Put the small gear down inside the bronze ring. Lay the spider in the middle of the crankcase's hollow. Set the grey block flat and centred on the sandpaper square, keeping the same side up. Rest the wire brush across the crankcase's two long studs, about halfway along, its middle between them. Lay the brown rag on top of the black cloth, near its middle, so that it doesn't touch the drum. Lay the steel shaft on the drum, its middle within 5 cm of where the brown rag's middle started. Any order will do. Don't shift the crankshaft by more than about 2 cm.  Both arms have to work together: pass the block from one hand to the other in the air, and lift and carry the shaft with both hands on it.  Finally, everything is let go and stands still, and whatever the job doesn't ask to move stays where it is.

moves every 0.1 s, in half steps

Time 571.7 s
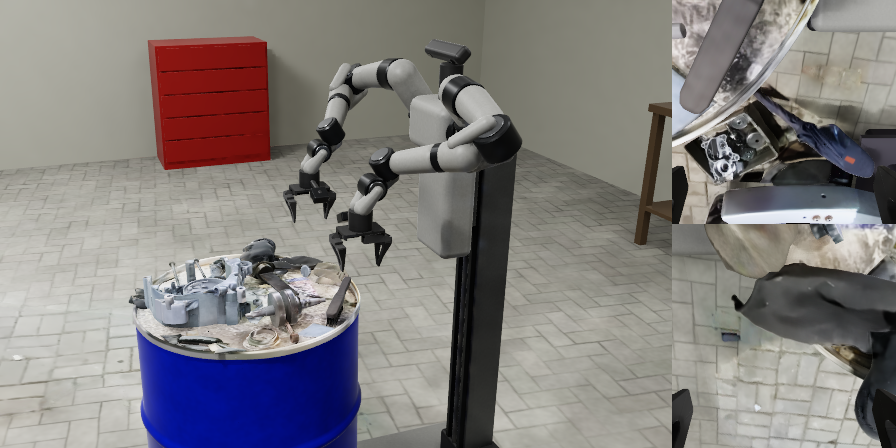C520 R478678745500600500406500466089e510591815 L511678661500600500594500535089e578591626

R474504497497494501500 L483506524506514500495
R450512497497486501500 L463512548513528498495
R458508497499490502500 L470510540510522497500
R463510495497488501493 L468508540509522499495
R453512489496482501493e488498487 L461512548513528500495e457508508
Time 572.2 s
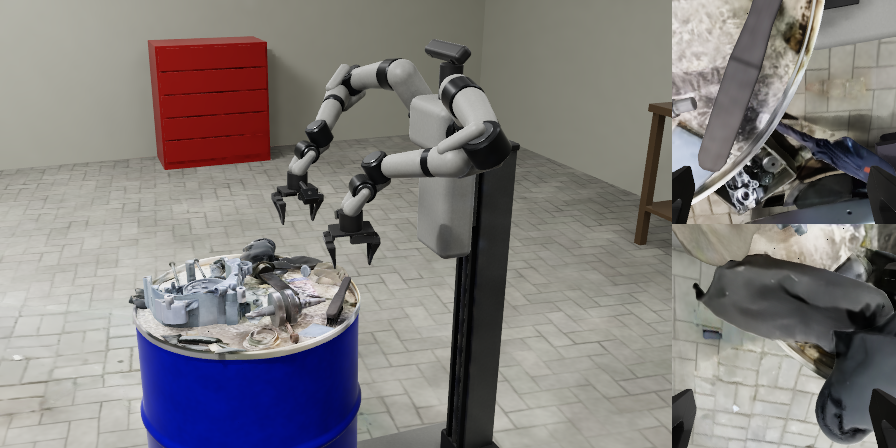C520 R468679744498600498410497457084e509591814 L505680670503600508599496516081e573594627

R458510497497490501500e490496488 L467508537510522502500e463500508
R462506494497490503500 L468504541511522500495
R455510483495482502500 L460508551513528498495
R462510494497490501500 L470508540510522497500
R462510494497490501494 L472510543511522500495
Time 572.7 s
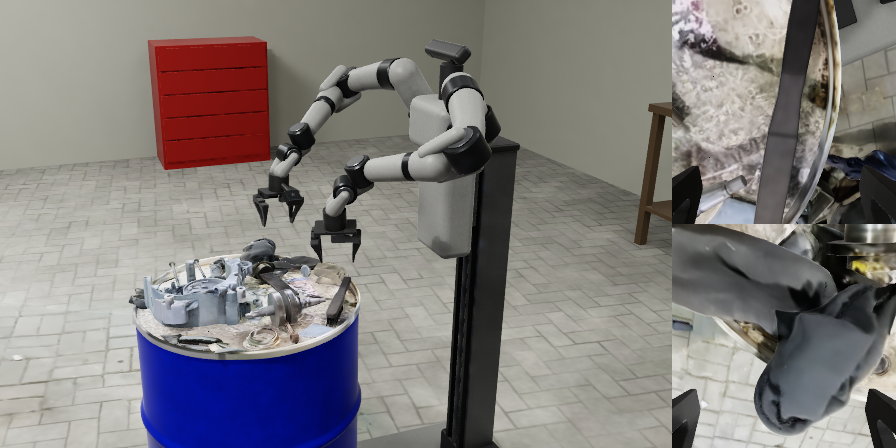C520 R455680744495600495414494450081e506593811 L497682681506598517600495494074e563598629

R455514488496482501494 L462514550513528498495
R461512496497488501500 L469512538509520499500
R467512496498488499500 L471508545511522500495
R457516490496484499500 L464510551513530498495
R462512494497490501500 L469510538509522499500
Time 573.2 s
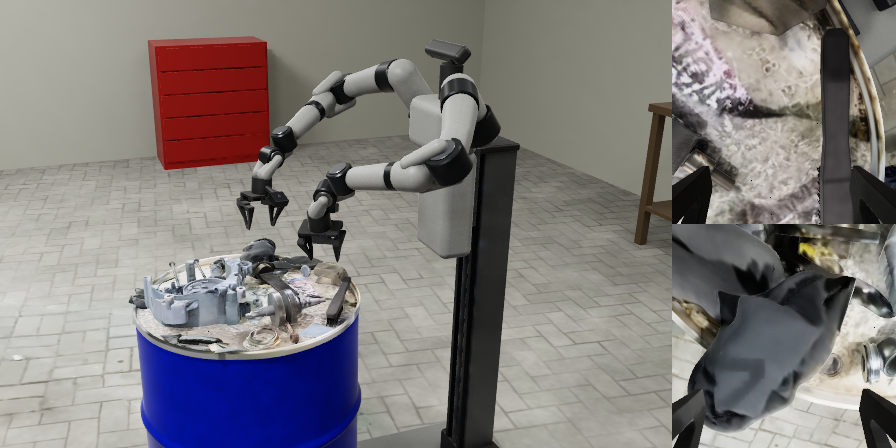C520 R443682743494599492420490441076e502597808 L489684691511596524596496472066e555605632

R466514494497488501494 L473510545510522497494
R455516488497482501494 L464512551513528498494
R463514495497490501500 L468510540511520500500
R467514492498488499500 L475508546511522498495
R455516488496482501500 L464512551513530498495
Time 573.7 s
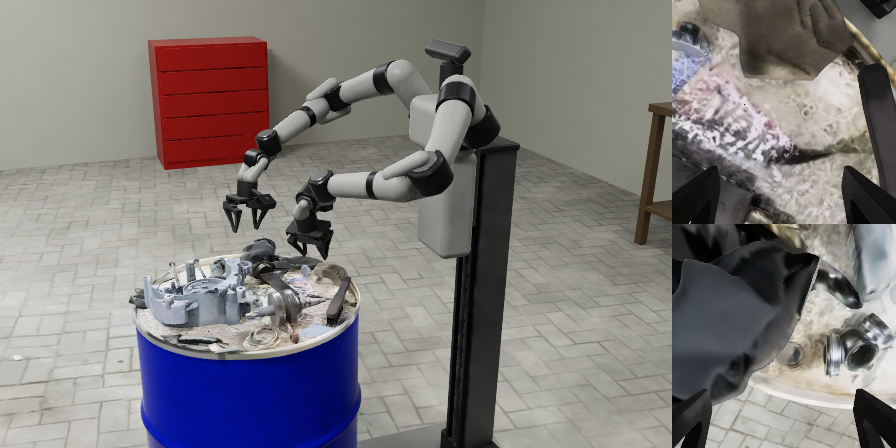C520 R431684741493599489428487432070e499602804 L482687701518594530588498452057e546612637

R462512493497490501500 L468510540509520499500
R473514492498490499494 L477508545510520497495
R470516489498486499494 L472508541511524498495
R462514493497488501500 L468510540511520500500
R485512494498492499500 L486504531507512498500
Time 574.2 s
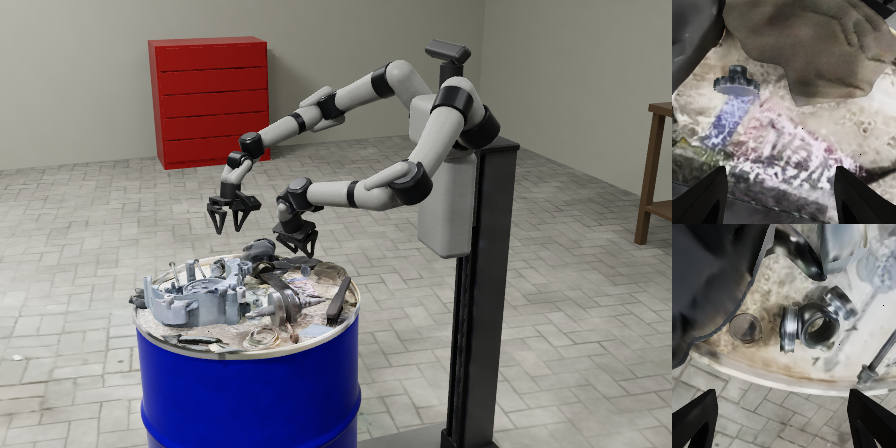C520 R421685741491599486434484427064e495607798 L475689711525591533578502437051e536619645

R491510490498492499500 L487504523504510499495e476496525
R488510493498492499500 L485504518504512499495e473492526
R483508494498494499500 L482502519504510499500
R491510497501494498500 L486496527506510500500
R494510493501494498500 L489498519506508500500
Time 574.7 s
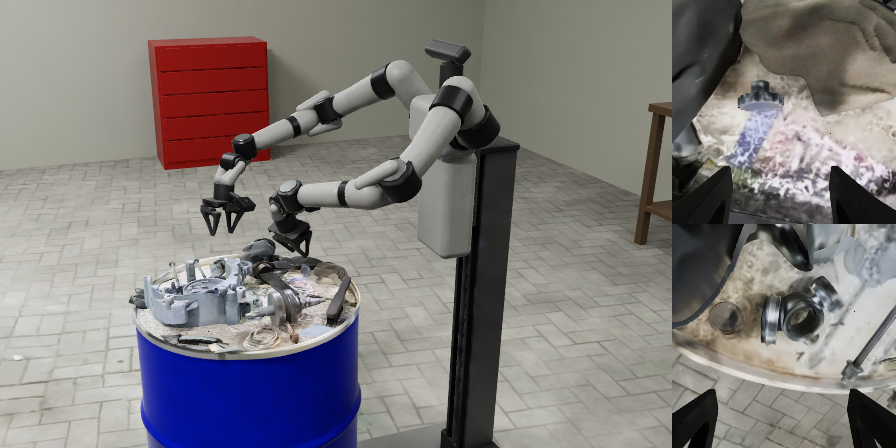C520 R416686740492599485437483424064e493609794 L472690715528590534572504430046e531620651

R496508494 L491500512504504499500
R495508496498496499500 L495504509503504499500e486490516
R497508497 L495504509503506499500e482486519
R497508497500496500500 L491500512
R498506495 L488496515504504499500
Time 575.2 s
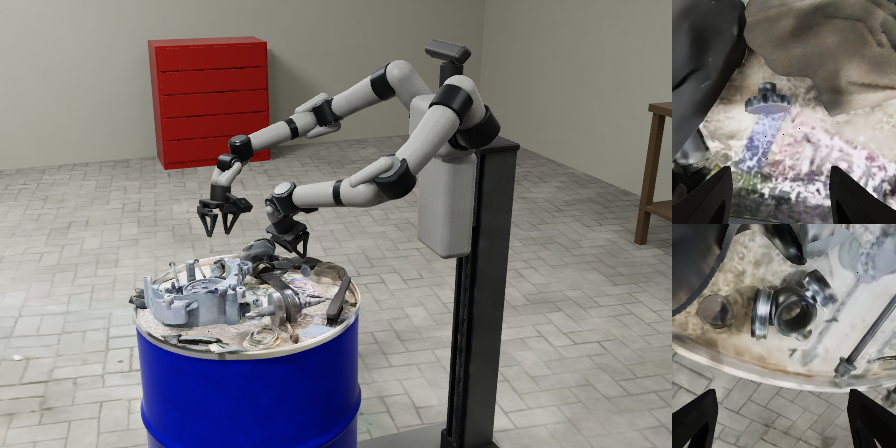C520 R414687739492598485439483423064e492610792 L471691716531589534569504427046e529619654

R499506496 L493496512
R503506497 L496496505
R504504499
R504504499
R505504498
R503504499
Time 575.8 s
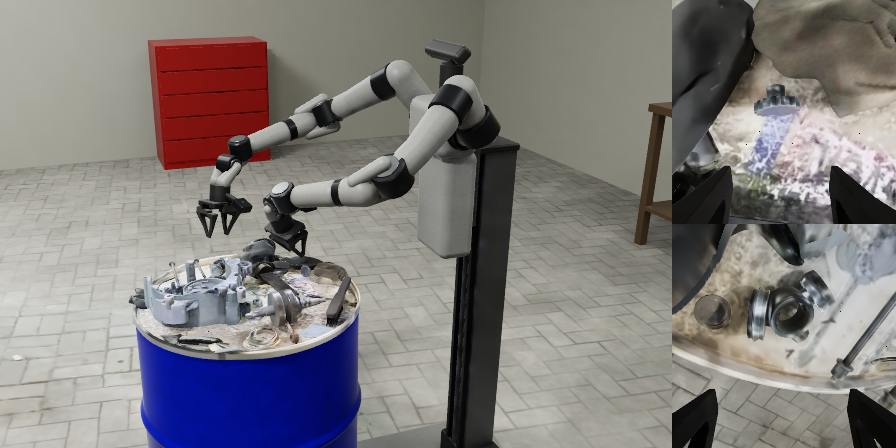C520 R414687739492598485439483423064e492611791 L470691717531589534568505427046e528619655

R503504499
hold
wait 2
R502518494503512497500 L509526512
R503534491507526494500 L516550521500504500500
R507552486508532490495 L524568528500506500500
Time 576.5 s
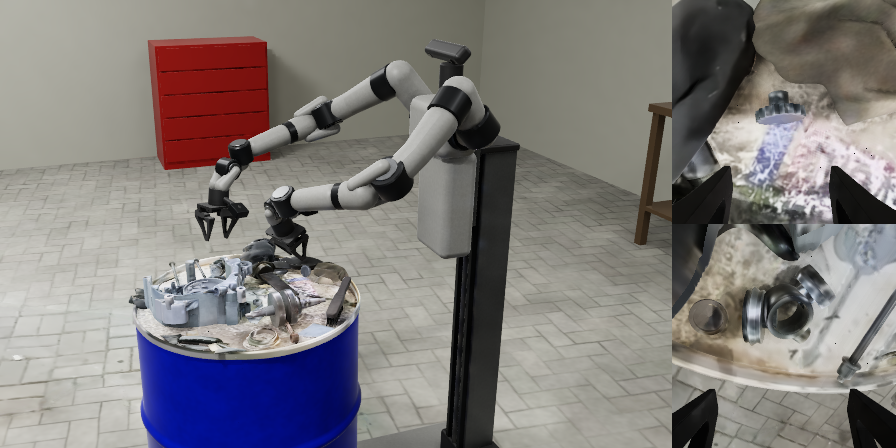C520 R413691738492599488430486430063e491613789 L472696719532589534567504426046e528621657

R511564483509532488495 L527570531500506500500
R507570486505520493500 L522556527
R504572489501506496500 L516542521
R502558494 L512534515
R499538491 L510532512
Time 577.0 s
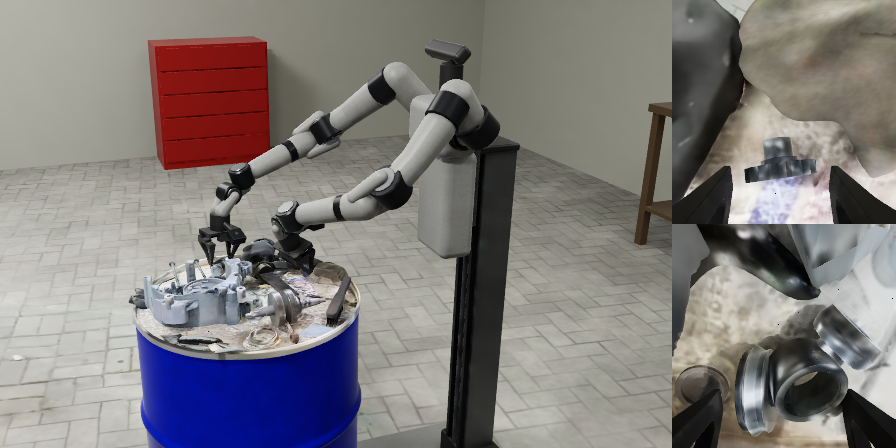C520 R415707737496600493421493439059e490621781 L475707724533588533566504425046e528627661

R497514490 L510520508
R496502492 L505510504
R496496499499500502460 L501504503501502503460
R496496501499500502460 L501504503501502503460
R496496501499500502460 L499504502499500502466
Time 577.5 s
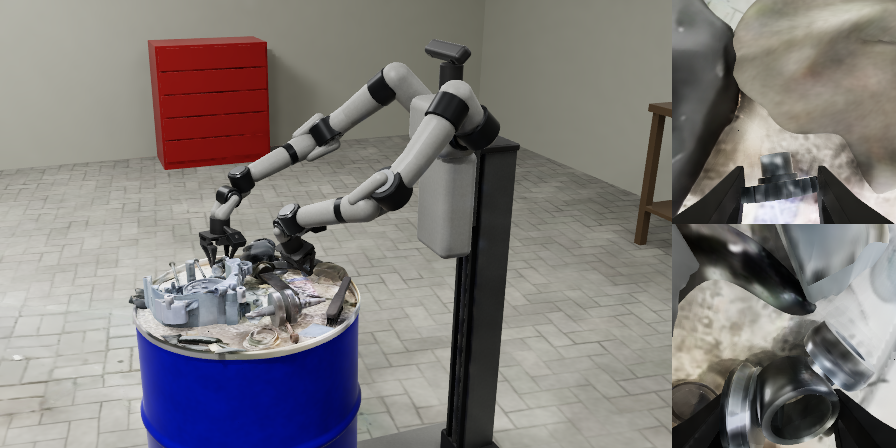C520 R415709736496600492422492438048e490622779 L476708725533588533565505424034e528628661

R496496501499500502460 L500504500499500502467
R496496501499500502460 L500504500499500502467
R497478501 L500486500
R500460500 L503468499
R497426503 L496436494
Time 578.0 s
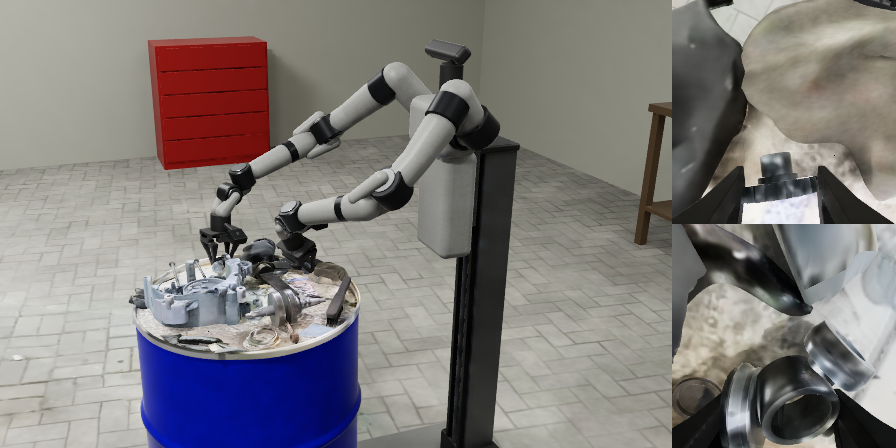C520 R416705735496600491422492438048e491620782 L477705726532588534565506424034e528626660

R493400508 L485414484
R490386511 L483404477
R491386512 L480402478e495434479
R494430511 L485438482e495452490
R497474508 L493474489
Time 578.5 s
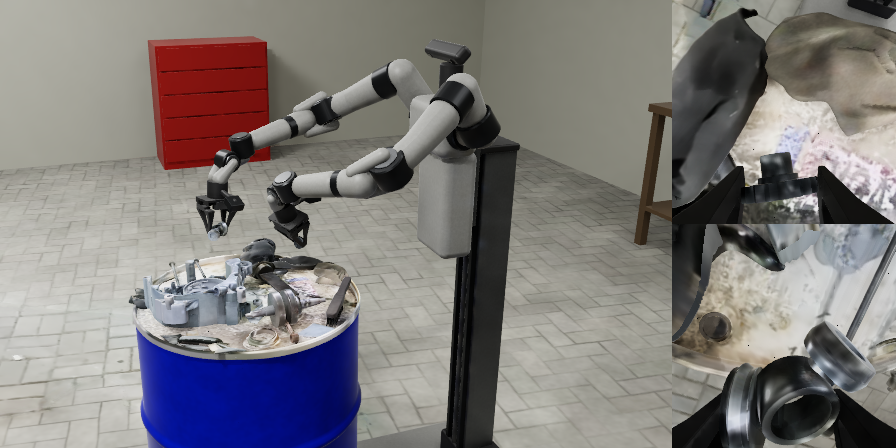C520 R414683736494599491422490438048e491609789 L472686722531589533565506424034e527615655

R502500505 L507498498
R505504504 L506500500
L504498499
R498494499 L504498501
R498496499 L504498499
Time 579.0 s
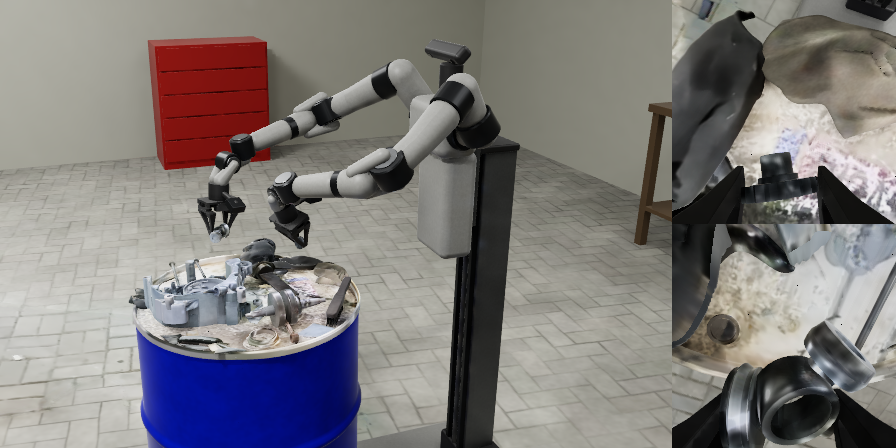C520 R415684737496600492422491438048e491609789 L473686722531589533565506424034e527615655

R499496497
R498496499
R498496499
hold
hold
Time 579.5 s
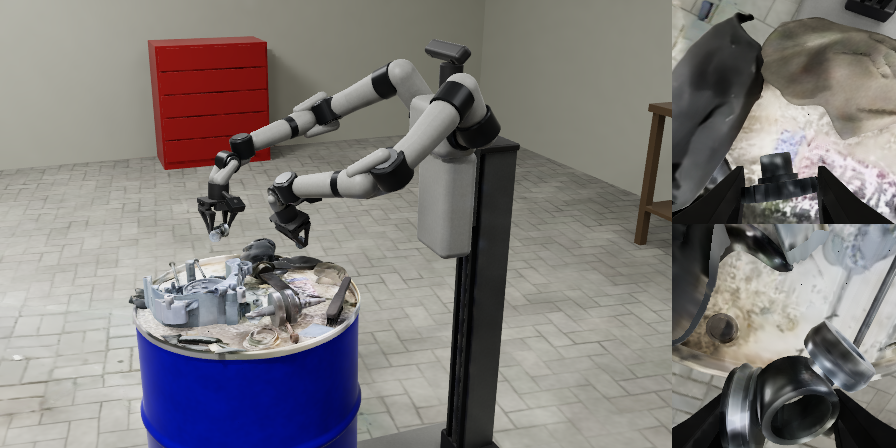C520 R415684736495600492422491438048e491609789 L473686722532589533565505424034e528615654

hold
R499492480 L493494472500490500490
R499484461499500502490 L486490444500478500490
R499480451 L482492427500474500490
R500480442496498505490 L474488425501472503490
R500484442496498505490 L474482431501472504490
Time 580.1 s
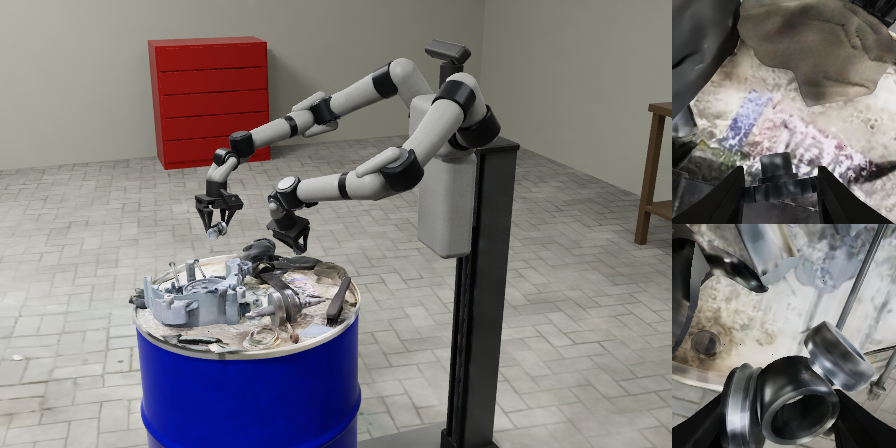C520 R415680728494599490421489439048e490608786 L472685708528588538577503437034e533612648

R500486449 L477484434501474504490
R500488447499498504490 L476486432501474504490
R498488446499500504490 L475488429501472504490
R499490451499500504490 L474490431501474504490
R499494451499500504490 L474492431501474503490
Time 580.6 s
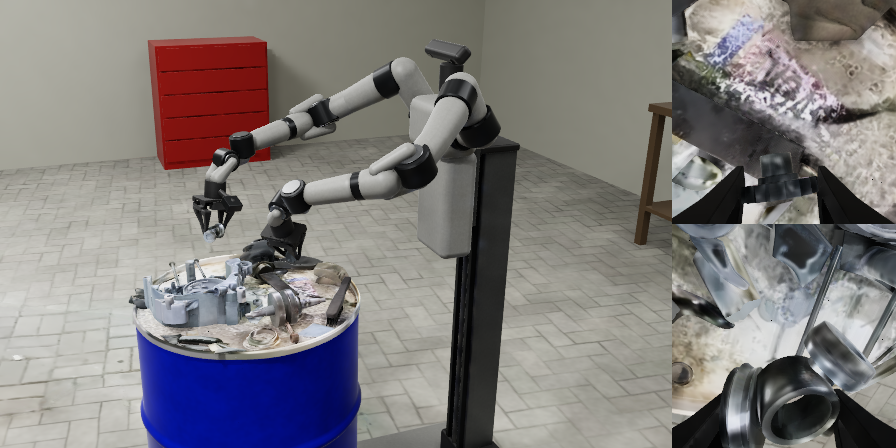C520 R415677716491599489422486439048e488609779 L468683692519588543589504454034e539609641

R498494448499500504490 L475494429501472503490
R498496448497500503490 L476496427499470504490
R500498447497500503490 L477498423499470504490
R498500446498500506490 L476498425501472503490
R497500445 L476496427501472503490
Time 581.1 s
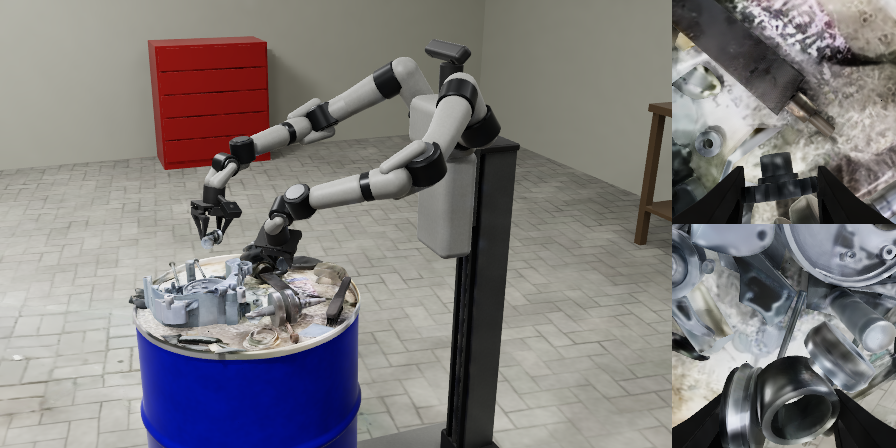C520 R415677705489599488422484439048e487610771 L464682675508588546597504476034e544607637

R497502444496498505490 L476500425499472502490
R495506443496500505490 L479500424499472502490
R495506445496500505490 L478498426501472504490
R498514446496500505490 L478500426501472504490
R499520444494500504490 L477504423499470502490
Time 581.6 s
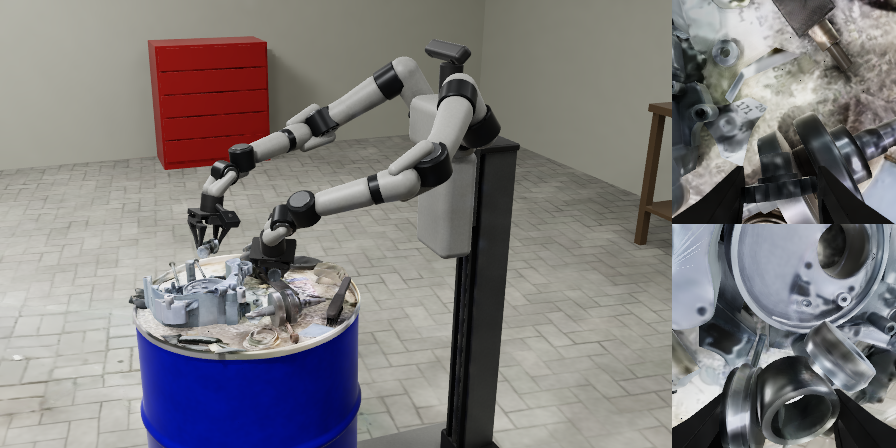C520 R414679693486598487423480439048e487612761 L460682658497588547600504498034e546606635

R502522449 L479504429499472502490
R502528448497500503490 L480512433499470502490
R502532441494498504490 L481522431499468502490
R506528449495498502490 L484522445499474502490
R508530454495498502490 L487538461501476504490
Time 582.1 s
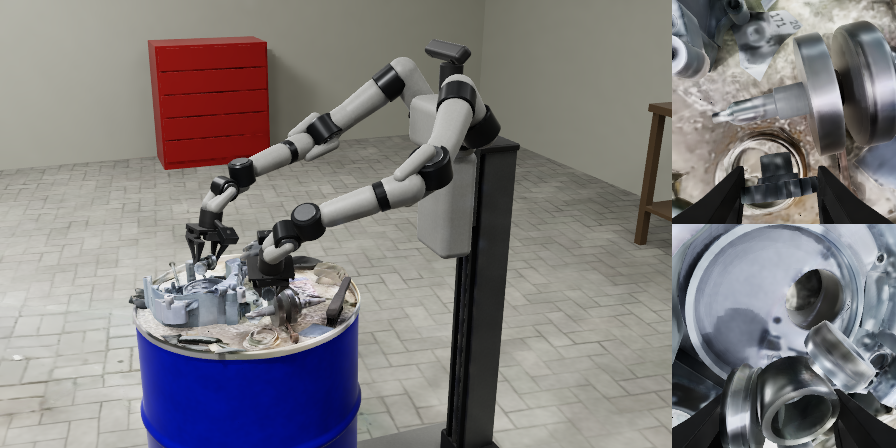C520 R414686683483597485423477440048e489615749 L457687641486589544597504522034e547609635

R501532456 L482552468501472504490
R505530457 L487554472499474502490
R513532464 L493560474500478500490
R513532471 L487562478499480504490
R511532483497498501490 L489554483499484504490
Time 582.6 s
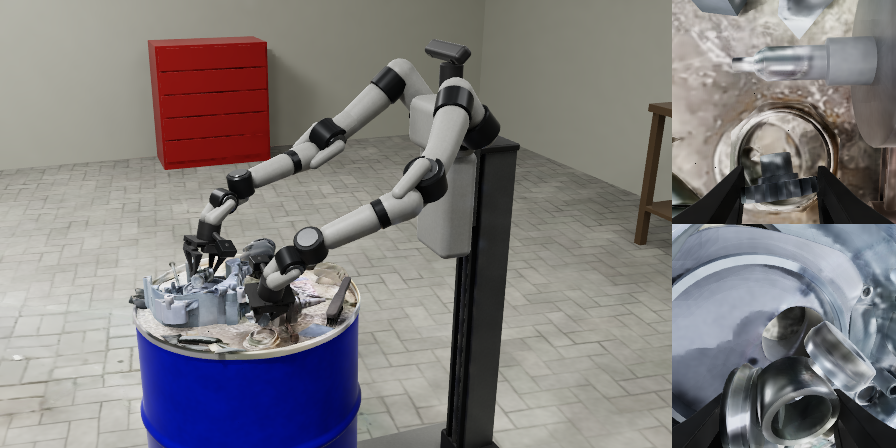C520 R413692677481597484424475440048e492617739 L455701635477588541591505541034e545616637

R512532490 L495548496499492502490
R507528492 L492540497
R505516491 L490522498
R509508486 L491506501
R507500486498496499514 L492498497497500501514
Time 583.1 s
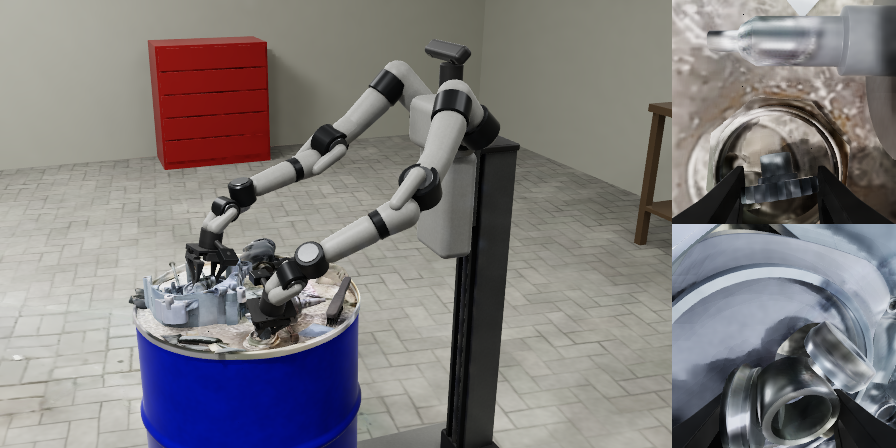C520 R414697678481597484424475440048e493620738 L455708636477588541590504543034e543620639

R506500489498498499511 L493498495497500501509
R505500491498498499509 L495498496497500501508
R504502495 L498500495
R503504497 L498500495
R503504497 L497500497
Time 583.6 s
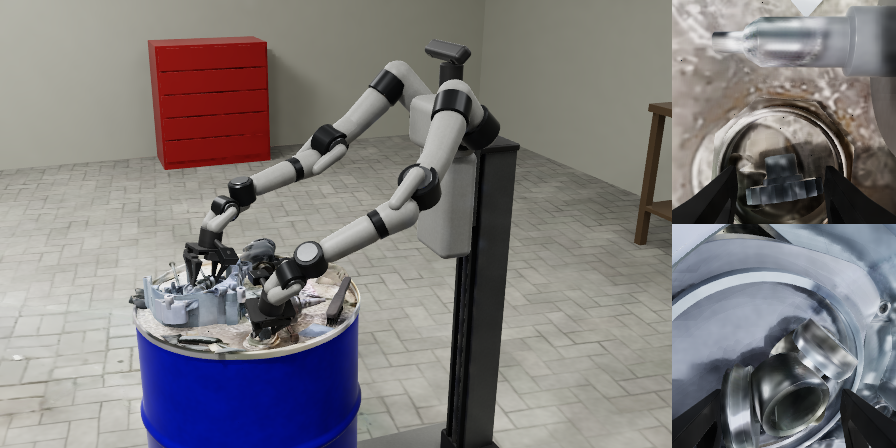C520 R414696676481597483424475440057e493619738 L455708635477589540590504543041e543620639

R504484495 L499476497
R502466501 L501454498
R494434515 L509420505
R486418533502504505500 L523402506
R482402542502506505500 L536392511e568428455
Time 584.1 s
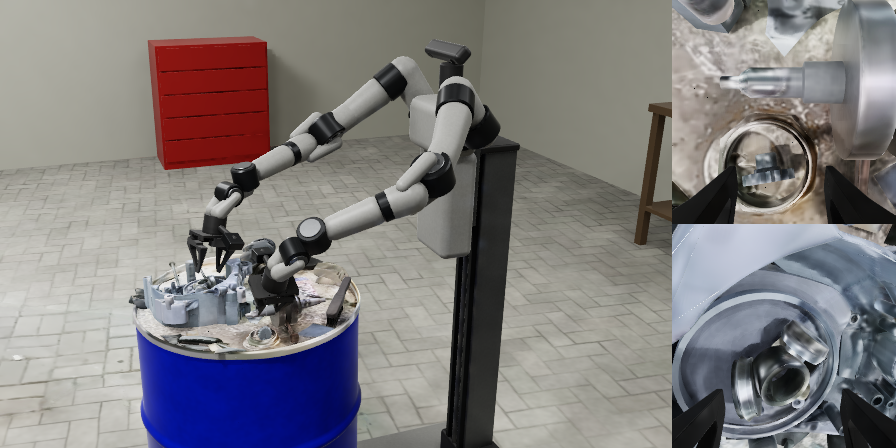C520 R417683675483597481425475439057e490612744 L457693639477588541591504542041e549611634

R487398548503506503500 L542390507e571426462
R491440537 L529438502
R489482524 L512482496
R494508515 L504506499
R498508510 L505508504
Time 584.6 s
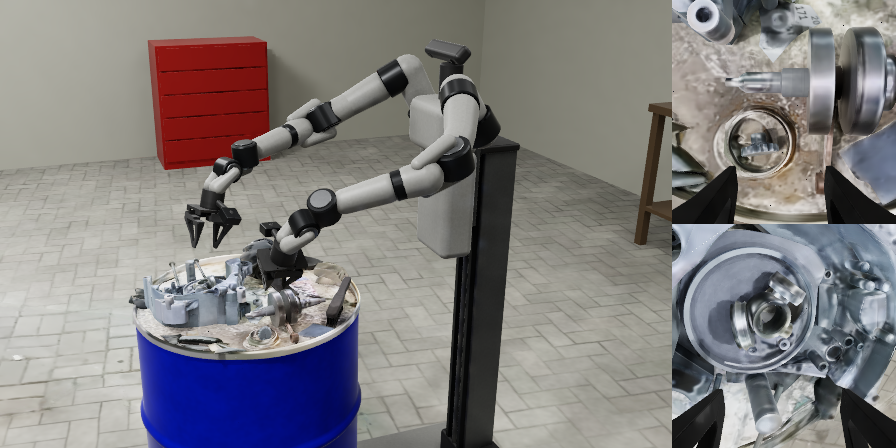C520 R416672679481596481425473440057e488607752 L461680639476589539590506542041e557602629

R499506508 L505506504
R497506508 L505506504
R497504508 L502506505
R499502504 L501504503
hold
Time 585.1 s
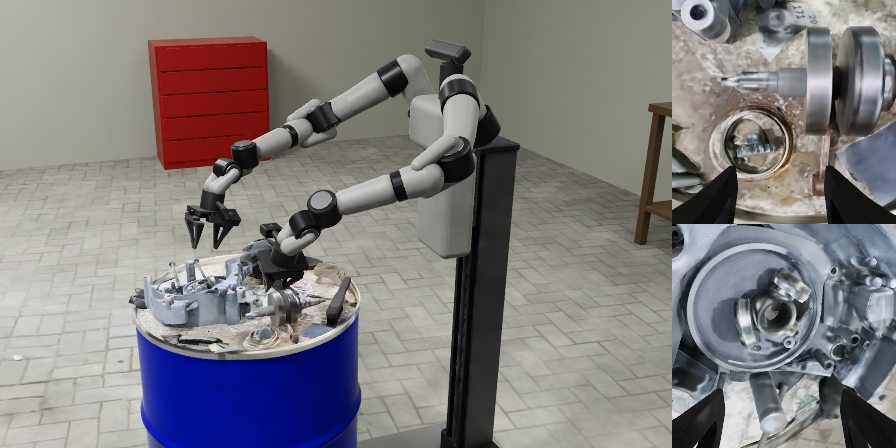C520 R416672680481597482424474440057e488607754 L462681639476589540590505543041e557602629

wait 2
R525504513501502498500
R552508527503504497500
R559512537504504495500
R554512543504508495507
R557510542502508494507
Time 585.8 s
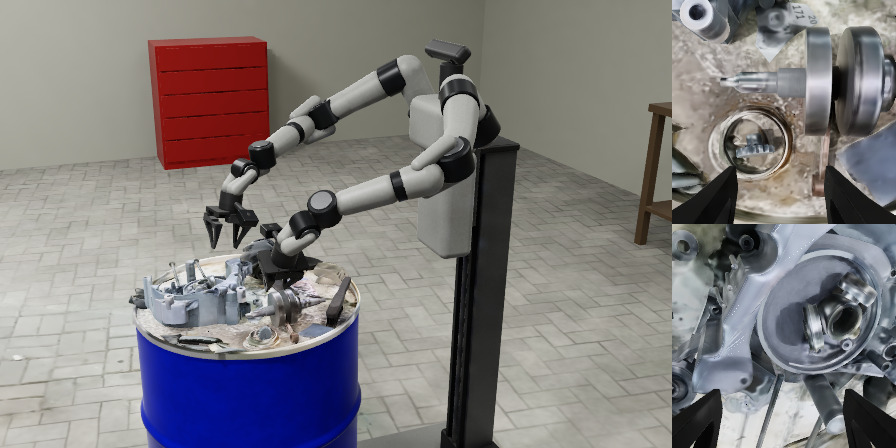C520 R429675687484598486421479443062e488607765 L462681639476589540590505543041e557602629

R557510536501506496500
R553510534503506497500
R557512536503506497500
R558510534501506496500
R558508534501506496507
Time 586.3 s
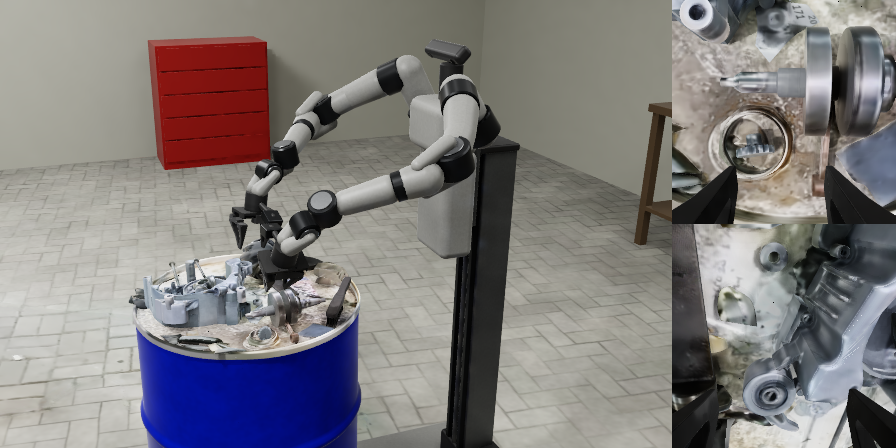C520 R444678695487599490417484446065e489605776 L462681639476589540590505543041e557602629

R557510536504506495507
R558510534504506495500
R557508531501506496500
R560510535501506496500
R557512536502506494500
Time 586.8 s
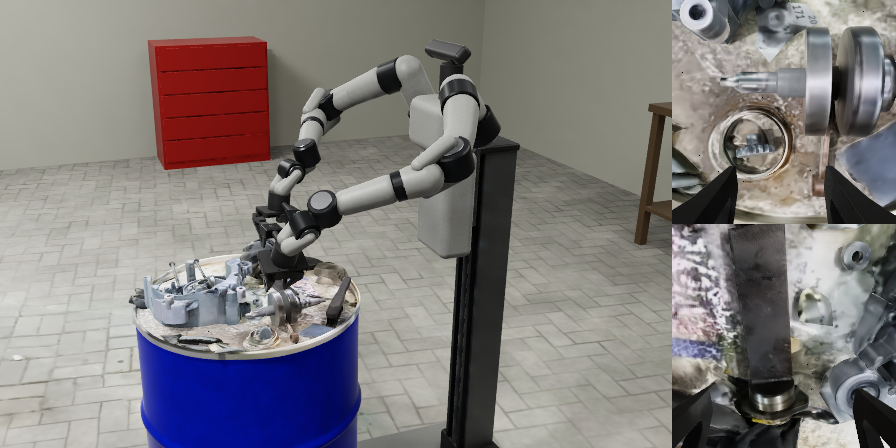C520 R459681704491599493414489450070e491604784 L462681639476589540590505543041e557602629

R560514535504506495507
R562514535503506497507
R563512532502506494500
R560512533502506494500
R560512535504506495500
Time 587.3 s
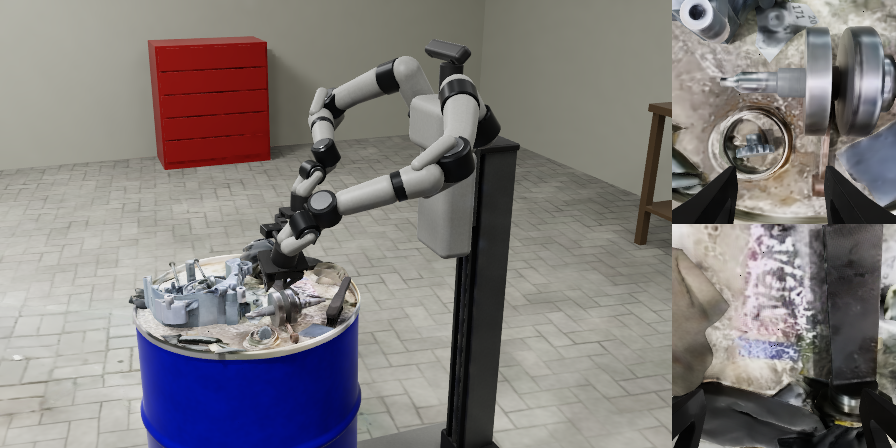C520 R474684713495600497411494455076e493605790 L462681639476589540590505543041e557602629

R559512530502506494500
R535508519
R528508517501502498507
R530506517503502499507
R533506514501502496500
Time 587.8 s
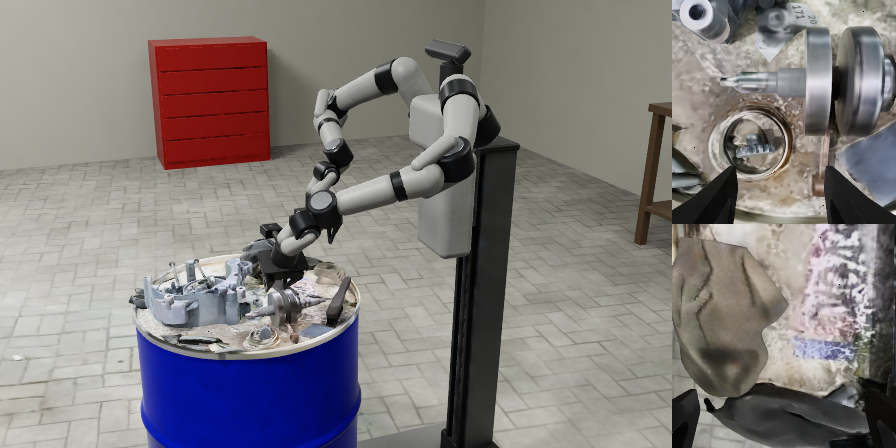C520 R484686718498600499410498457082e495606793 L462681639476589540590505543041e557602629

R526504510
R519504511
R518504509501502498500
R512504507
R511502504e499490497
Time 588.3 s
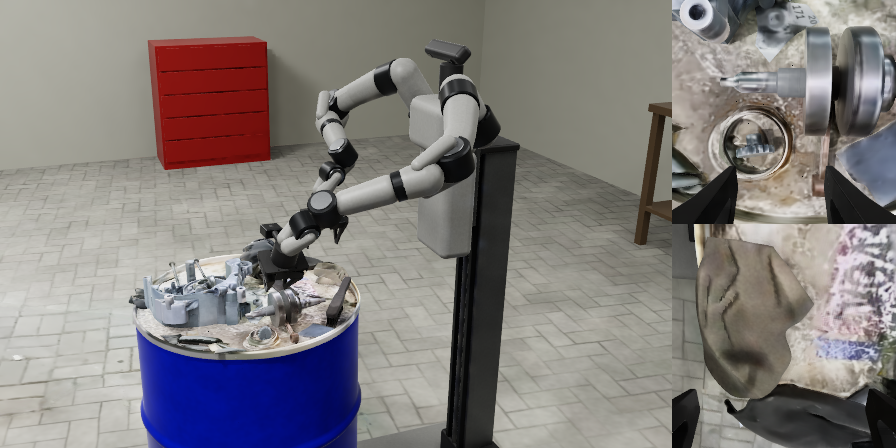C520 R488687720499600500409499459083e496607795 L462681639476589540590505543041e557602629

R514502503e499486497
R509498505500500500500
R502498501
R504500501
R504498499
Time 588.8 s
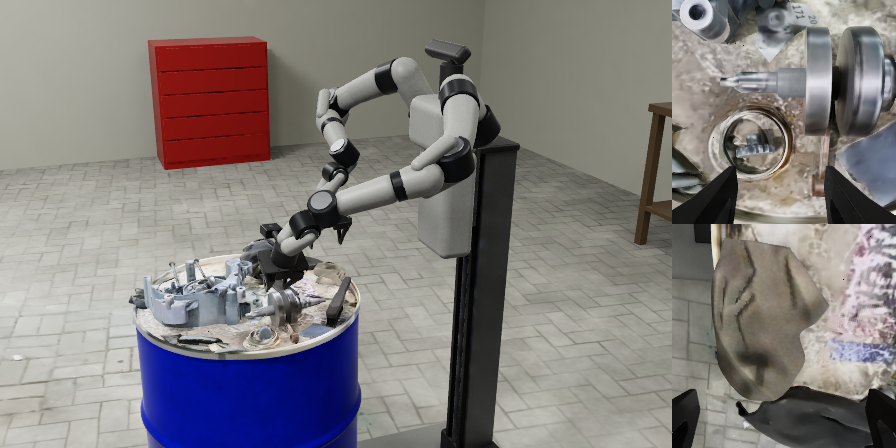C520 R490687721500600500409500459083e496605795 L462681639476589540590505543041e557602629

hold
hold
hold
hold
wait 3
R500530500
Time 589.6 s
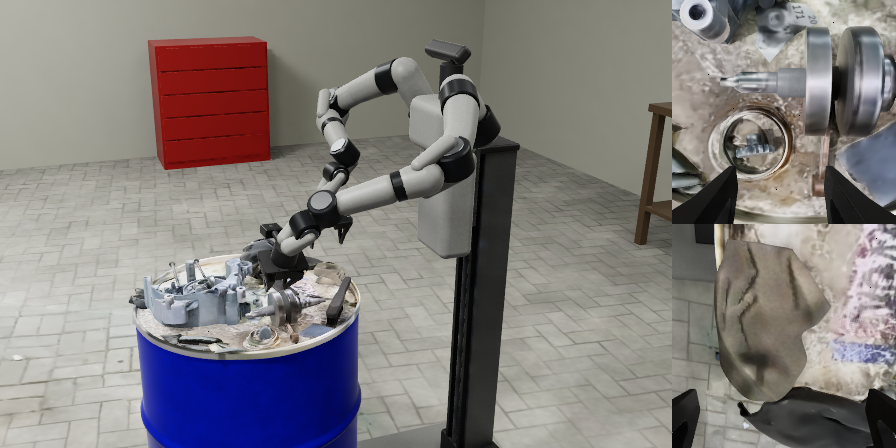C520 R490688721499600500409499459083e496606795 L462681639476589540590505543041e557602629

R502560501
R504556501
R508554495
R500562489
R502554494
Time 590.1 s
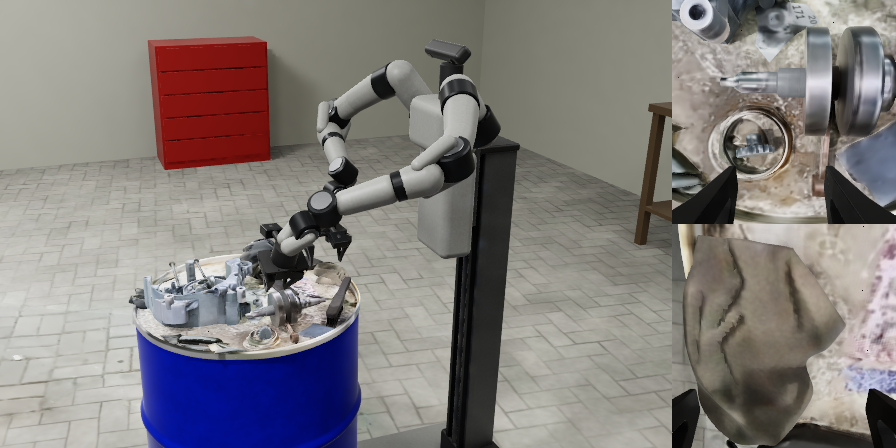C520 R490702723500600501408500460083e496614794 L462681639476589540590505543041e557602629

R508536495
R500522489
R484516486
R478510484
R473502480500500500495
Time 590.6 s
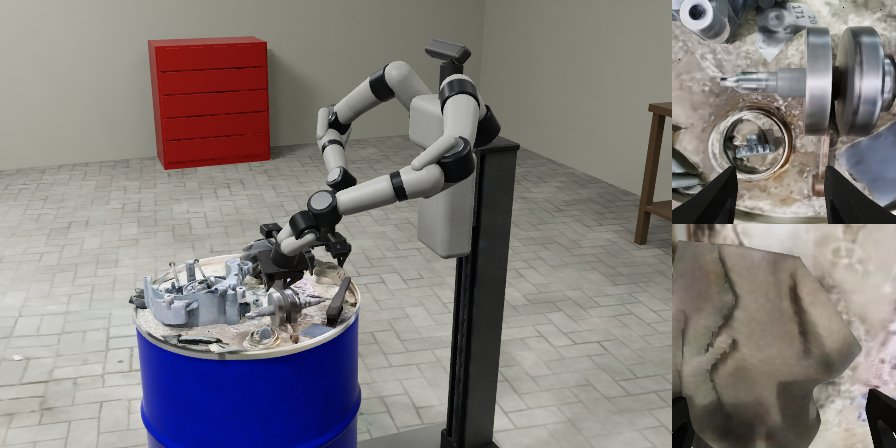C520 R489708722501600501408501460082e496617792 L462681639476589540590505543041e557602629

R472498477497500501495
R478504479
R486512486
R491516490
R495518490
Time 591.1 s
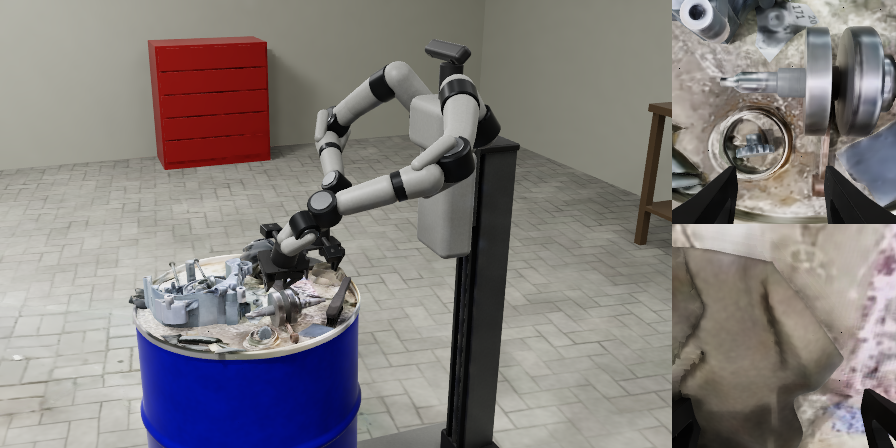C520 R486710721500600501408501460078e496618790 L462681639476589540590505543041e557602629

R497512490
R495504490
R493498489497498501494
R493498489497498501494
R493498489499500502488
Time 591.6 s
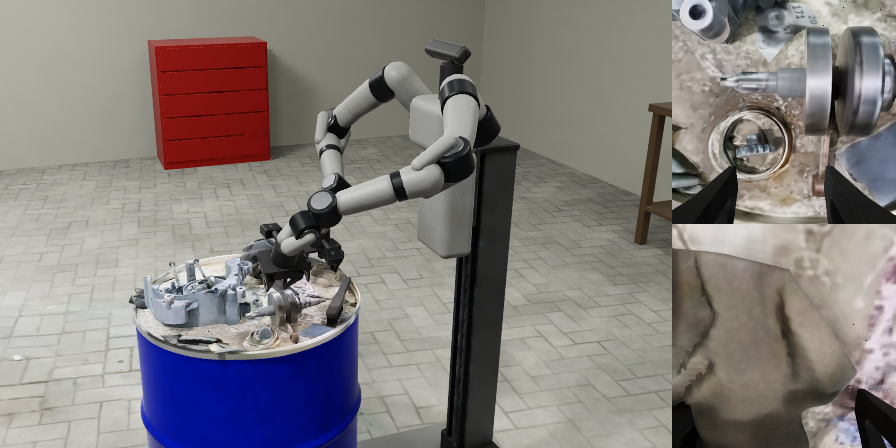C520 R486711720500600501409501460070e496620790 L462681639476589540590505543041e557602629

R496498492500500500488
R497498497500500500488
R499500502500500500488
R499500502500500500494
R500500500500500500494
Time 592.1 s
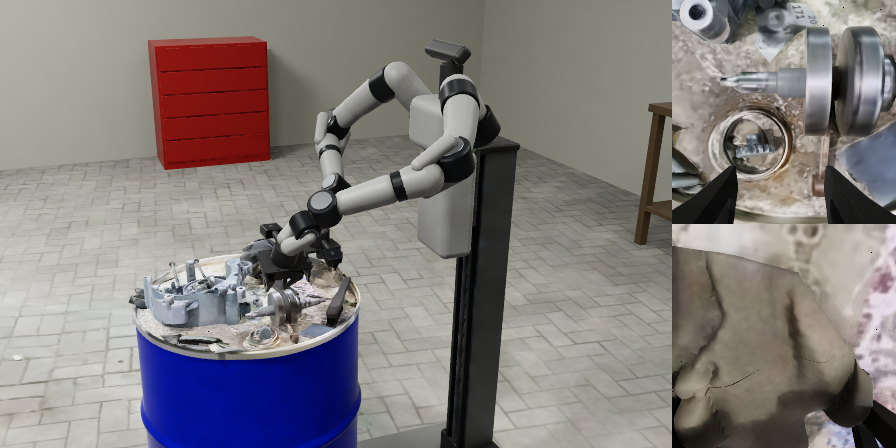C520 R485711719500600500409500459066e496619790 L462681639476589540590505543041e557602629

R500480500500500500494
R500460500500500500504
R500426500
R497406503
R494396504
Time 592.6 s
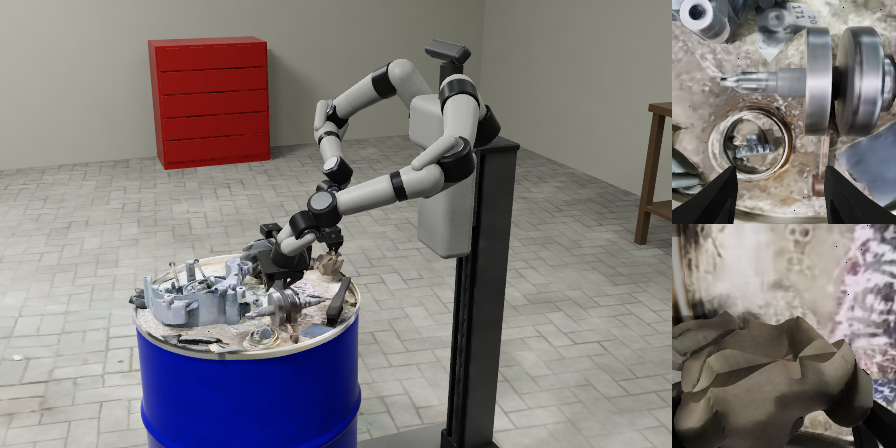C520 R486696718500600500409500459066e495612791 L462681639476589540590505543041e557602629

R494396504
R498438506
R499478504
R504502508
R506504507
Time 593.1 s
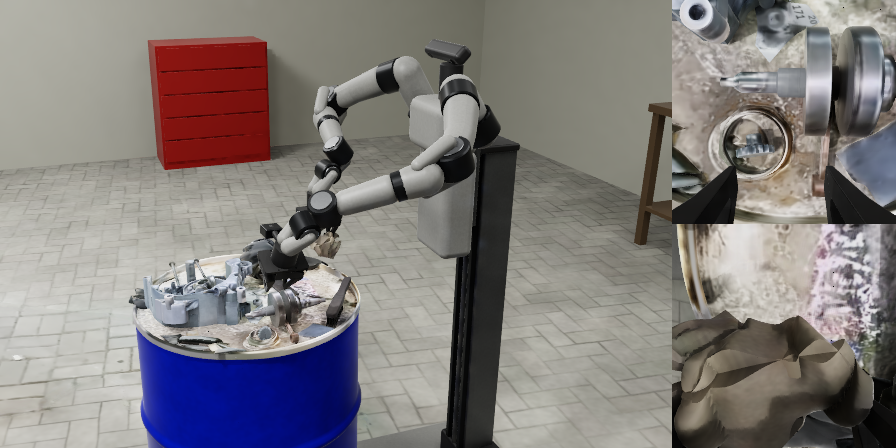C520 R484685718498600499409498459066e495603793 L462681639476589540590505543041e557602629

R506504507
R506504507
R504502506
R503502503
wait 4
R476498514500484500500 L502500507496514505500
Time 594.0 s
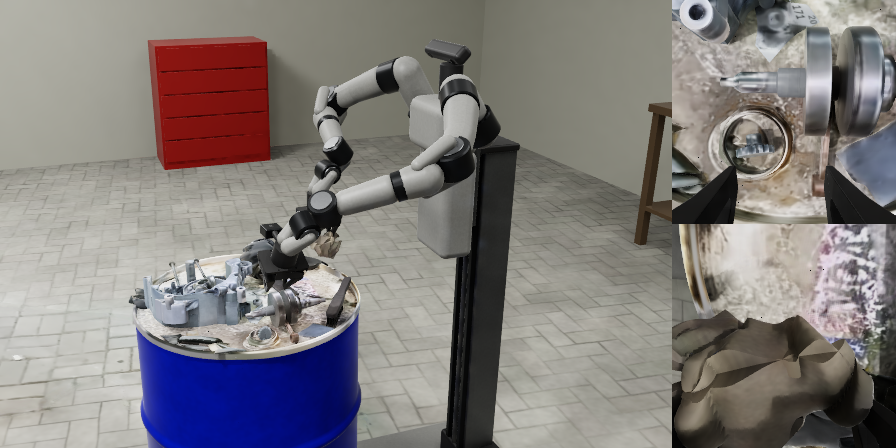C520 R485686719501600499410500457066e495602794 L462681639476589540591506542041e557602629

R450496531500470500500 L505500517493528508500
R445492533502480505500 L506502513494524504500
R443490534502480505500 L509502516494524504500
R447490529500468500500 L508502518492532505500
R452494531501480503500 L509502516494524504500
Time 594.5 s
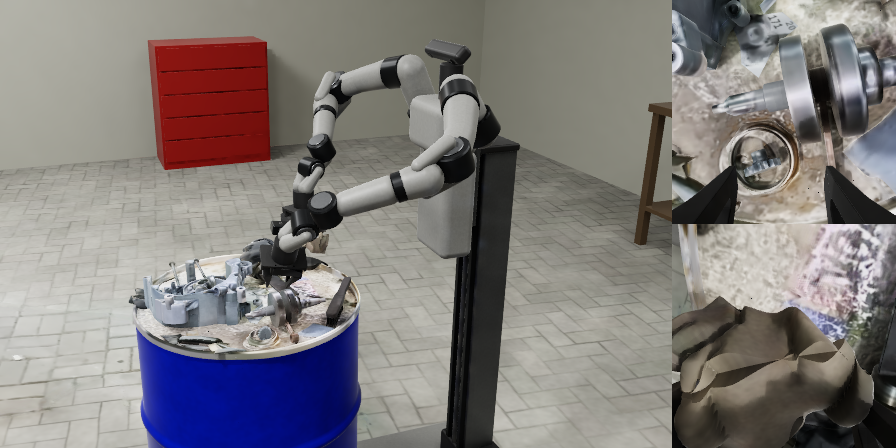C520 R474685726501600500422501438066e499594799 L462681642479589539597514520041e557602629

R445492535501480504500 L508502514492524504500
R445490529497468501500 L508502518490532505500
R450490526501480504500 L507502515494522504500
R441488532502480505500 L506502517494524504500
R444488531499466502500 L507500515491532507500
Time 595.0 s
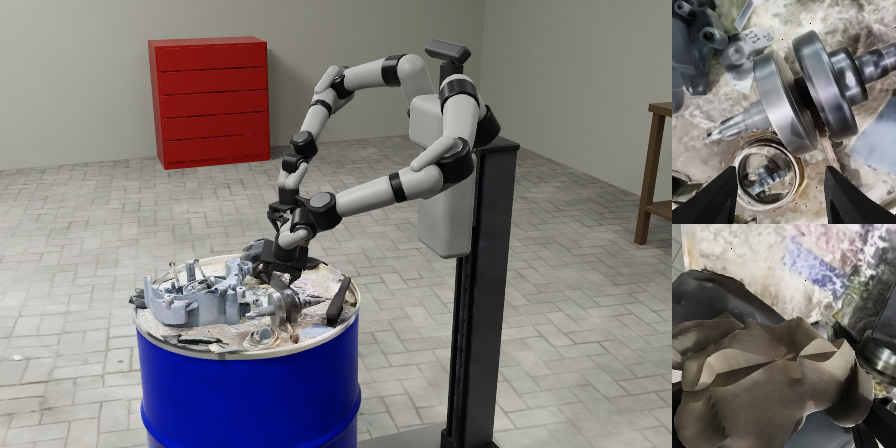C520 R464685733502600500439501421066e501591803 L464681646482591538598520498041e557603630

R449488524499478504500 L507500511492522504500
R450492533501480503500 L504500512492522504500
R446492531499468502500 L507502515490532505500
R451492524501478504500 L505502515492524504500
R470510519499480502500 L504500512492522504500
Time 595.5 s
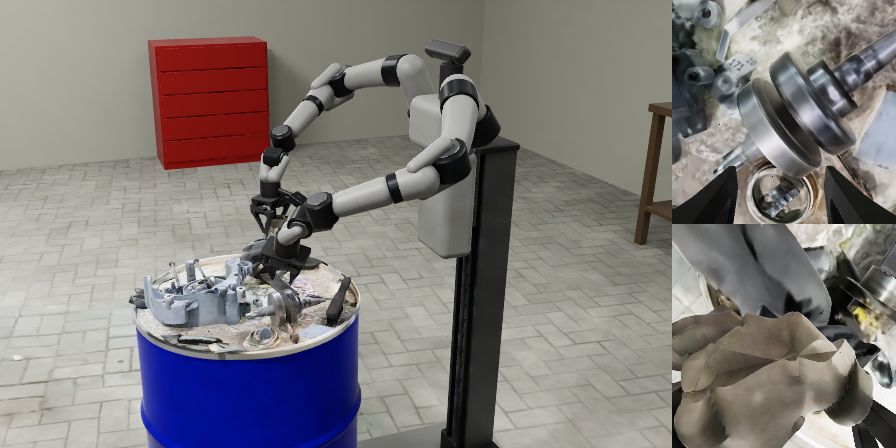C520 R452683741500600501456500410066e501590804 L465682650486592536594523476041e555603630

R477526515498472499500 L506500513491532507500
R489540507500484500500 L506500519488538509500
R514546490 L504500518488536509500
R519542477 L502498518490536509496
R516542485 L500496517490538511500
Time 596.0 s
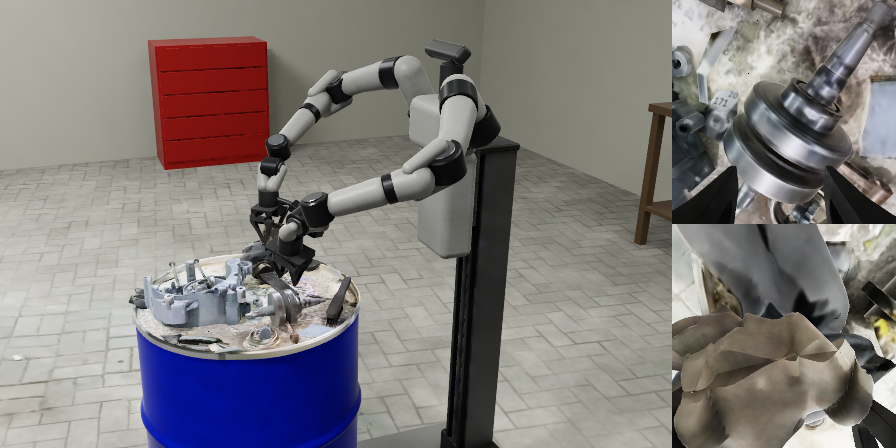C520 R450690742498600501464500407066e500594802 L469683655492595532580525445039e553604631

R514534490 L498494516489536513500
R515526493 L498496518490536511500
R515518495499496497515 L498494518490536511500
R507510494498498499515 L495494524490538511500
R501486496498498499510 L496494511493522508500
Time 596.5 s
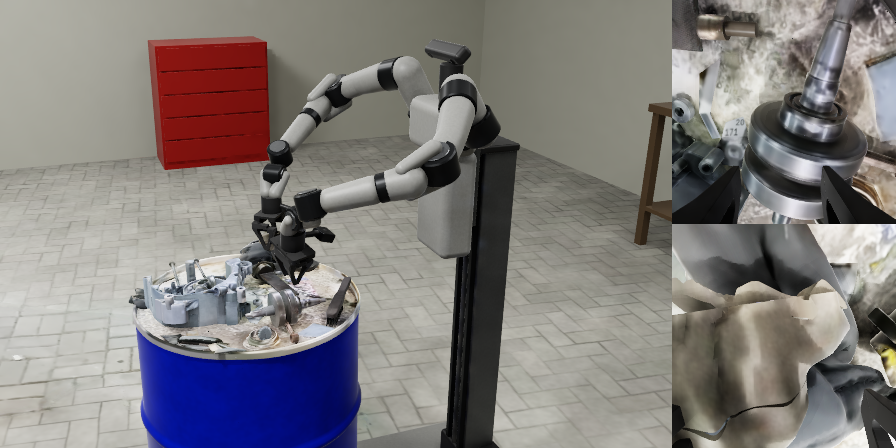C520 R452694742500600501465501406078e499596802 L470684659494597525558524422038e550605632

R498466495 L492492505499506504500
R498446493 L494492500
R498440493 L494492498
R499454496 L494492498
R499464496 L494492498
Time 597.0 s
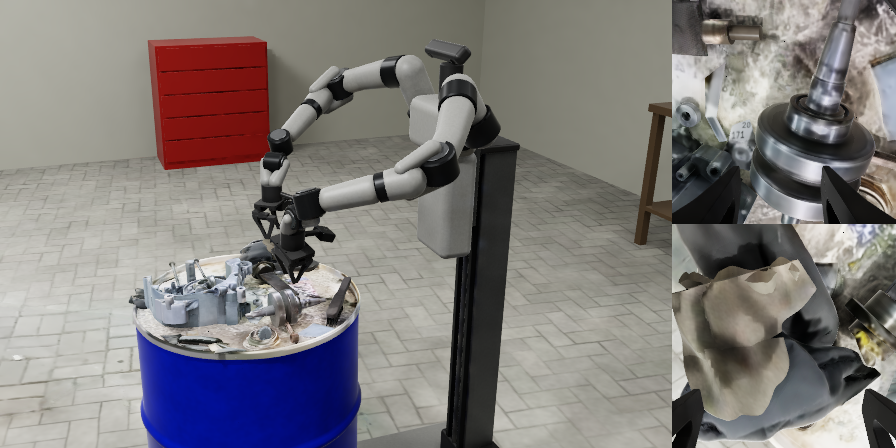C520 R453685740501600500465500406079e501592803 L470684660493597525556525421038e550605633

R500468494 L494494498
R499468491 L496498499
R496470492 L500500500
R496474494
R495478496
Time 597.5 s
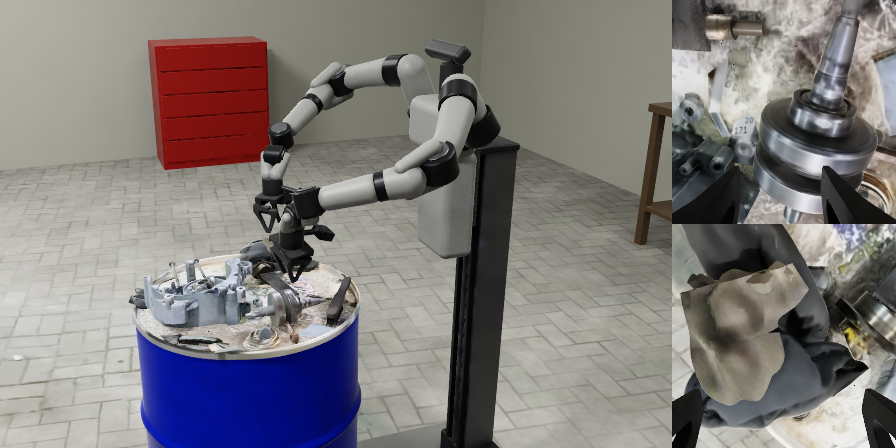C520 R454680739501600500466501406079e501589803 L469683660493596525556525421038e550605633

R497480497
R495480496
R495480496
R495480496
R497484497
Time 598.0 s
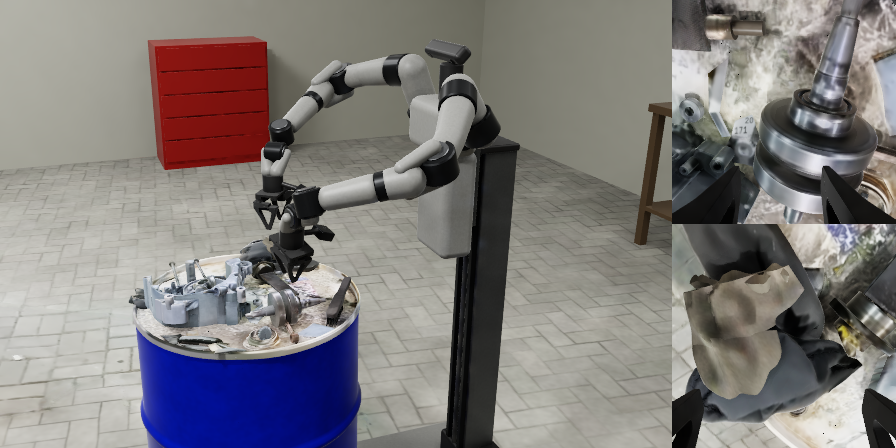C520 R454678738501600500466501406079e502588803 L469683660493596525556525421038e550605633

R494488498
R494492498
R494492498
R494492500
R496492501
R497494501
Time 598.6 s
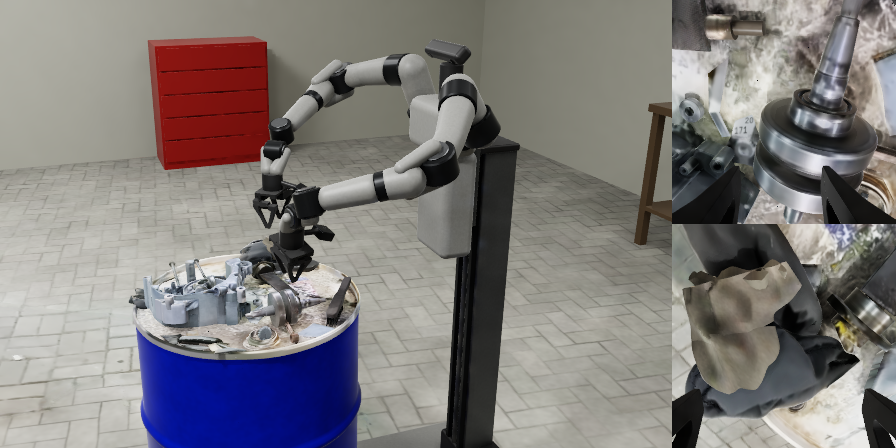C520 R454677738501600500466500406079e502588804 L469683660493596525556525421038e550605633

hold
hold
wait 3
R502504490496506499500 L502502507496516505500
R503508480494512498500 L505504517493530508500
R506512472491514495500 L502502529492538510500
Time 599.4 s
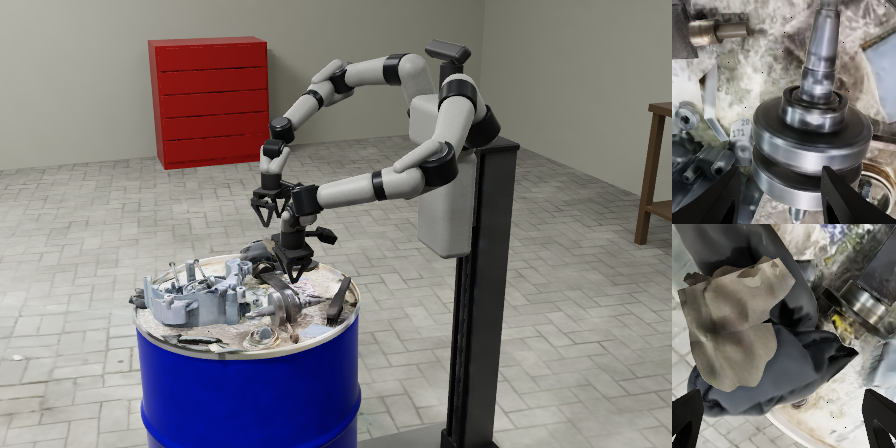C520 R453676737501600499460499408079e502588804 L470684660492598521544522413038e549606633

R510516467489512494500 L503502533492538510500
R510516467489512494495 L504504531495538509500
R509514469489514494495 L506506530495538509500
R510514467489514494495 L506506530493536508500
R510514467491512495500 L507504532493536508500
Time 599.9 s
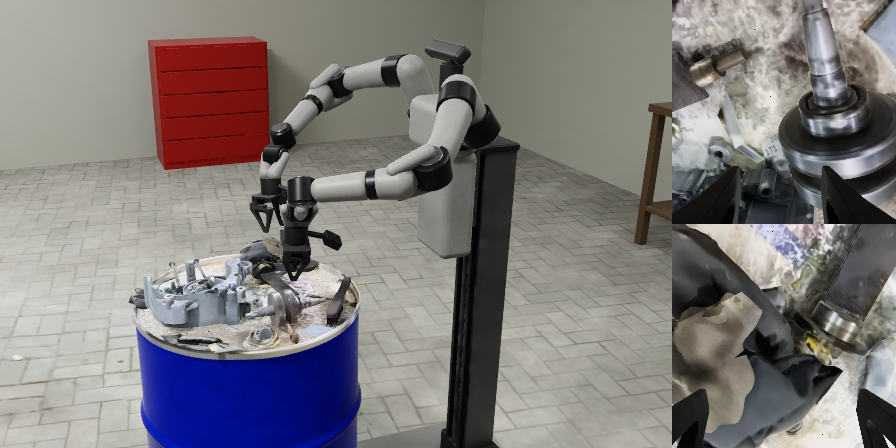C520 R454679731505599491448494415073e500591803 L471685665491599515512516402038e547609635

R510514467491512495500 L504504529493538508500
R509514465489512496500 L506504530493538508500
R508514467489512494500 L507506532495536509500
R509516469489514494500 L507506532495536509500
R507514469489514494494 L509508529493536508500
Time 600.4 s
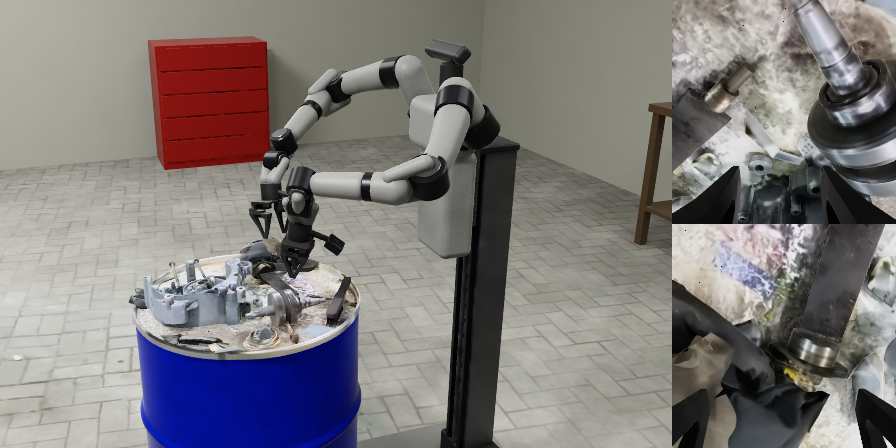C520 R456682724507598482437491423071e499594801 L471686670487599509478506403038e546614636

R509514469491514495494 L510508531493538506500e493506506
R510514467491512495495 L510508531493538506500e493494506
R510514467489512496500 L507504528491538507500
R510514467489514496500 L502498529492538510500
R511514470489514494500 L508504531493538508500e492464504
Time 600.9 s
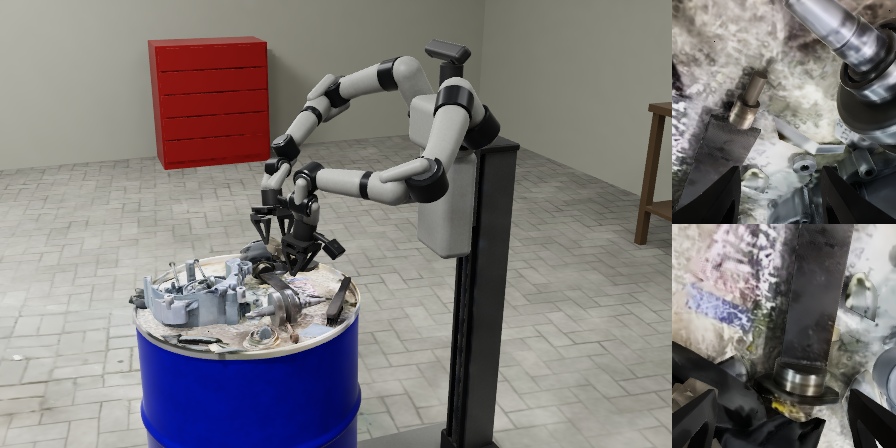C520 R457684718508596474427488433065e498597800 L473688677483598506447496415038e545614637

R510512467489512494495 L511506528493538508500e490446505
R509514469491512495495 L503494516490536509500
R508510477495508496500 L493490506493520508500
R508508479492506497500 L503500514495518502500
R504508478492508497500 L508506518495522502500e486454514
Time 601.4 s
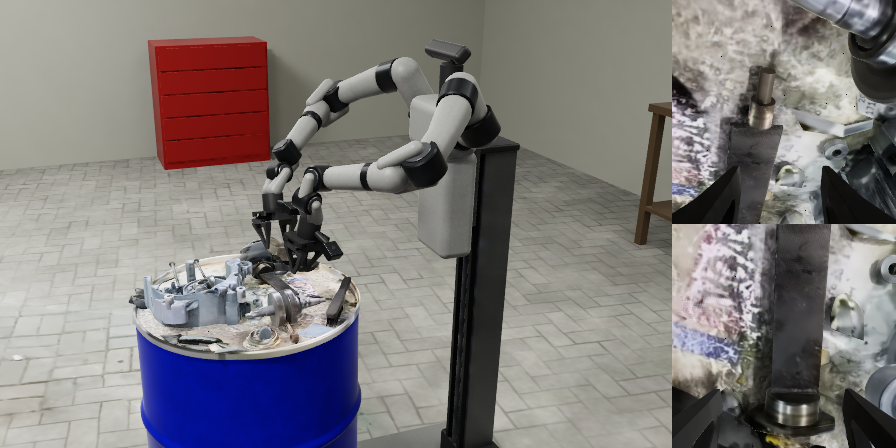C520 R458686714509594468421487441060e497601799 L474689680478598505429487431038e543606638

R508510479493508495500 L510506521497524503500e486446516
R508508484496504499500 L494492504496512505500
R503506486496504499500 L493492502496510505500
R504506484496504499500 L504504508497514503500e490468516
R506508483494506498500 L510508514497516501500e487460519
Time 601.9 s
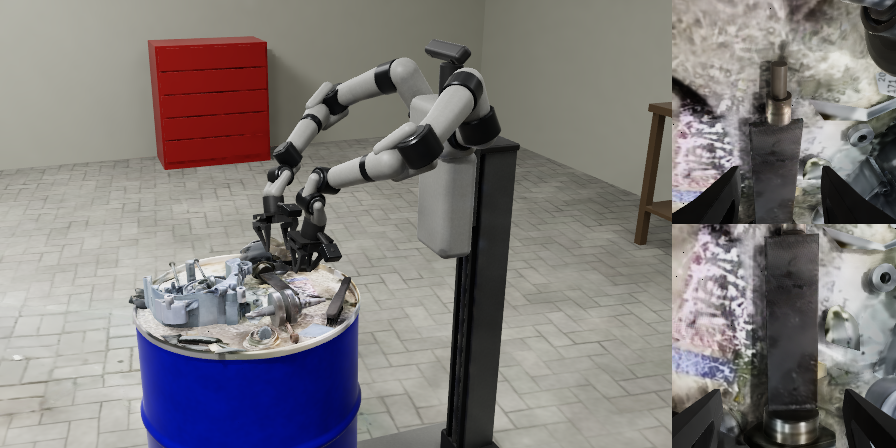C520 R458687711509593464417487445060e496602798 L476690683476597505420483442038e541598641

R506510483494506498500 L500498511495516502500
R506508485494504498500 L492492510496514505500
R505504487 L505502504498508499500
R503502492 L508504501e497484508
R503502492 L506504502e497486508
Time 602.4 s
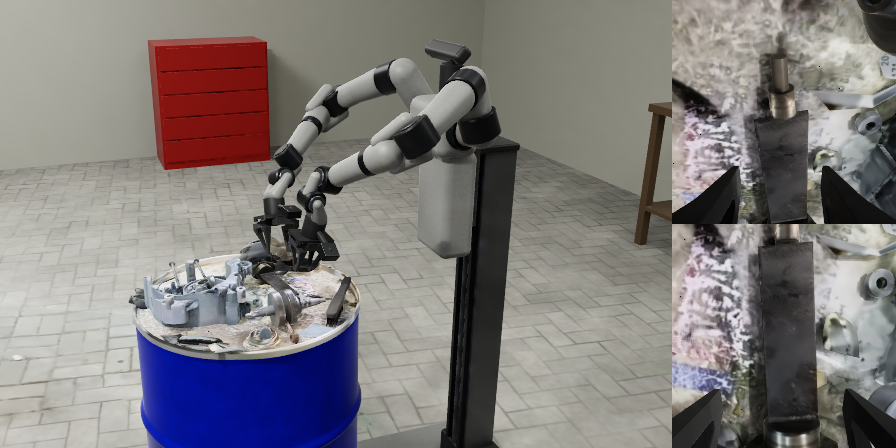C520 R459688710509592462416487448060e496604798 L475689684475597504416481449038e540593643

R503502492
R503504492
R502502494
hold
hold
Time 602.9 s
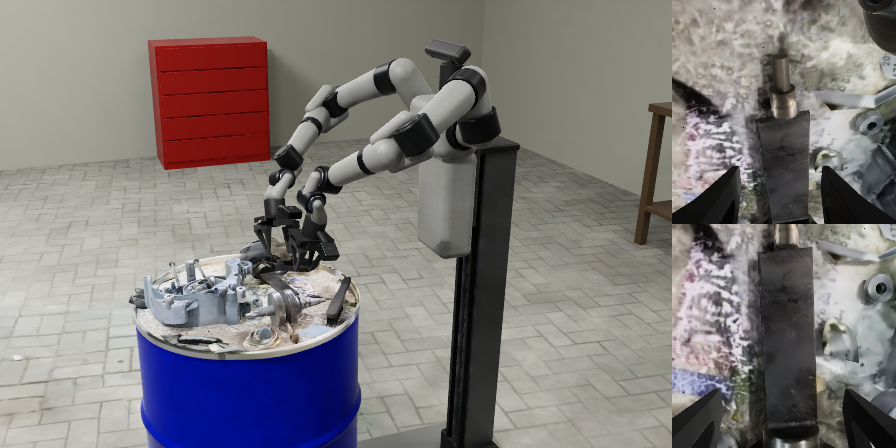C520 R459688709509592462416486448060e496604798 L475689684475597505416481449038e539593644

hold
hold
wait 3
R489526507509500505500 L496530494
R476552514516500510500 L489558490500498500500
R475562516516502508500 L493570489
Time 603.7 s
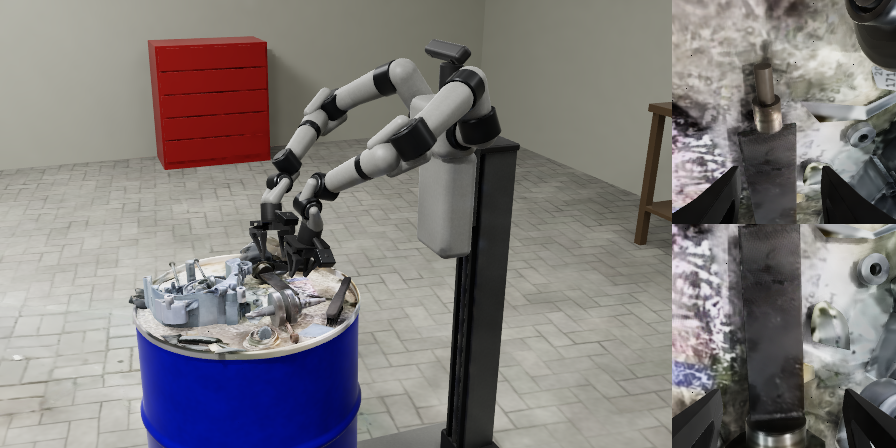C520 R455693710504594466416485447060e495607795 L473695682474596504417480447038e537596645

R497570503510500502500 L497572501e472520530
R505574487 L487568506e465516538
R510552484 L485538507
R512538490 L486522510
R503530492 L492528505
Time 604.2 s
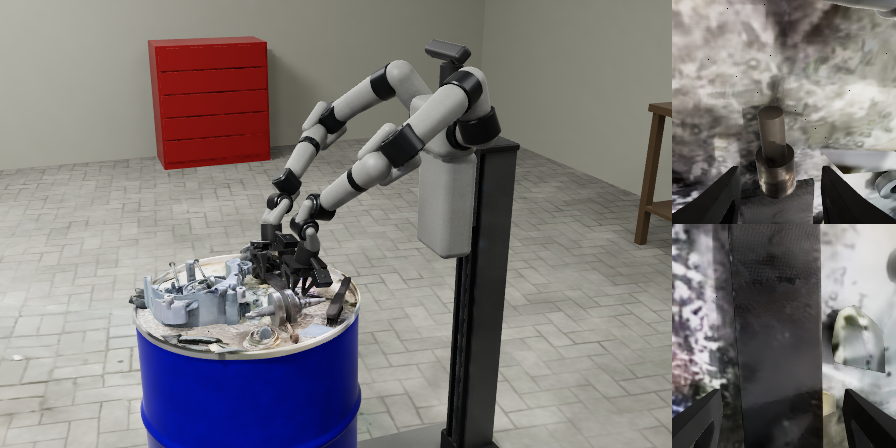C520 R455706708504595469416486447060e494615790 L471707683475597504417481448038e532600650

R499522496 L495522502e486500520
R506512500 L501510504e489490517
R502502501500500500460 L496498501499500502462
R501500503501500503460 L488494498499500504462
R501502503502500501460 L496498499499498502477
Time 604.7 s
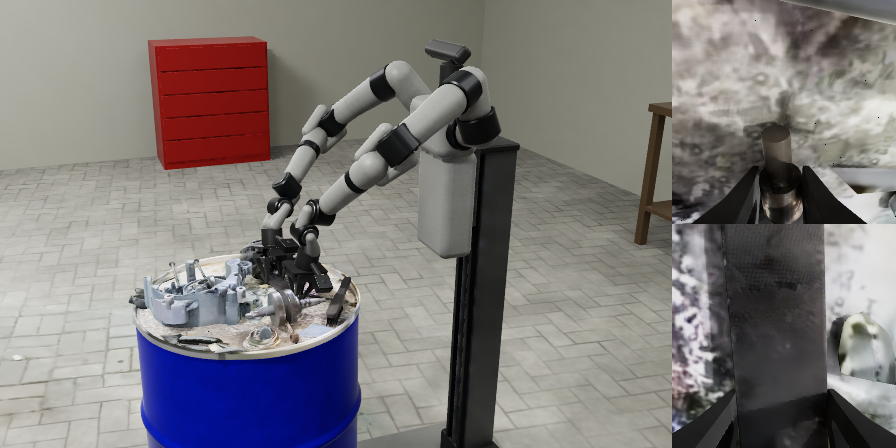C520 R455708707504595469416487448043e494616789 L471710683476597505417482448020e531600653

R499500502502500501460 L496498499499498502481
R499500502500498500460 L497500501499500502481
R499500502500500500460 L496500501499500502481
R501488503 L497486501
R501474503 L497472501
R504454501 L501454503
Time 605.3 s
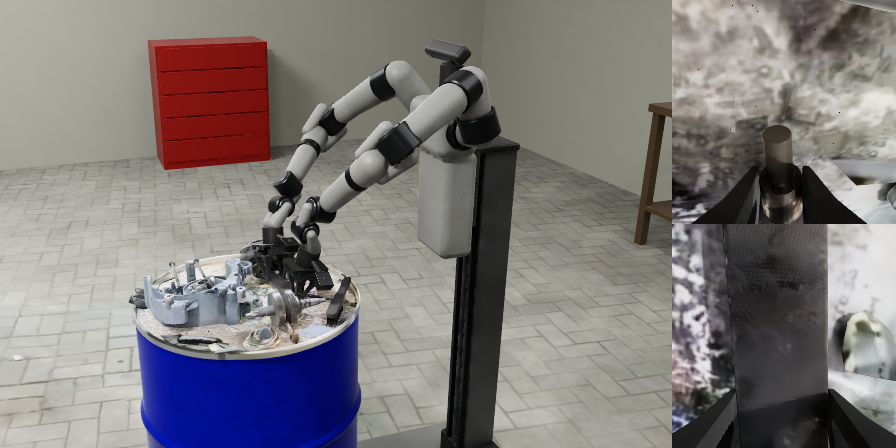C520 R456706708504595470416487447043e494615790 L472708684476597504417481448020e531598653

R506440500 L502440501e504430512
R511428500 L508432501e507418515
R516424504 L510426502
R509448503 L507454505
R503478499 L503484499
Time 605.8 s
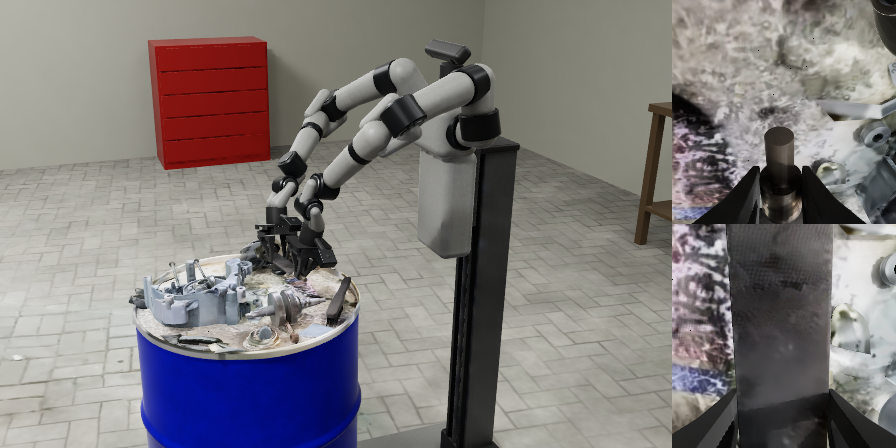C520 R458694709503595470416486448042e495606795 L474694685475597504417481448019e533585654

R501494496
R501496496 L503502497
R501494496 L503502497
R501494496 L503502497
R501496496 L503502497
R501494496 L503502497
R501494498
R501496498
R499496496
R499496497
R499496497
R513496505500484500490 L526500516500486500490
R526498512498468499490 L552500532501470498490
R521498508498478499490 L537500522498480499490
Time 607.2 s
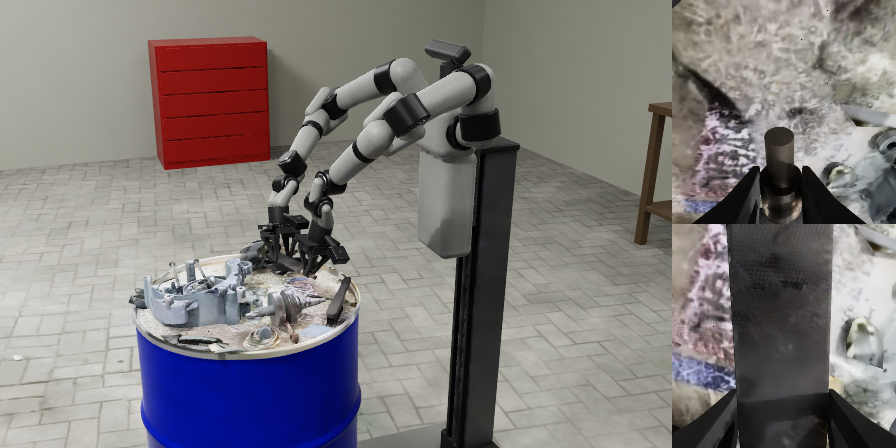C520 R462694711508595471423487438042e496605796 L480694688475597502424481438019e535584652

R518500509500478500490 L532500522498480499490
R524500509499468502490 L546500532498470499490
R535502515498462499490 L560502541499464497490
R537504516499464497490 L559502543499466497490
R533502514498464499490 L556502546499466497490
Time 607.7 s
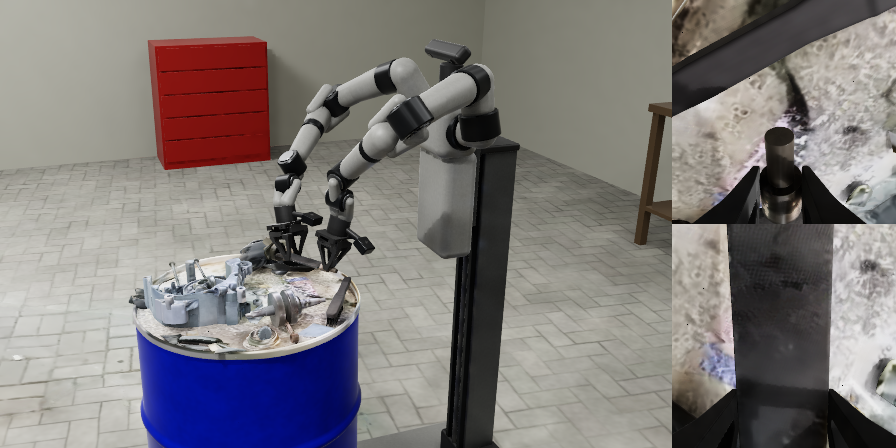C520 R469694714517595473443487419042e497603798 L492694697477597493444481419019e537585650

R531502514498464499490 L554502545498464499490
R536502513498464499490 L553502547501464498490
R538504514499464497490 L551502546501466498490
R540506513499464497490 L550504548499466497490
R540508513499464497490 L550506550499466497490
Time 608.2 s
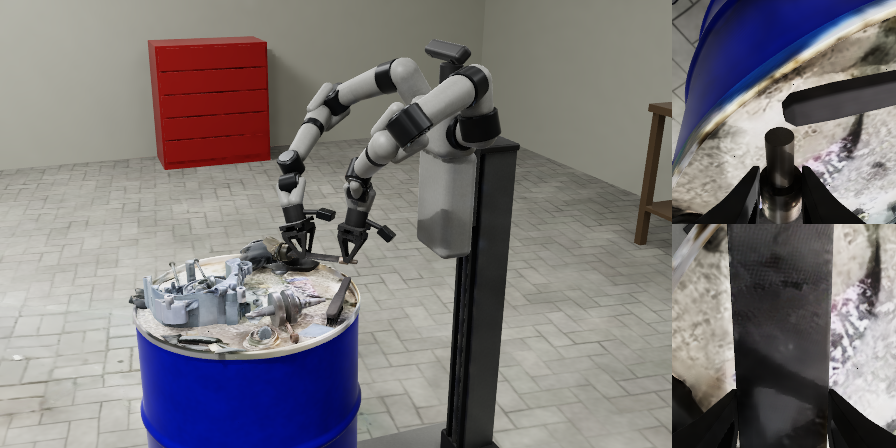C520 R477694717525595480472487405042e497603799 L505693709481597486473481406019e536590649

R542518513499464497490 L548516550499464497490
R543528511499464497490 L548526550499464497490
R532550505499476496490 L533546531499478497490
R521568501499490496490 L520564514499492497490
R511560498 L508558503
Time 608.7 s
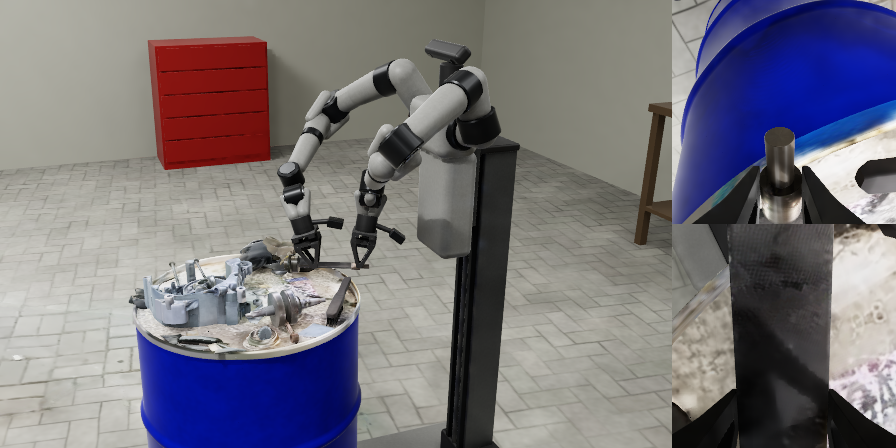C520 R483703719529594486492487401042e496608796 L512702717485597482493481402019e532601652

R506546500 L506544502
R503524499 L504524501
R503512499 L501510498
R503504499498500499514 L500504500500502500514
R503504499498500499512 L500504500500502500510
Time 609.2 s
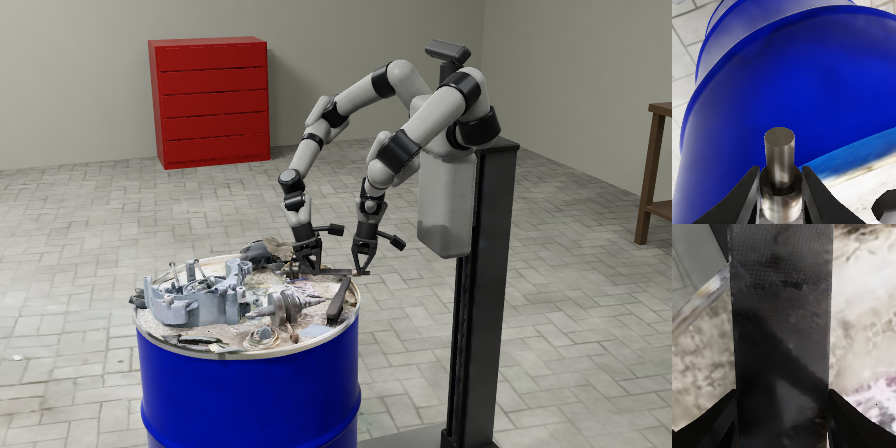C520 R484706719530594486493487401046e496610795 L513706717485597482493481402024e531604653

R503504499498500499511 L500504500500502500509
R501510503
R502512505
R502508505
R503508503
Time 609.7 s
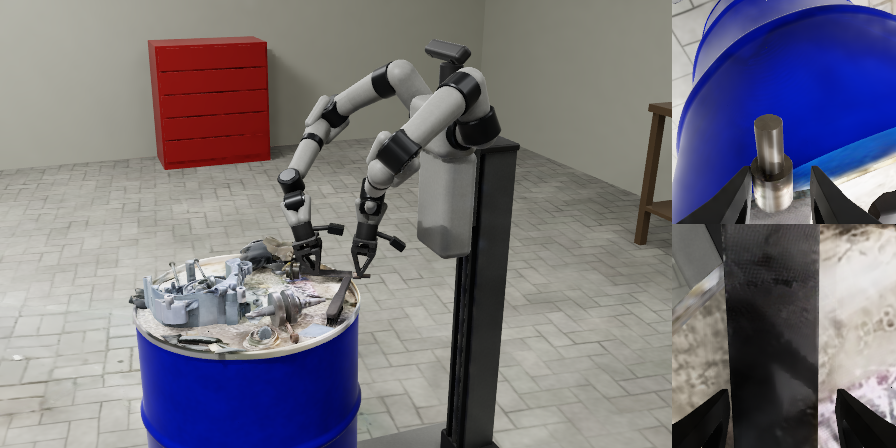C520 R484706719530594485493486401052e496610795 L512707717485597481493480402028e531604652

R496486505 L502482505
R489464507 L506462507
R478436503 L506436496
R467418496 L497420480
R463408484 L487414461
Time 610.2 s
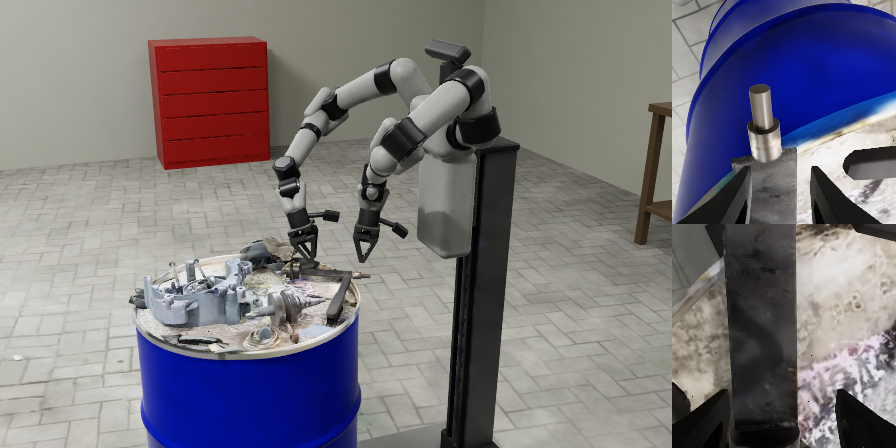C520 R480694717531594484492486401052e496605796 L514695716485597483491481402028e534596650

R468406482 L489412455
R480442491 L493446472
R491478501 L495478490
R502500507 L502496505
R503504510 L502498505
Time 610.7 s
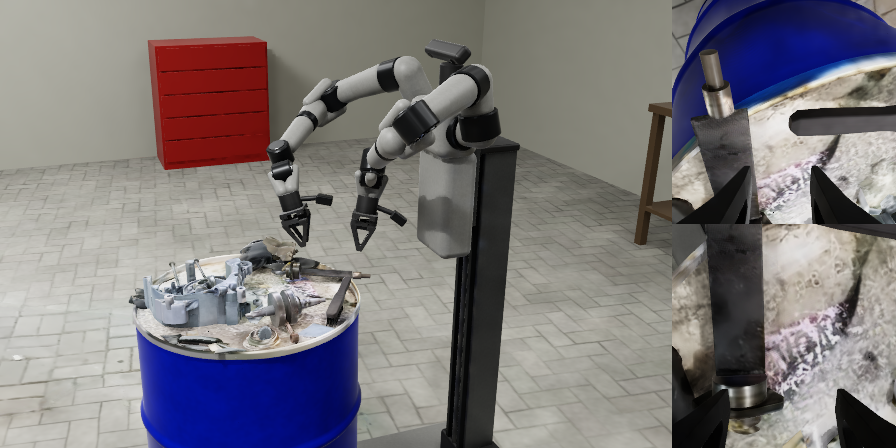C520 R476684714529594483492485401052e495599796 L512686710484597481492479403028e539587647

R504502508 L502498505
R504502508 L502498505
R502502505 L501498503
R503502503
hold
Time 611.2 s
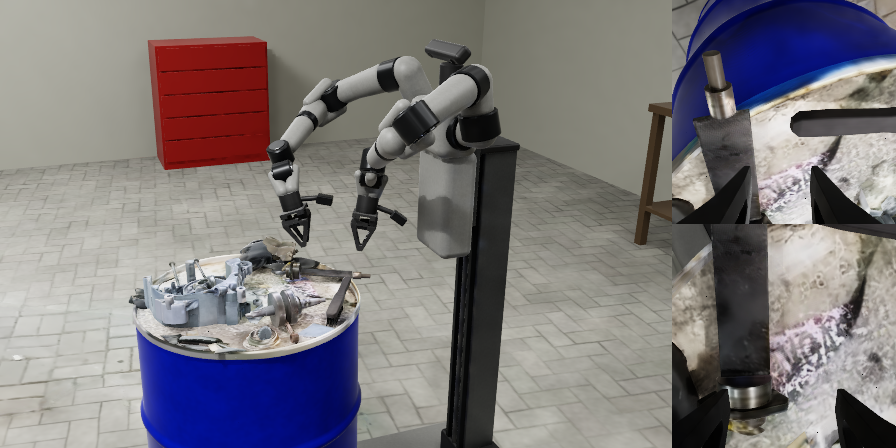C520 R476684715530594484492486401052e495599796 L512686710485597481493480402028e540586646

hold
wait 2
R470502506498510499500 L493494485505502508506
R440506512496520499500 L487488465508502518506
R420508515496526501500 L484486445506500524500
R447502504496516501500 L489492460503498516500
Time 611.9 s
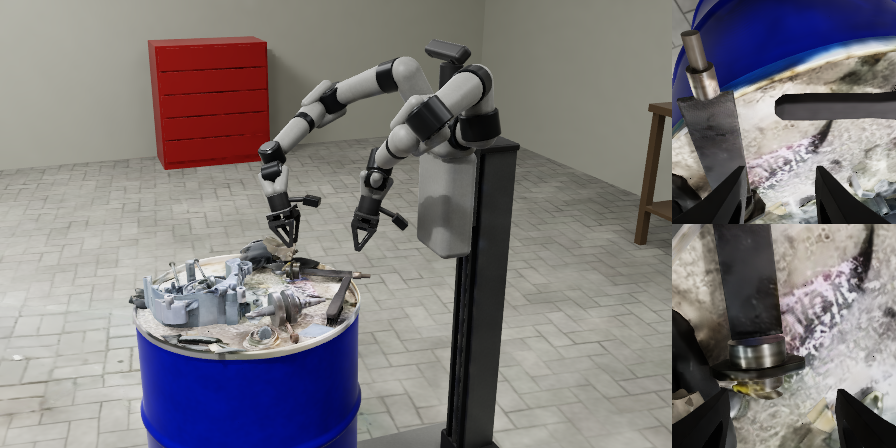C520 R467686719528594481481486403052e495601796 L510684705475596487493485401032e547583642

R452500502496516501500 L486490463503500516507
R437502503494522500500 L483488460505502521507
R421502507493526502500 L484486445506500524500
R451502501494516500500 L487490461505500517500
R456502497494514500500 L490488464505500517507
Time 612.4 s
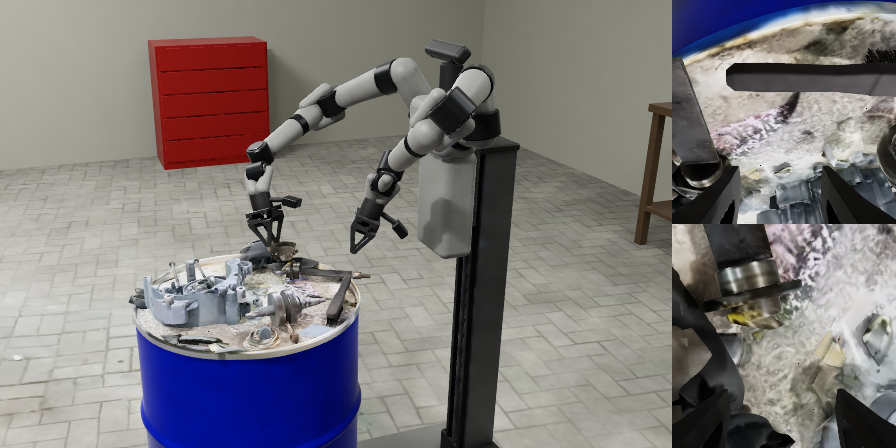C520 R453687722525593474466483407052e494604795 L507681697460591493493489401040e558578638

R439500497492520499500 L485486460506502519507
R421502505494526500500 L486486446507500522500
R450502503496516501500 L487488461503500516500
R458504497494514500496 L488490462503500516506
R441502498494518500500 L483486460505502521506
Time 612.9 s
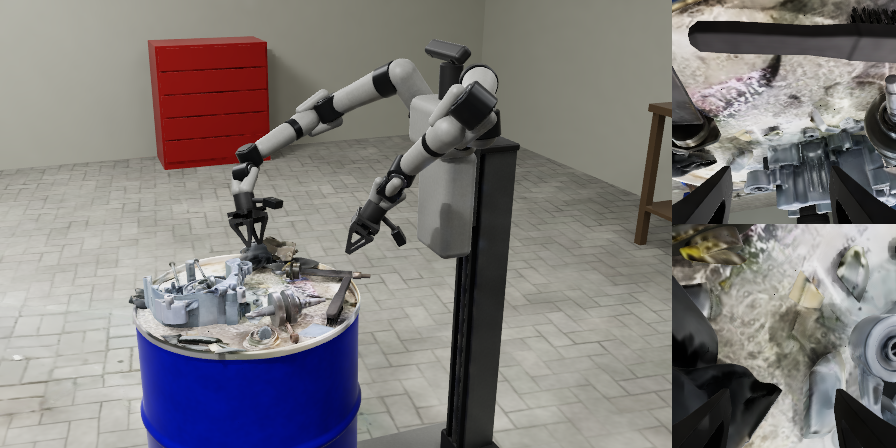C520 R439688724520592466452479415050e493608792 L504678690446584500492495400047e568575636

R427504507494524500500 L485488448507500522500
R452504504496516499500 L486492457503498516500
R467504496496512499500 L490492462502498513507
R465502496496510501500 L492492469502500513507e536510490
R461500501496510501500 L491494467502500511500e536512490
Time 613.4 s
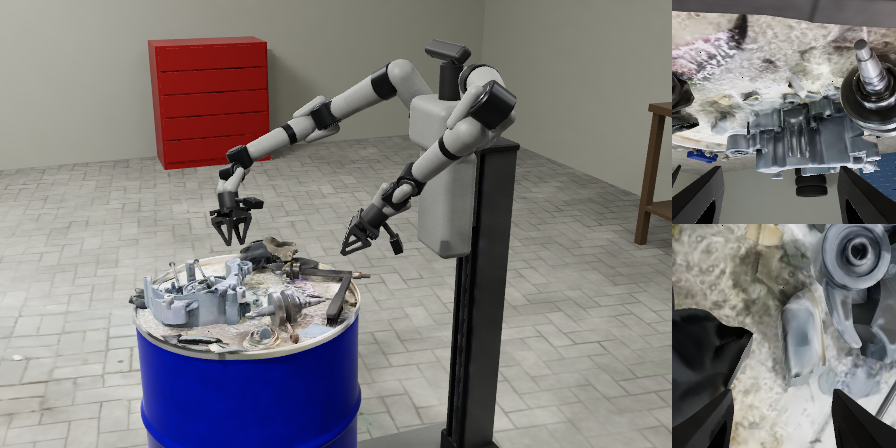C520 R427689727515591461440477423049e491611787 L501675681435576504492498400054e577575634

R470502502498510499500 L496498475504500508500
R478504496498508499500 L497498480502500507500
R481500493497506501500 L495498479499500508500
R484500496 L498500482
R486498497498504499500 L501502485501500504500
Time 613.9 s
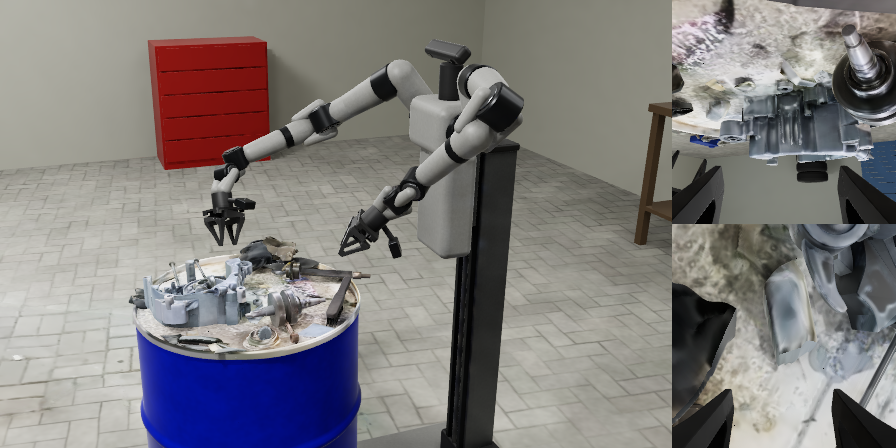C520 R422689728513590459436477427049e489613783 L499674679431572506491499400054e581576634

R486500497498506499500 L500502487e517512494
R487500495 L501502485e518514492
R486500497497504501500 L500500487501498503500
R489500496 L499498496
R493500495 L499498497
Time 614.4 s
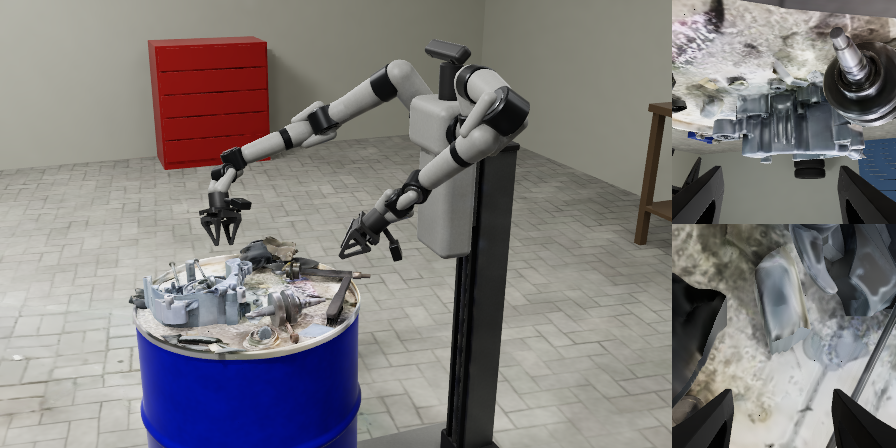C520 R420690728512590458434476428049e489614781 L500674676430572506492500400054e583577633

R498500493 L497498497
R498498493 L497498497
R498498495 L497498497
R498498495 L497498497
hold
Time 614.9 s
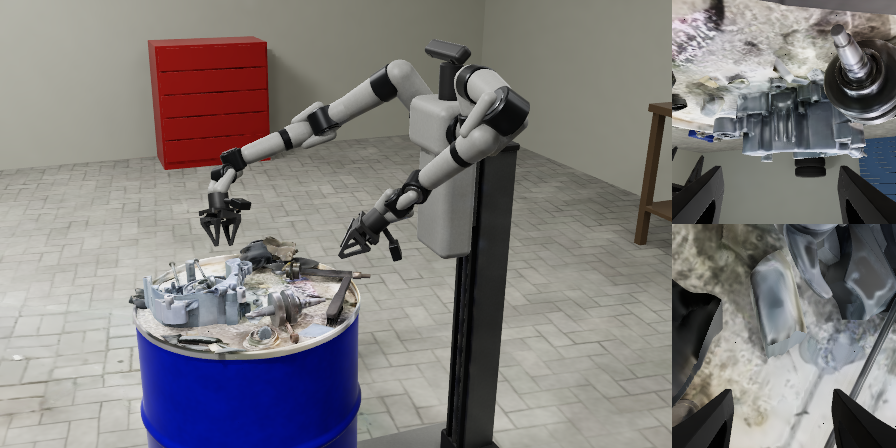C520 R420689727512590458434476429049e489615780 L499674676430571506492500400054e583577633

hold
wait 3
R505526487
R509554476500498500500
R515560469
R519562465499494497500
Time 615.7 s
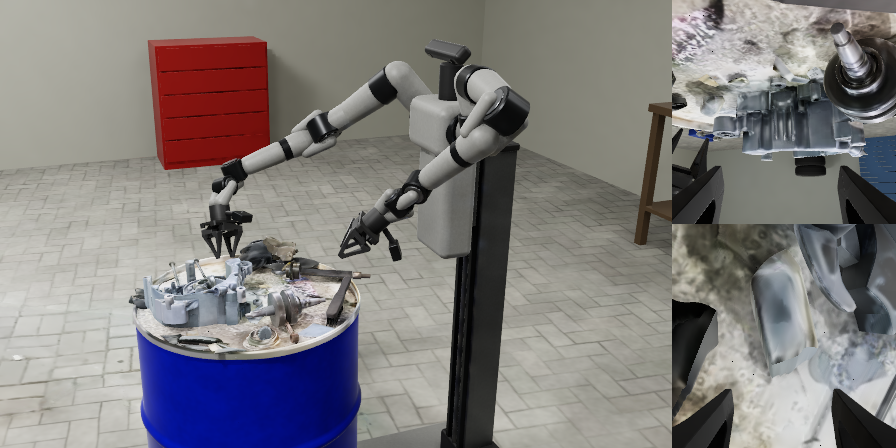C520 R421699725513590459435477428049e489620775 L499674676430571506492500400054e583577633

R511560464
R514544469
R521536472497496497500
R513532483
R506520489
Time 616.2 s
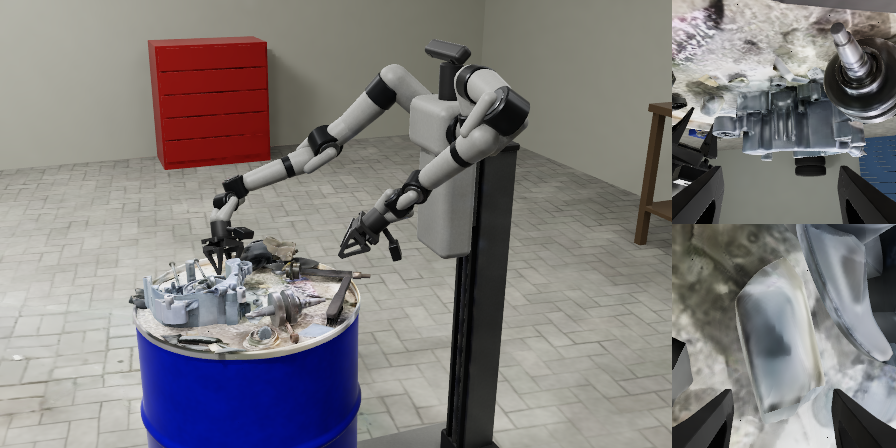C520 R422709720513590459435476428049e489628768 L499674676430571506491500400054e583577633

R509508488
R502496490500496500460
R498494493499498502460
R502498494499498502466
R499498497499500502468
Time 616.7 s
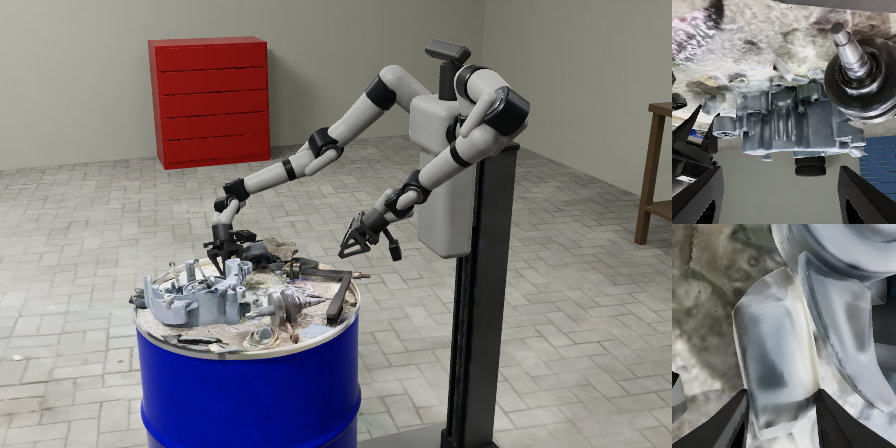C520 R424709718514590459437476426033e490629767 L499674676430571506491500400054e583577633

R493498506500502500468
R496498505500502500468
R498490512
R491484524
R483472545
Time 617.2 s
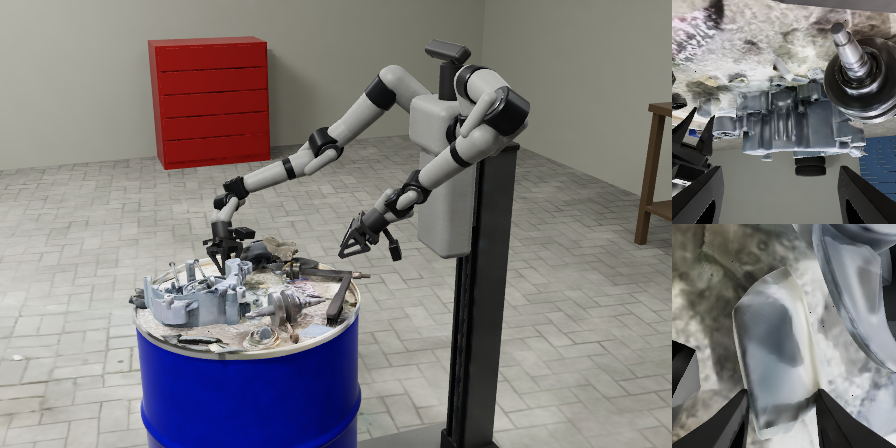C520 R422707722514590458436476427033e490628769 L499674676430571506491500400054e583577633

R483464551
R492446527499496502490
R495446524501500503490
R490420526
R484434526499506504490
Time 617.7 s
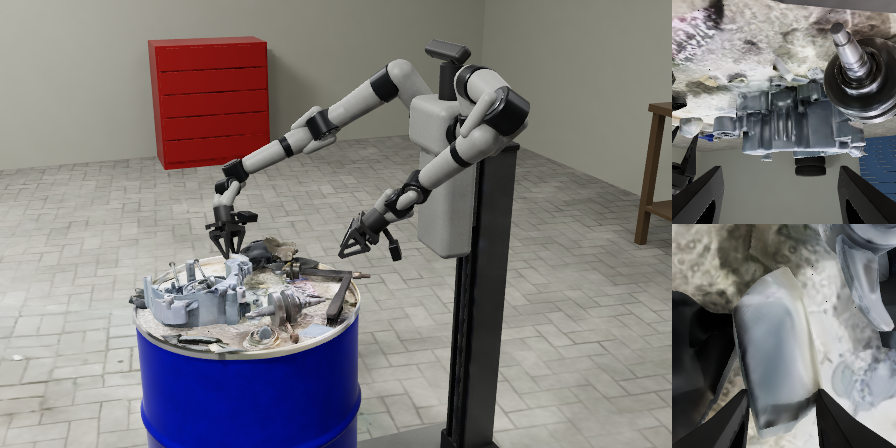C520 R424697728516590459437478426033e488616775 L499674676430571506492500400054e583577633

R475460521500504506490
R489488502
R500498494
R498496493
R498498495
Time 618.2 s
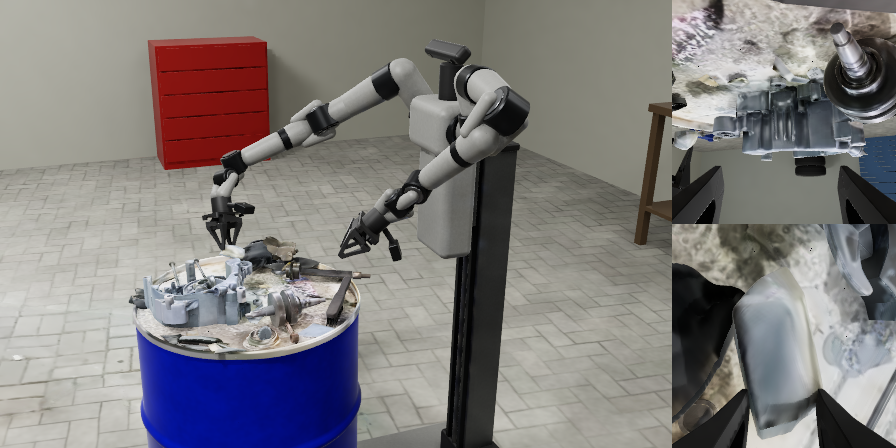C520 R422693730514590460437477426033e488612777 L499674676430571506492500400054e583577633

hold
R497498497
R499498497
R501498498
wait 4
R517482487500494500490 L499500502
R536460473500488500490 L498502506
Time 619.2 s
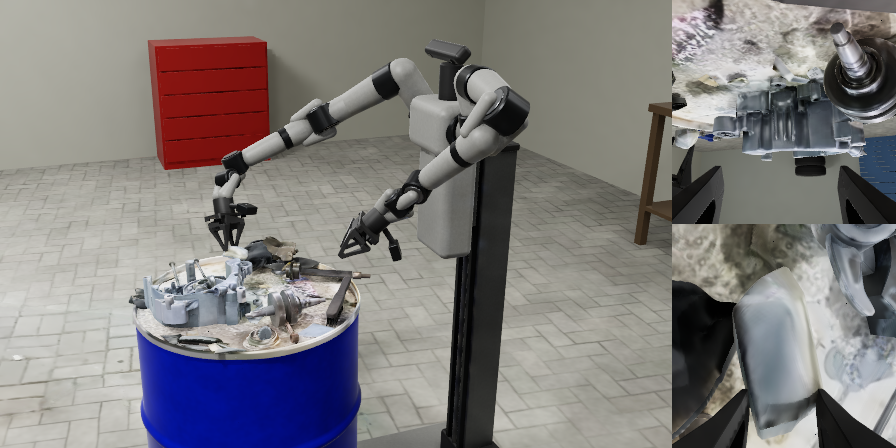C520 R426693727517590460439478424033e489611778 L499674676430571506492500400054e583578633

R533442469499488502490 L495502507
R528448470499490504490 L495502507
R537468469499488502490 L495502507
R550484463500486500490 L496504505
R551492459500488500490 L496504505
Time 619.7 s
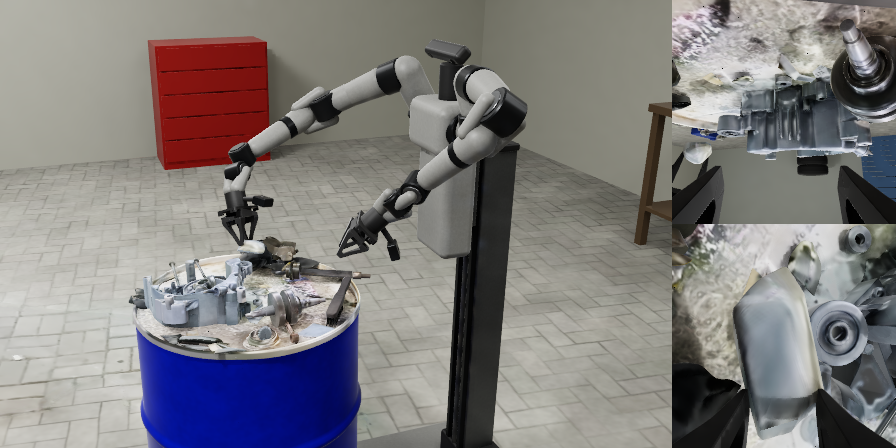C520 R437685717521590462448477418033e490604783 L498674678430571507491500400054e582578632

R549490458499490502490 L494504504
R545488459499490504490 L496504505
R549492458499488502490 L496506505
R549494458501488503490 L496506505
R549496458501488503490 L496504505
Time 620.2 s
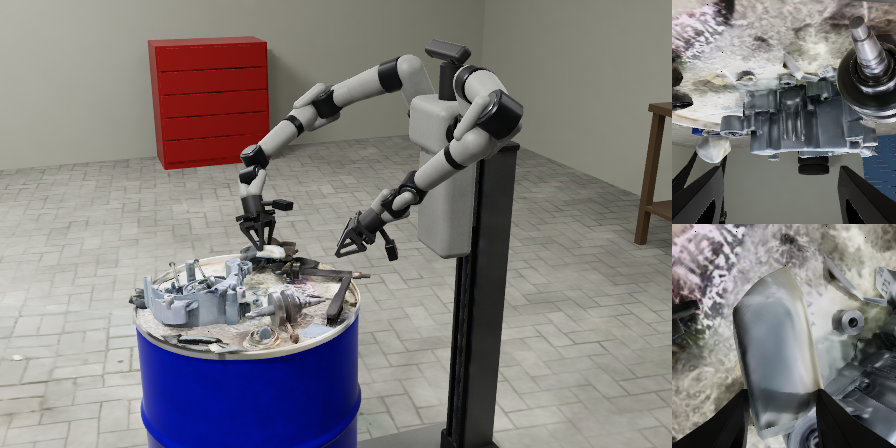C520 R451685706524590464457476413033e491601784 L497675679429571507490500400054e580579632

R551494455499486502490 L496504505
R553494453499486502490 L496504505
R557496450500486500490 L496504505
R555494448500486500490 L497504503
R554496452499486502490 L496504505
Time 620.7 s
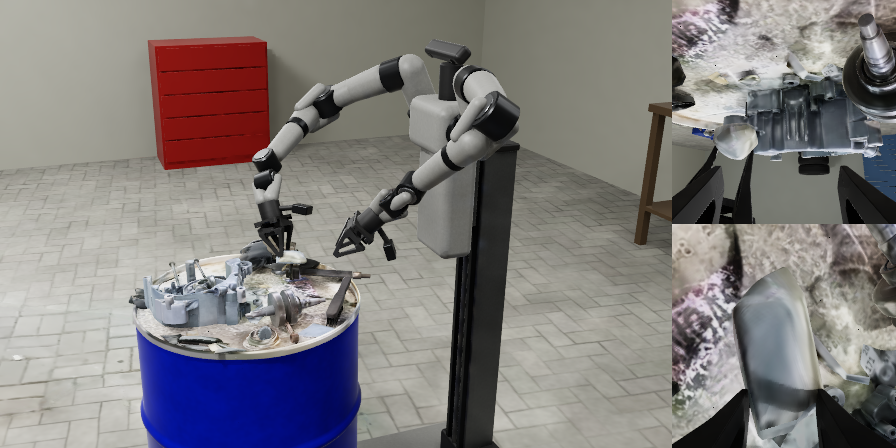C520 R465684695528590466466476409033e490601781 L496675681429571507490500400054e578580632

R553496455499486502490 L496504505
R533496469499492502490 L497504503
R523496477499494502490 L497504501
R521496478501494503490 L498504499
R526498475499492502490 L499504502
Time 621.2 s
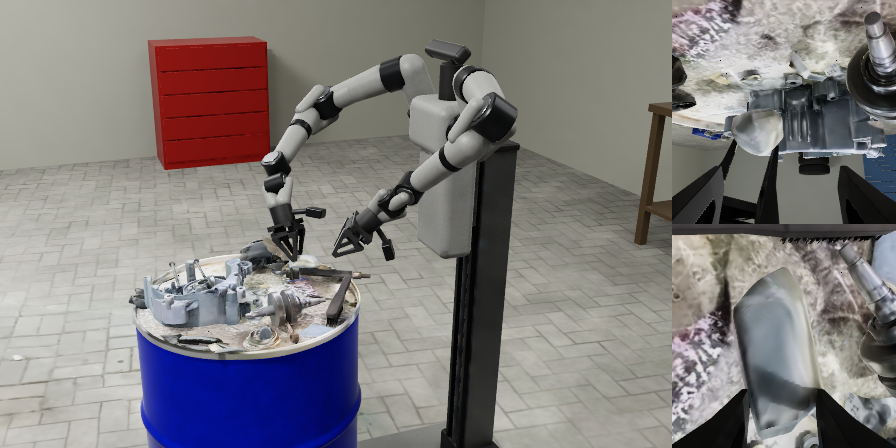C520 R473684688530590468472476407033e490601779 L495675681429570507490500400054e577581632

R525496477500492500490
R519498483 L499502502
R513498488502496501490
R512498490
R512498491499494502490 L500502500
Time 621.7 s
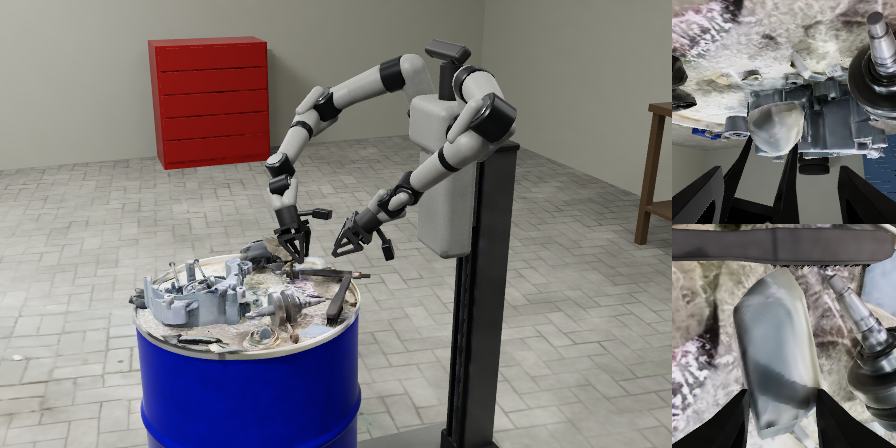C520 R476684685531590469475476406033e490602776 L495675682429571506491500400054e577581632

R511498493
R512498491 L499502502
R512496490
R507498492
R504498495
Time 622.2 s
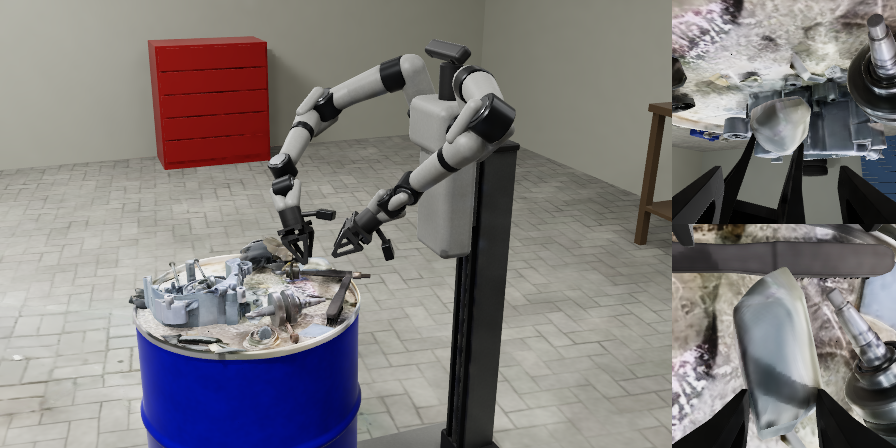C520 R479684684532590469477476406033e489602776 L495676682430571506491500400054e576581632

R499498496
R501498496
R501498496
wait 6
L485514501
L474524501
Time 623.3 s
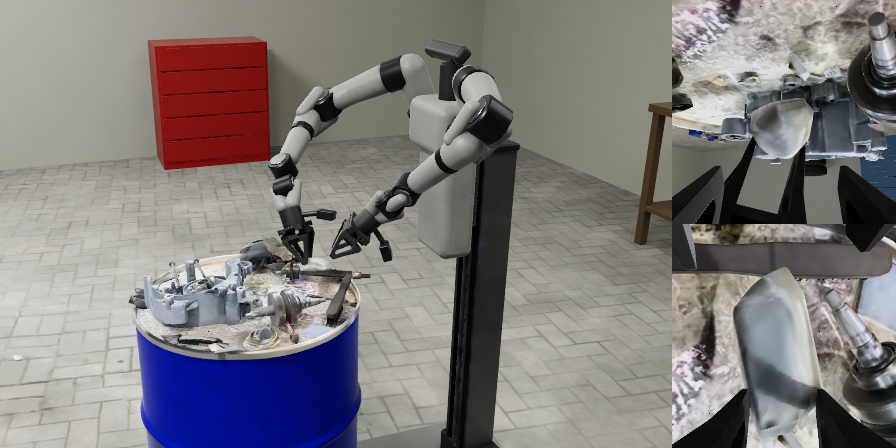C520 R479684683531590469477476406033e489602776 L493677682429571506492500400054e575582632

L475528504
L490516505
L490512503
L489512500
L489514500
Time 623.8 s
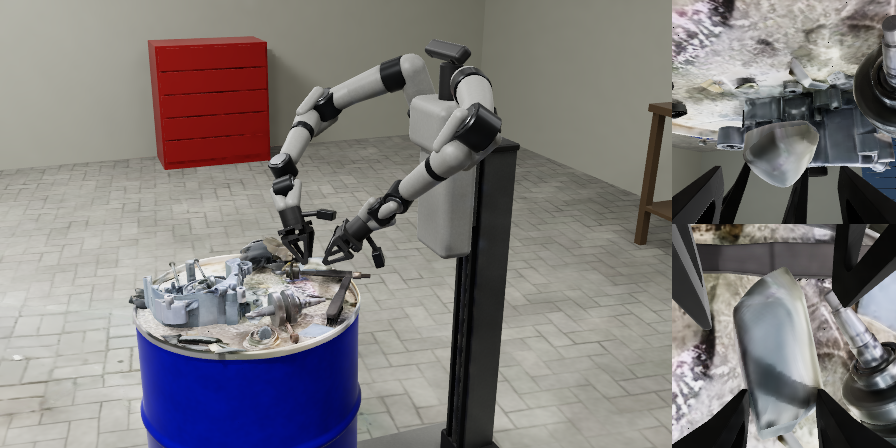C520 R479684683531590469477476406033e489602776 L489681682430571506491500400054e569586631

L491512501
L491510501
L491508501
L493508502
L493508502
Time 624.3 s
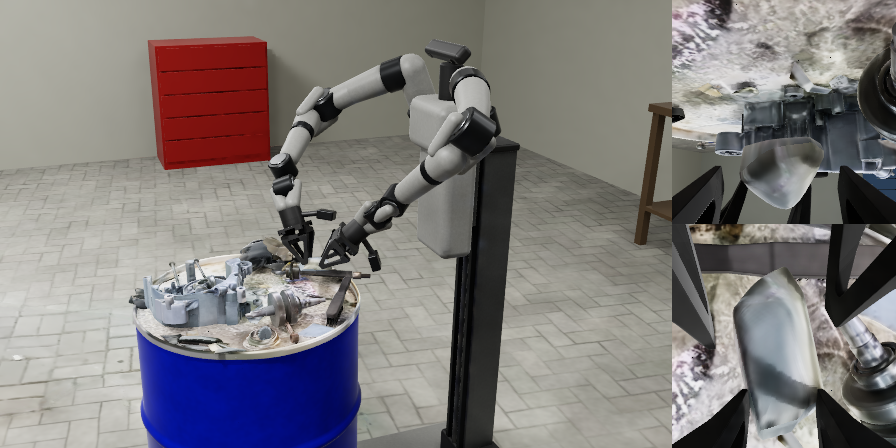C520 R479684683531590469477476406033e489602776 L487683682430571506491500400054e567588631

L496506501
L498504499
hold
L499500497499500502460
L498500499499500502460
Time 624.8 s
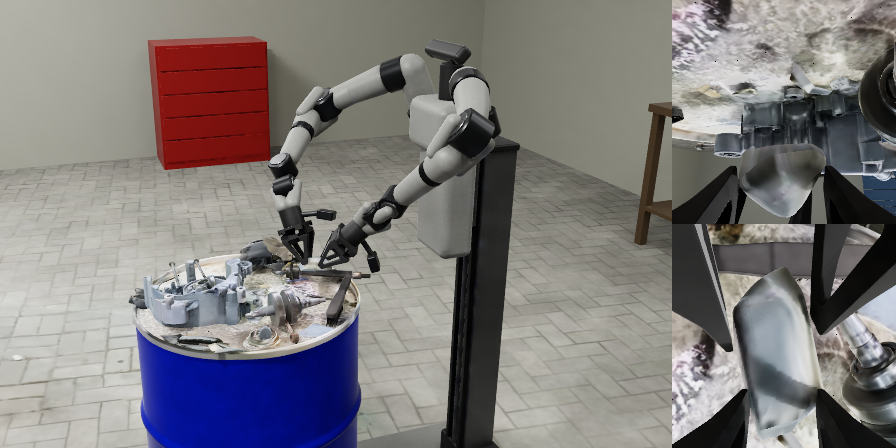C520 R479684683531590469477476406033e489602776 L487684682429571506492500400039e566589631

L501500498500502500460
L502500501500502500464
L500500500500500500464
L501500498500500500464
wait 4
R499500502500498500518
R497500501500498500518
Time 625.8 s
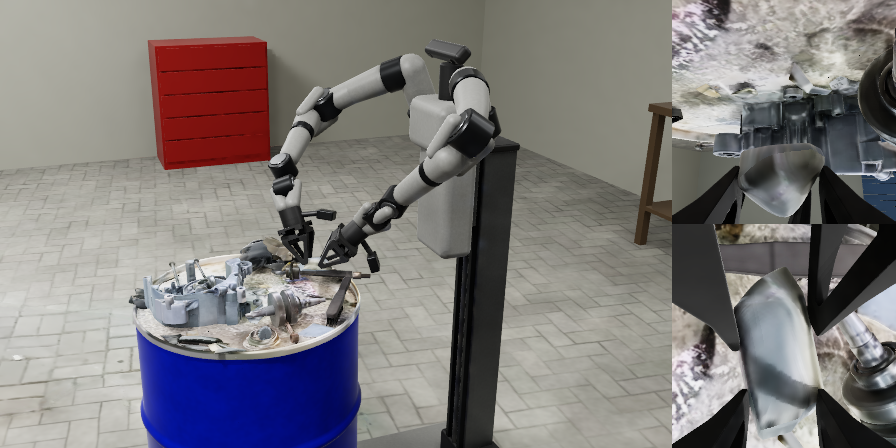C520 R479684683531590469477476406040e489602776 L487684682429571506492500400036e566589631

R498500499500500500516
hold
hold
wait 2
R496478511499508502500
R492454521497514501500
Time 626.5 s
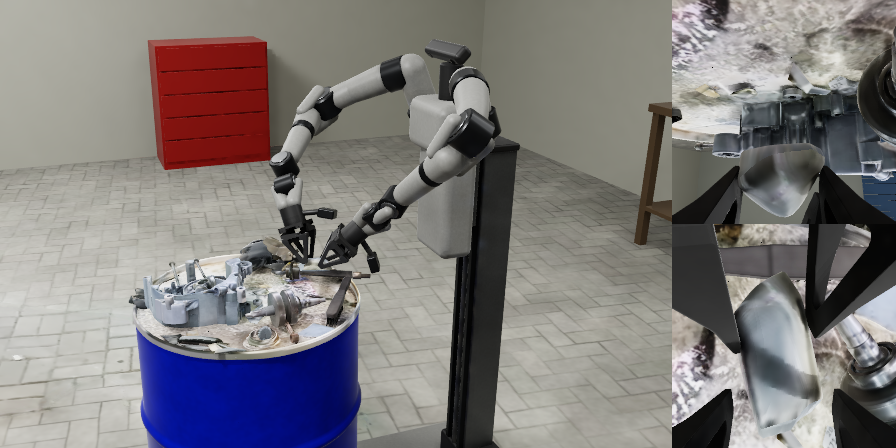C520 R479681683530590468476475406049e490601777 L486684682429571506492500400036e567589631

R501464520494526504500 L521498489500496500490
R509494516493536508500 L542496473500492500490
R531512514492536504500 L535498451500484500490
R530512511492534504500 L504494436499480502490
R524510509492536505500 L491492433499478502490
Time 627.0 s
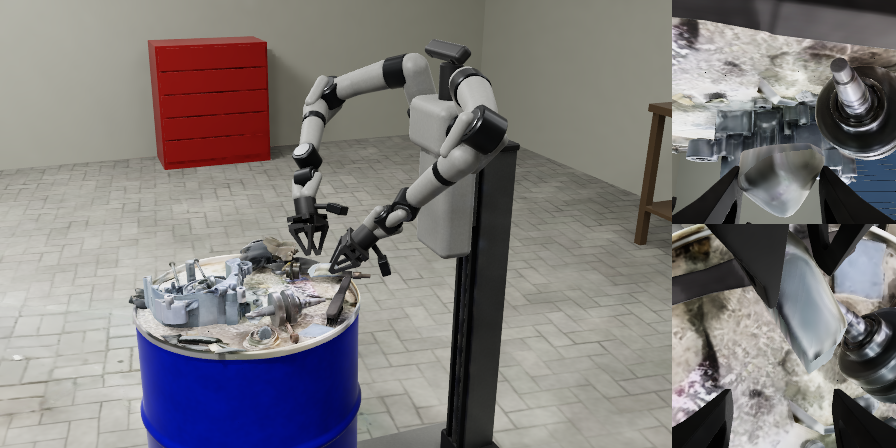C520 R483680685513588455452466419049e493596786 L493685674430571499501500400036e573587630

R529514508492536505500 L492496429499476502490
R530514507492536505495 L495498428499476502490
R533516510492536504495 L495498428500476500490
R533516510493536502500 L495498428500476500490
R533518510493534502500 L495498428500476500490
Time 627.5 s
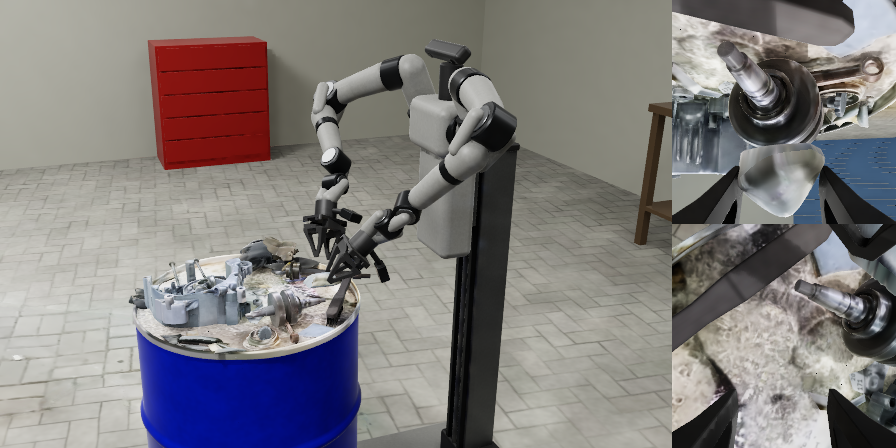C520 R489682687491585447431457442044e494601788 L491684657431571486519500402036e577585630

R535518509492534504500 L498500429500476500490
R540518506492534504500 L496498428499476502490
R544516503491534501500 L496498428500476500490
R544516503491534501500 L496498428500476500490
R540516502490534503495 L498498429500476500490
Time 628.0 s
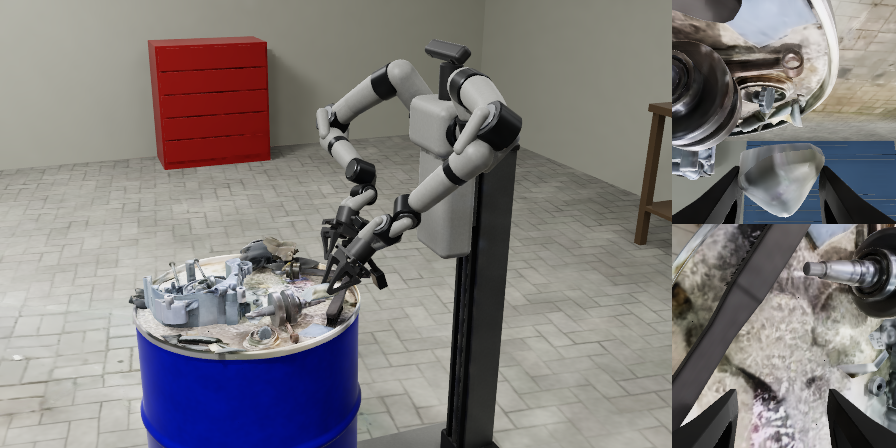C520 R496687689469580448420449469043e496619788 L490684641434571474537500407036e579585630

R537512499490530503495 L501500434500476500490
R529508498494520498500e537594503 L500500453499484502490
R528508500494522500500e554606503 L500500477497492501490
R531512503490530503500 L500500489
R533514502494520498500 L499498491
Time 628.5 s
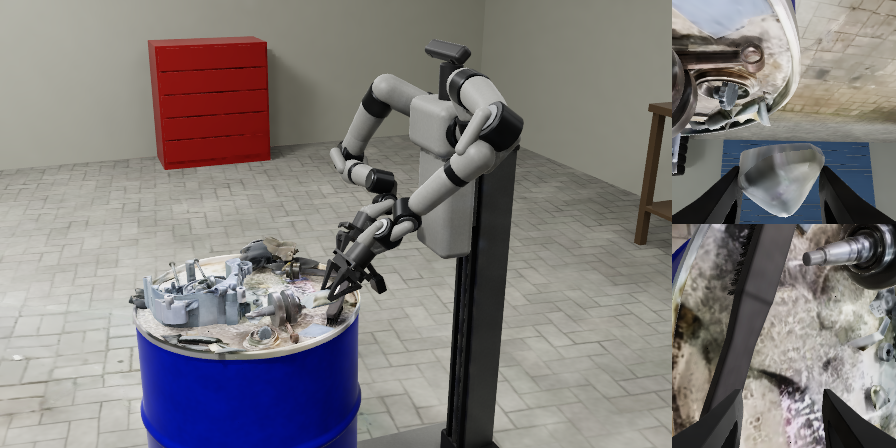C520 R502690690456576452417445491039e508644787 L491684635436571469544500410036e580585630

R530510500495518496500 L499498491
R511498500492522504500 L499498491
R525508501492522499500 L499498491
R521508501496512499500 L498496495
R510502502497512501500 L499498496
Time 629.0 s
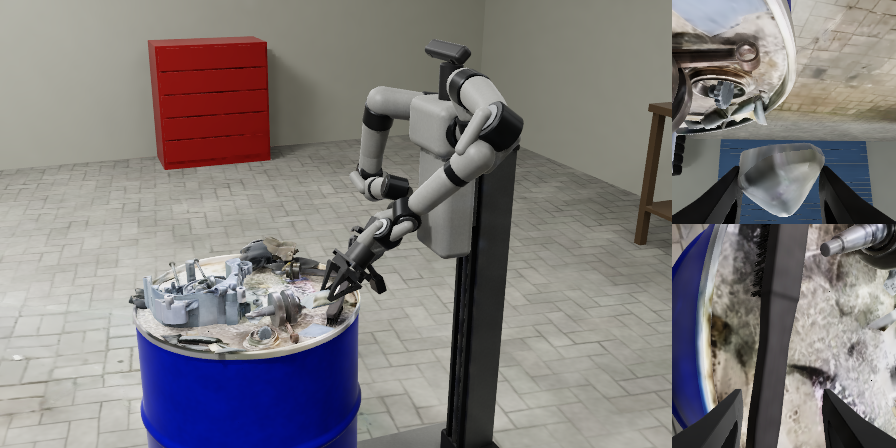C520 R506691690448573456417444505039e522658786 L491684634437570468544500410036e580585630

R506498502497512503500
R515504501496512499500
R510504502497514501500
R510504502497514501500
R511506504497512501500
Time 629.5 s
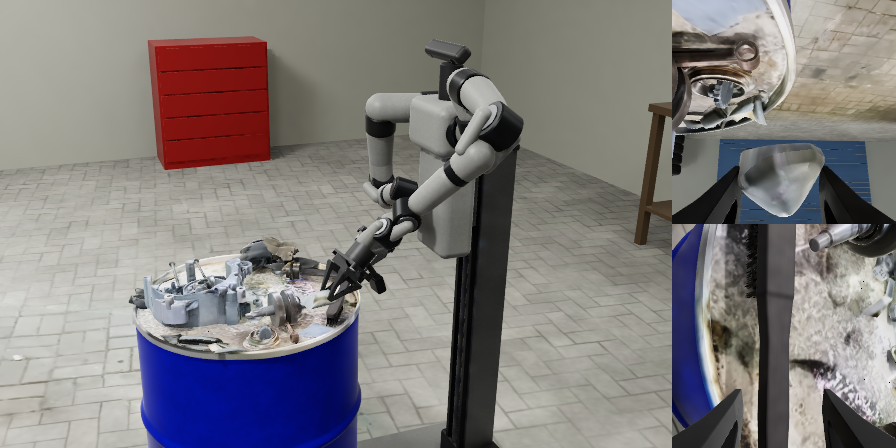C520 R509691690442570459419443515039e532664784 L491684634437570468545500411036e580585630

R505506504500508500500
R501504503
hold
hold
hold
R482526498500500500494
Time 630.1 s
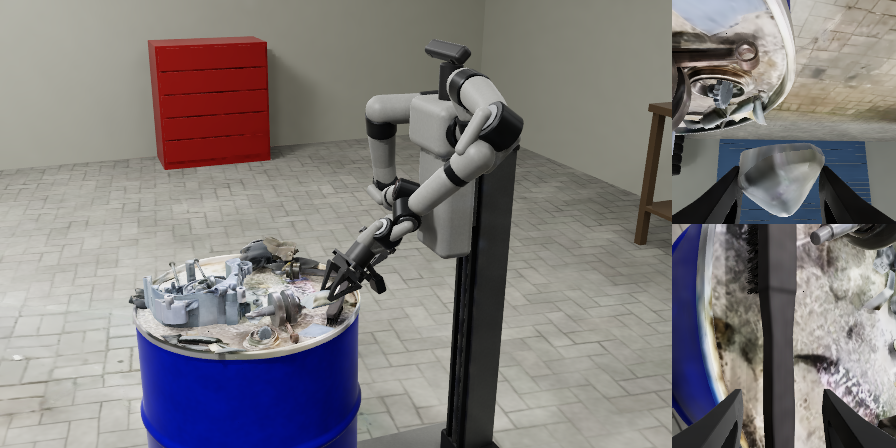C520 R508692690441570460420442518038e534665783 L491684634437570468545500411036e580585630

R466550494500500500494
R475544497
R485540499
R481542493e521508506
R476542495e526510503
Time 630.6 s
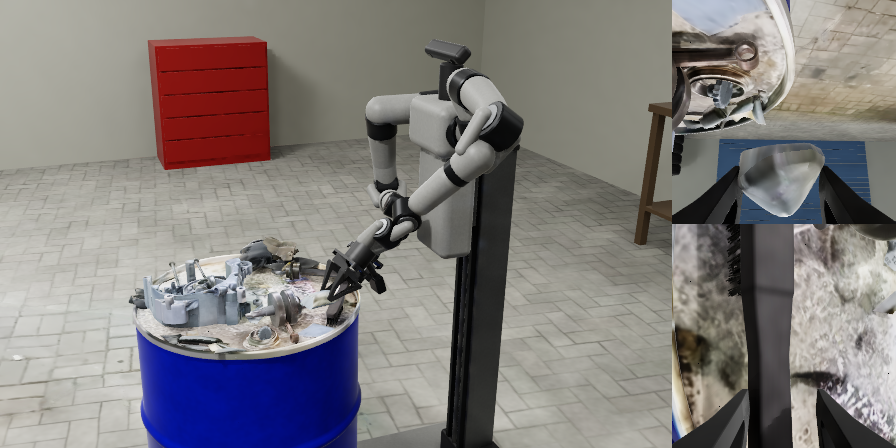C520 R501702689440570461421442518033e535666784 L491684634437570468545500411036e580585630

R489532496
R498516495
R499504497
R503500497498498499467
R503500497498498499467
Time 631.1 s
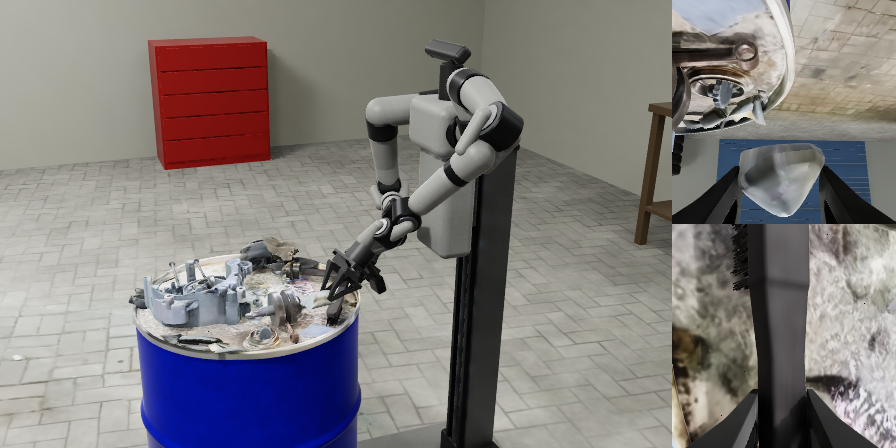C520 R500706689441570461420442517023e537666784 L491684634437570468545500411036e580585630

R503500499498498499478
R501500498498498499478
R502502501500500500478
R502480501
R502456501
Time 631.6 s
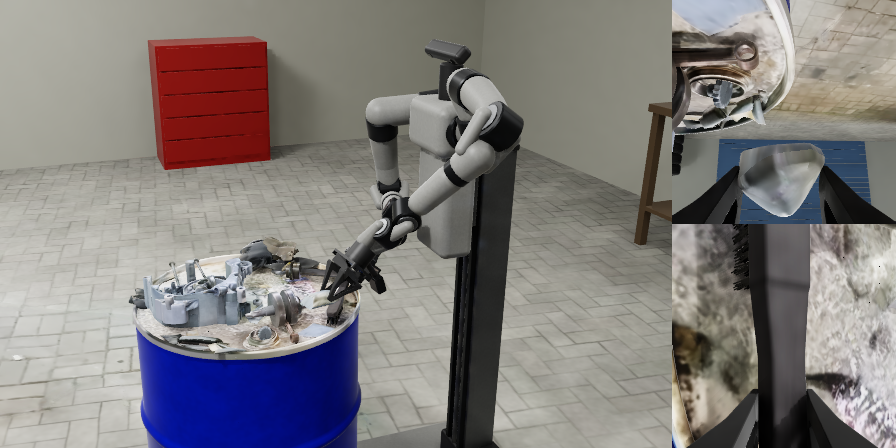C520 R500704689441571461420443517022e536666784 L491684634437570468545500411036e580585630

R515420501
R523400502e482494485
R514432497e492498486
R501474496
hold
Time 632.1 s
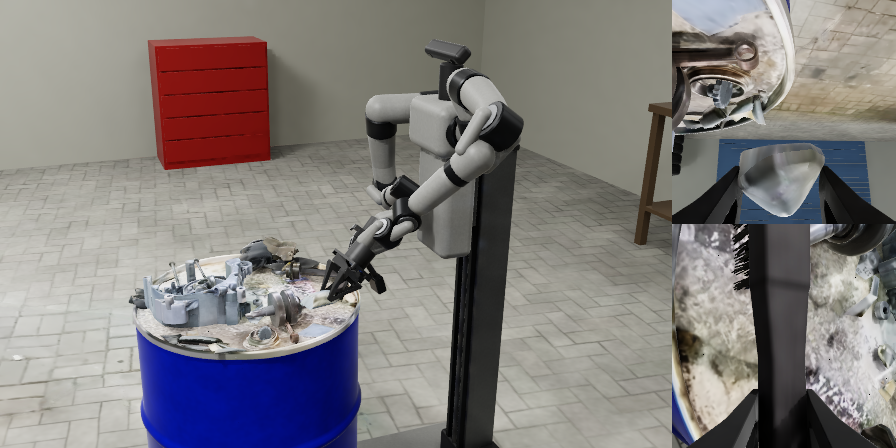C520 R504690689441570460420443518022e534665783 L491684634437570468545500411036e580585630

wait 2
R474488507493506491490
R447476517485512482490
R449472517486512486490
R458478515487508484490
R456480516483510477490
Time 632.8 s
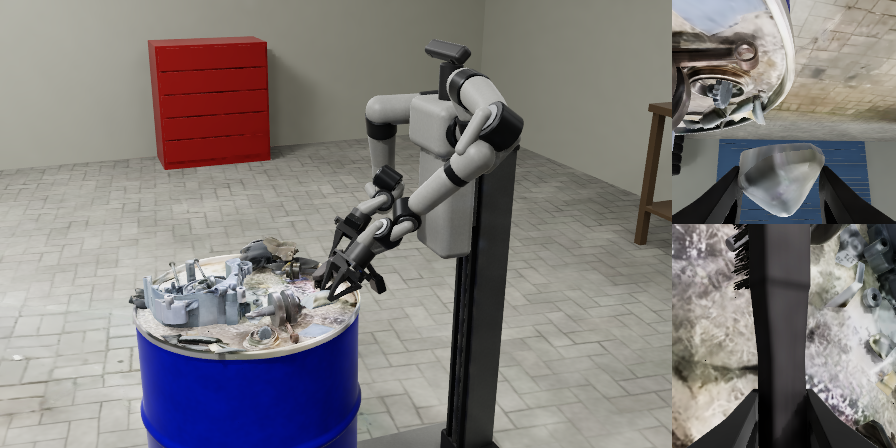C520 R493685693448574458415457530022e534666784 L491684634437570468545500411036e580585630

R451478516486512486490
R457480514485510484490
R454484515481510476490
R455482518482512479490e599542438
R449486524483514477490e575532429
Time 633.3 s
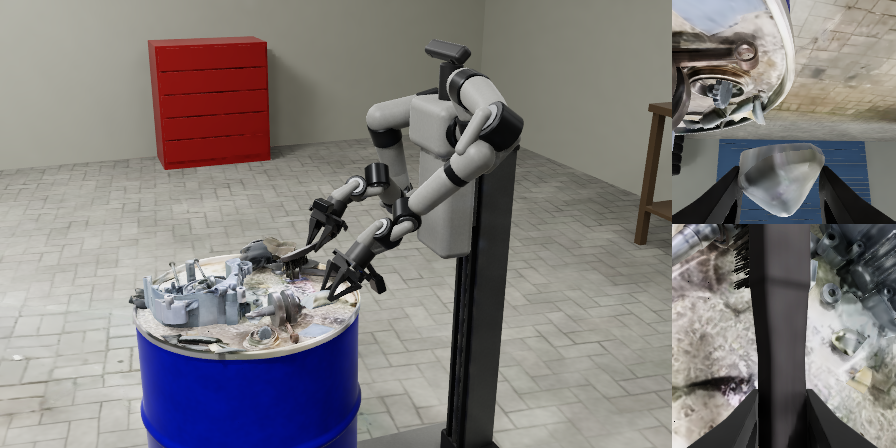C520 R479680698453575454414473543022e545671777 L491684634437570468545500411036e580585630

R446492519481514476490
R456492509485512484490
R454490509486510486490 L495522519500498500490
R449494511483510481490e494506451 L491544541500496500490
R444494518485512484490e497504445 L491552554503498499490
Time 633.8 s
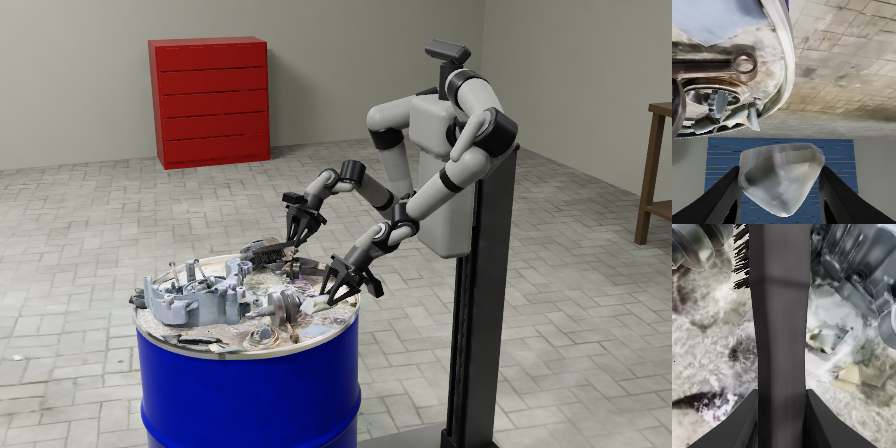C520 R466679702460576448417493555022e546673767 L490689637438570465549499413036e576589629

R448492509482512485490 L491552560
R446502512482512480490 L491556552501498498490
R451496512487510484490 L492548546
R445488512485512484490 L496550539
R436492513482512480490 L494550523
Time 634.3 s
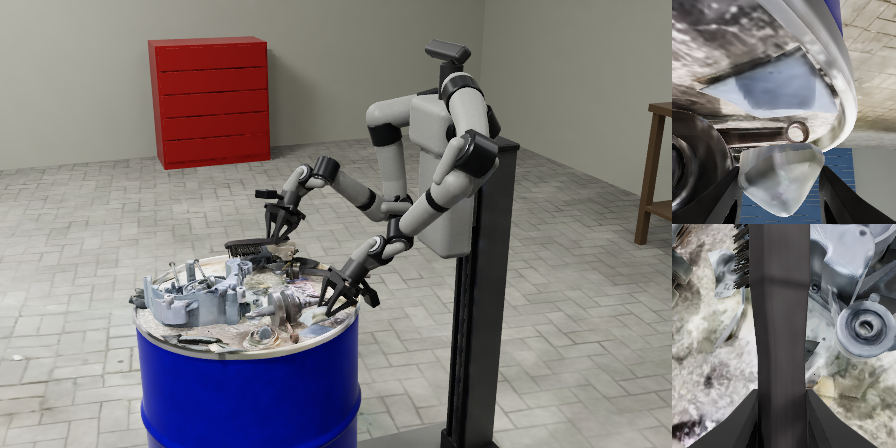C520 R453680707466575443424514563022e539672759 L489701646439571464550500414036e568600629

R446494514486512486490 L496538511
R450490507484510486490 L494524515
R441494510480512480490 L496520511
R444492514485512484490 L493514506
R449486505484510486490e447476500 L495504507
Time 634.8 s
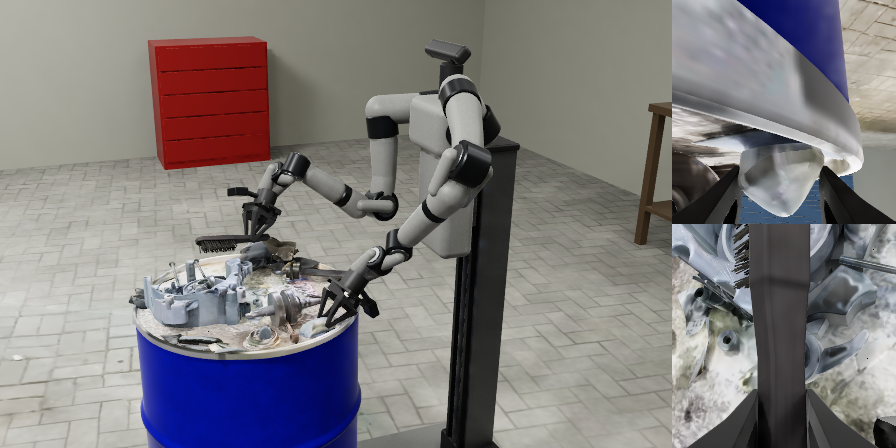C520 R439679711471571436434534567022e527668753 L489707646440571464551499414036e566605630

R442492508481512482490e439470503 L495500509
R443494522488512487490 L495498509
R445494516488510487490 L495498509
R439500514482512480490 L495498509
R452496508485510484490e454466498 L495498509
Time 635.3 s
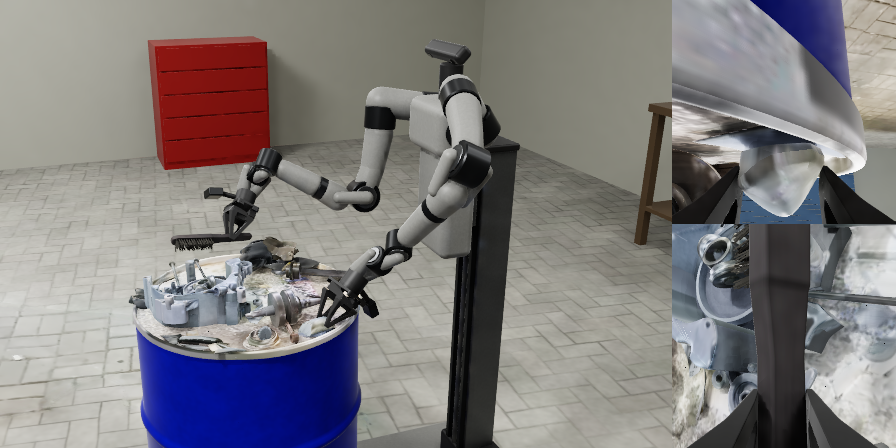C520 R425681716474567430449552569022e515660751 L488707646439571464550499414036e565605630

R452496502484508486490e454464498 L495498507501500503514
R440510512483514481490 L498500506502500501510
R454510520490512488490 L499500504500500500509
R469516497487508489490
R462532493478510484490
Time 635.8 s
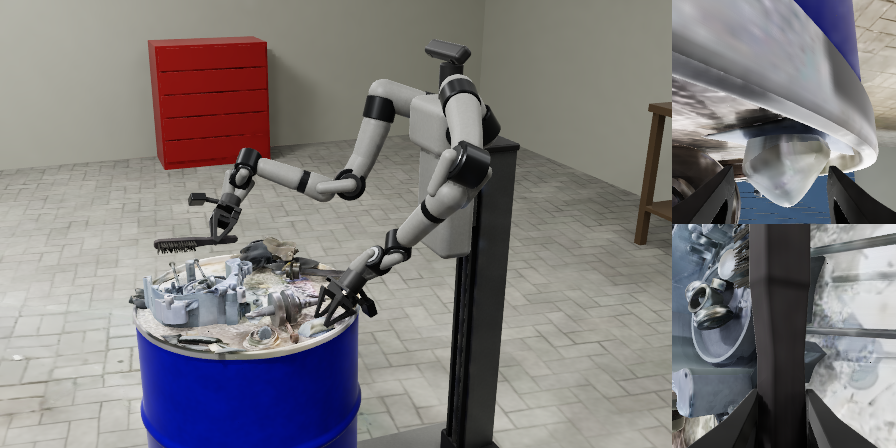C520 R414686719476561424465567565022e505651748 L487707647438570464550500413044e565605630

R470530500487508484490e467456490
R479532492491504490490e472462500 L514486507
R474540497490506492490 L527468514
R482538504492508493490 L525470513
R492524497 L518456496
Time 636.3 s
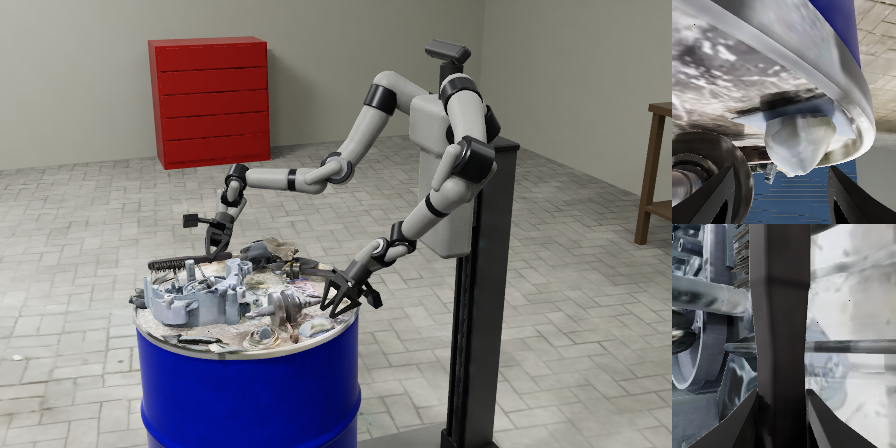C520 R410698719478556421477576561022e498640747 L491702651439571465550501413044e568601629

R492520499 L524440498
R492516504 L523444502
R496510505 L518442496
R498504506 L523436496
R498502506 L522430497
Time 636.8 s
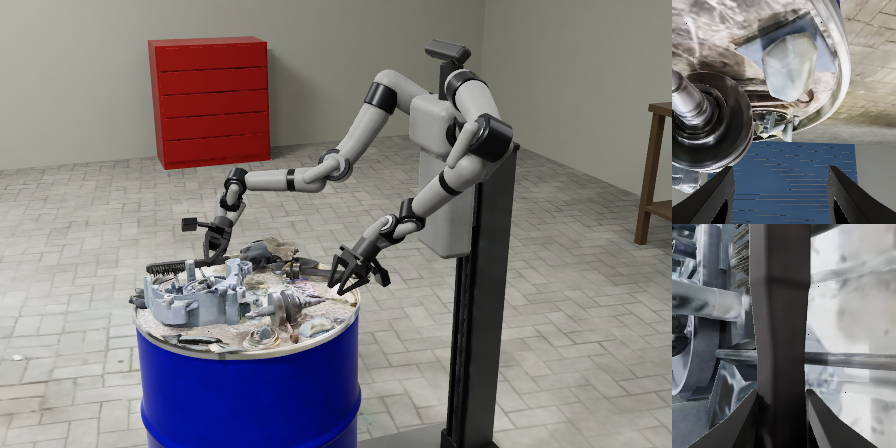C520 R409700718477556420476576560022e497639748 L495687652438570465549501413044e576590629

R500502506500500500523 L514458492
R500504506500500500523 L510490491
R500504506502500501519 L508506495
L509506499
L509506499
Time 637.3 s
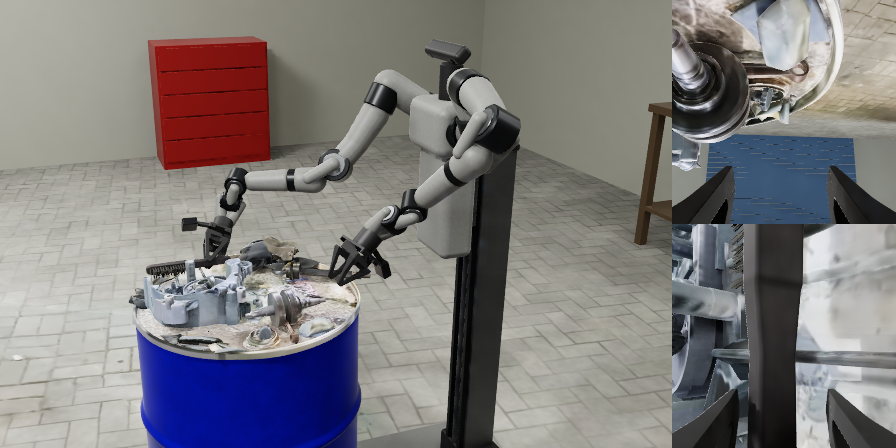C520 R409700719477556420476576560043e497639748 L495682651437569465550500413044e579586630

L510506497
L505504498
R503488514 L503502499
R508476531
R517466540
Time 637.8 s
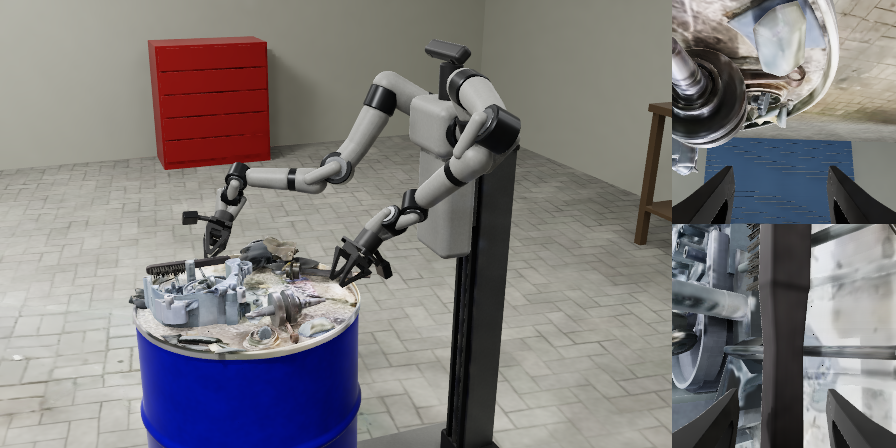C520 R410695723476555420474576560043e498642749 L496683651438570464550500413044e579586630

R523466542
R518476538
R516482531
R515480523
R511480521e508520543
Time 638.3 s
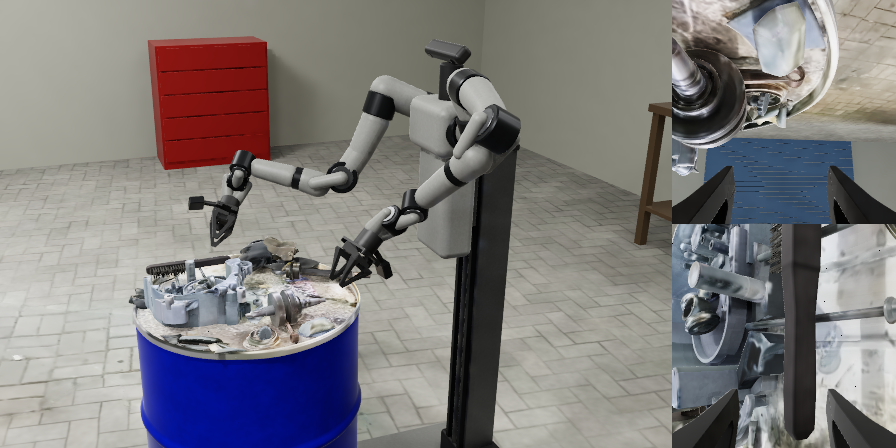C520 R413687729476555420475576559043e502648754 L496683651438570464550500413044e579586630

R510486519e507518545
R510494521
R508498518
R508496507
R507492505
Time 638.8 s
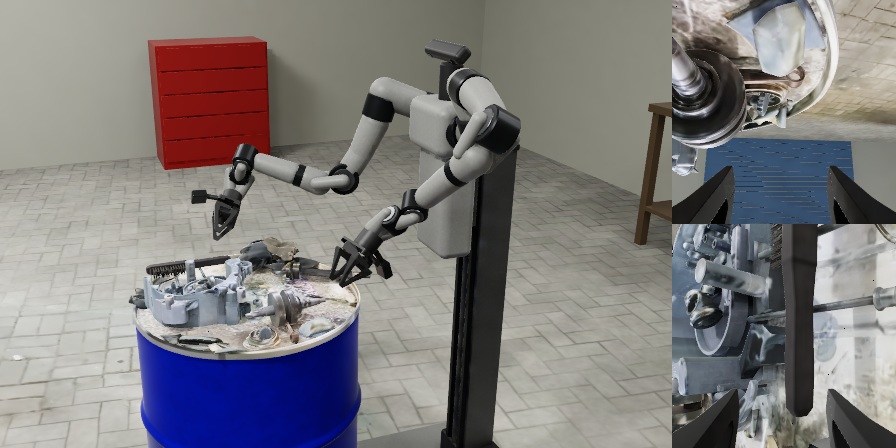C520 R414684733476556421475575561043e502651760 L496683651438570464550500413044e579586630

R507492505e502504518
R506494507e501502503
R506496507
R506498502
R503498491
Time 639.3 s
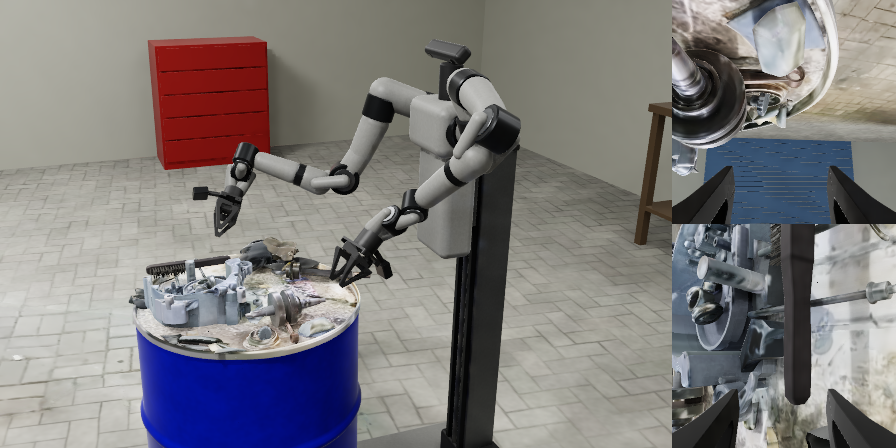C520 R415683735476557421475575561043e503651761 L496683651438570464550500413044e579586630

R503500492
R503500492
R502500494
R502500494
R501500496
hold
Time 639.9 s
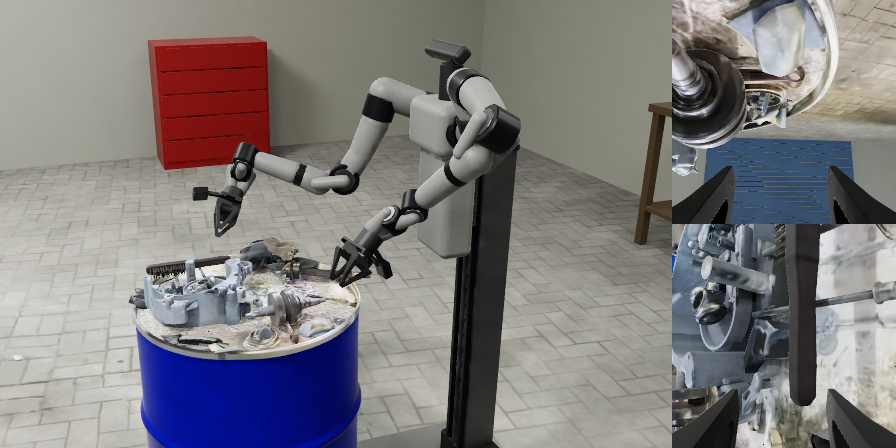C520 R415682735476556421475576561043e503651761 L496683651438570464550500413044e579586630

hold
hold
hold
hold
hold
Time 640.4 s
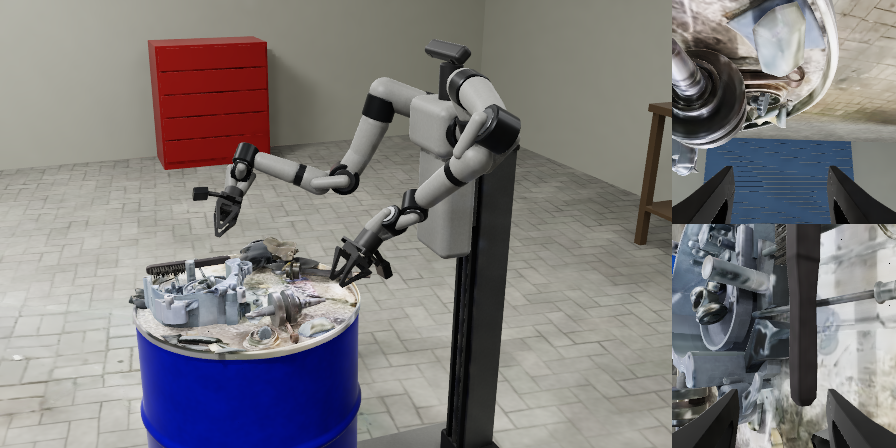C520 R415682734476556421475576561043e503651761 L496683651438570464550500413044e579586630

hold
hold
hold
hold
hold
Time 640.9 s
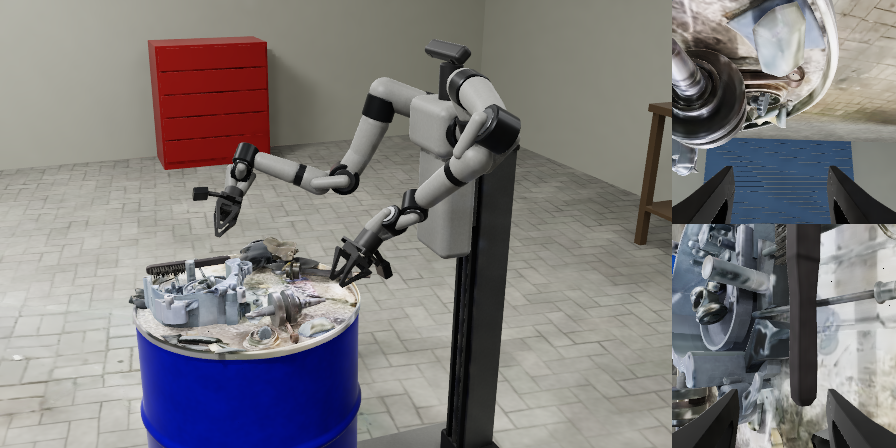C520 R415682734476556421475576561043e503651761 L496683651438570464550500413044e579586630

done
